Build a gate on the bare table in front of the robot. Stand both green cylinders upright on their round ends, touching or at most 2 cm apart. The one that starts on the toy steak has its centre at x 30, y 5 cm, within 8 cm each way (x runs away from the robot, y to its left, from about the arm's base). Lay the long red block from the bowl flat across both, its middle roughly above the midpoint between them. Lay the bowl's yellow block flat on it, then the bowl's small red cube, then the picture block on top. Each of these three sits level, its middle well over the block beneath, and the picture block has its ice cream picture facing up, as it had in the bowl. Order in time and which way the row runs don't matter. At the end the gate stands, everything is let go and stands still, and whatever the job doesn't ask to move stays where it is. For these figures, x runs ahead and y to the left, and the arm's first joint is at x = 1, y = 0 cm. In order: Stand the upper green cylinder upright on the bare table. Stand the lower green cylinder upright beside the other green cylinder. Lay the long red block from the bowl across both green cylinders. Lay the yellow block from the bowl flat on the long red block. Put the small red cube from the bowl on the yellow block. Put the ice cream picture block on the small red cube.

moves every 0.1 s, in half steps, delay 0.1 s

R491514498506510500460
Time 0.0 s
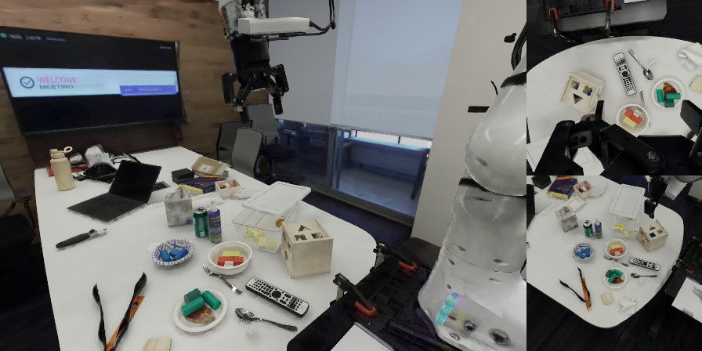C519 R496517391520598495419514443088e589438338

R485528498511518501460
R470552496515526500460
R459570495518530499470
R455578496518530499480
R451584497518530499490
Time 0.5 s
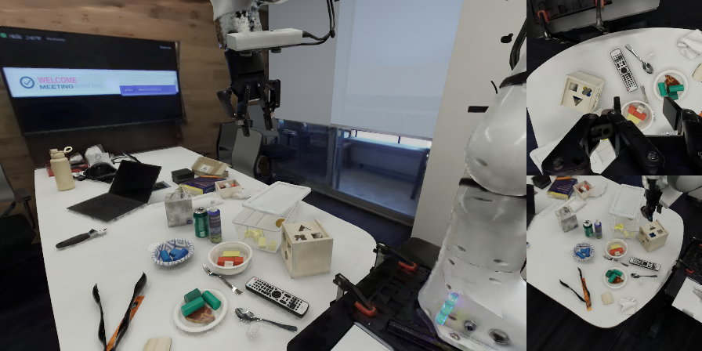C519 R491525389518598499412516455044e587438340

R450586500518530499500
R448586501520530498500
R461562503515522500500
R461562501515522500500
R457564502516524499500
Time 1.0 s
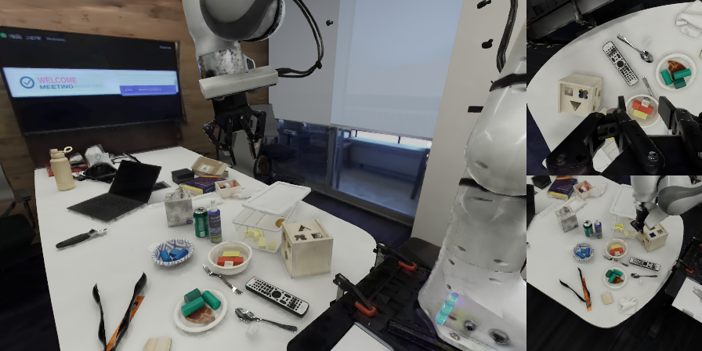C519 R484540388519598505406520471043e579439345

R450574500519528501500
R460558499515522500500
R457564496513522500500
R454566499515524500500
R446574499517526501500
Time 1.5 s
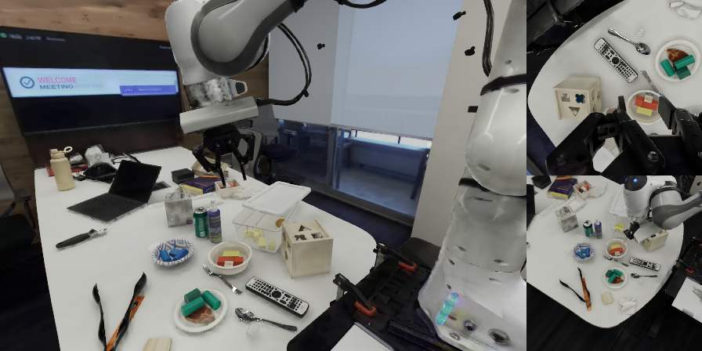C519 R478552387520597511403522487043e572441351

R452556499513520500500
R447560497511522501500
R442562500513524502500
R435572500515528502500
R448556499513520500500
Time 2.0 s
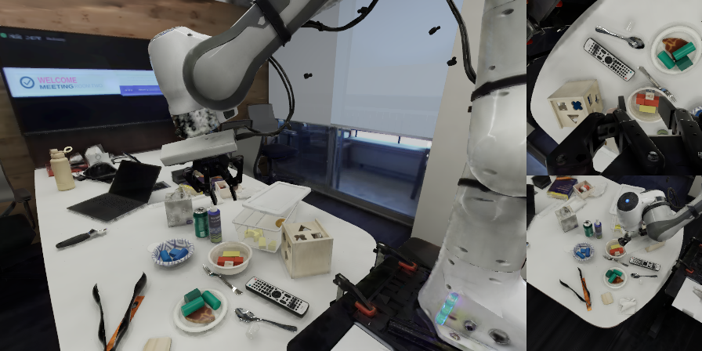C519 R471564386522596516402522503043e562445358

R446564499513522500500
R440568503515524502500
R435576504517528501500
R447560505513522500500
R445564504513522500500
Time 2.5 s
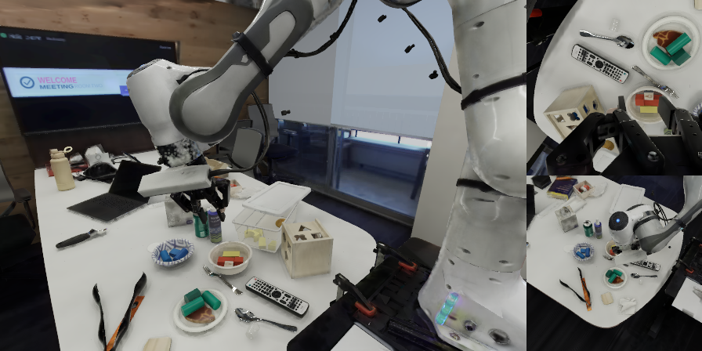C519 R464576384524595520404521517043e551452363

R443568506515524502500
R437574506517528501500
R449558504513522500500
R447564505515522500500
R446566507516524499500
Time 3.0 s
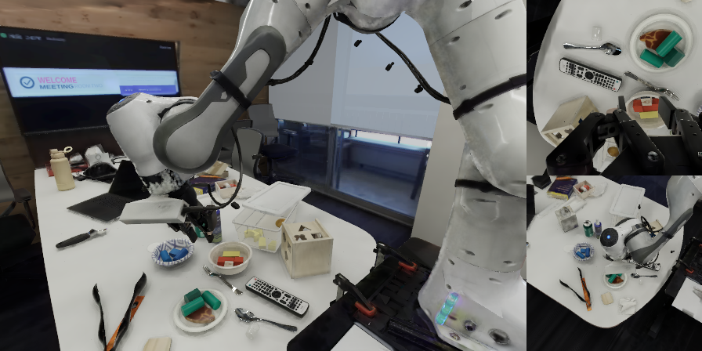C519 R458587383526594522407519530043e541460366

R440574507518528499500
R452556506516522497500
R452560506516522497500
R448564507518524497500
R442572509520528498500
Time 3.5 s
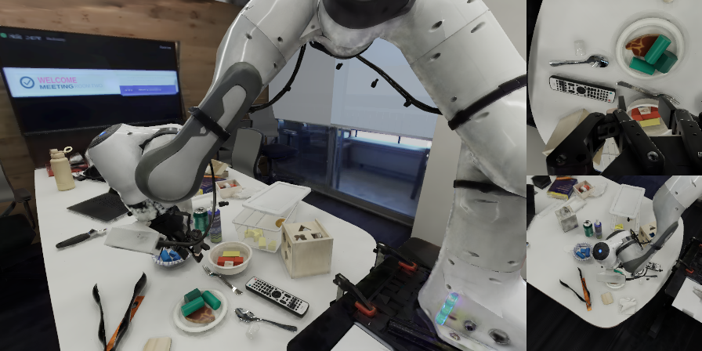C519 R450599382528593524411515544043e531470366

R452556508518522497500
R452562506518522497500
R448564507520524496500
R442572507520528498500
R452556508516522497500
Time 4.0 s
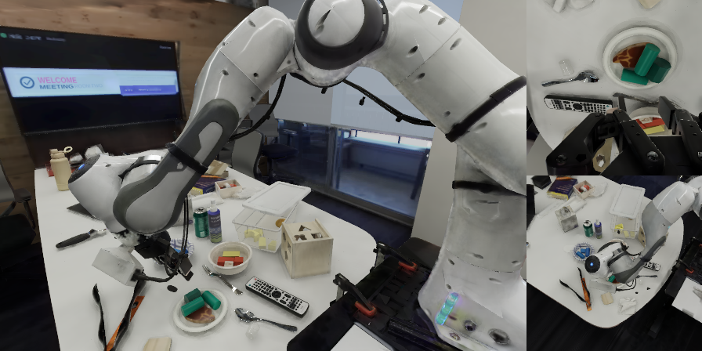C519 R443613381533590528420511558043e521485363

R452558506516522497500
R456552507516524497500
R456546507516524497500
R459544502514522498500
R466532499512518499500
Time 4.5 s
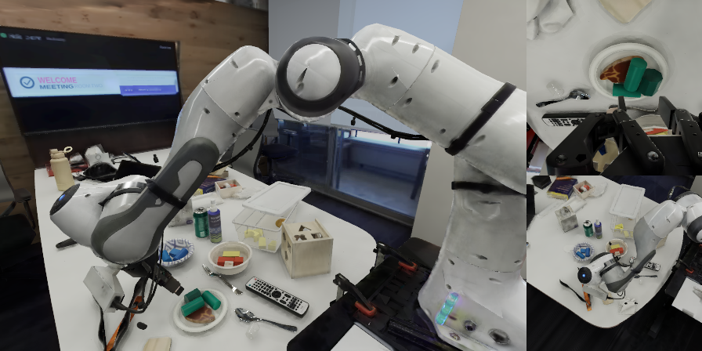C519 R437622381536588531426507567043e515499360

R475528499510518499500
R482522501510518499500
R484518503510518499500
R486518502508518498500
R488516501508518498500
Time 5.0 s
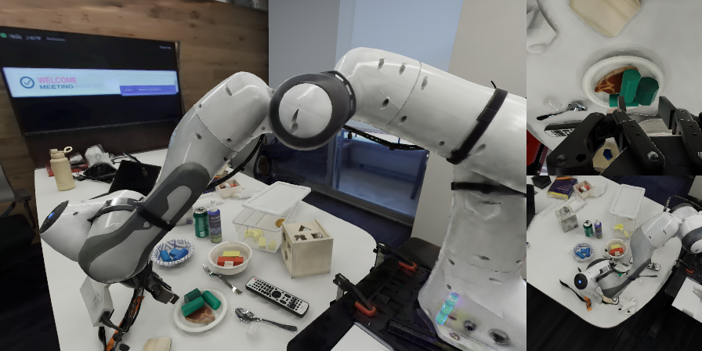C519 R434628381538586533432502573043e512509357

R490514501508516498500
R492512500506512498500
R496510501504508499500
R496506501502506499500
R498500501502506499500
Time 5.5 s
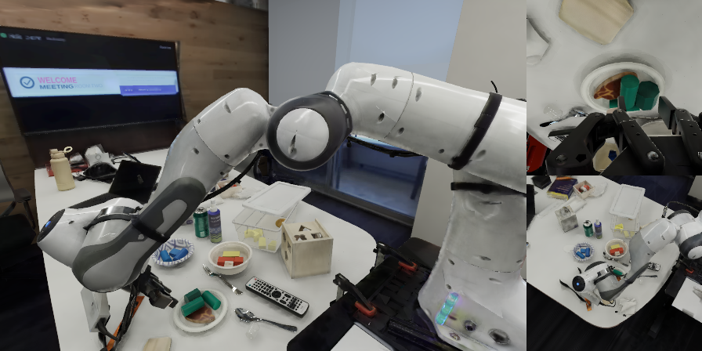C519 R433631382540585533436500577043e511516356

R496496499
R496494499
R497494497
R498496499
R499496498
hold
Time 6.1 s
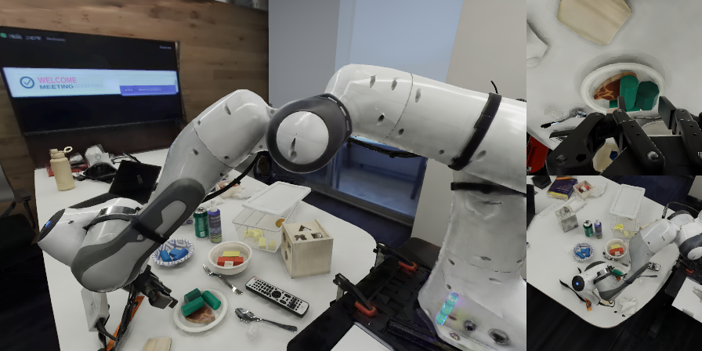C519 R433631382541585533437500578043e511517356

hold
hold
hold
hold
hold
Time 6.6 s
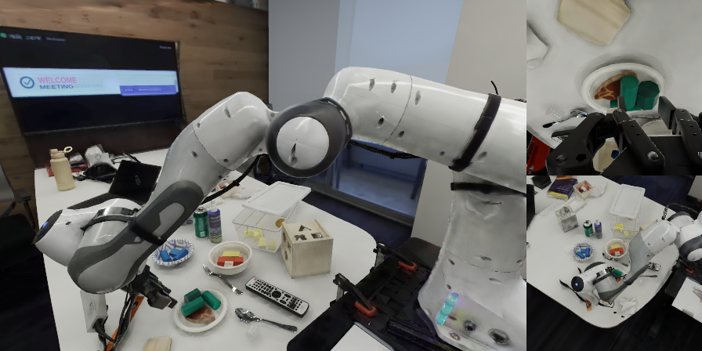C519 R433631382541585533438500579043e511518355

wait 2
R511514503
R523530506499498498500
R532544511
R535552513
R526542511
R518534511
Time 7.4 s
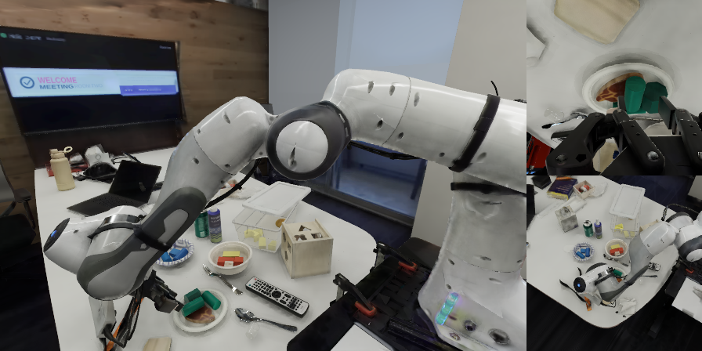C519 R437636383544584533438501579043e511519355

R514528511e500488500
R509520510e499486496
R508518506
R504510501
R502506499
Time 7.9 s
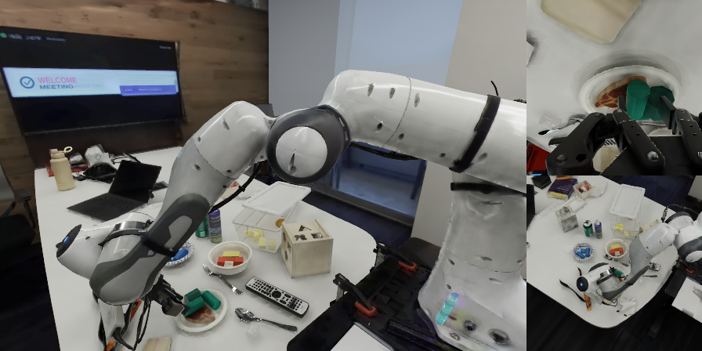C519 R439640385544584533439500579043e511520356

R501504498
hold
hold
hold
R507508502
R512510505
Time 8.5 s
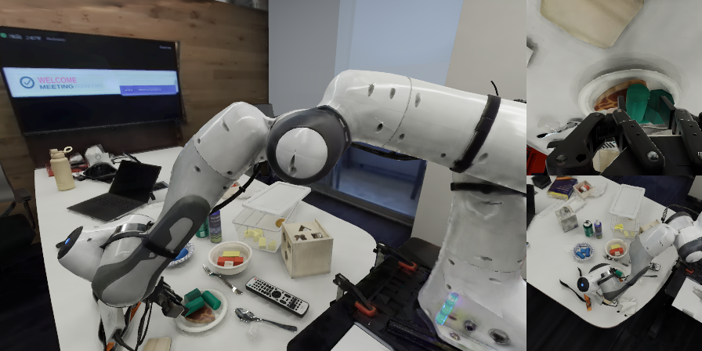C519 R439641385542584533439500579043e511520355

R512510507
R510506505
R510506505
R510508505
R510510505e500498494
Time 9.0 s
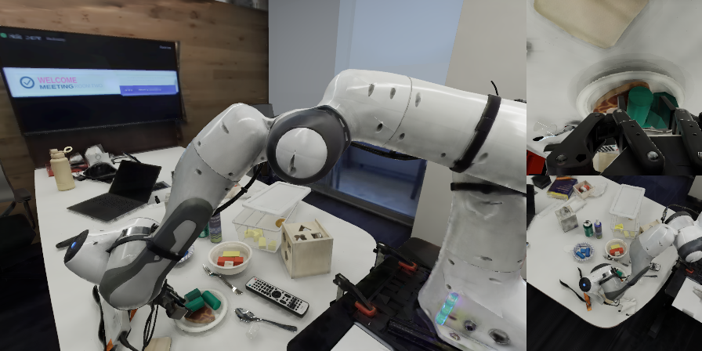C519 R441644386542584534438500578043e511519355

R508508506e500498492
R507506504
R504502499
hold
hold
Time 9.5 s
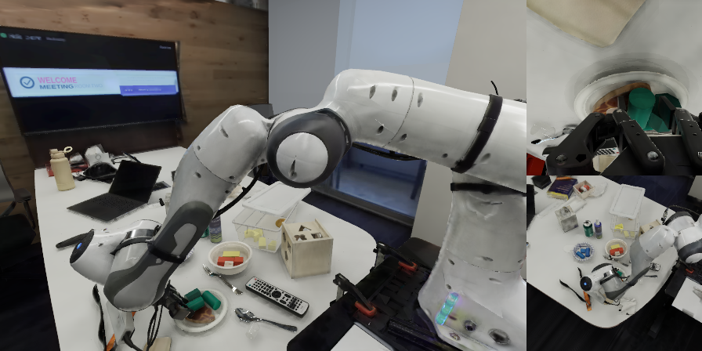C519 R442645387542585533438499579043e511519355

hold
hold
R502498499499498498460
R502498499499498498460
R503480495499498496460
R505464488499500496470
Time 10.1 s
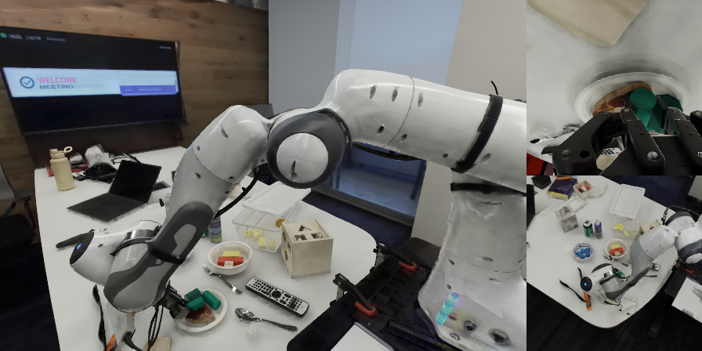C519 R442645387542585533437500578028e511518354

R502440487499500496472
R500420485501502496472
R502416487500502494472
R505418488500502494490
R519440492491492492490e507440496
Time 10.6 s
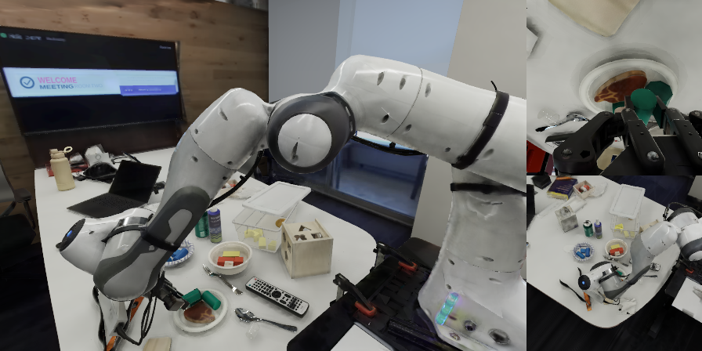C519 R440636385541585533437500578028e511512354

R532460495480484489490e510440507
R553474503473476487490
R565480508467470487490
R576484511461466488490
R582482510459466489490
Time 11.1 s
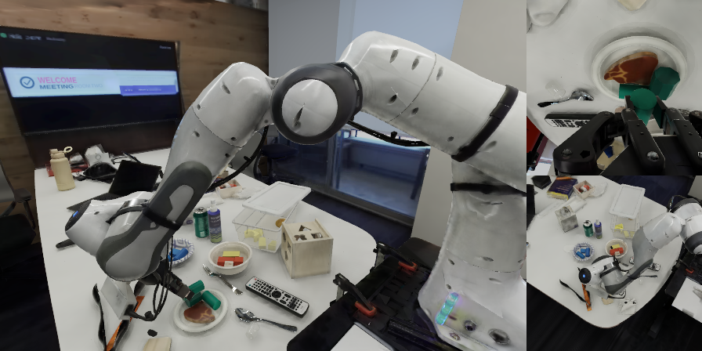C519 R446629386543586527426516566028e514501356

R584480503457466489490
R583478499457464489490
R580478497457464489490
R578478496458462491490
R576480497458462491490
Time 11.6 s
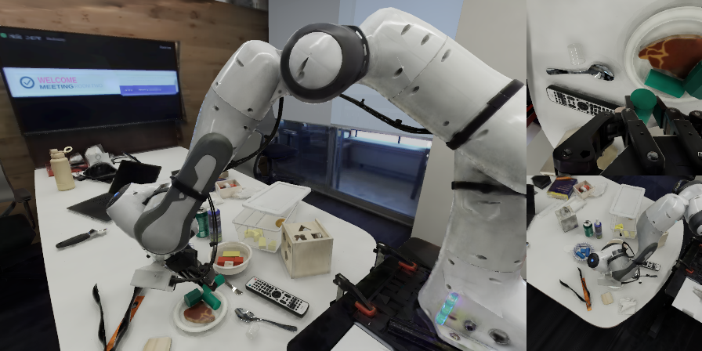C519 R460628389546588516417535544028e519490364

R575482499458462491490
R573482500458464491490
R571484500458464491490
R569486501458464491490
R567488501458464493490
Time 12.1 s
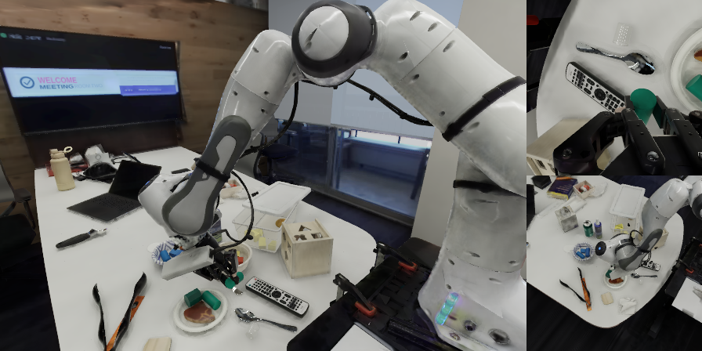C519 R475626391550586504414549513028e525483373

R567490501458464493490
R567490501458464491490
R565492502458464491490
R566492504460462491490
R568490505459462489490
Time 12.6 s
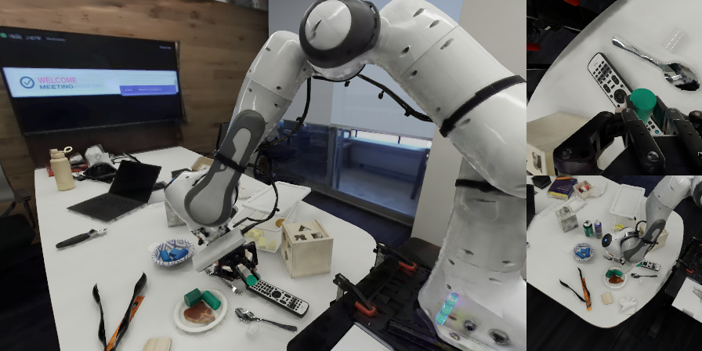C519 R489626392555583494417553480028e530480380

R569490507461462486490
R567490510461462486490
R566494512461462488490
R565498515461460488490
R566502518463460488490
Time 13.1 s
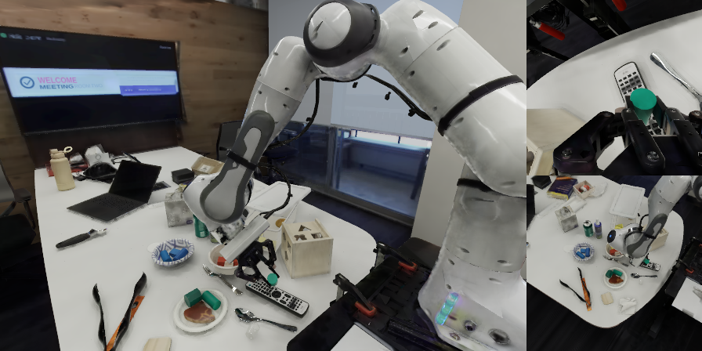C519 R505626393563576485430547446028e534480386

R566506518463460488490
R564510519463460488490
R564514519463458488490
R562516521463458488490
R562516521463458488490
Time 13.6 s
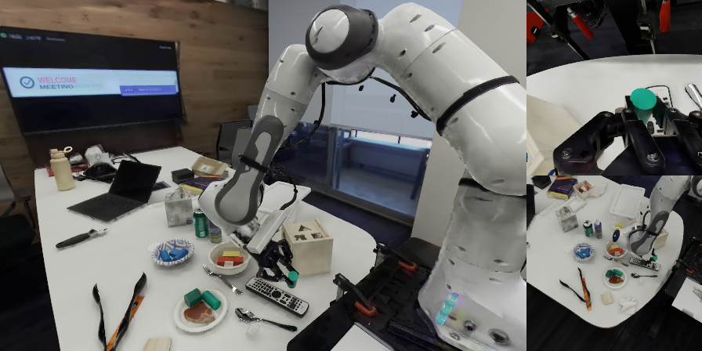C519 R518627395571569484447536423028e537481391

R561516522463460488490
R561516522463460486490
R555514524465462487490
R535512521474470491490
R526516519477472492490
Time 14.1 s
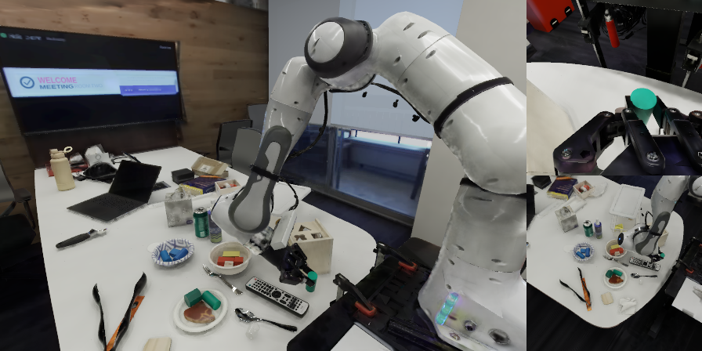C519 R532630397579560485469517406028e538485395

R520518519479472492490
R516520518479474492490
R507518517486480494490
R499520517490484495490e491534511
R491520519493486496490
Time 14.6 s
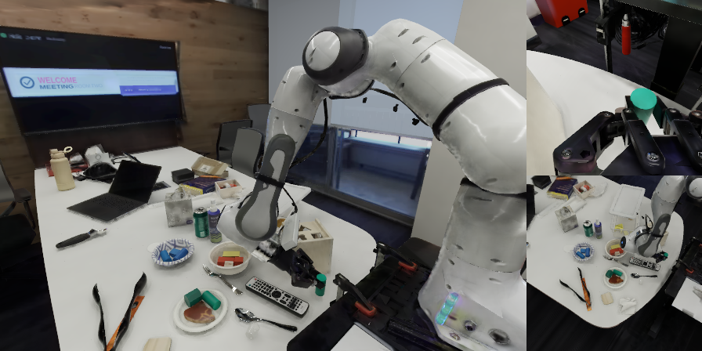C519 R538633398582555488483504402028e538488397

R490522522494486495490
R488524524494486495490
R486524525496488495490
R484524525500490494490
R484522525503492495490
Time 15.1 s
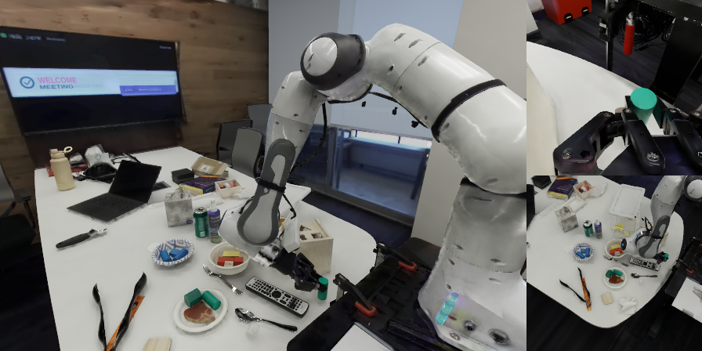C519 R539635397583554489488498401028e537491398

R483518526505494494490
R483514526505494496490
R483510526505494496490
R483508526505494496490
R483508526505494496490
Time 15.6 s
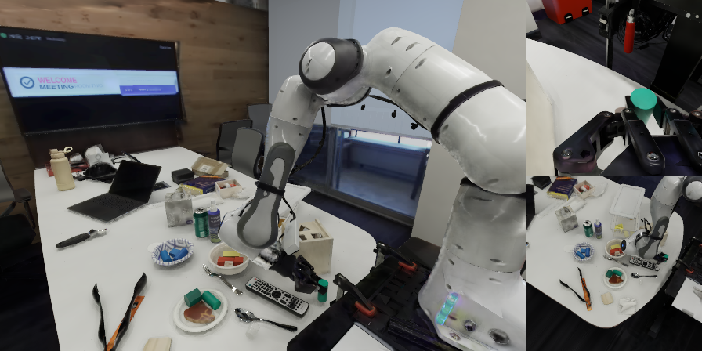C519 R539637397583554488488497401028e537493398

R483508526505494496490
R483508522503496497490
R486508515
R490506507
R494502502
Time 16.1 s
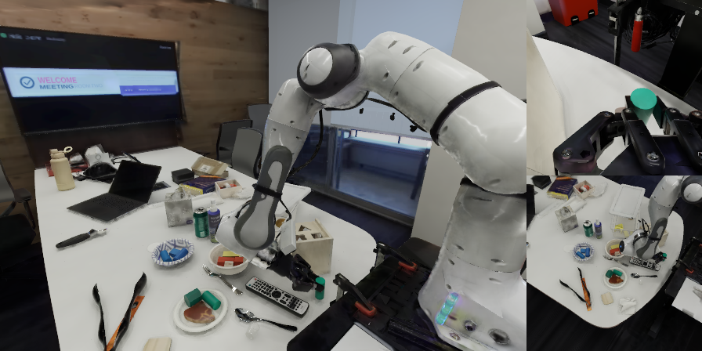C519 R537638401585552492491499400028e536495398

hold
R499496496
R501496496
R501496498
R504496499
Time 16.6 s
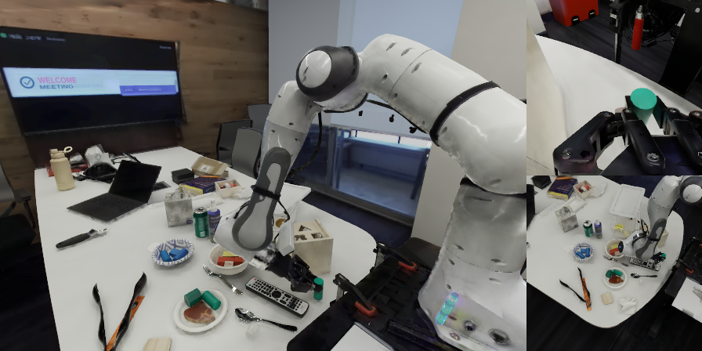C519 R537638400585552492491499400028e536496398

R504496499
R504496499
R504496499
R504496499
R503496497
R501496498
R501496498
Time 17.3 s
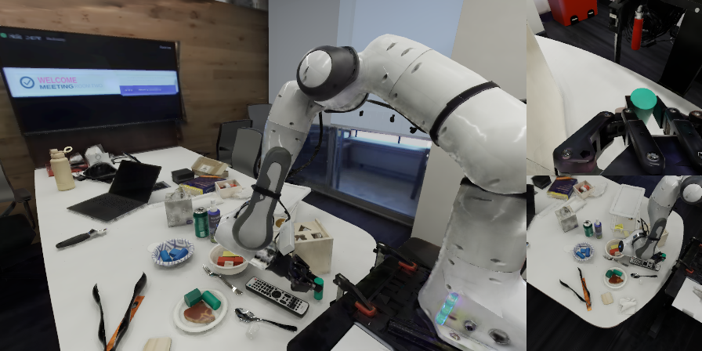C519 R537638400585552491490499400028e536496399

hold
hold
hold
hold
hold
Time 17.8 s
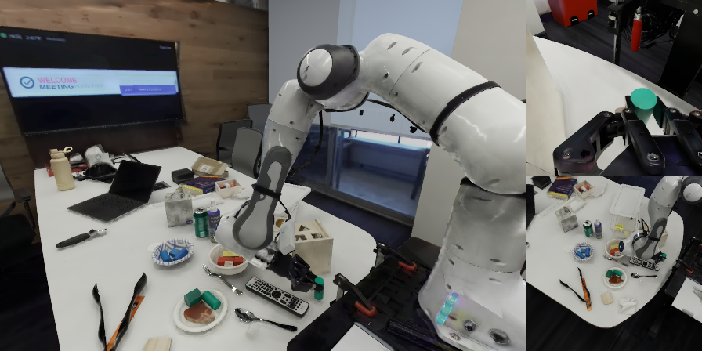C519 R537638400585552491490499400028e536496399

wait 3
R500510500499498496490
R501518502496496493490
R501518502496496493490
R499518502496498493490
R495516504496498495490
R493514506
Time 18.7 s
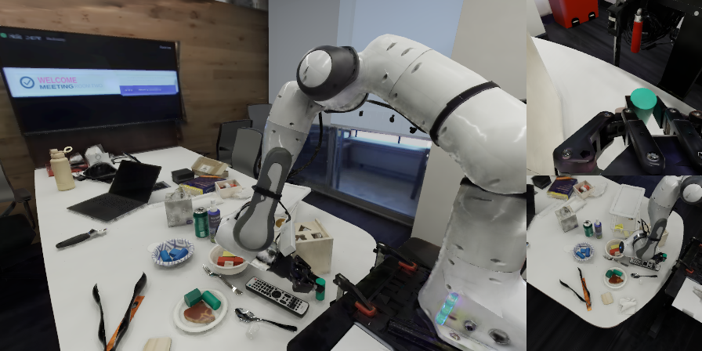C519 R538638400585551492491499400028e536496399

R493512506497498497525
R493512506497498497525
R493512504497498497525
R497510503497498497517
R499506502498498499508
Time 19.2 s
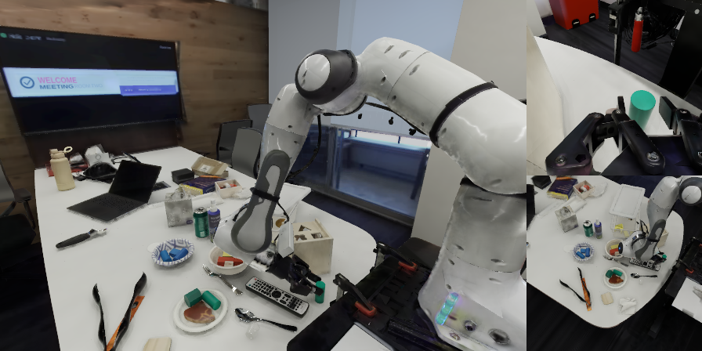C519 R537639400586550492491499400049e535498399

R501502502
hold
R501496502
R500496500
R502496499
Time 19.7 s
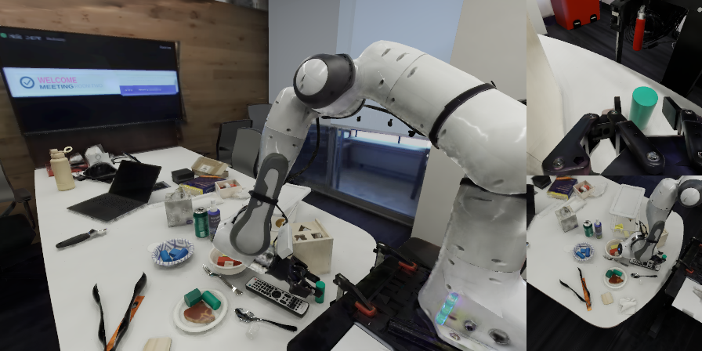C519 R537640400586550492492498400053e534499398

R501496498
R501496498
R495484497
R488470495498502499500
R472450498
R455432496
R451432496498502501479
R453438495499502502479
R467458493506502507482
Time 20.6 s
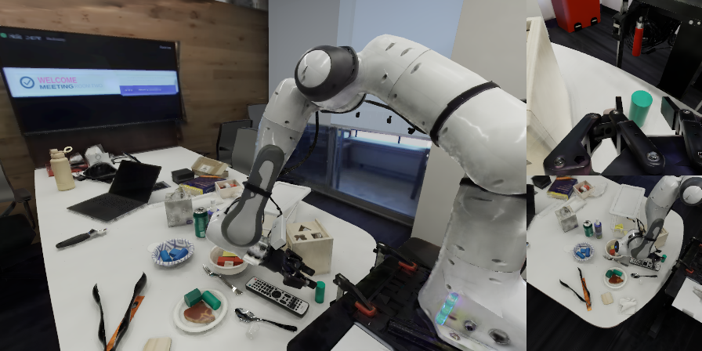C519 R532632402587549492492498400044e534496397

R476476490514504511493
R473488487526506517500
R466496483538508524500
R455500480547506532500
R449498483552502535500
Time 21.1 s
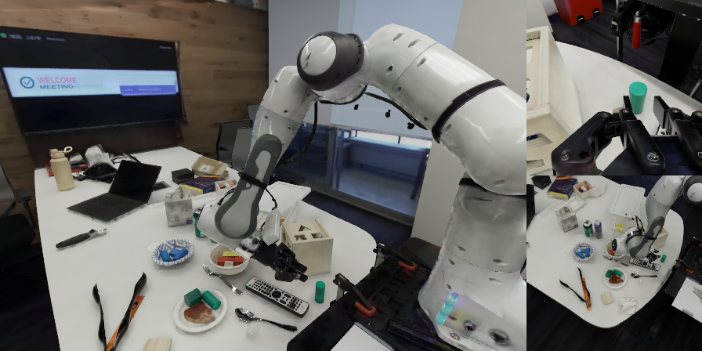C519 R524629401582557498490510401032e534489393

R446496485552498537500
R446494487551498539500
R445494489548498542500
R445496491546498543500
R446498493542496544500
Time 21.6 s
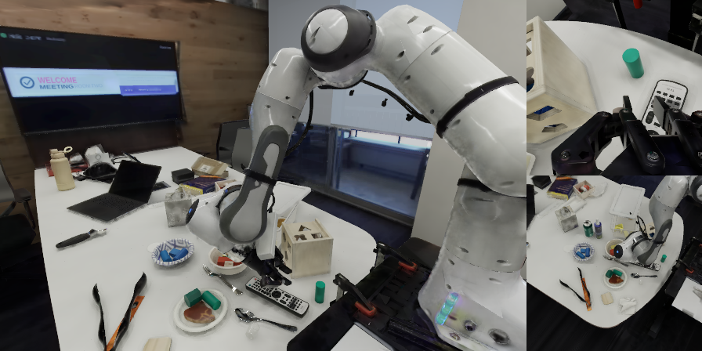C519 R512630399569570516487534407032e533482386

R443500491541496547500
R443500490535496548500
R442500488531496549500
R444500487525496551500
R444500487521496552500
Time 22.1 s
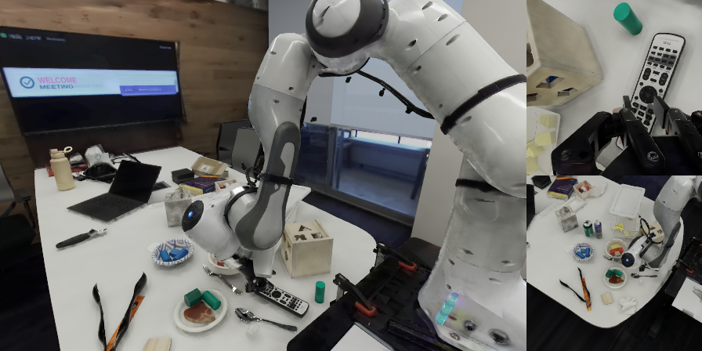C519 R499631399547580537480550416032e532476378

R444500485516498554500
R443500483511500553500
R444500479505500555500
R443500477502502556500
R445500476496504557500
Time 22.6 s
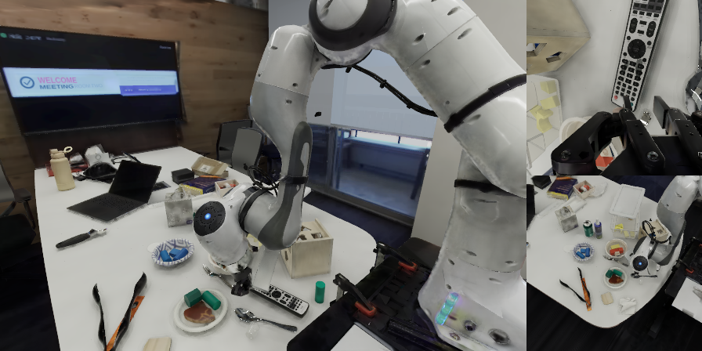C519 R485632398516587547465550421032e531473374

R447502474492506559500
R447502474488508558500
R448502471485510556500
R445504470481512556500
R445506470480512554500
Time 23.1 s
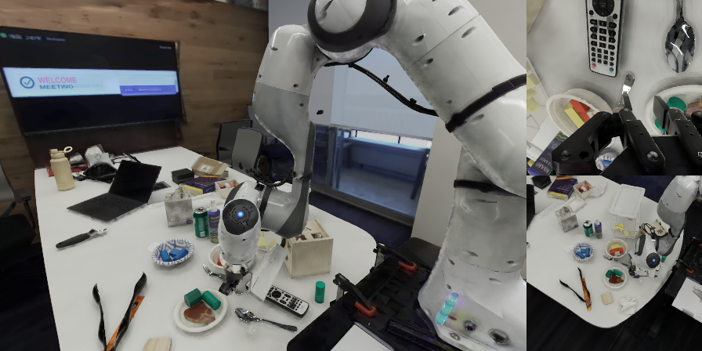C519 R474631397488588546450535421032e531473373

R461510474480510539500
R469516473477512536500
R473520470477512534500
R475522472476512532500
R481524476477514529500
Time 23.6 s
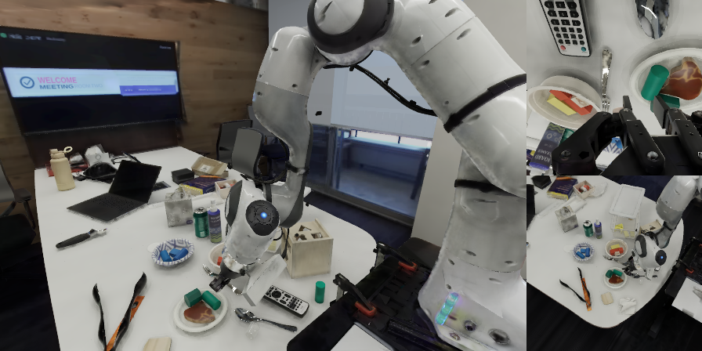C519 R465630396465584542440514422032e532474377

R484526482481514528500
R487528483481514526500
R489528482482512524500
R492528481484508517500
R495526483486506510500e520534563
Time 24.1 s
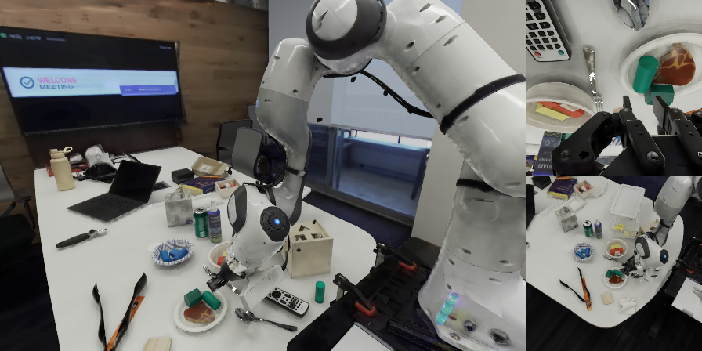C519 R462632396456581540434501425032e534477383

R497522482489504505500e520530555
R501518483488504503500
R506518484492500500500
R505514482492498500500
R503512480494498500500
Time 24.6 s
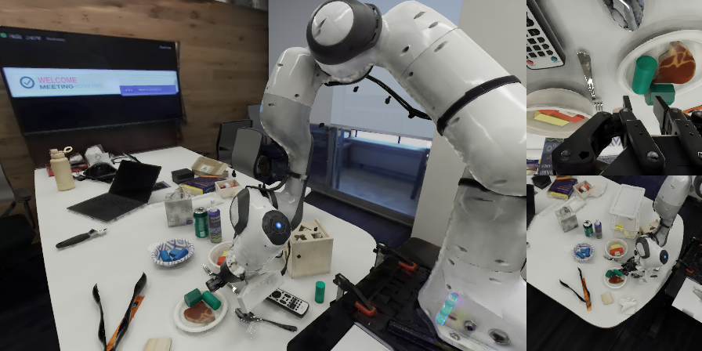C519 R461634397454580539432497427032e536480388

R502512479494498500500
R506512484494498500500
R505510490
R505506496
hold
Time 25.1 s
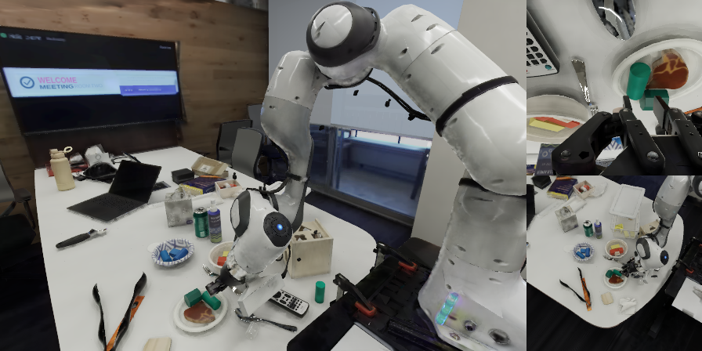C519 R461635394454581537433495426032e536481390

hold
R499496498
R499496498
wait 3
R488512503
R475526507502500501500
R470538513
R470548513e491560532
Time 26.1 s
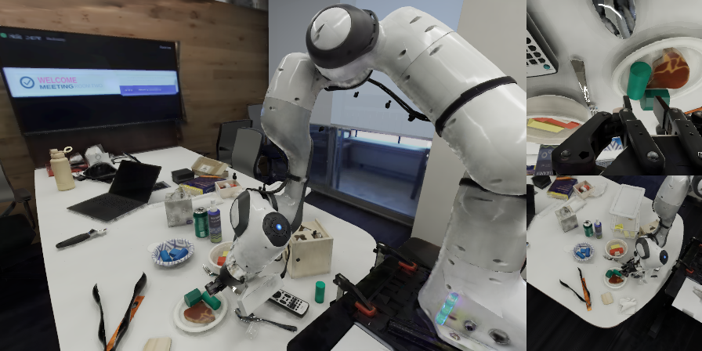C519 R460636395453580537433494426032e536483391

R480544510e497554534
R486536510
R491528511
R492518509
R493512506
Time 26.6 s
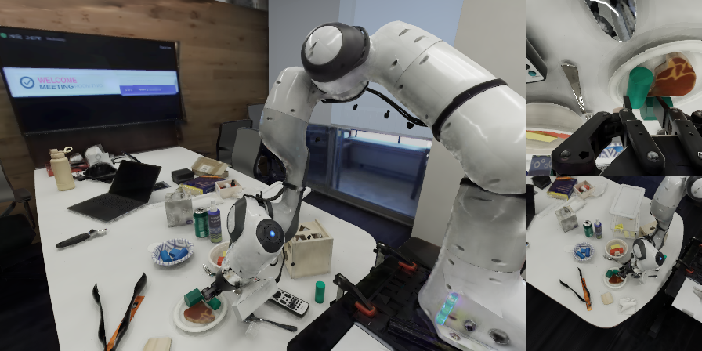C519 R457641396454581536433495426032e535489394

R494508502
R497506503
R497506503
R497506505
R497516505
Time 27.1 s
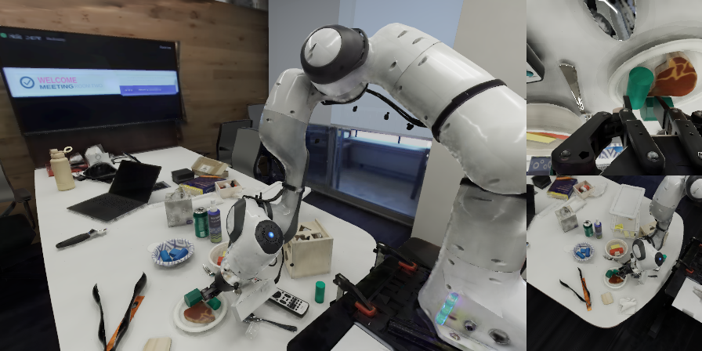C519 R456642396453581536433495426032e535490395

R497522503
R497524503e504530520
R497520503e506526521
R497520503
R499520504
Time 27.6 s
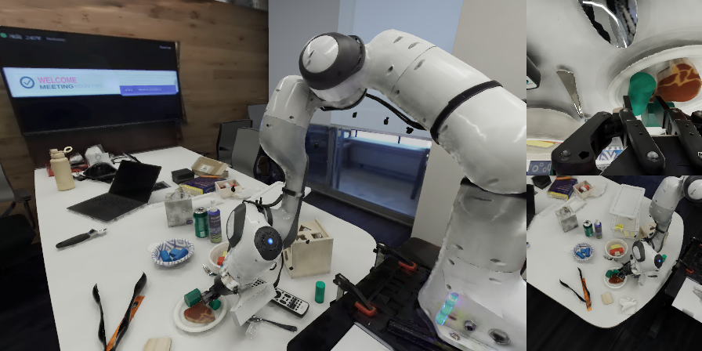C519 R456645397453580537433495426032e535493396

R497518505
R496516501
R496512501
R498510501
R502510499
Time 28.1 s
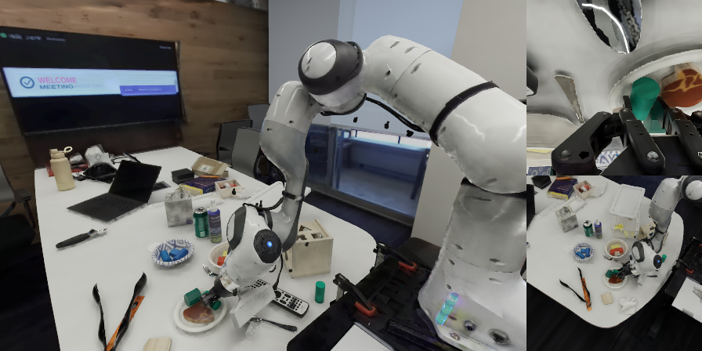C519 R455647397453580537433495426032e535496398

R502508499
R502508499
R502508499
R504508499
R504508499
R504508499
R504508499500502500467
R504508499500502500467
R513490496500504500471
R523470493498504501472
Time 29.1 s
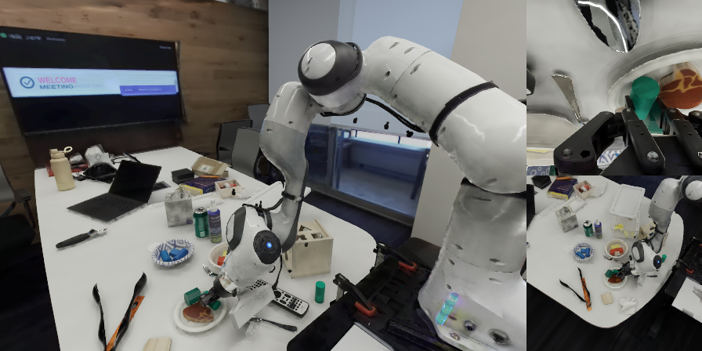C519 R455647397453580538433495426027e536495398

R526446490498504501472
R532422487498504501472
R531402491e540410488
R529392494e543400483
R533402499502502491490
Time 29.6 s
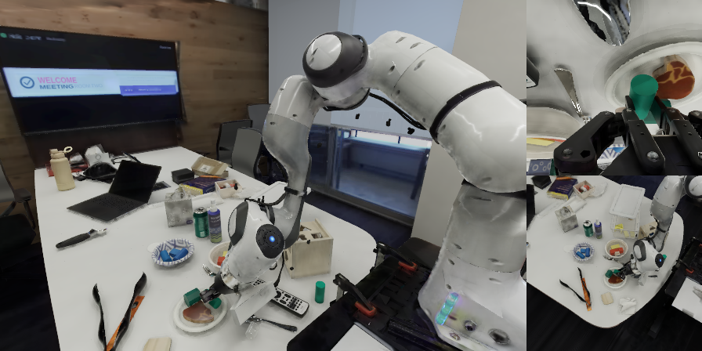C519 R456641395452580536433493427022e538491398

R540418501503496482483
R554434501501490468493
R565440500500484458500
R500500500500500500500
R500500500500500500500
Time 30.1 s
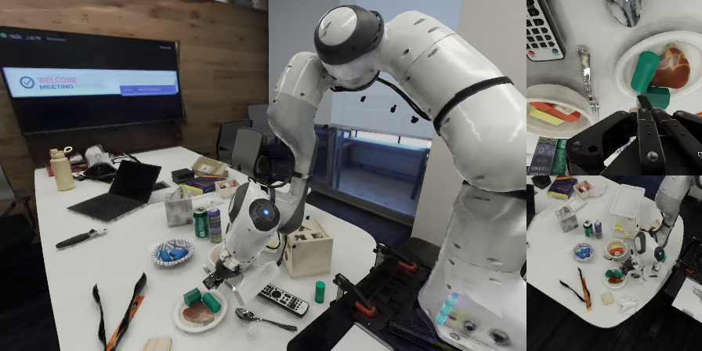C519 R460631397462585535436503423000e541482396

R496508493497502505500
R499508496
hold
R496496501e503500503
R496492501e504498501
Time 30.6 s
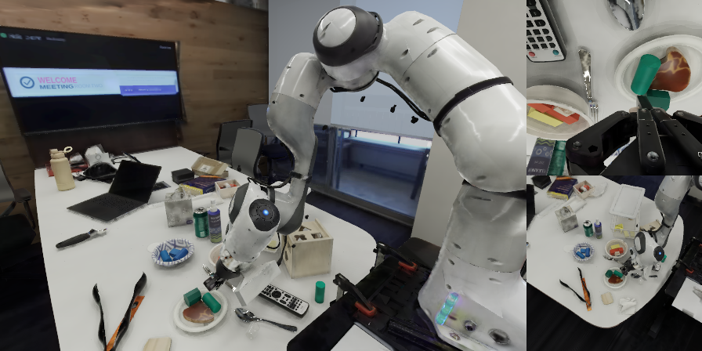C519 R460633396461585534436502423000e541482396

R498492501
R498492501
R500492500
R500492500
R501494502
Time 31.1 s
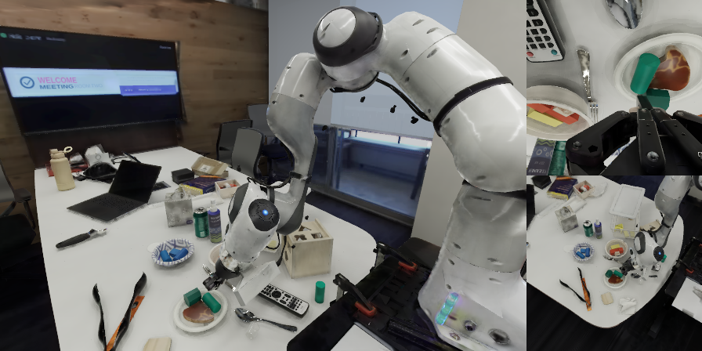C519 R460633396461585534436501423000e541482396

R502494501
R504496501
R504498499
R504498499
R504498499
R501508498496506507533
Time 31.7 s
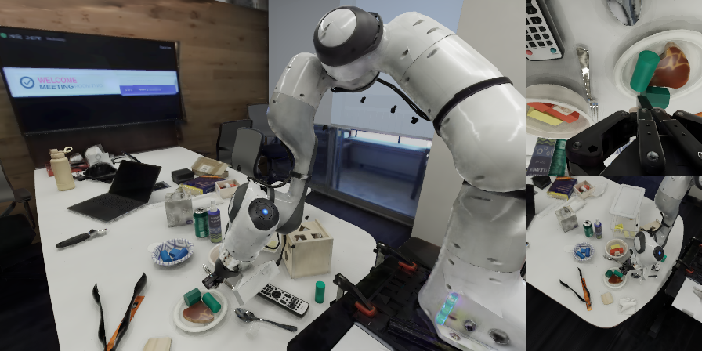C519 R459632396460585534435501424000e542483397

R499516496490510517533
R496528495488514522531
R498540494485514521521
R498546492484514517511
R495546491486512515500
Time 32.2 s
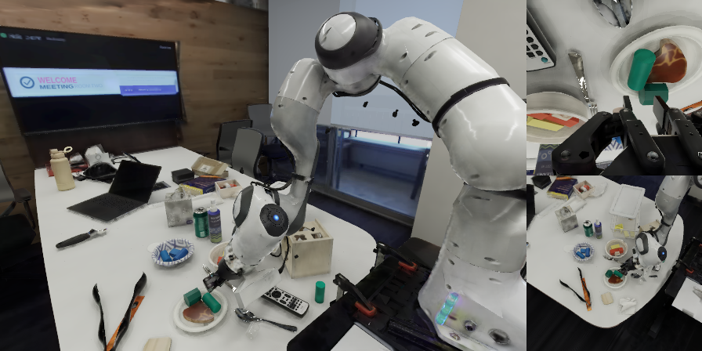C519 R459634396453581534432490428033e544485400

R493534492488508510500e519554542
R490530495490508509500e524556545
R489530497489508512500
R489534499487510514500
R493534498489508512500
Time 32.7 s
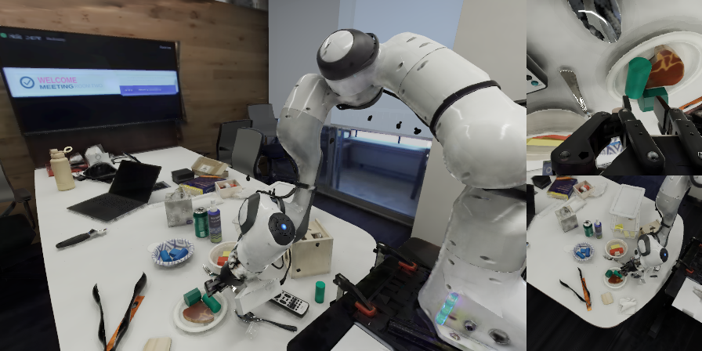C519 R459637395448579532429480432033e547492407

R493532496492506507500e531564541
R490528495494504502500e527560536
R491524496
R495524497
R496522499
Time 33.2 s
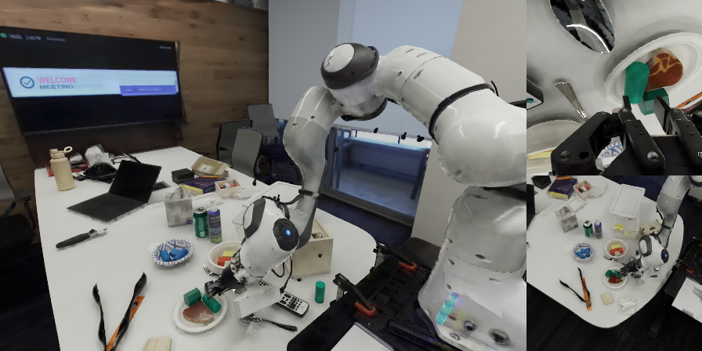C519 R458639394445578531427473437033e552498412

R496520499
R494518500501496496500
R496518499501496496500
R496516499
R498514499
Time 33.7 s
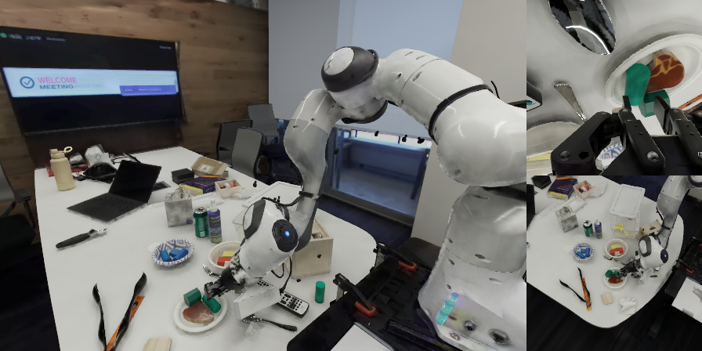C519 R457641395445578531428474436033e552500413

R500510500
R502504499
hold
R504496499
R502496499
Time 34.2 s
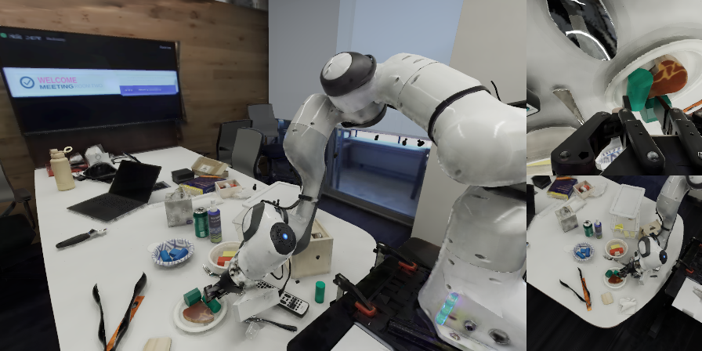C519 R457642395446578530428475436033e552502413

R502496499
R502496499
R502496499
R502496499
R502496501
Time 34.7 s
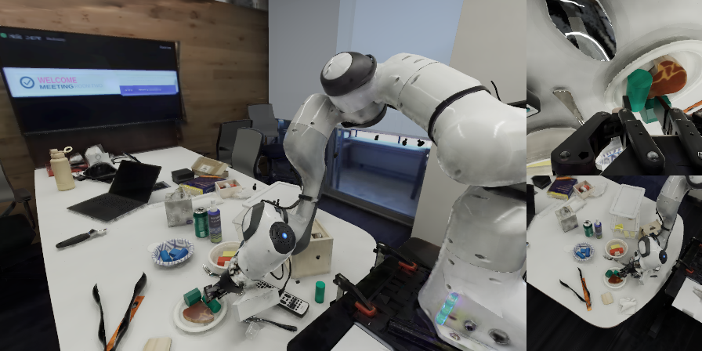C519 R457642394446579530427475436033e552502413

R501496502
R501496502
R501496502
hold
hold
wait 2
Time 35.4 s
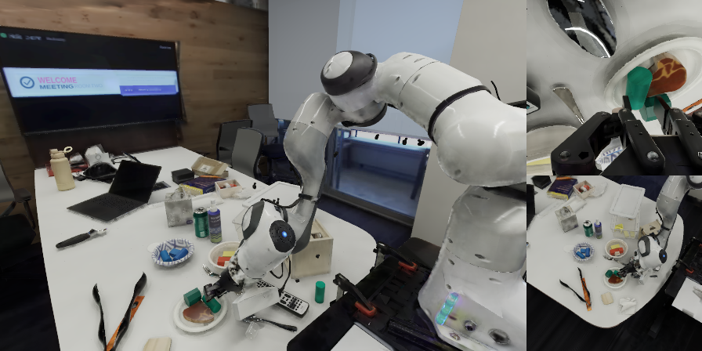C519 R457642395446579530428475436033e552502413

hold
R499510498502498501500
R498518499
R496524499504498501500
R496526499505498503500
R491530498505498503500e500540508
R488532501505498503500e501546510
R486536502505498503500
R485532504506500505500
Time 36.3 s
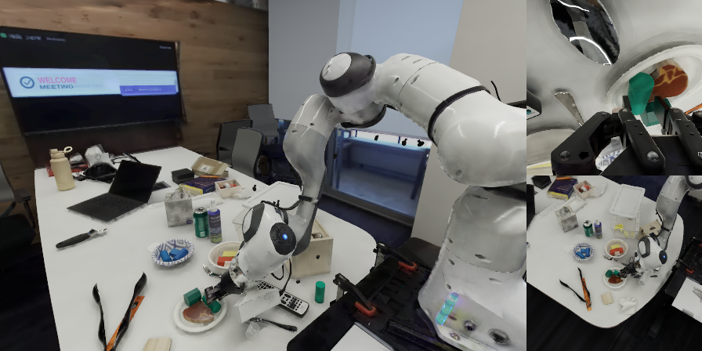C519 R458644394447579530428476435033e552503413

R485530504504500505500
R485526506
R487522506
R490520507
R489518505
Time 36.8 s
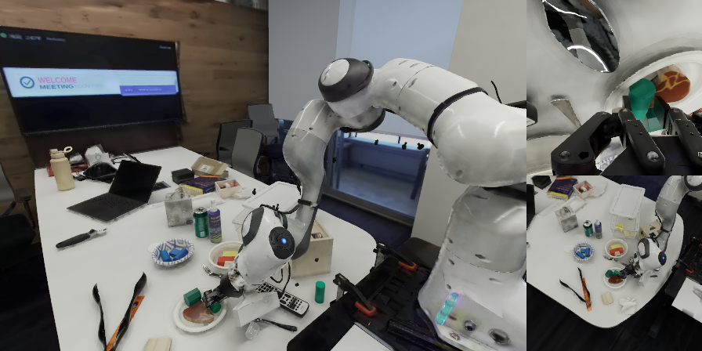C519 R457646394446579530428476435033e552506414

R492516507
R492516507
R493516504
R497514503
R498508501
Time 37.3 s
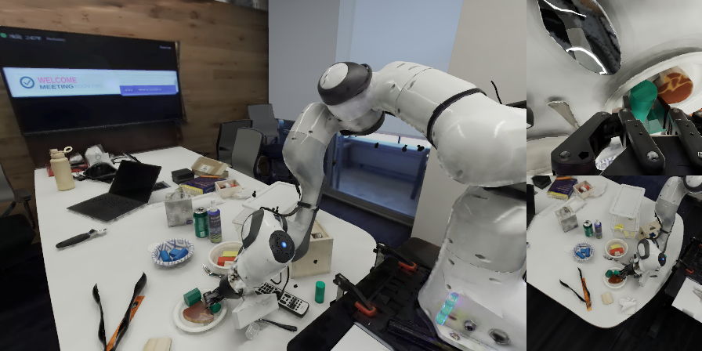C519 R456647394445578531429476434033e552507414

hold
hold
hold
R502502499499502498466
R502502499499502498466
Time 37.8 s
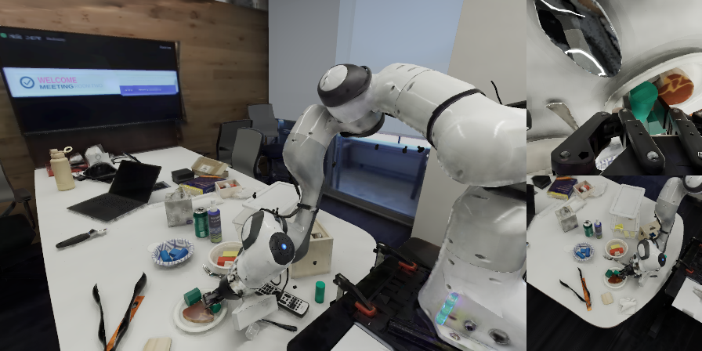C519 R455648394444577531429475434032e552508414

R504504499499502498469
R504504499499502498472
R504504499499502498472
R504504499499502498472
R504504499
R504504499
R504504499
R504504499
R504504499
R504504499
R514482498
R522462498500506500490
R526438495
R529414492
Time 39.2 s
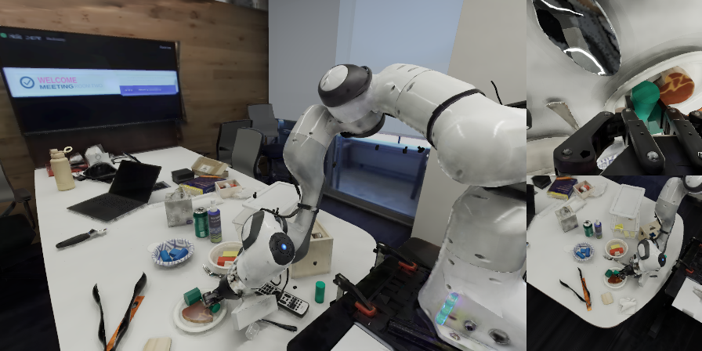C519 R456647394445577531428475435028e553507415

R527398492
R526390495e532396489
R529402498505494490490e524396481
R531418499506490484490
R544432500504482472490
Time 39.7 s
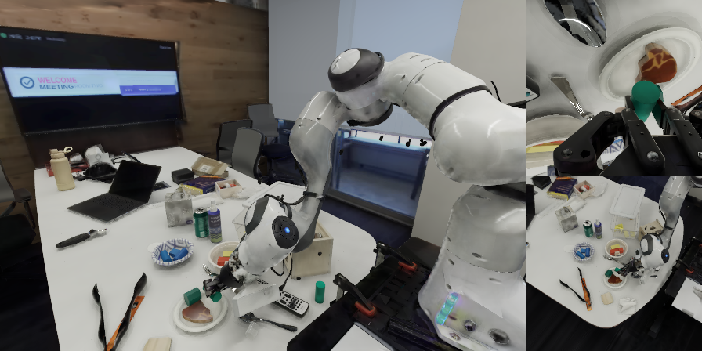C519 R458636394446578532427475436028e557500415

R554440499503476462490
R565440502504472455490
R573442508505470453490
R576442509505470453490
R576440511505470453490
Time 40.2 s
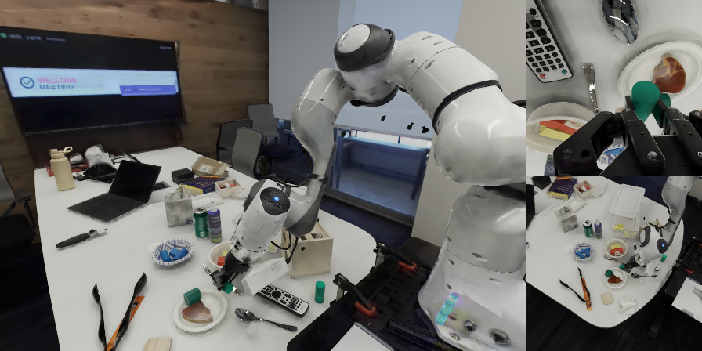C519 R468631395465591524433494426028e558486410

R574442510505472453490
R574442510505472453490
R574448510503474453490
R573452508501474454490
R576460511501476454490
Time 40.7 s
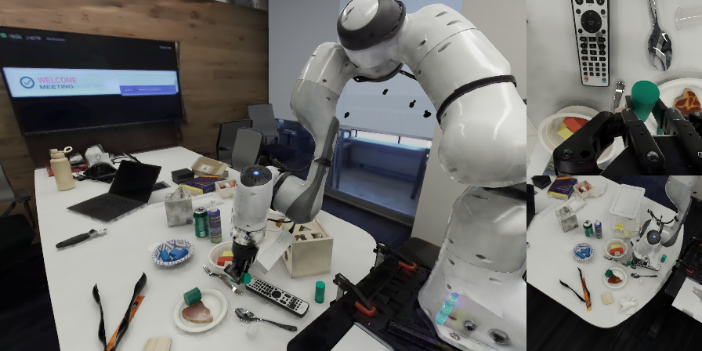C519 R479627397489597520446511417028e556476403

R579466514501476452490
R579472513498476451490
R576474509496476451490
R572478510494476452490
R567484514492478452490
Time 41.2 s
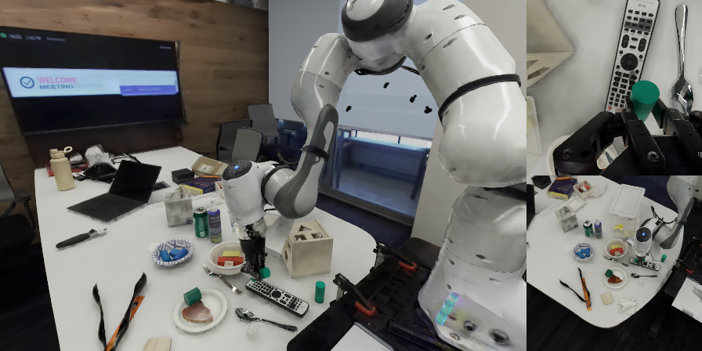C519 R496626399520596517467523408028e556473401

R561492516490480453490
R556500513489480453490
R553510510485480454490e468532505
R550516508483480455490
R549518511483480455490
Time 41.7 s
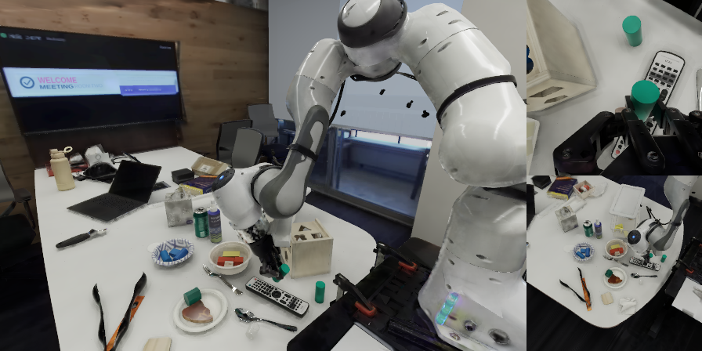C519 R510628402547587513487521403028e554478403

R548520515485480454490
R546522516483480455490
R544522516483480455490
R524514512489486468490
R517514510490488472490
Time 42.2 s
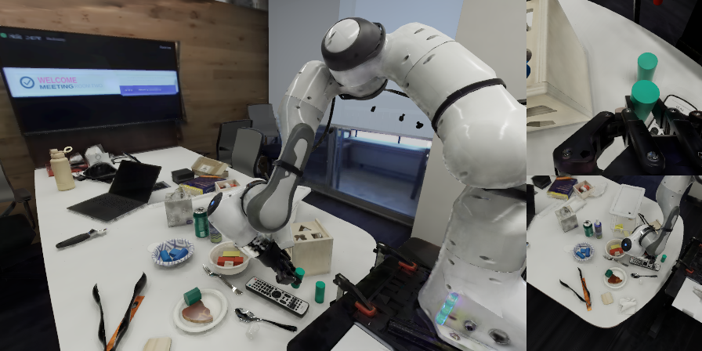C519 R521634403566574512505512401028e548487405

R513512509491488476490
R511510509493488475490
R505506509494492481490
R498504507497494484490
R493500506499496488490
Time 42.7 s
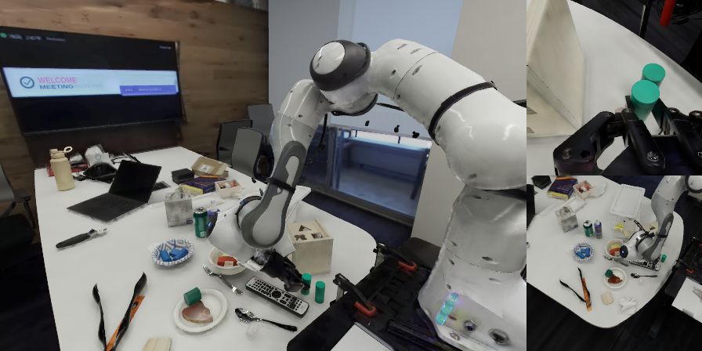C519 R527640403575565512514502401028e544496406

R492498509501496489490
R492496509502498491490
R492496509502498493490
R490494507
R490492507
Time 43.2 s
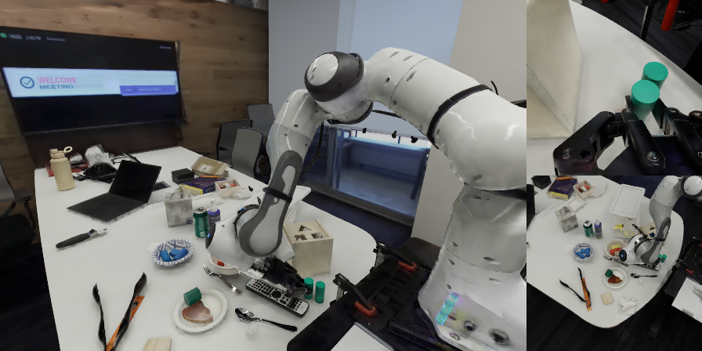C519 R529643402579560512517498401028e541501405

R486488510
R484484511
R484484511
R484484511
R484484511
R484484511
R486484510
R490484507
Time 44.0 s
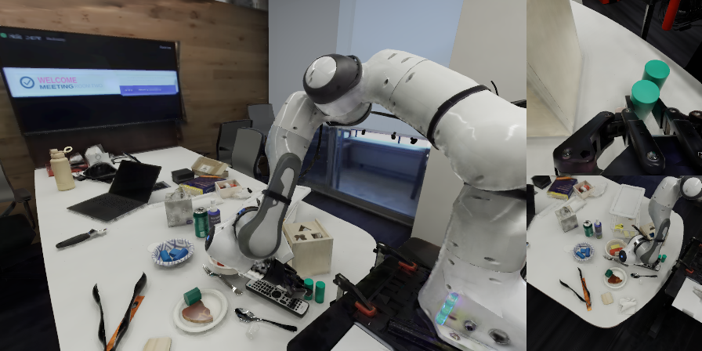C519 R529644403579560513517499401028e540502405

R495486506
R499488504
R503490503
R504494501
R506498498
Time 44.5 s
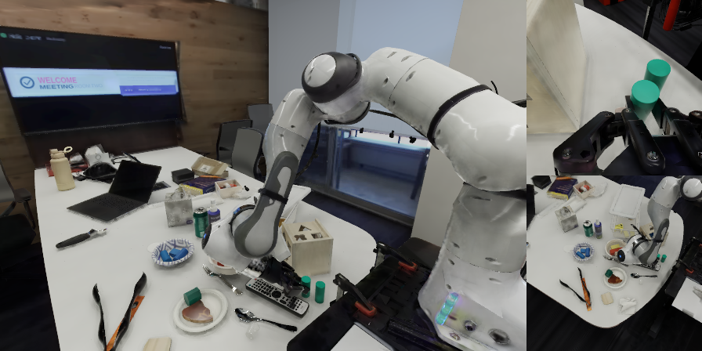C519 R527642404579559514517501401028e539501404

R505500496
R505500496
R503500497
hold
hold
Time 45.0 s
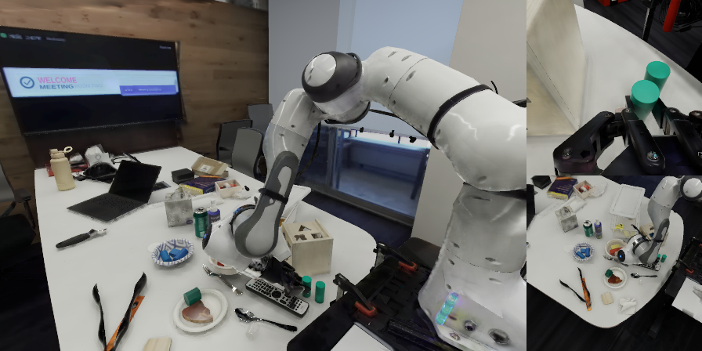C519 R528642404579559514517500401028e539501404

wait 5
R501512498498500499490
R503520497
R503520497
R503520495
R500520494
R498518494
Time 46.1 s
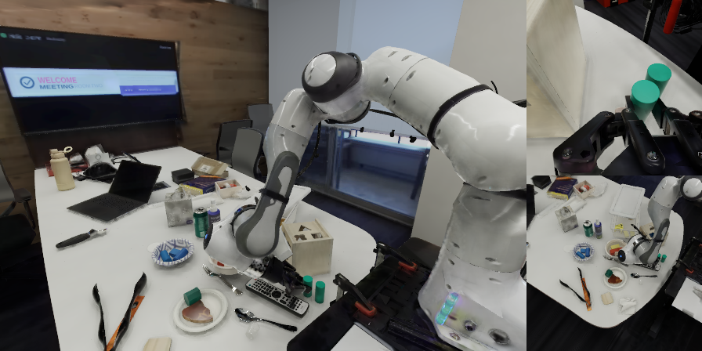C519 R529642404580559514517500401028e539501404

R496518495500500500524
R497516497500500500524
R495516497500500500524
R494514500500500500516
R492510502500500500506
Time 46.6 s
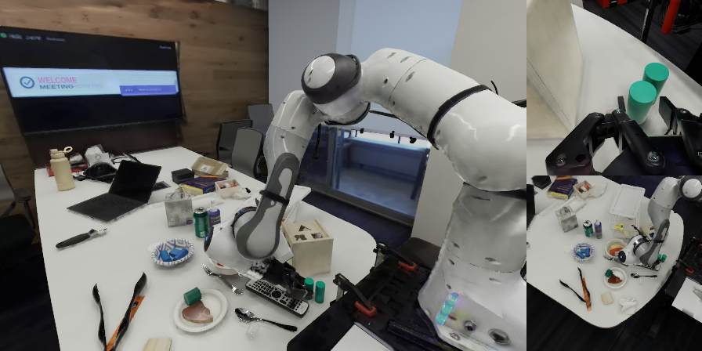C519 R529643403580558513517499401048e539502404

R493508504
R495504506
R497500505
hold
hold
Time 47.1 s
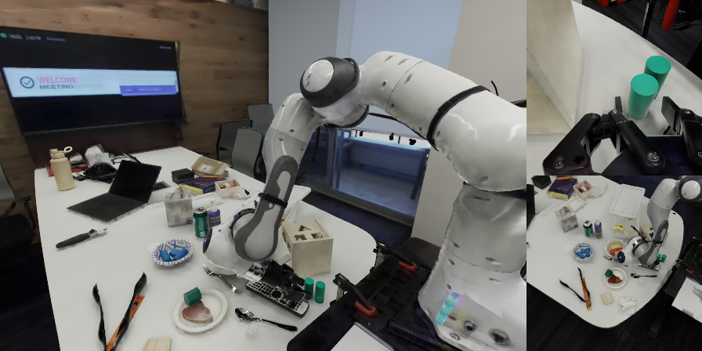C519 R528645403580559513517499401051e539503404

R502496501
R502496501
R499484498
R496470495
R483450492
R470430490
R466418489499500498487
R467414487498500499487
R474426491498502501490
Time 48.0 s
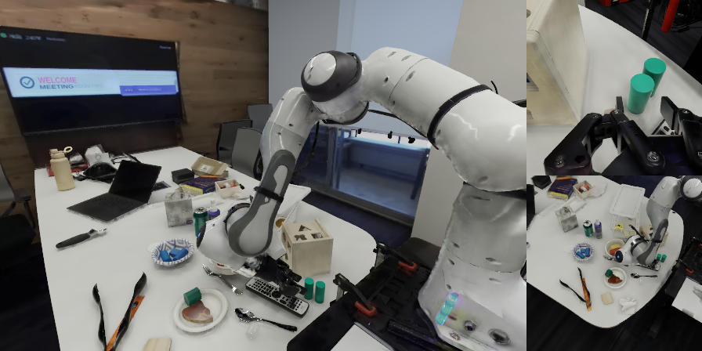C519 R523638403579559514518499402038e539500403

R483438492497504505500
R471452506497506518500
R456458519494508531500
R439464528492510538500
R431466537493510540500
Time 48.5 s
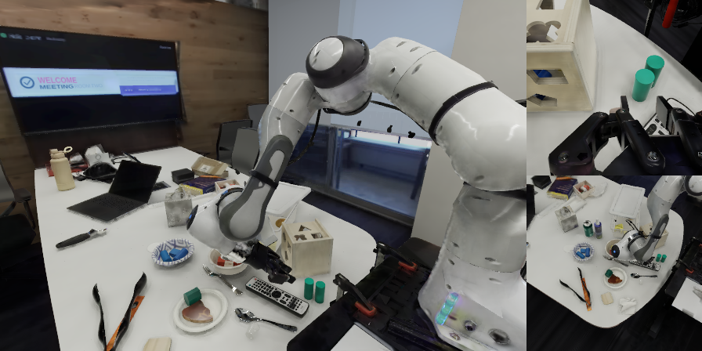C519 R513631406572568513517500401038e541493402

R431470537494508537500
R427476536494506537500e535460506
R423480535496506537500e528468504
R421480536495506535500
R417482537495506535500
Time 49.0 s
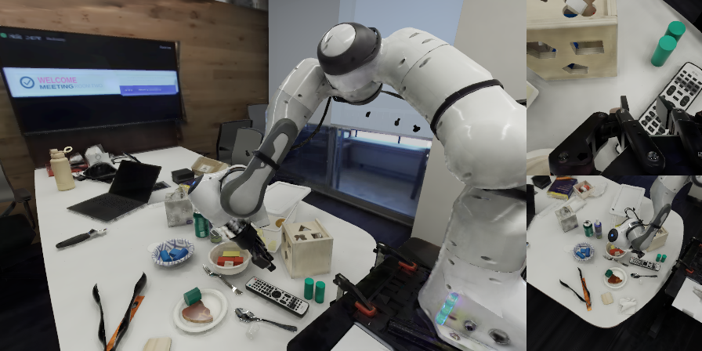C519 R500629414557581509514502401038e546489404

R415486537494508535500
R417488537494508535500
R416490539492508536500
R413494538492508536500
R413498536492508536500
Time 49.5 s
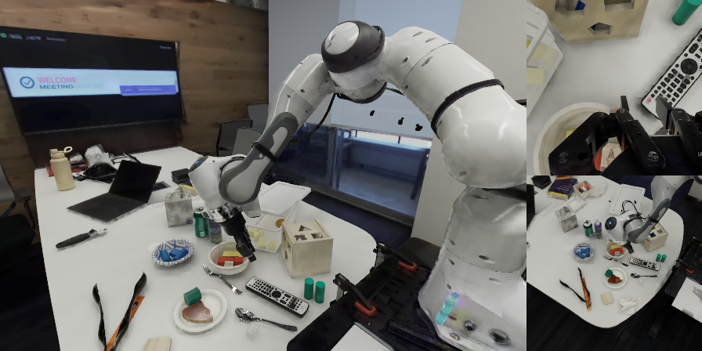C519 R483627424537592507510504401038e549488406

R408504535492508536500
R406508536492508536500
R406508536492508536500
R432508524491506528500
R438506522491506528500
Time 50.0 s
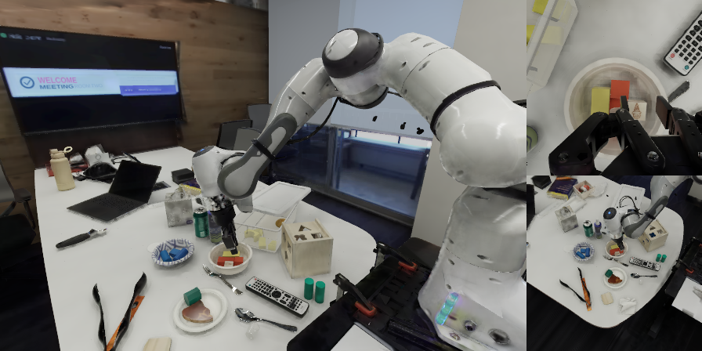C519 R470627431521598505507504400038e551491409

R444504521491506528500e511524518
R444502521493506527500e511522516
R449502519493504525500
R458500512494504521500
R465504508494504521500
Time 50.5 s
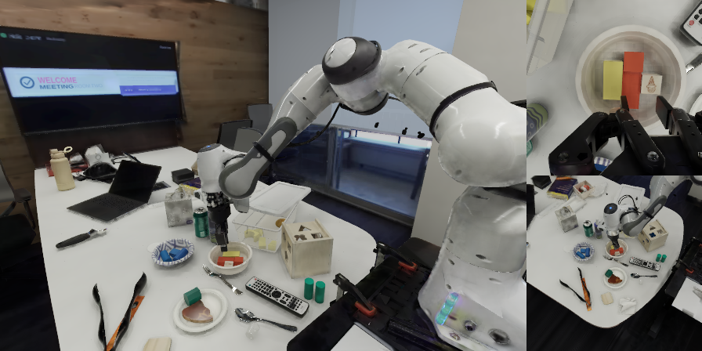C519 R461628436507600503505503400038e552495411

R470506505494506521500
R473508506494506521500
R475510507494506521500
R479508506495504520500
R483508505496502516500
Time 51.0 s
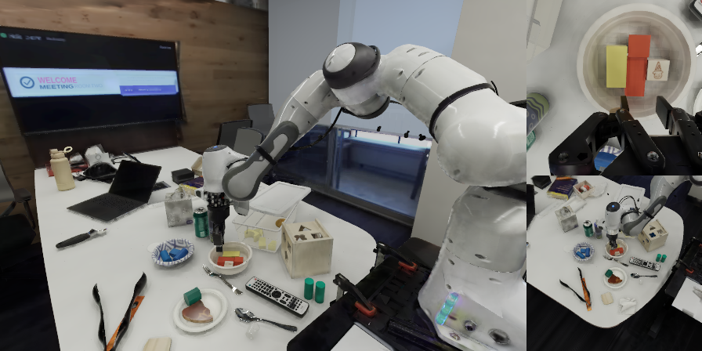C519 R457630437497600501503501400038e553497413

R488508501497502511500
R490504501498502507500
R492500500500502506500
R490496503
R491496505
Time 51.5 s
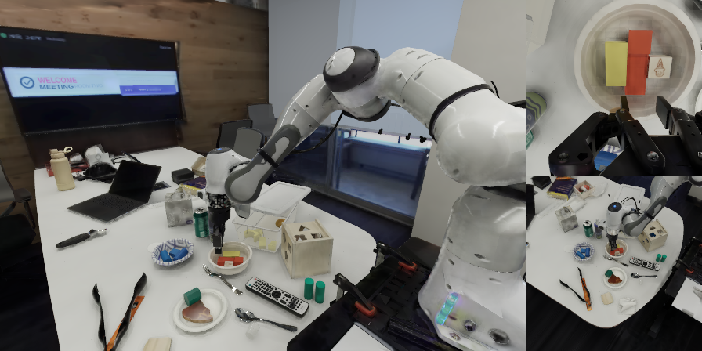C519 R456631437494600500503500400038e554499414

R493496504
R493496504
R495498504
hold
hold
hold
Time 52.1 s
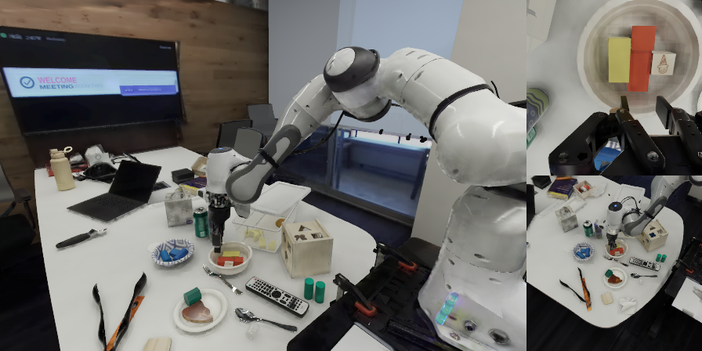C519 R456631438492600500502501400038e555499414

R499498496
R498498494
R499496496
R499498496
hold
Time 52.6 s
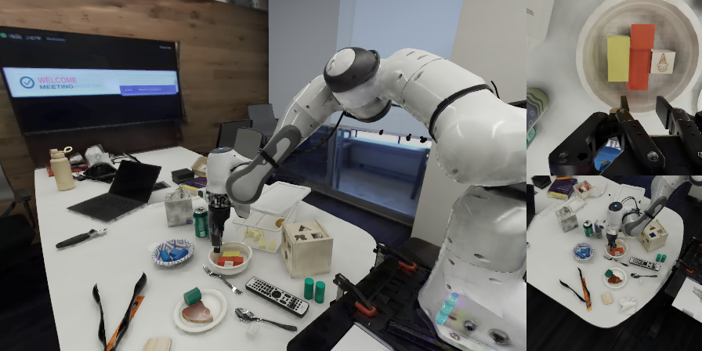C519 R455631438491600500502500400038e555499414

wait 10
R501516498499502498500
R501534496499504498500
R499546496
R496552501
R492544509
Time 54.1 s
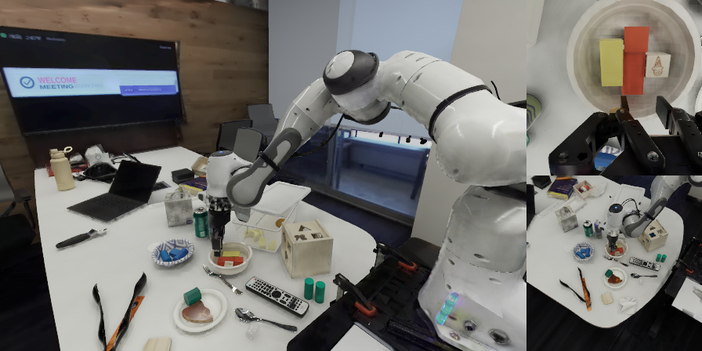C519 R456635435492600498500498400038e554501414

R487534514
R484520517506502500500
R484512517507502502500
R484508517507502502500
R486506515507500502500
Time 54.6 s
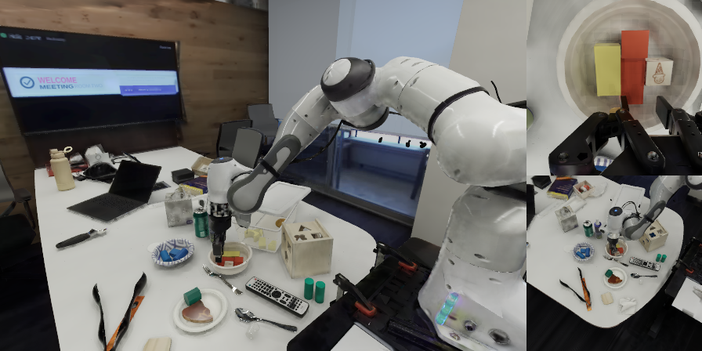C519 R456638435493600498500498400038e554505415

R486506517
R486506517
R487514514
R490520507
R492524502
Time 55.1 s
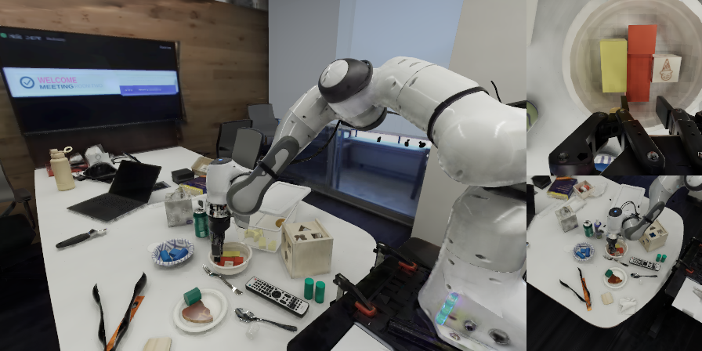C519 R455639437492600501500501400038e552505414

R496520501
R496520501
R497520503
R497520503
R497518503
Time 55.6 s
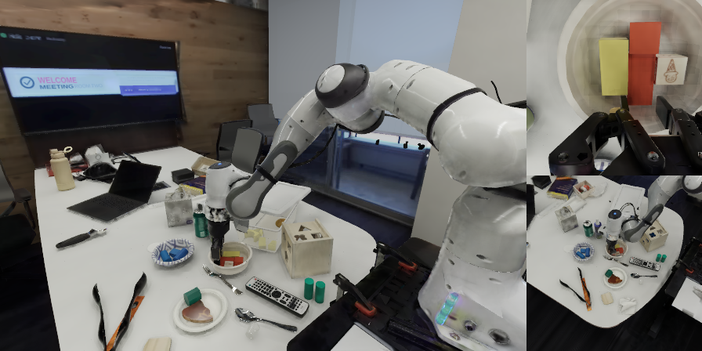C519 R455643437493600501500501400038e550507413

R496516501
R496510501
R496506501
R496504501
R498504501
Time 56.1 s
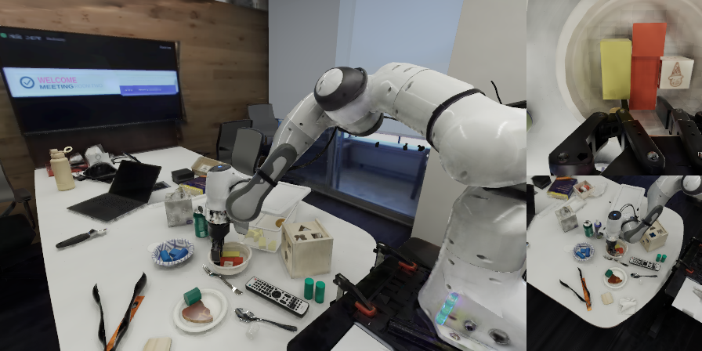C519 R454645437493600501499501400038e550509413

hold
hold
hold
R500500500498500501462
R500500500498500501462
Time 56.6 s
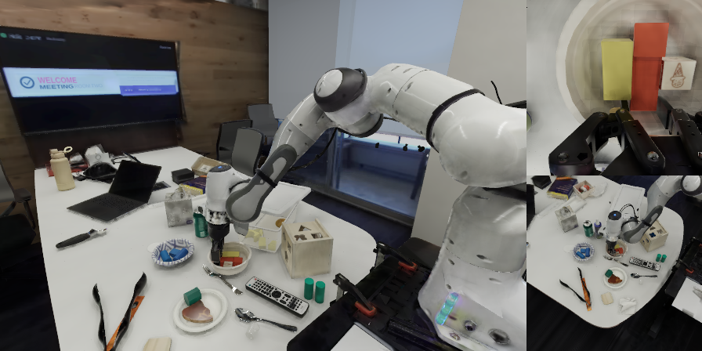C519 R454645437492600501499501400036e550509414

R500500500498500501465
R499498498498500501470
R499498498498500501471
R499498498498500501471
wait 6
R510484491496500499490
R518470482493502496490
R520462484494500495490
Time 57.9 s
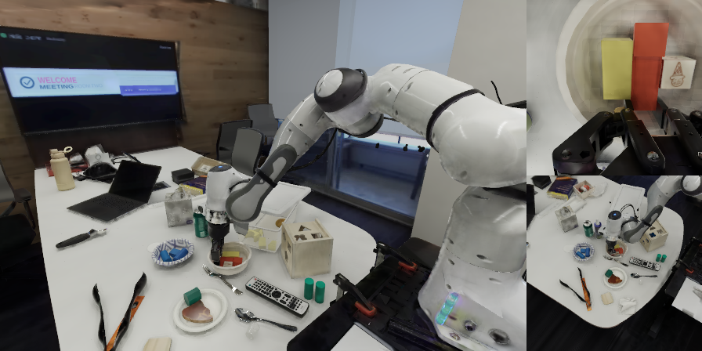C519 R454645437491600500499500400029e550509414

R523456485496500495490
R527454486500498492490
R528450488500498492490
R530434487501498489490
R530418489501498489490
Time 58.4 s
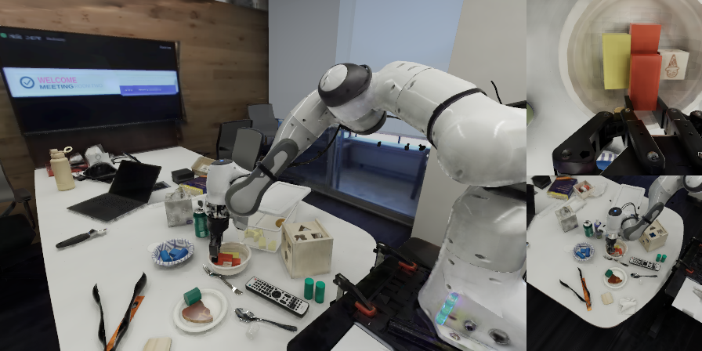C519 R453639436489599498497497400029e553507415

R540416486501500489490
R551420483501502489490
R581436470502506487490
R605450459502508487490
R608462456502510487490
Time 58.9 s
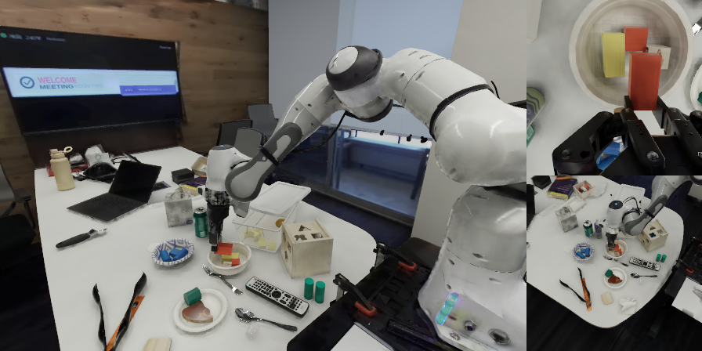C519 R455628435489599497497497400029e557498414

R613466451503512489490
R615468450504514491490
R618468449505514490490
R623468452506514492490e538398460
R626470455508514491490
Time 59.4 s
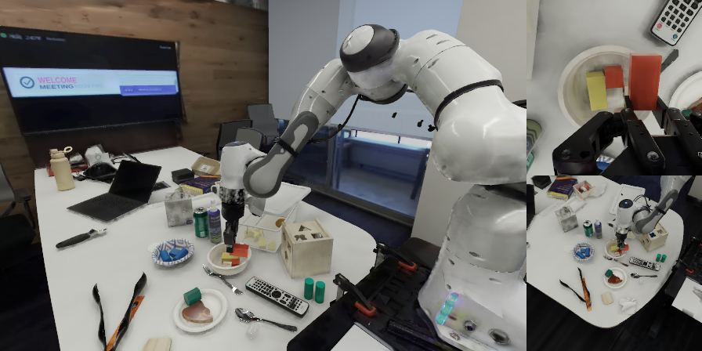C519 R469625428493600495491494401029e564487413

R629472456510514491490
R631474456510514491490
R631478456510516491490
R627480457508516491490
R627486457508516491490
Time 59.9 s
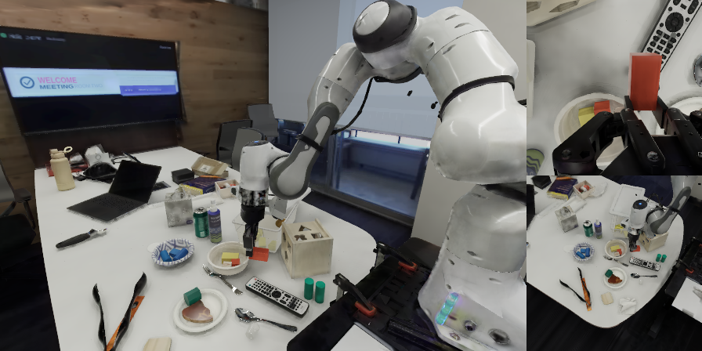C519 R486623420494600496484495401029e569476409

R627488457508514491490
R625490457508514491490
R623492458508514493490
R623492458507516494490
R619494457507516494490
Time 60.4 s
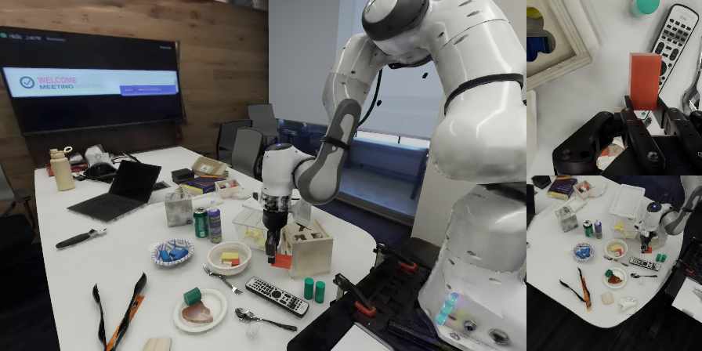C519 R503624412496600497477496403029e573469405

R591490469507512494490
R579494471507512494490
R568496476507512494490
R566500477507512494490
R560500478505512494490
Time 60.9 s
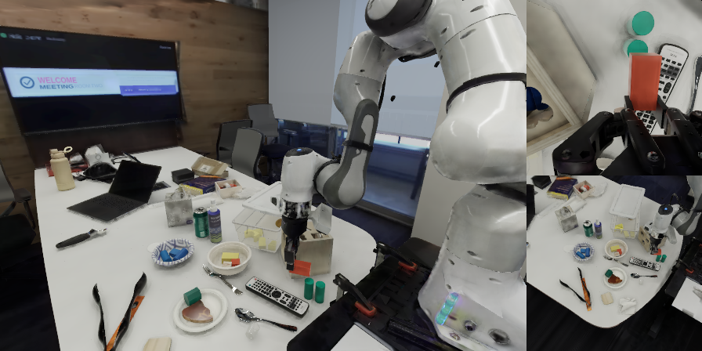C519 R516626407498600497472497404029e574466403

R549496484505510496490
R540498486505508496490e483482478
R535500490505508496490
R530502489505508496490
R526504490505508496490
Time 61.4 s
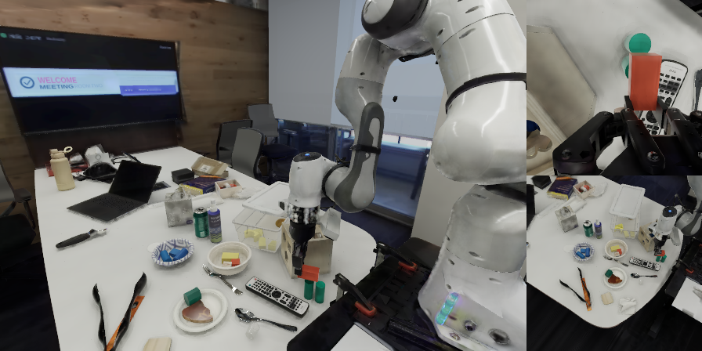C519 R522629405499600498469497405029e573466403

R526506490505508496490
R523508493503506497490
R519510494502506499490
R515508496
R512506497
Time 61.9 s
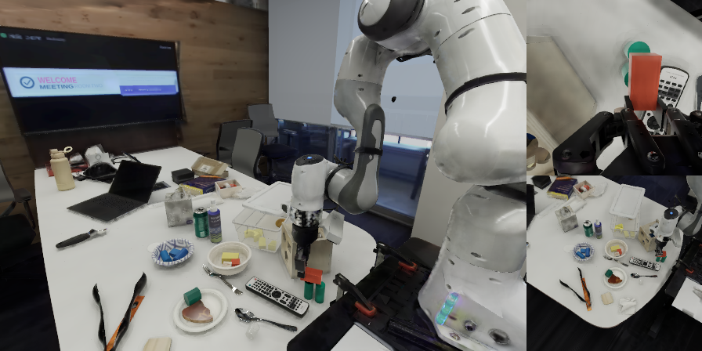C519 R524630404500600499467499406029e571466402

R510504499
R510502499
R510500499
R510500499
R508500498
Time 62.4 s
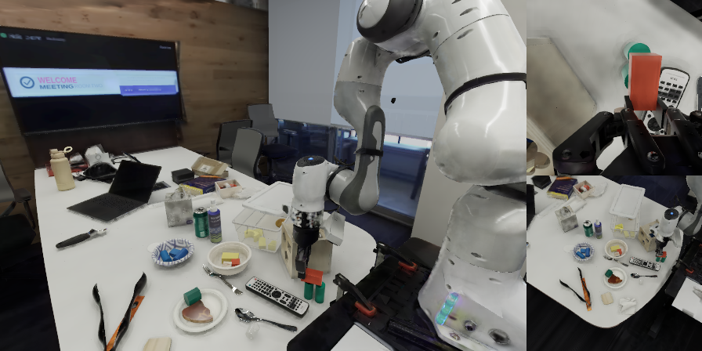C519 R524631404499600499467499406029e571467403

R506498498
R504498499
R502496501
R502496501
R502496501
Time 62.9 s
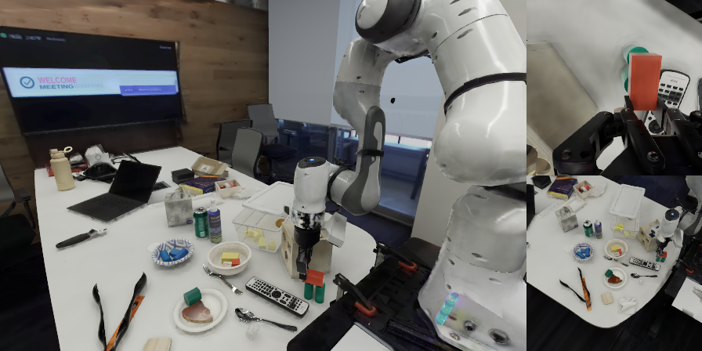C519 R525631404500600499465499406029e570467403

R501496502
R501496502
R501496502
R501496502
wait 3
R503498497
R503500495
R503500495
R503500497
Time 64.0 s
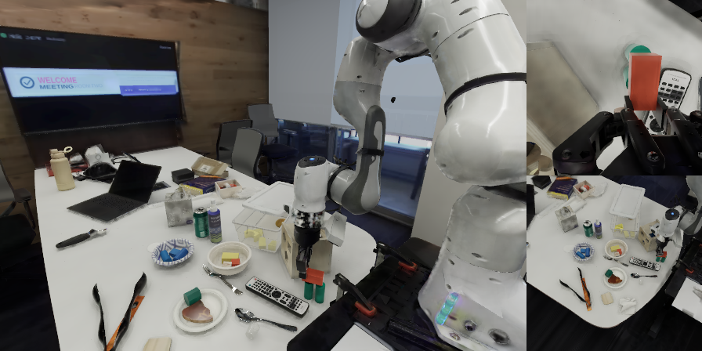C519 R525631404500600500465499406029e570467402

hold
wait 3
R504504499501500498490
R506512500503500497490
R506512500
R504510501
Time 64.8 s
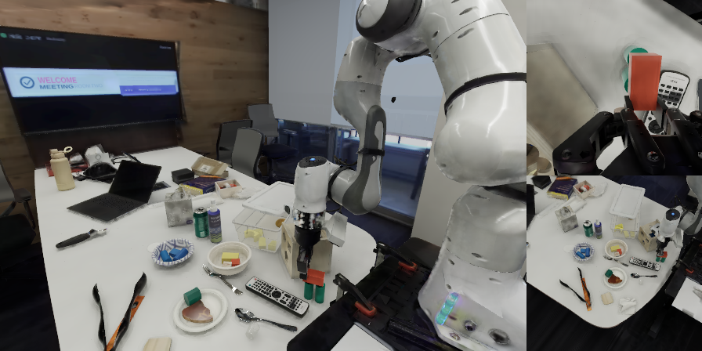C519 R526631404500600500465500406029e570467402

R502510501
R501510502
R501510504503500495524
R501510504503500495524
R501510504503500497524
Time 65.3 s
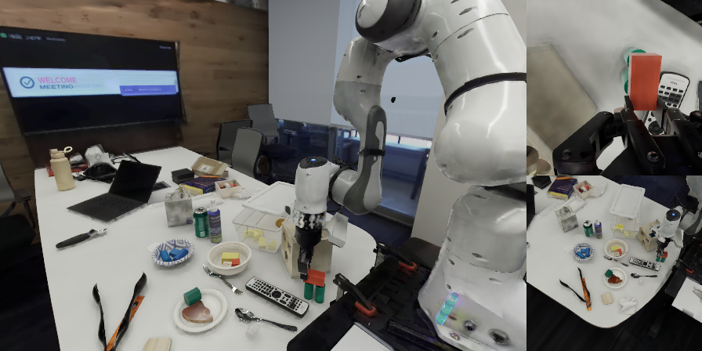C519 R526631403500600500466500406033e570467402

R499508504501502498516
R499508504501502498506
R497506505
R497506503
R498504501
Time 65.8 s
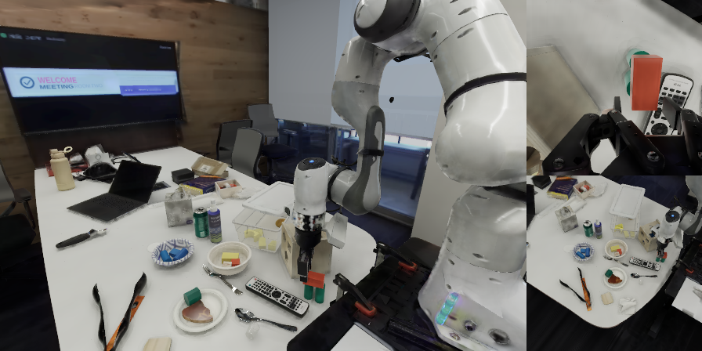C519 R526632404502600502465502406053e569467402

R498504499
hold
hold
hold
R503484497498498501500
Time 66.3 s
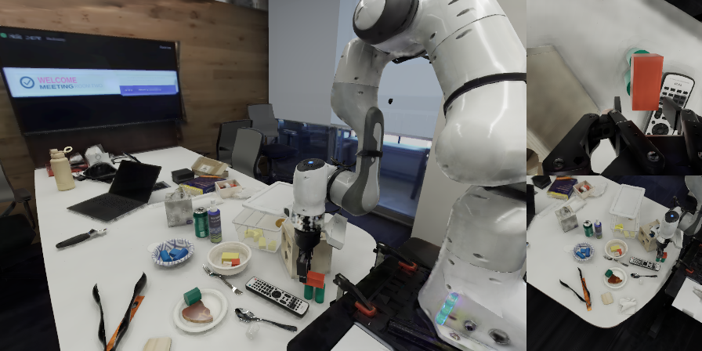C519 R526632404502600501464502407053e568467402

R507468496
R507440494498496501526
R507412494501494502526
R504398499503502503523
R506394505505510503513
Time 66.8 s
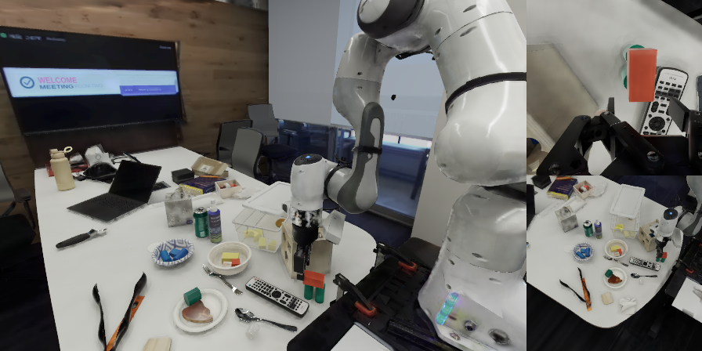C519 R523626404501600499463499407075e571463399

R489408518507522502500
R473422529506530500500
R470442527506528500500
R458456533506528500500
R447466540506530500500
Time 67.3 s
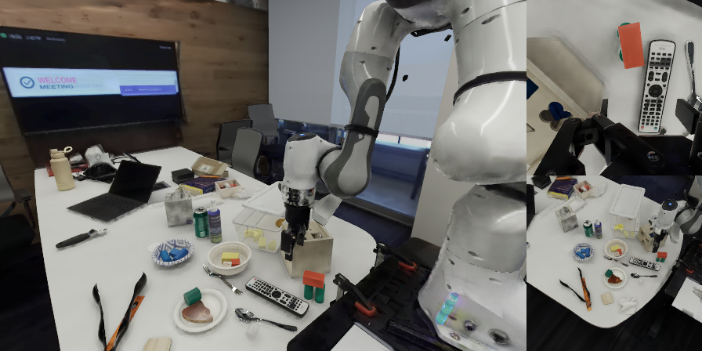C519 R516614408499600501446501416079e574455391

R441470546506532500500
R429478550507536502500
R423488550505538503500
R424496545503536503500
R422510546502538501500
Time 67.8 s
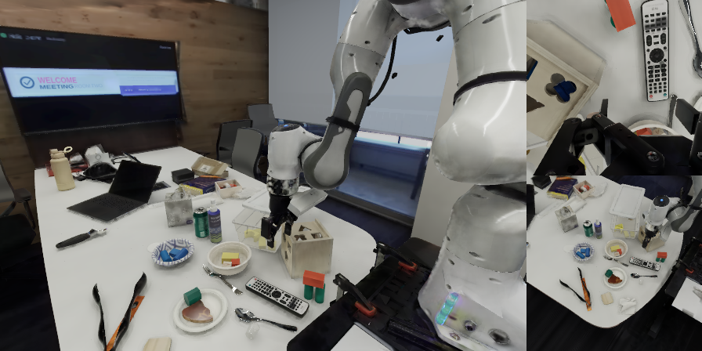C519 R506610416498600505431502428079e571455390

R421520550502538501500
R423524551502538501500
R422532554503538503500
R422538554503538503500
R423540556503538503500
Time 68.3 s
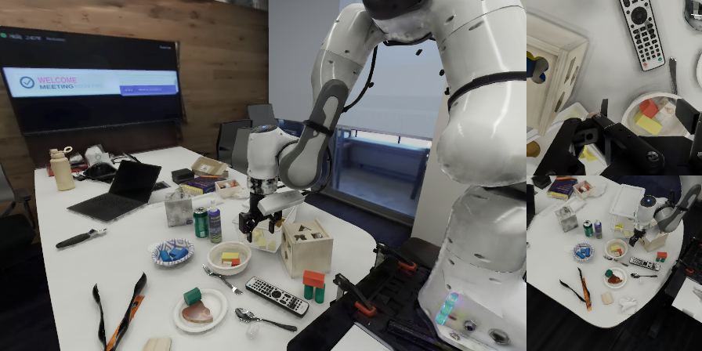C519 R490613424497600508415501448079e563462394

R423546556502538501500
R421548556502538501500e433564520
R419550559505538503500e430568516
R421552558505538503500
R428550554505536503500
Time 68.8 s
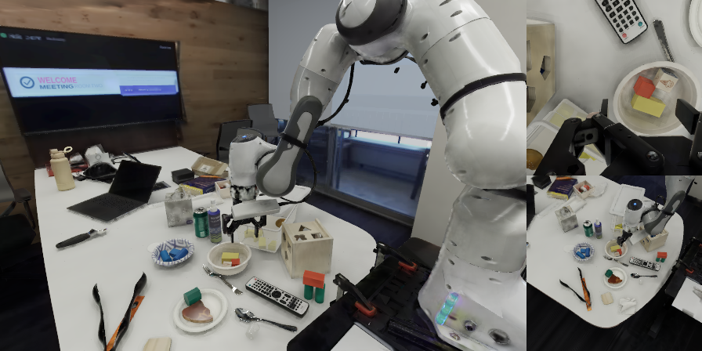C519 R476620432497599510405500470079e553472398

R437546549504534501500
R450538544504528501500
R463536538504524501500
R472532533504522501500
R481528528504520501500
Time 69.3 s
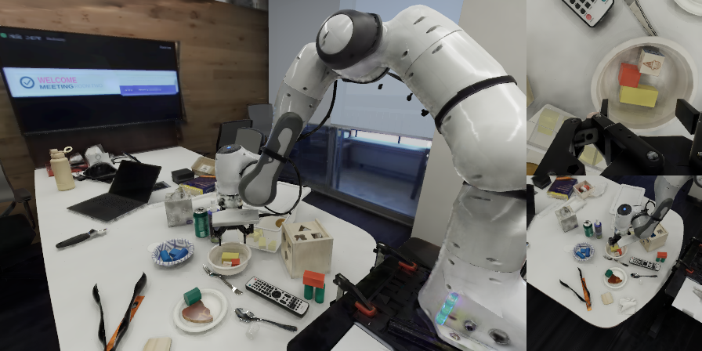C519 R468627436497599511401499485079e546481399

R484522525504518501500
R488518522504516501500
R488516522502514501500
R489512520502512501500
R491512519502508501500
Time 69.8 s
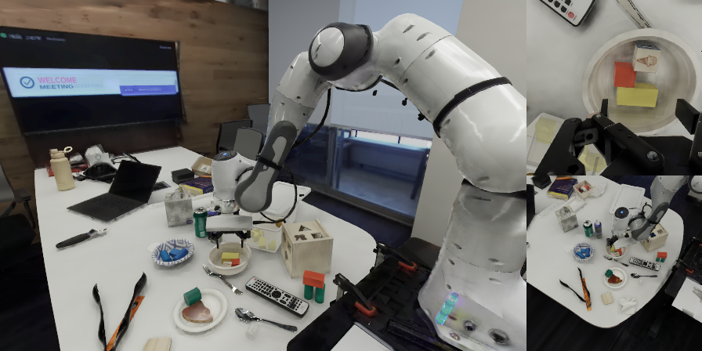C519 R466632438498599513400498495079e542485399

R495512518
R496508516
R496504516
R496500516
R496498514
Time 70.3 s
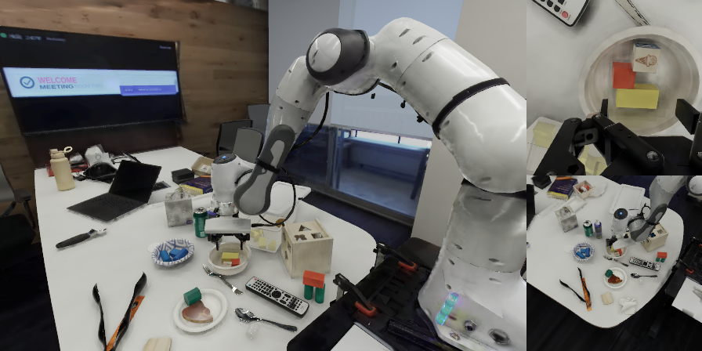C519 R465634439498599513400498497079e541487400

R496496514
R498496513
R497498511
R498498507
hold
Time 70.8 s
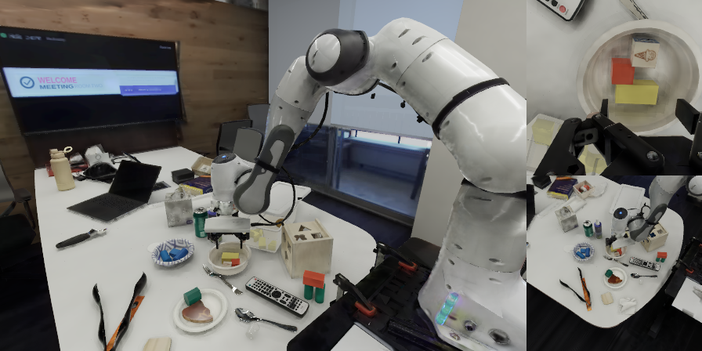C519 R465634441498599514400498497079e541488400

hold
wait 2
R499518504501504502500
R499536511503508503500
R497546511503506503500
R495552510
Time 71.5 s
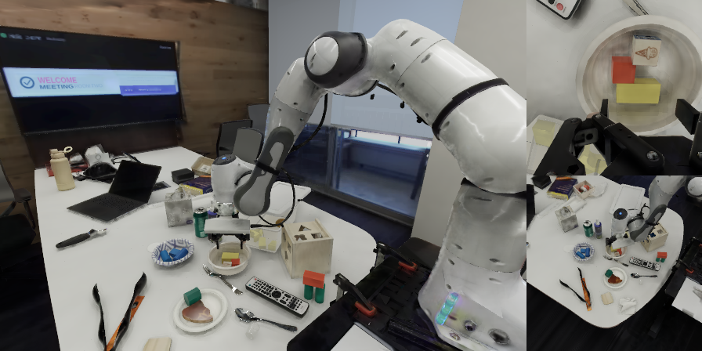C519 R466636441498599515400498500079e540489400

R492540509
R492528509
R492514509
R493504506
R493500504
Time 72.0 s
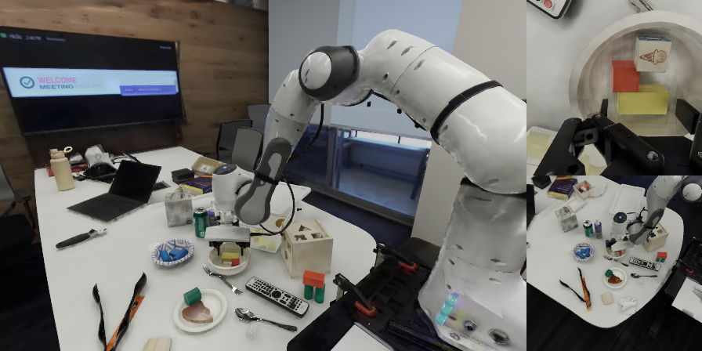C519 R465642442498599515400498501079e538494400

R495498504
R497498503
hold
R497512503
R499524504
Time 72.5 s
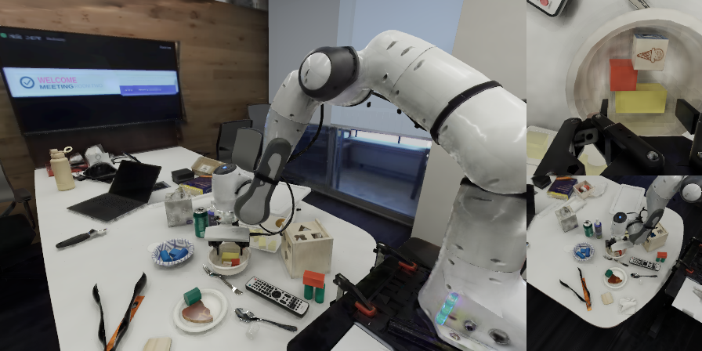C519 R465642443497599515400497501079e538495400

R499532504
R498534507
R495528506
R495518506
R495510506
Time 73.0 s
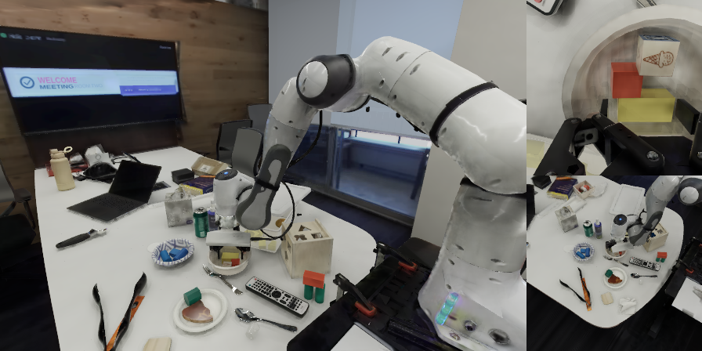C519 R465647443497599515400497501079e537498401

R495502506
R497500505502500499460
R497498503500500500460
R499500502500500500460
R500500500500500500460
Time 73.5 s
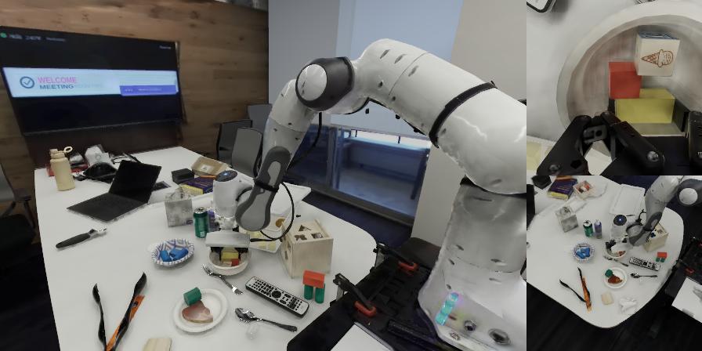C519 R464648444497599515400497501061e537499401

R500502500500500500460
R500502500500500500460
R500502500500500500460
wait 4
R510482491498500499490
R518464482495502497490
R518436482495502497490
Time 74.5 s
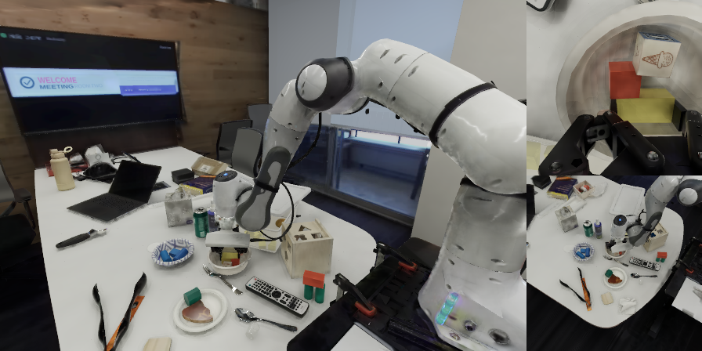C519 R464648444497599515400497501061e537499401

R518406482495502497490
R536388475493504496490
R554378463492508494490
R582396447490510495490
R601416433490512493490
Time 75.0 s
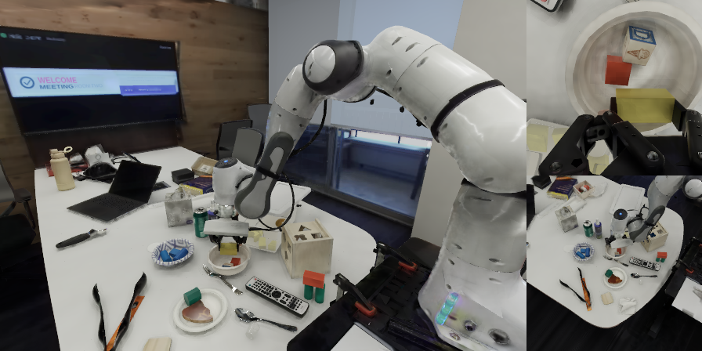C519 R465636444496599515400495503060e541490401

R609436424490512493490
R610446420488512495490
R608448421489512499490
R607446423492512500490e546406457
R607446425492512500490e547408453
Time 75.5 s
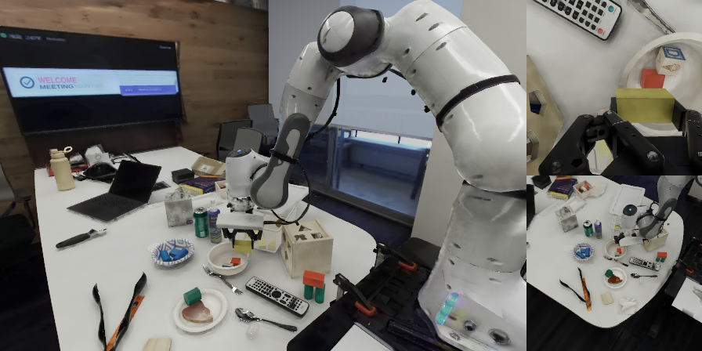C519 R479629435499599511400498509060e547477398

R608444427494514500490
R608444429494514500490
R608448429494514500490
R611454430494514500490
R608458433494514502490
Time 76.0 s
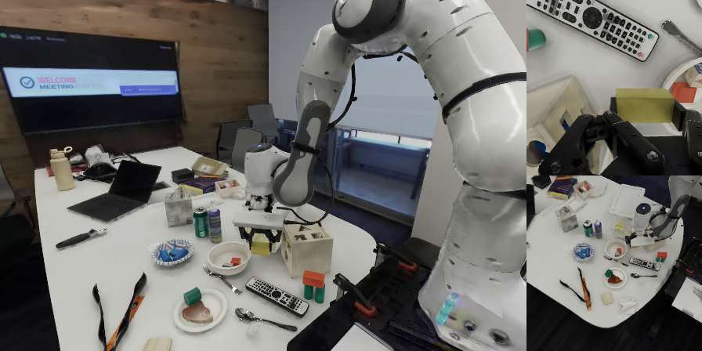C519 R496624424500600507401499517060e554466393

R608466433496514501490
R607470431496514501490
R605474432496512501490
R603474431496512501490
R601474431498512501490
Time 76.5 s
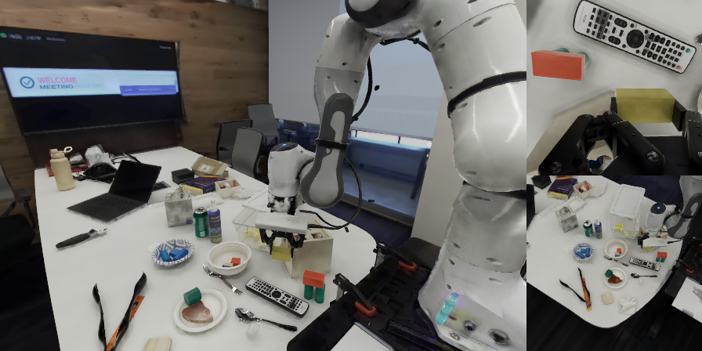C519 R511623415500600504403499524060e558461389

R596474435498512501490
R570474448498508501490
R559478454498508501490
R551482460499508502490
R549488461499508502490
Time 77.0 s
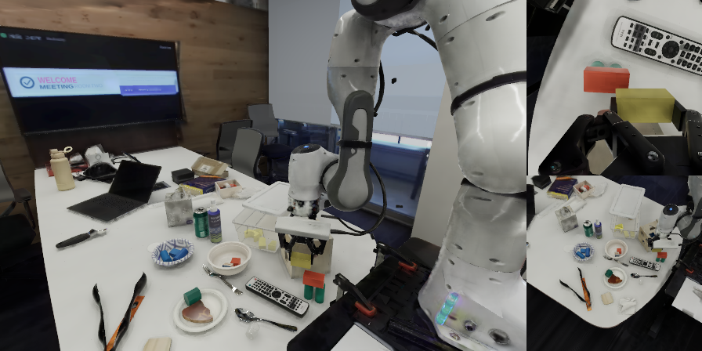C519 R524623408501600502404500529060e559457385

R545488462499508502490
R534488467498506501490
R527492471496506501490
R520496475497506503490
R519500478497506503490
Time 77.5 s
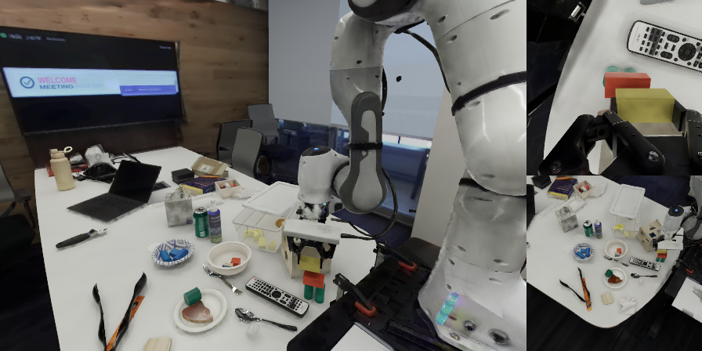C519 R529623404501600501405501532060e557457384

R521506477497506503490
R516506477496504501490
R512508478
R509506481
R506502486
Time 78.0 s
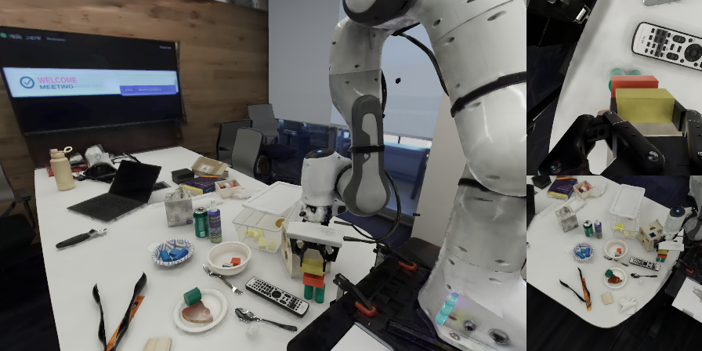C519 R531625403501600500406501534060e556458384

R504500486
R505496488
R504496491
R504494491
R504494491
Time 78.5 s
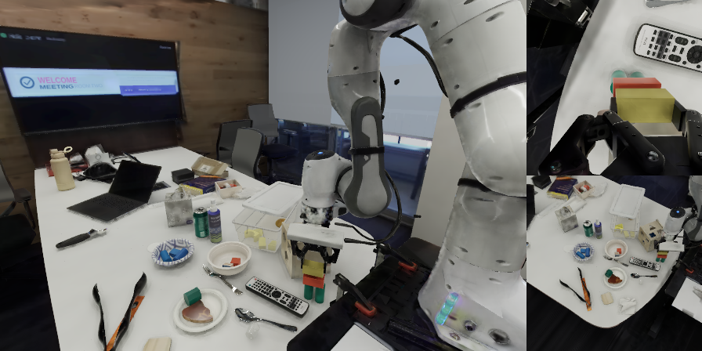C519 R532626402501600500406501534060e554459384

R505496490
R505496490
R505496490
R503496495
R501496498
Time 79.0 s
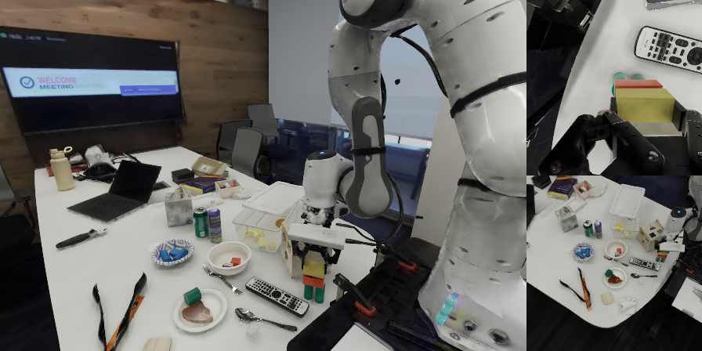C519 R532626401500600499406500535060e554459384

R500496500
R501496502
R501496502
R501496502
R498496501
R500496500
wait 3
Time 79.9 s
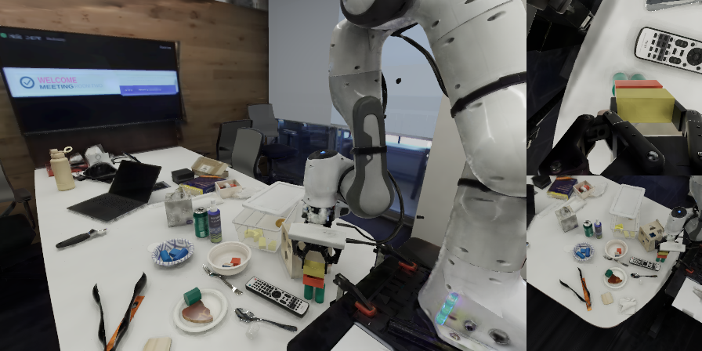C519 R532625401500600499406500535060e554459384

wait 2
R501506502
R502514501501498502490
R502514499
R499514498
R499514496
R499514498
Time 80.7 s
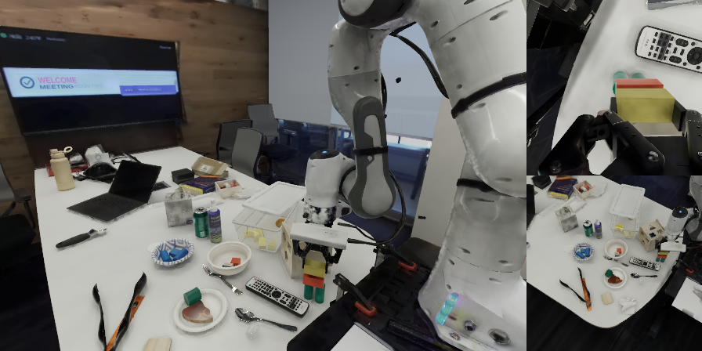C519 R532625401499600500406499534060e553459382

R500514500498500501519
R499514498498500501519
R498512499498500501519
R498510501498500501512
R497508505
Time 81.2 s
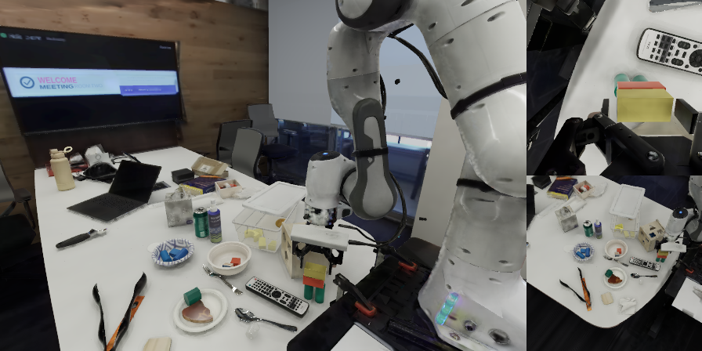C519 R533626400499600499406499534080e552460383

R496504507
R495502506
R497500503
hold
R497498497
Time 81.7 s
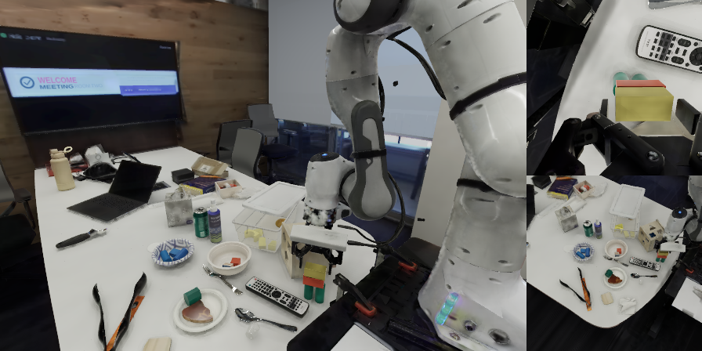C519 R532627402499600499406499534079e552461384

hold
hold
R503486497
R509472495
R510450497
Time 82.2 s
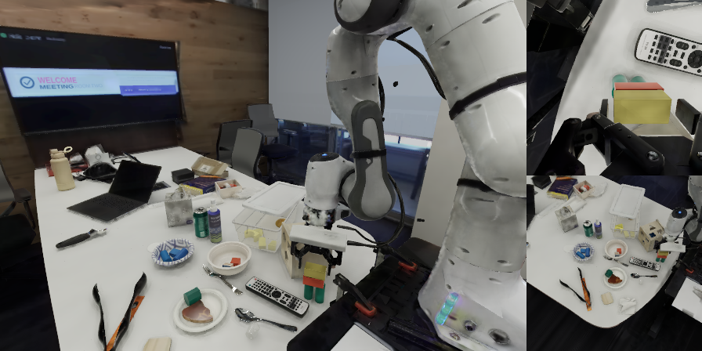C519 R532627401498600499406499534079e554460385

R512430499
R511428503503498495469
R512432507503494495469
R490450517502490493472
R468468526500488494482
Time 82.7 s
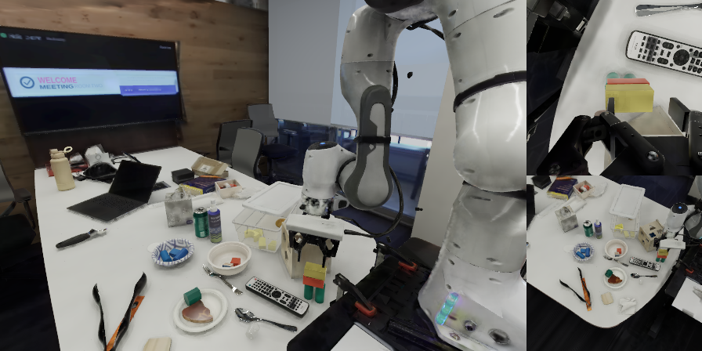C519 R529619402497600498406498534060e564454385

R471484521500490494492
R456494529500490494500
R448500536500490492500
R439506541498490492500
R429514543496490493500
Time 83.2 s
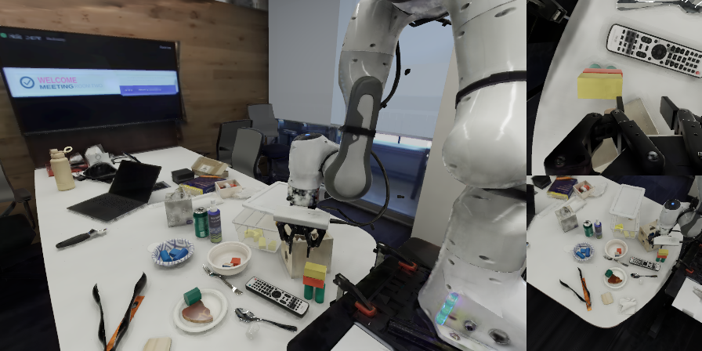C519 R519615409498600500405498530048e568453385

R427522544496490493500
R427528542494490493500
R425536543493490492500
R422540541493490492500
R421542542493490492500
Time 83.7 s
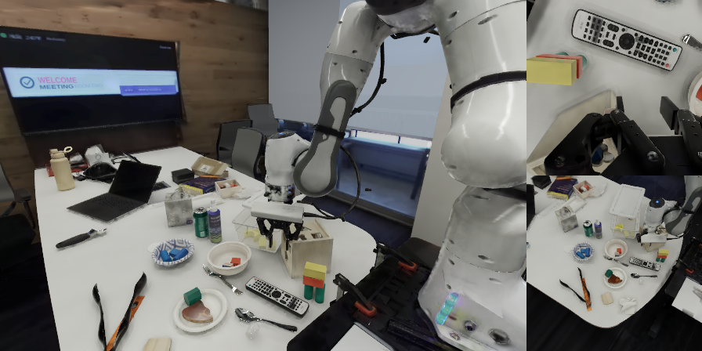C519 R506616417500600501404500526048e564458390

R418542540494490493500
R417542539493490492500
R417542537493490492500
R415542537493488492500
R415542537493488492500
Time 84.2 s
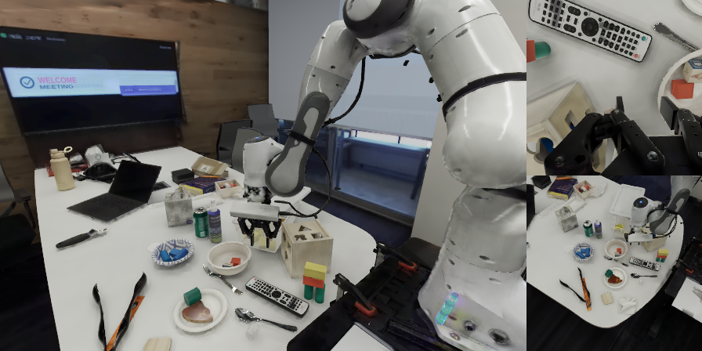C519 R491621427501600500403501523048e558468397

R417542537494488493500
R440534522494490493500
R447532518494490493500
R454530513493490492500
R454526513493490492500
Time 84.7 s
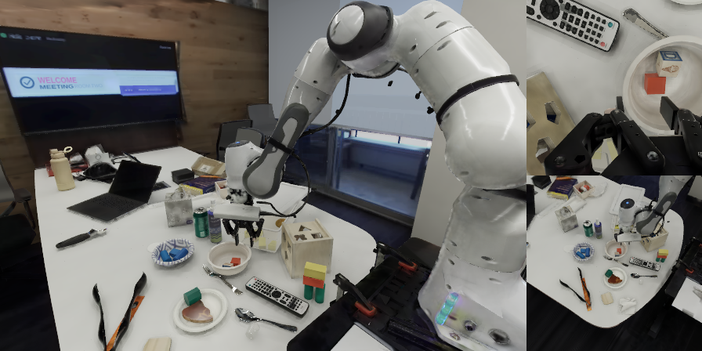C519 R478626434502600501402502519048e552478402

R457524508494490493500
R465520502492492494500
R474522497492492494500
R481522493492492494500
R483524492494490493500
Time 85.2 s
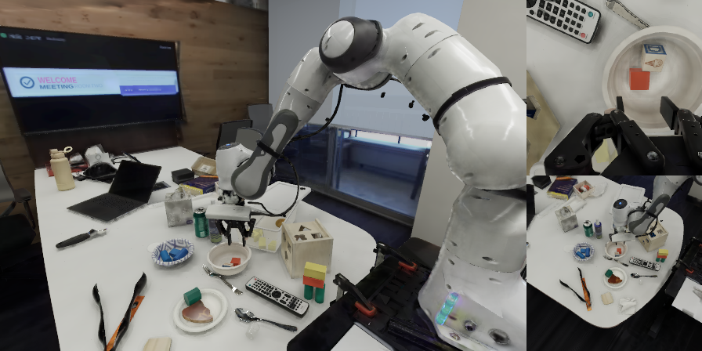C519 R472628438503600500402503518048e549484404

R485524490494490493500
R485522490494490493500
R490520488494492493500
R494520487494492493500
R498516486494492493500
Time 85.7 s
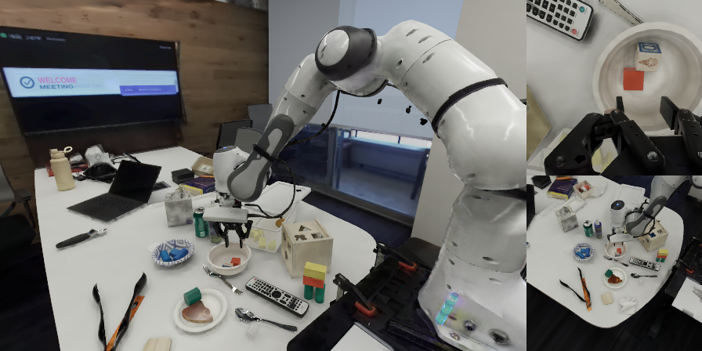C519 R469631440503600500401503516048e547487404

R499512484494492493500
R501508483494494493500
R501506483494494493500
R501506483496494493500
R500506485496494495500e482500487
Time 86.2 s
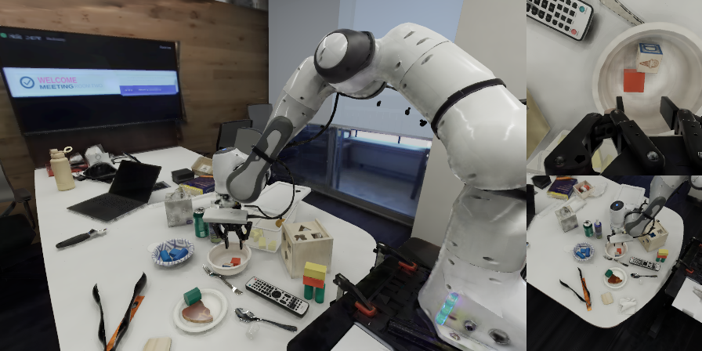C519 R469632439504600499401504515048e547488405

R500504492
hold
R504500505
R506500507
R506500505
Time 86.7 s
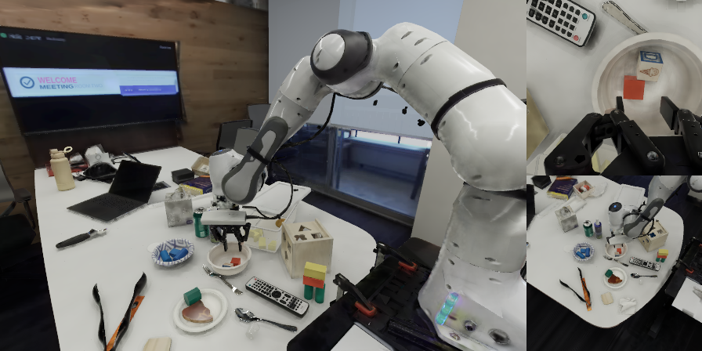C519 R469633437506600497401507512048e544489403

hold
hold
R499498496
R499498496
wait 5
R501516496504502505500
R504534493510506512500
R507546494510506512500
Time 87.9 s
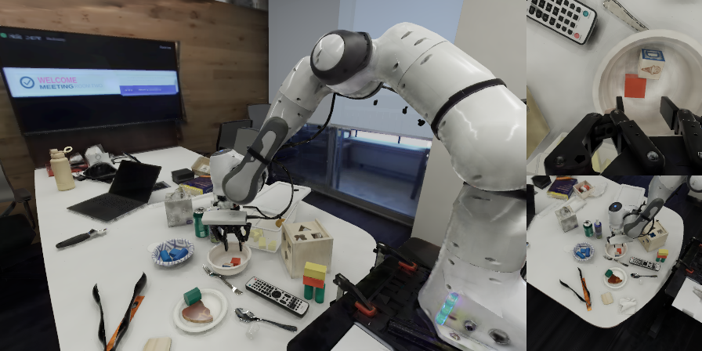C519 R469634438505600498401505513048e544489403

R509552495510506507500
R508542498507504504500
R501530502507502504500
R499518504505502503500
R498512507505502503500
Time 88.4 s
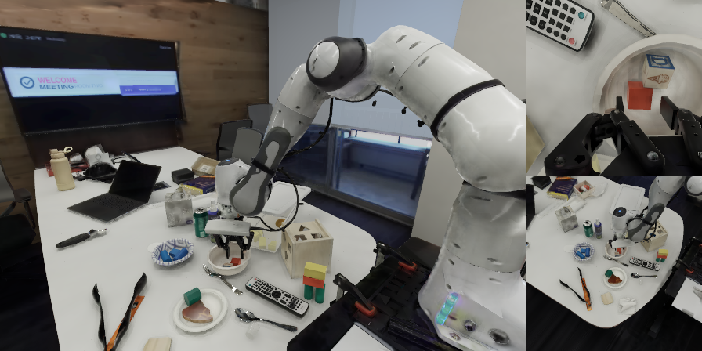C519 R470640436502600500401502514048e543491403

R498508507505502503500
R498508507505502503500
R498508507505502503500
R498508507505502503500
R500520506
R501532504
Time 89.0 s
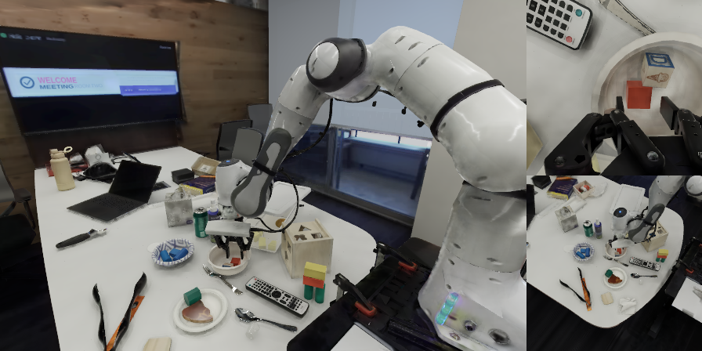C519 R470640437501600502401501515048e542492403

R501536502
R497536503
R493528504
R490520507
R490512507
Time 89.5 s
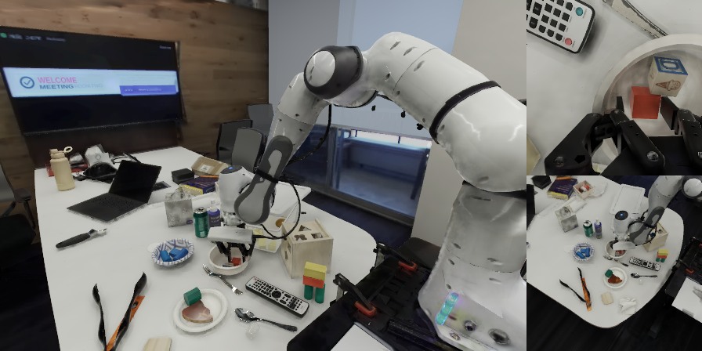C519 R471646436501600502401501515048e542495404

R490506509
R492502509502500499460
R492502509502500499460
R493502506502500499460
R497502503502500499465
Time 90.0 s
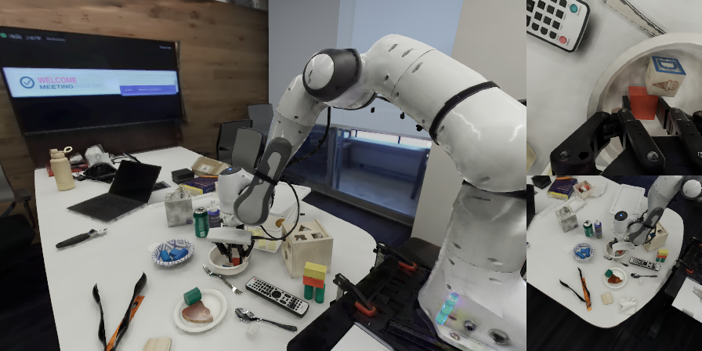C519 R470646437500600502401500515032e541496404

R500504500499500498470
R502504499499500498470
R504504499499500498470
R504504499
R504504499
R504502499
R504502499
R512484490495500497490
R520464482493500498490
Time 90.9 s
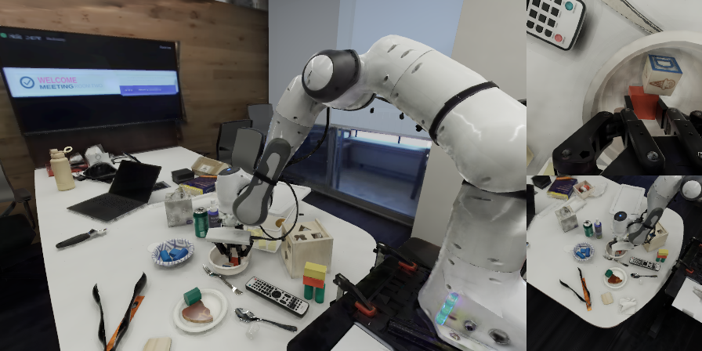C519 R470647437501600503401500515029e541496403

R520432482493500498490
R518402482493500498490
R528376475494486500490
R541362467494470500490
R566376454494458502490
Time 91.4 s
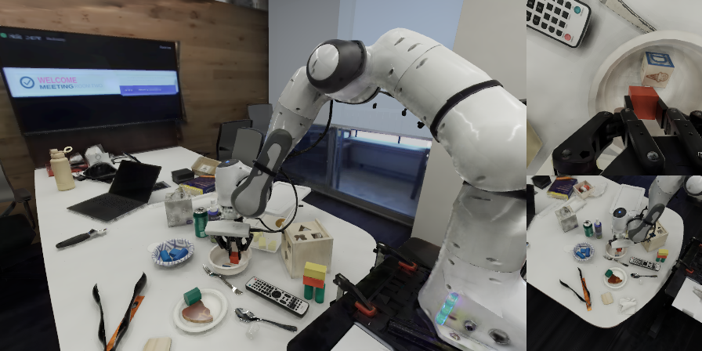C519 R470639437502600502401502513029e544491403

R588394443494452502490
R588420445496458499490
R591430442496456501490
R587432441499454502490
R576438445500458506490e556416465
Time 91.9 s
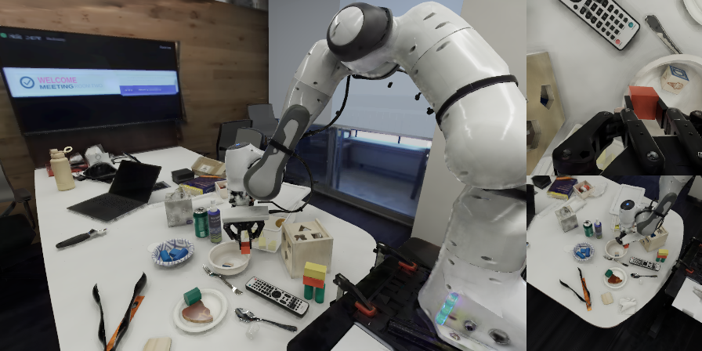C519 R482626431504600500401504487029e554476401

R579434444500456506490
R585432442500452506490
R576434447500456506490
R582434447500456506490
R588434443500452506490
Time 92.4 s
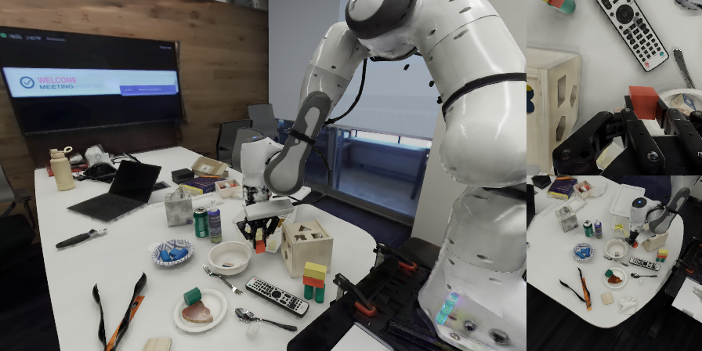C519 R493620424503600499406502466029e561467398

R579442448500458506490
R586450446501456504490
R590456443501452504490
R577464449502458506490
R582470447502456506490
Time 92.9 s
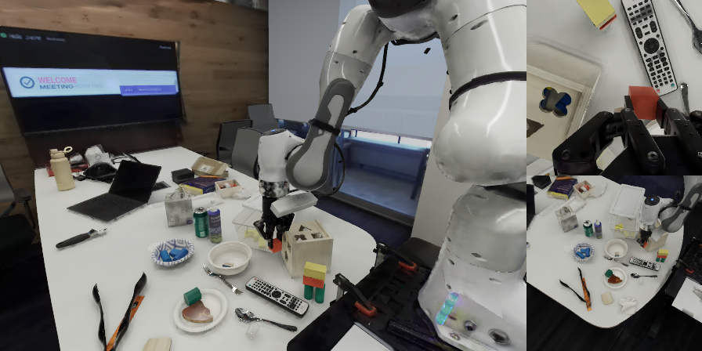C519 R505614417502600499417501444029e569459394

R588474445502452506490
R575476451502458506490
R581478447502458506490
R579478450504456505490
R571478452503460503490
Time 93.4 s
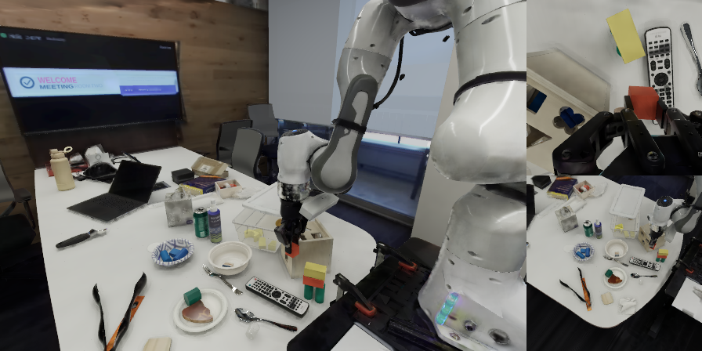C519 R518614409502600499435500424029e575454390

R569482457503460503490
R560486464503462503490
R553488468502464506490
R546490472502468506490
R537494477502474506490
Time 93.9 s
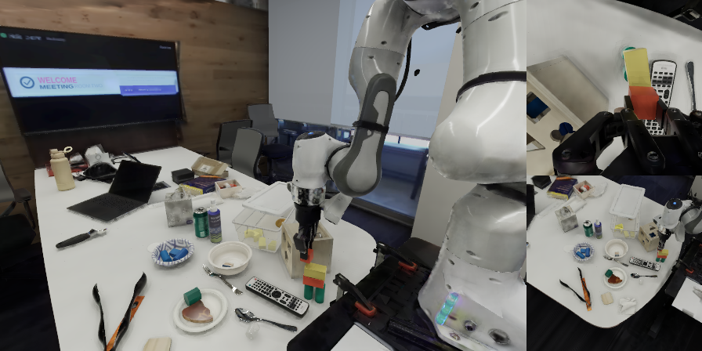C519 R527615404502600499452501412029e577452388

R527496480502476506490
R519498480499478504490
R512502478499480504490
R508502477497484505490
R506504479498488507490
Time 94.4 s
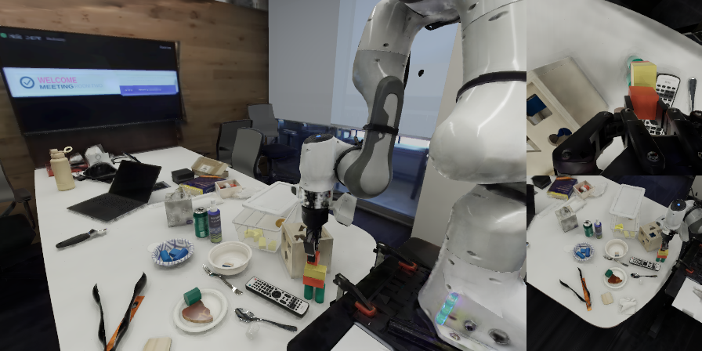C519 R531616404503600501462502407029e578453389

R501504481498492507490
R497500484498496507490
R494498485498498507490
R492494486498500507490
R492494486498500507490
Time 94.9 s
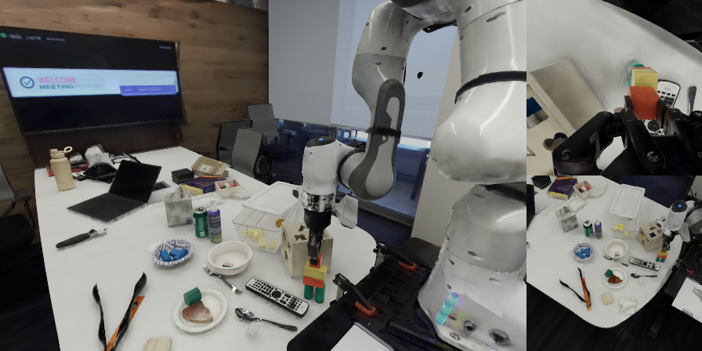C519 R532618404503600501465502406029e577454390

R492492486498500507490
R494492485498500507490
R496494487
R500494487
R503496489
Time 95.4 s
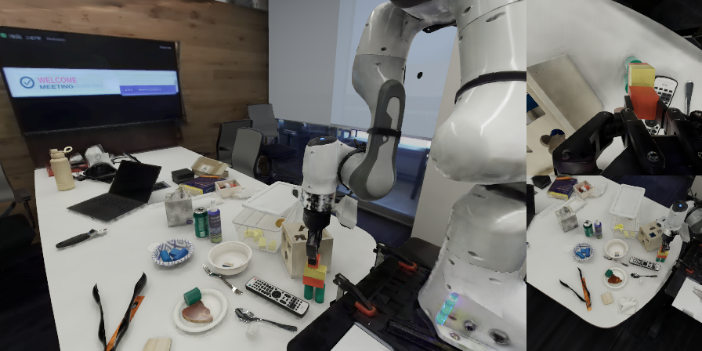C519 R531617403500600500465500406029e577454390

R504496493
R503496497
R504494501
R503494503
R501494504
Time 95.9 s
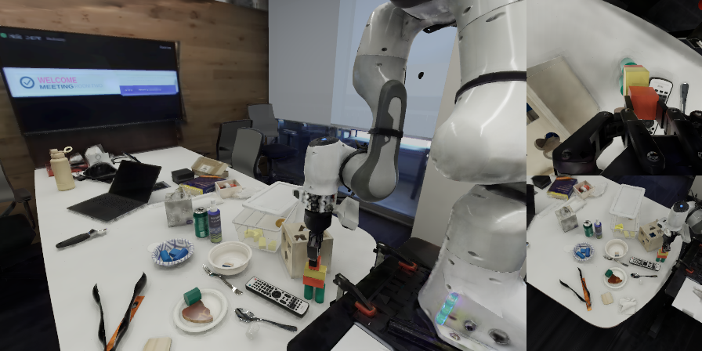C519 R531617401500600499465499406029e577454390

R501496504
R501496502
R502498501
hold
hold
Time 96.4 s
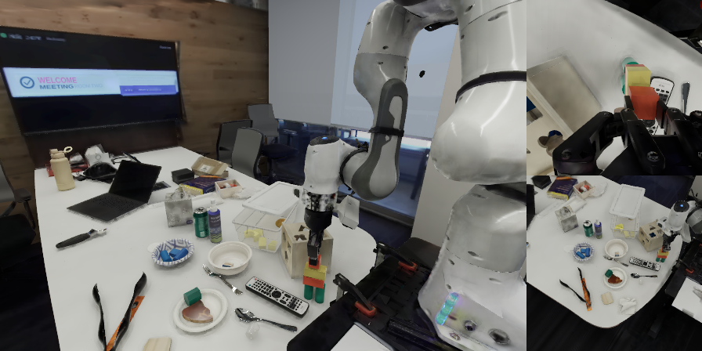C519 R531617402500600500465500406029e577453389

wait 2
R502508499499494498490
R502514499501488498490
R502514499501488498490
R501514502501492498490
R497512503
R495512504
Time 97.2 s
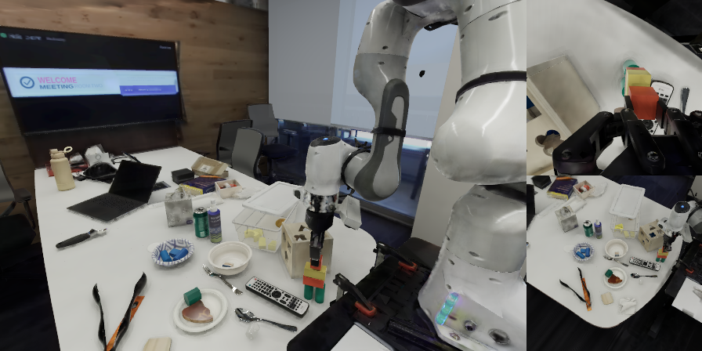C519 R532617401501600501469501405029e577453389

R495510504500500500524
R495510506500500500524
R495510506498500501524
R495510504498500501516
R496508501498500501506
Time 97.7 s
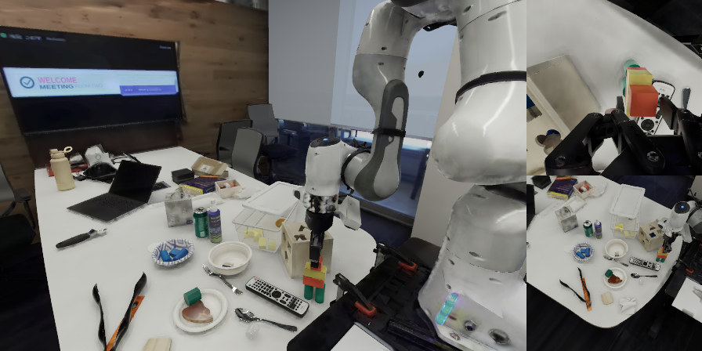C519 R532617401501600501469501405050e576453389

R498506501
hold
hold
hold
hold
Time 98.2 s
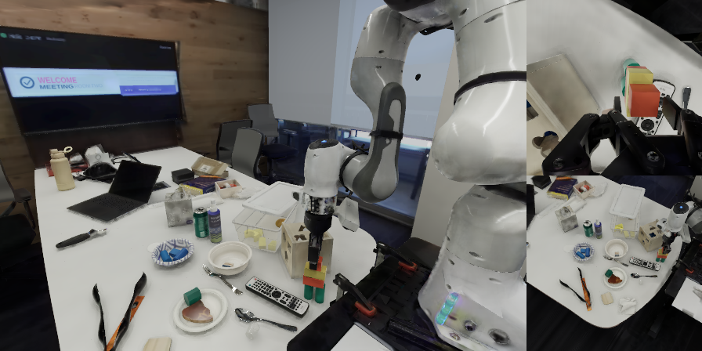C519 R532619402500600500469500405053e576454390

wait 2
R506484500501498498500
R510470499
R512448499
R513428496
R516432497501506496495
R516442499500512492495
R498464509497526490500
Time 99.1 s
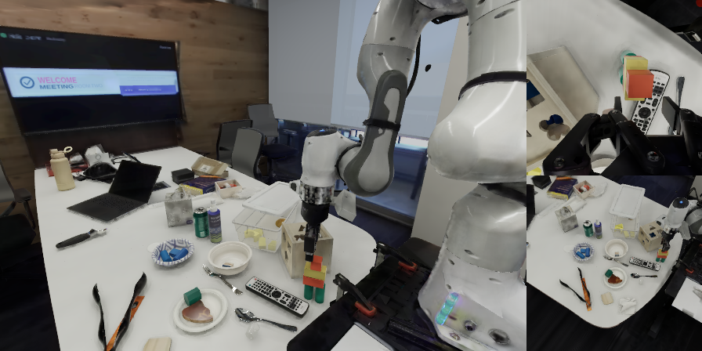C519 R529610403499600499466499406048e580450385

R474480518493538490500
R450490527490544493500
R429496535488548493500
R437502527488540495500
R429512523484540496500
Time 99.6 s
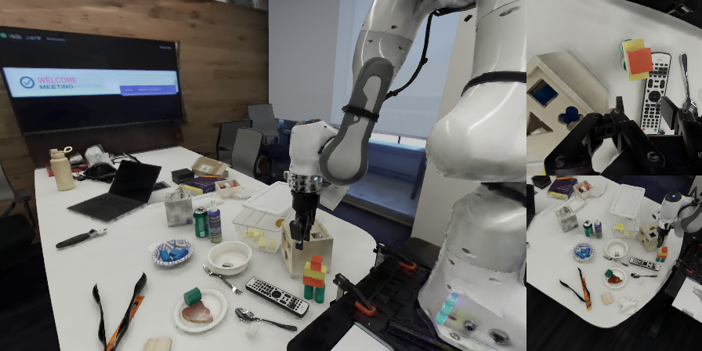C519 R522607408502600497446499416048e579448382

R423518520482544497500
R434518515484538496500
R428526519484538496500
R425534522484542494500
R435534519486538494500
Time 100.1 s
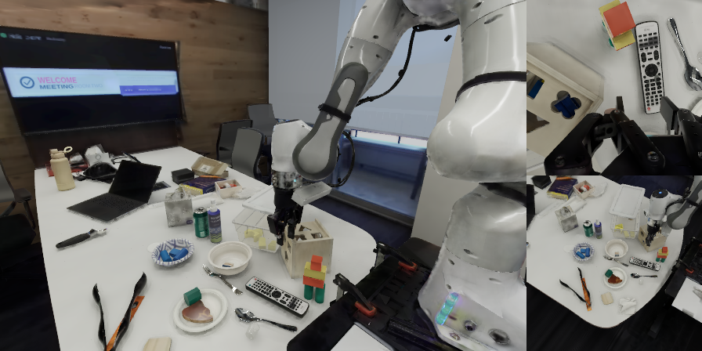C519 R509609414501600491427494432048e576455391

R429538523484540494500
R424542526484542494500
R434538523484538496500
R428540525484540496500
R424542526484544494500
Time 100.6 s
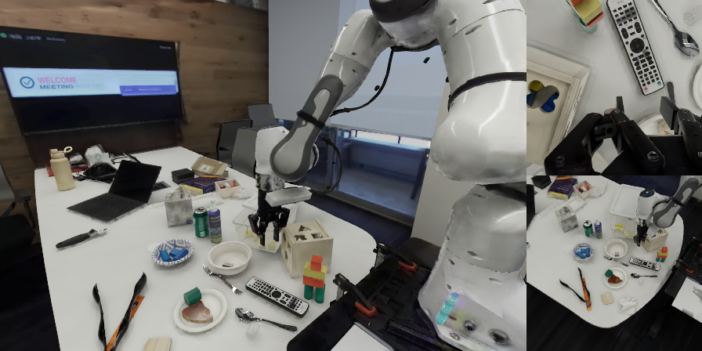C519 R499614420499599485414492449048e571463399

R431536522486538494500
R426538524486540494500
R420540525484542496500
R431534522486538496500
R426538526484540496500
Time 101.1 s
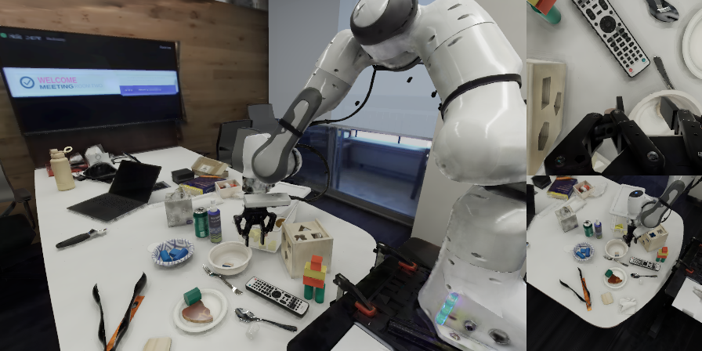C519 R487620425496598481405491471048e565472405

R424538526484542494500
R430534524484538496500
R431532522484536496500
R439530518486534496500e459554508
R446526514486532496500e462548505
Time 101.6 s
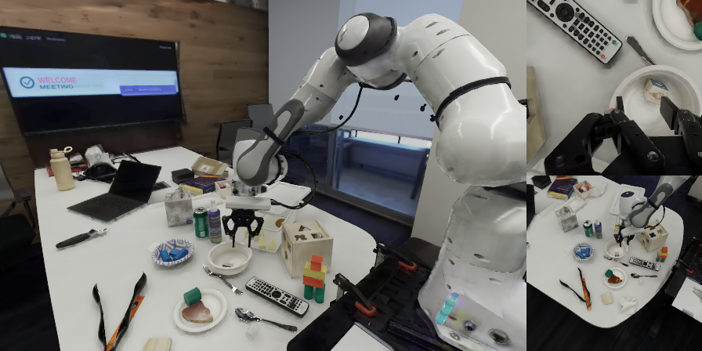C519 R475626432492597476401490496048e558483409

R453520510488528495500
R466512504489520497500
R471512500489520497500
R477512498489522497500
R480514495489522497500
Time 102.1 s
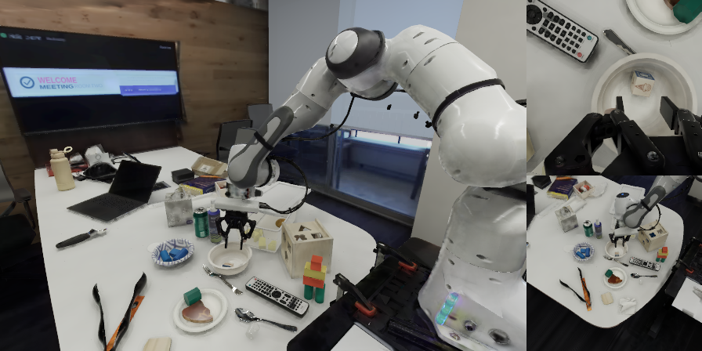C519 R469629434489596474401491509048e555489410

R479516494489522497500
R479514494491520496500
R481512493491516496500
R483512490493510498500
R486508489493508498500
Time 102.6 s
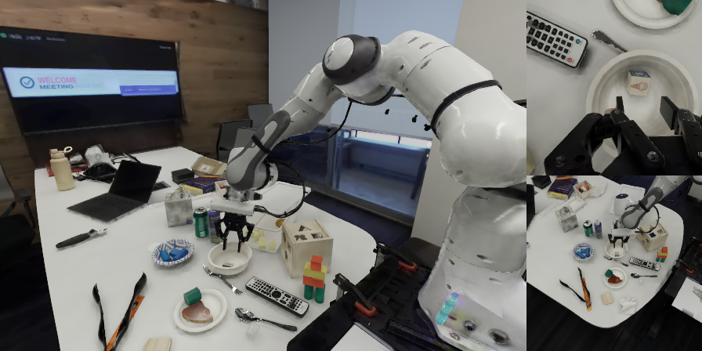C519 R467632434488595473402493518048e553491410

R489504491494506500500
R490500493494506500500
R491498492494504500500
R491498492496504499500
R491498492496504499500
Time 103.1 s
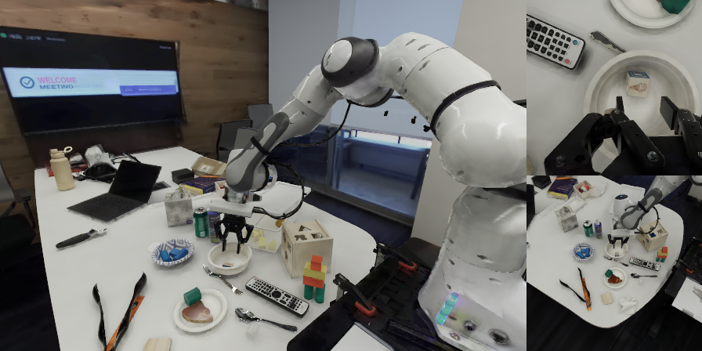C519 R467633434488595472402493519048e553492410

R494498493
R496500495
hold
hold
hold
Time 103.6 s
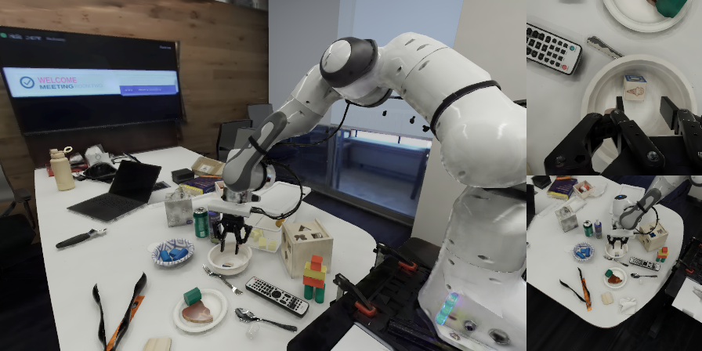C519 R466632433488595471402494521048e552493410

hold
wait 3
R499516496496506501500
R498534492492512502500
R497544488495512504500
R495548489497510503500
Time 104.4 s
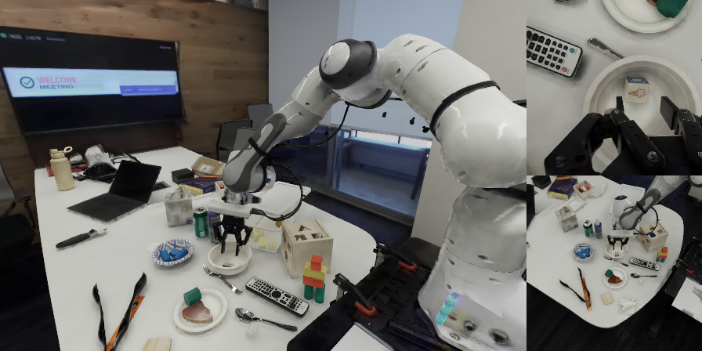C519 R466635432487594469403495523048e552494410

R490538495499508504500
R487526500501506504500
R487512504503506503500
R487504506503506503500
R487500506503504503500
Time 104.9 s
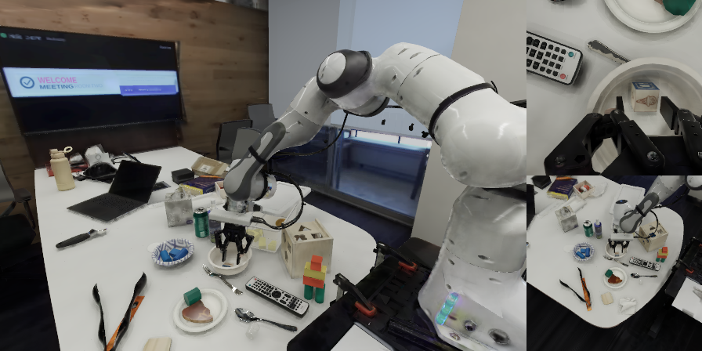C519 R467640430487593467403495525048e551498412

R489500505503504503500
R491502505503504503500
R492502502503504503500
R493510498
R496516493
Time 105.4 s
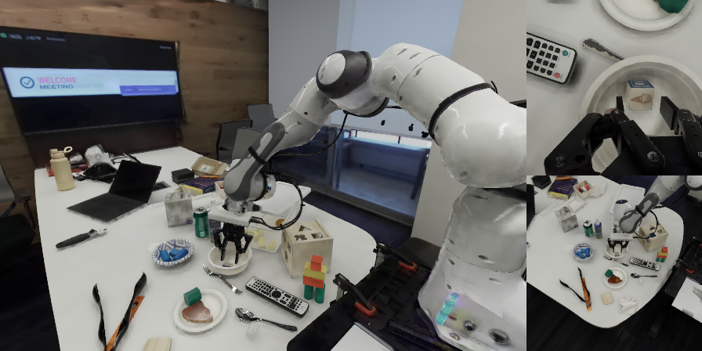C519 R465641431485594468404494527048e551499412

R498520492
R498518494
R499516496
R499516498
R498516501
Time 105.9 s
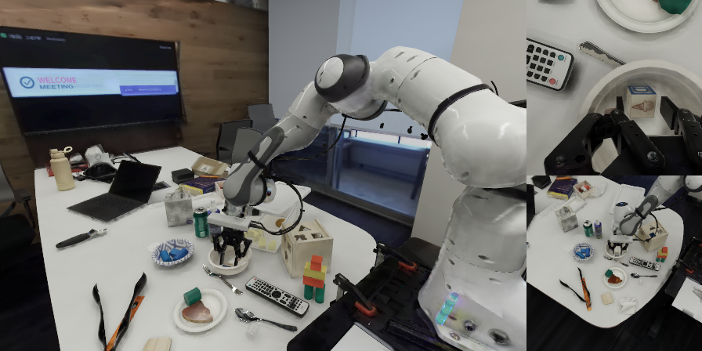C519 R465643429484594468404493527048e550501412

R498514501
R499512502
R499508502
R499506504
R502502506
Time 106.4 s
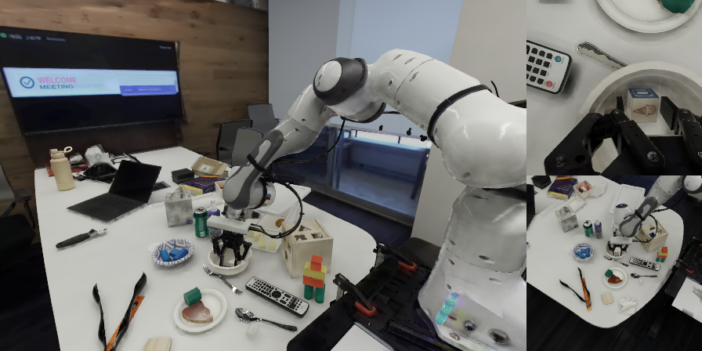C519 R464646428484593468404493527048e549502412

R502502506
R502502506
R501500504
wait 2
R501500502502500499460
R502500501502500499460
R502500501500500500460
R502500499500500500465
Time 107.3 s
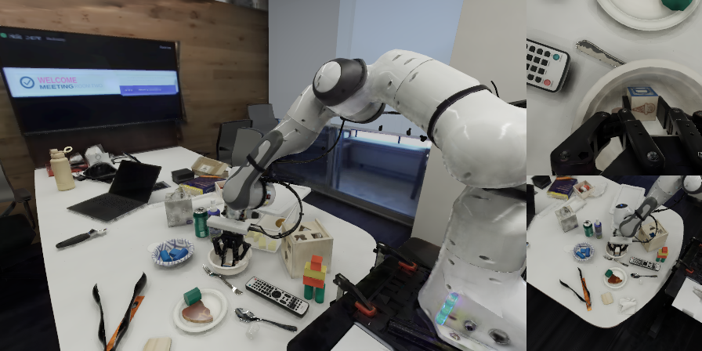C519 R464646429484594469404493527032e549502412

R502500499500500500470
R502500499500500500470
R502500499500500500470
hold
hold
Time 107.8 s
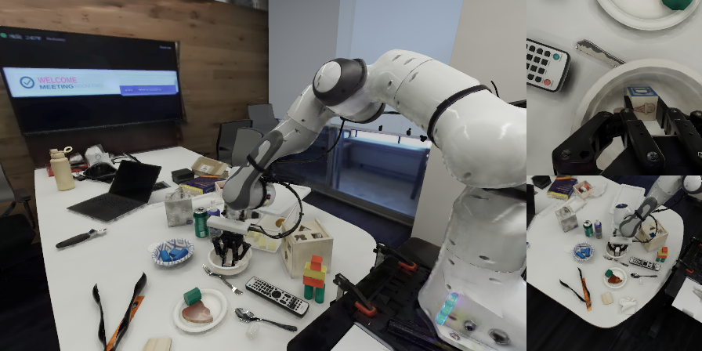C519 R464646429485594469404493527030e550501412

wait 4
R510478491496500499490
R516458483494500500490
R516426483494500500490
R516396483
R527374480499486498490
R542366473501472498490
R571378458506456498490
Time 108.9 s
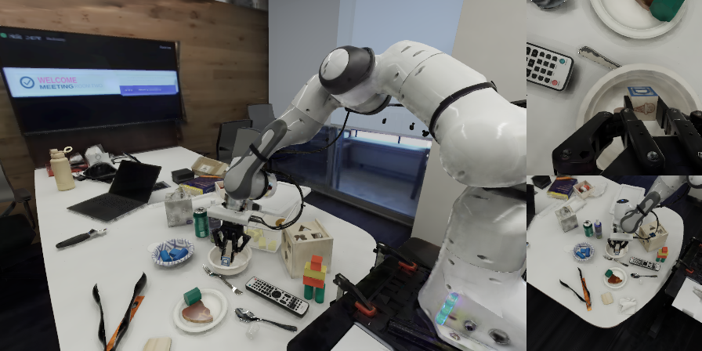C519 R464633429483594469404491525030e554493411

R596394451510446499490
R612414447510444499490
R617424445510444499490
R599438453508454500490
R593438454509454502490
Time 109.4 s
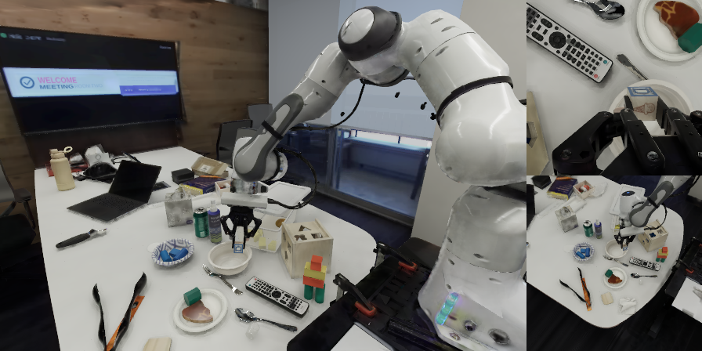C519 R478620424491596472401490496030e562477407

R590438457511452503490
R579444463509458504490
R583442461511458503490
R587440462512454505490
R577446465512460505490
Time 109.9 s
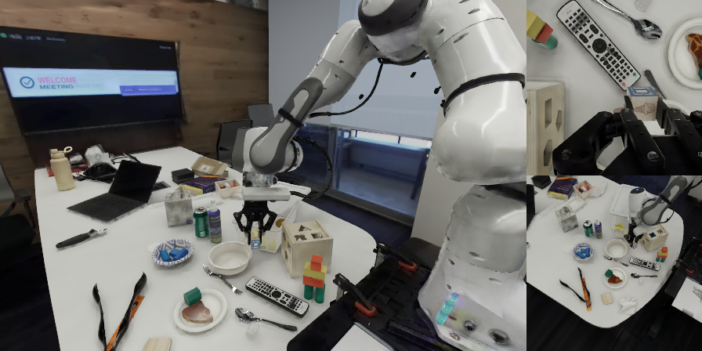C519 R490612418496597475405489472030e569466401

R586448465512456505490e539422426
R591450463514452504490
R578458469511460503490
R586464465513458502490
R591472463515452502490
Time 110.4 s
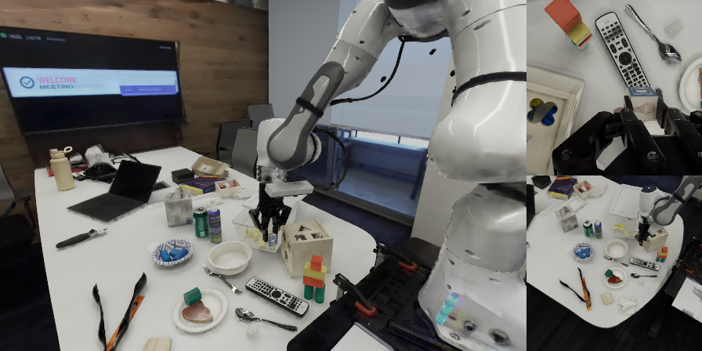C519 R502606413499598481414489449030e575456393

R577478469511462503490
R585484469513458502490
R591488469515452502490
R574490476513460500490
R580490473513460500490
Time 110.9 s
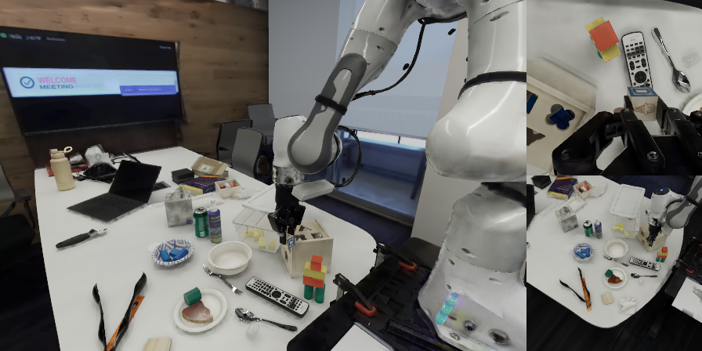C519 R514605408500599486428490431030e579450385

R578490475513458502490
R573490479513460502490
R572494481515460502490
R562498484515462500490
R554500486513464500490
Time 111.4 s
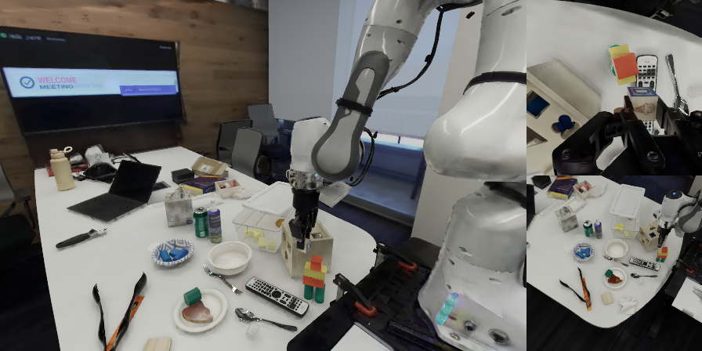C519 R524605403500600492445493417030e581446379

R546500493511470501490
R537504500510474499490
R530508502508478500490
R521510502508480500490
R515512500506482500490
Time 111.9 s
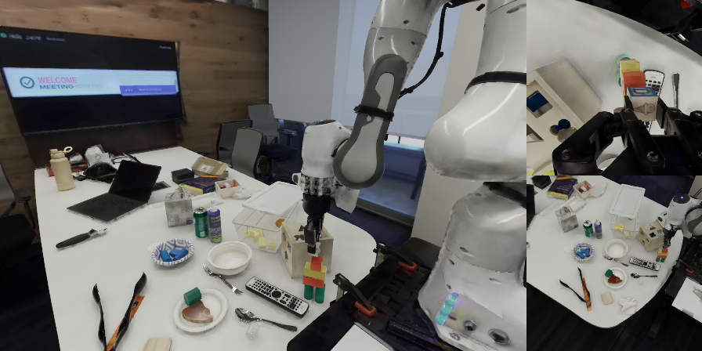C519 R530607402500600497459498409030e581445377

R510510497504488501490
R503512497502494501490
R501512498
R499510498
R498506501
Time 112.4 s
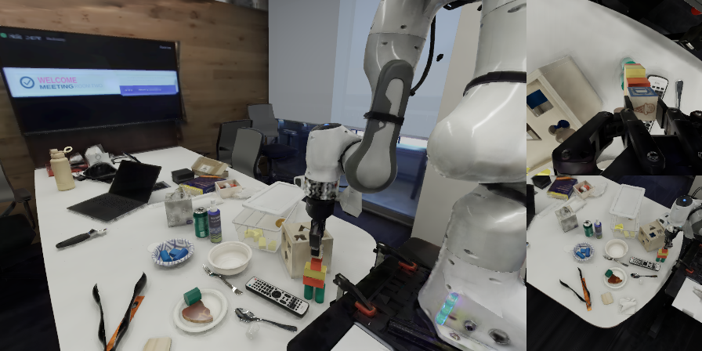C519 R532609401500600500465500406030e580446378

R497504503
R495502504
R495500506
R495500504
R495500504
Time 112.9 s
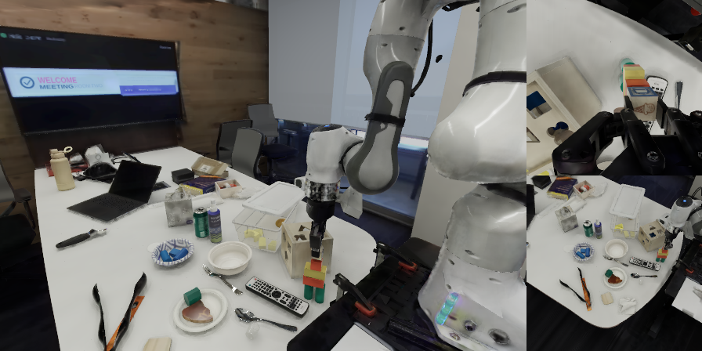C519 R532609401500600500465500406030e580447379

hold
hold
hold
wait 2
R502506499
R504512499
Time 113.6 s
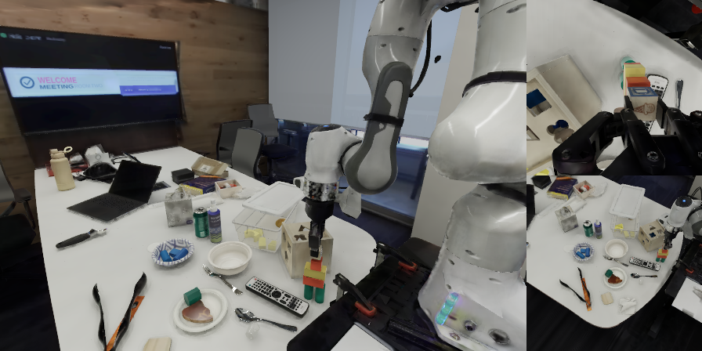C519 R532609401500600500465500406030e579447379

R502512499
R499508498
R498504499
hold
R498500501501500502524
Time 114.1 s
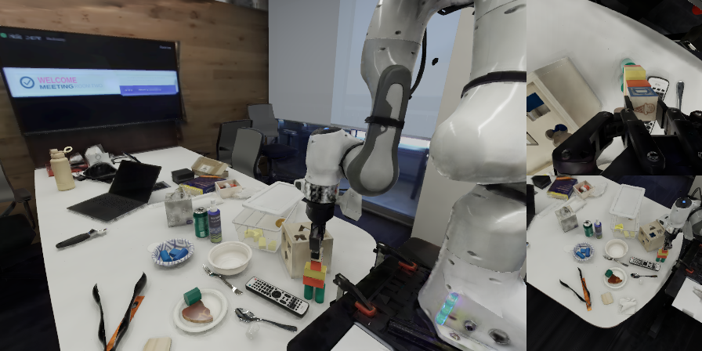C519 R532611401500600500465500406030e579448381

R499500502501500502524
R501500502501500502524
R500500500501500502516
R500500500500500500506
hold
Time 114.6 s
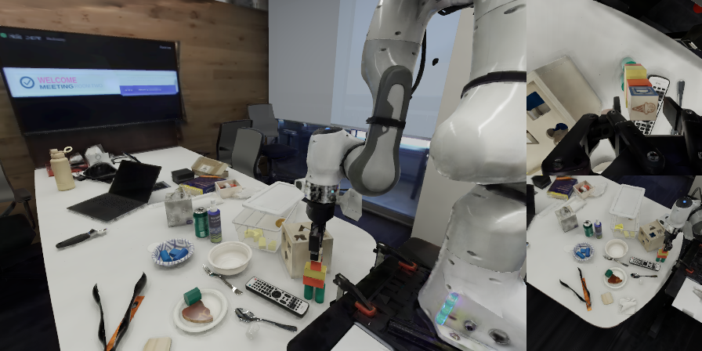C519 R532611401499600500465500406054e579448381

hold
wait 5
R506486498
R510474497501498498500
R512450499
R523430502503496495500
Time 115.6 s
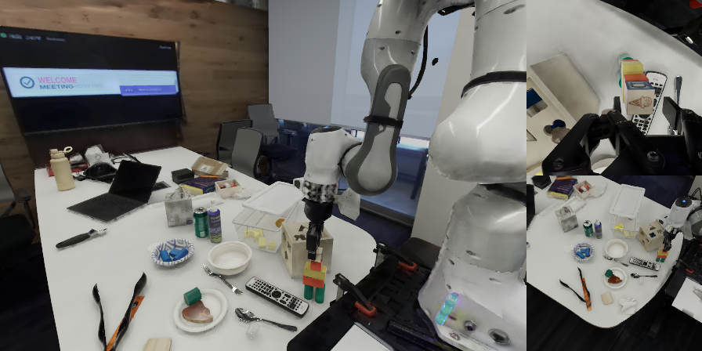C519 R530610401498600499463498407053e579447379

R526412511505494494534
R533402520508494491534e455452253
R520404532507494490531e451464273
R500400544508494491522e455476301
R488410545507494494512e464486342
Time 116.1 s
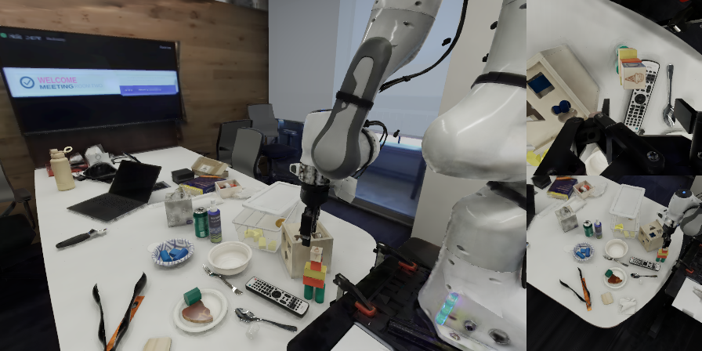C519 R527598404497600497462496408085e578441361

R479426544507492494500
R487450533505494494500
R498474523501496496500
R506486519
R509490516
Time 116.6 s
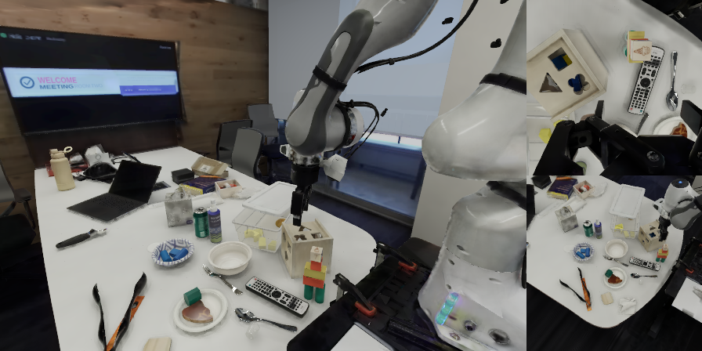C519 R521588409498600501464500407088e575440347

R507490517
R504490515
R503490516
R506494513
R512496511499496496500
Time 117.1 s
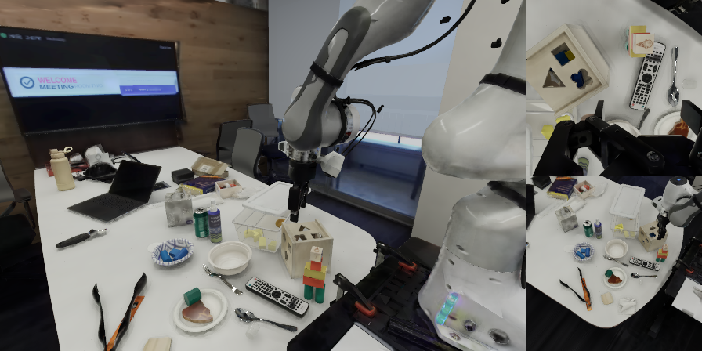C519 R519586411497600501464500407088e575440347

R514500506
R514502506
R514502506
R514502506
R512500505
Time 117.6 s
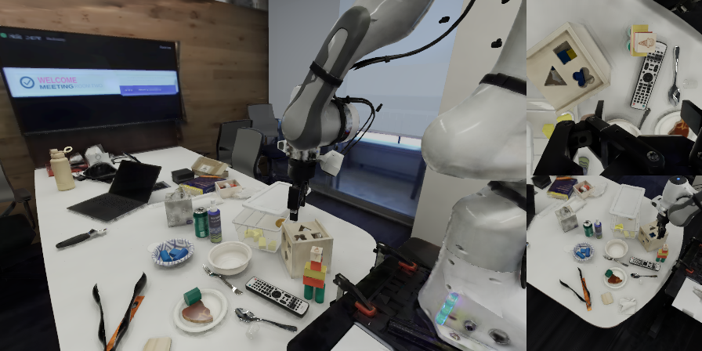C519 R520586412498600501464500407088e575440347

R507500502
hold
hold
hold
hold
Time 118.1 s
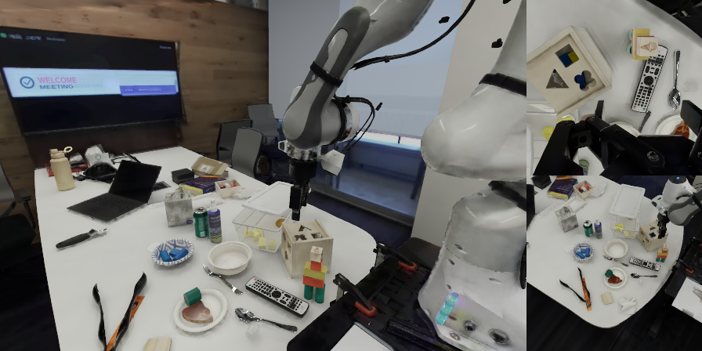C519 R521586412499600500465500406088e575440347

hold
hold
hold
hold
hold
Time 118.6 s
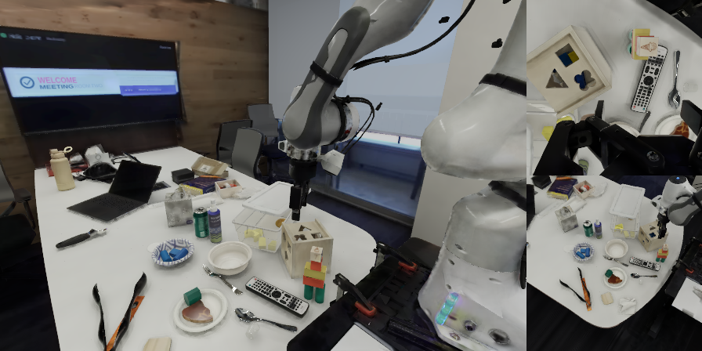C519 R521586412499600500465500406088e575440347

hold
hold
hold
hold
hold
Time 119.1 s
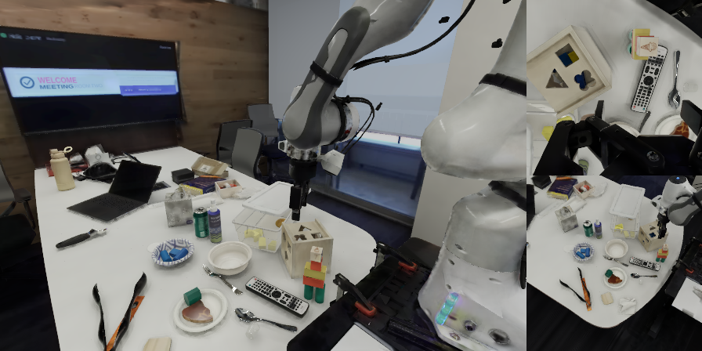C519 R521586412499600500465500406088e575440347

hold
hold
hold
hold
hold
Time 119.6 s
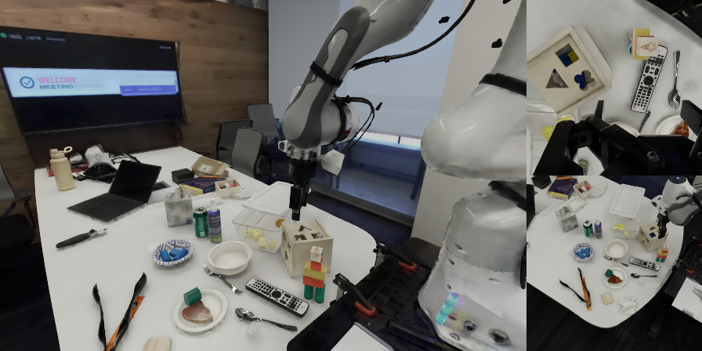C519 R521586412499600500465500406088e575440347

done
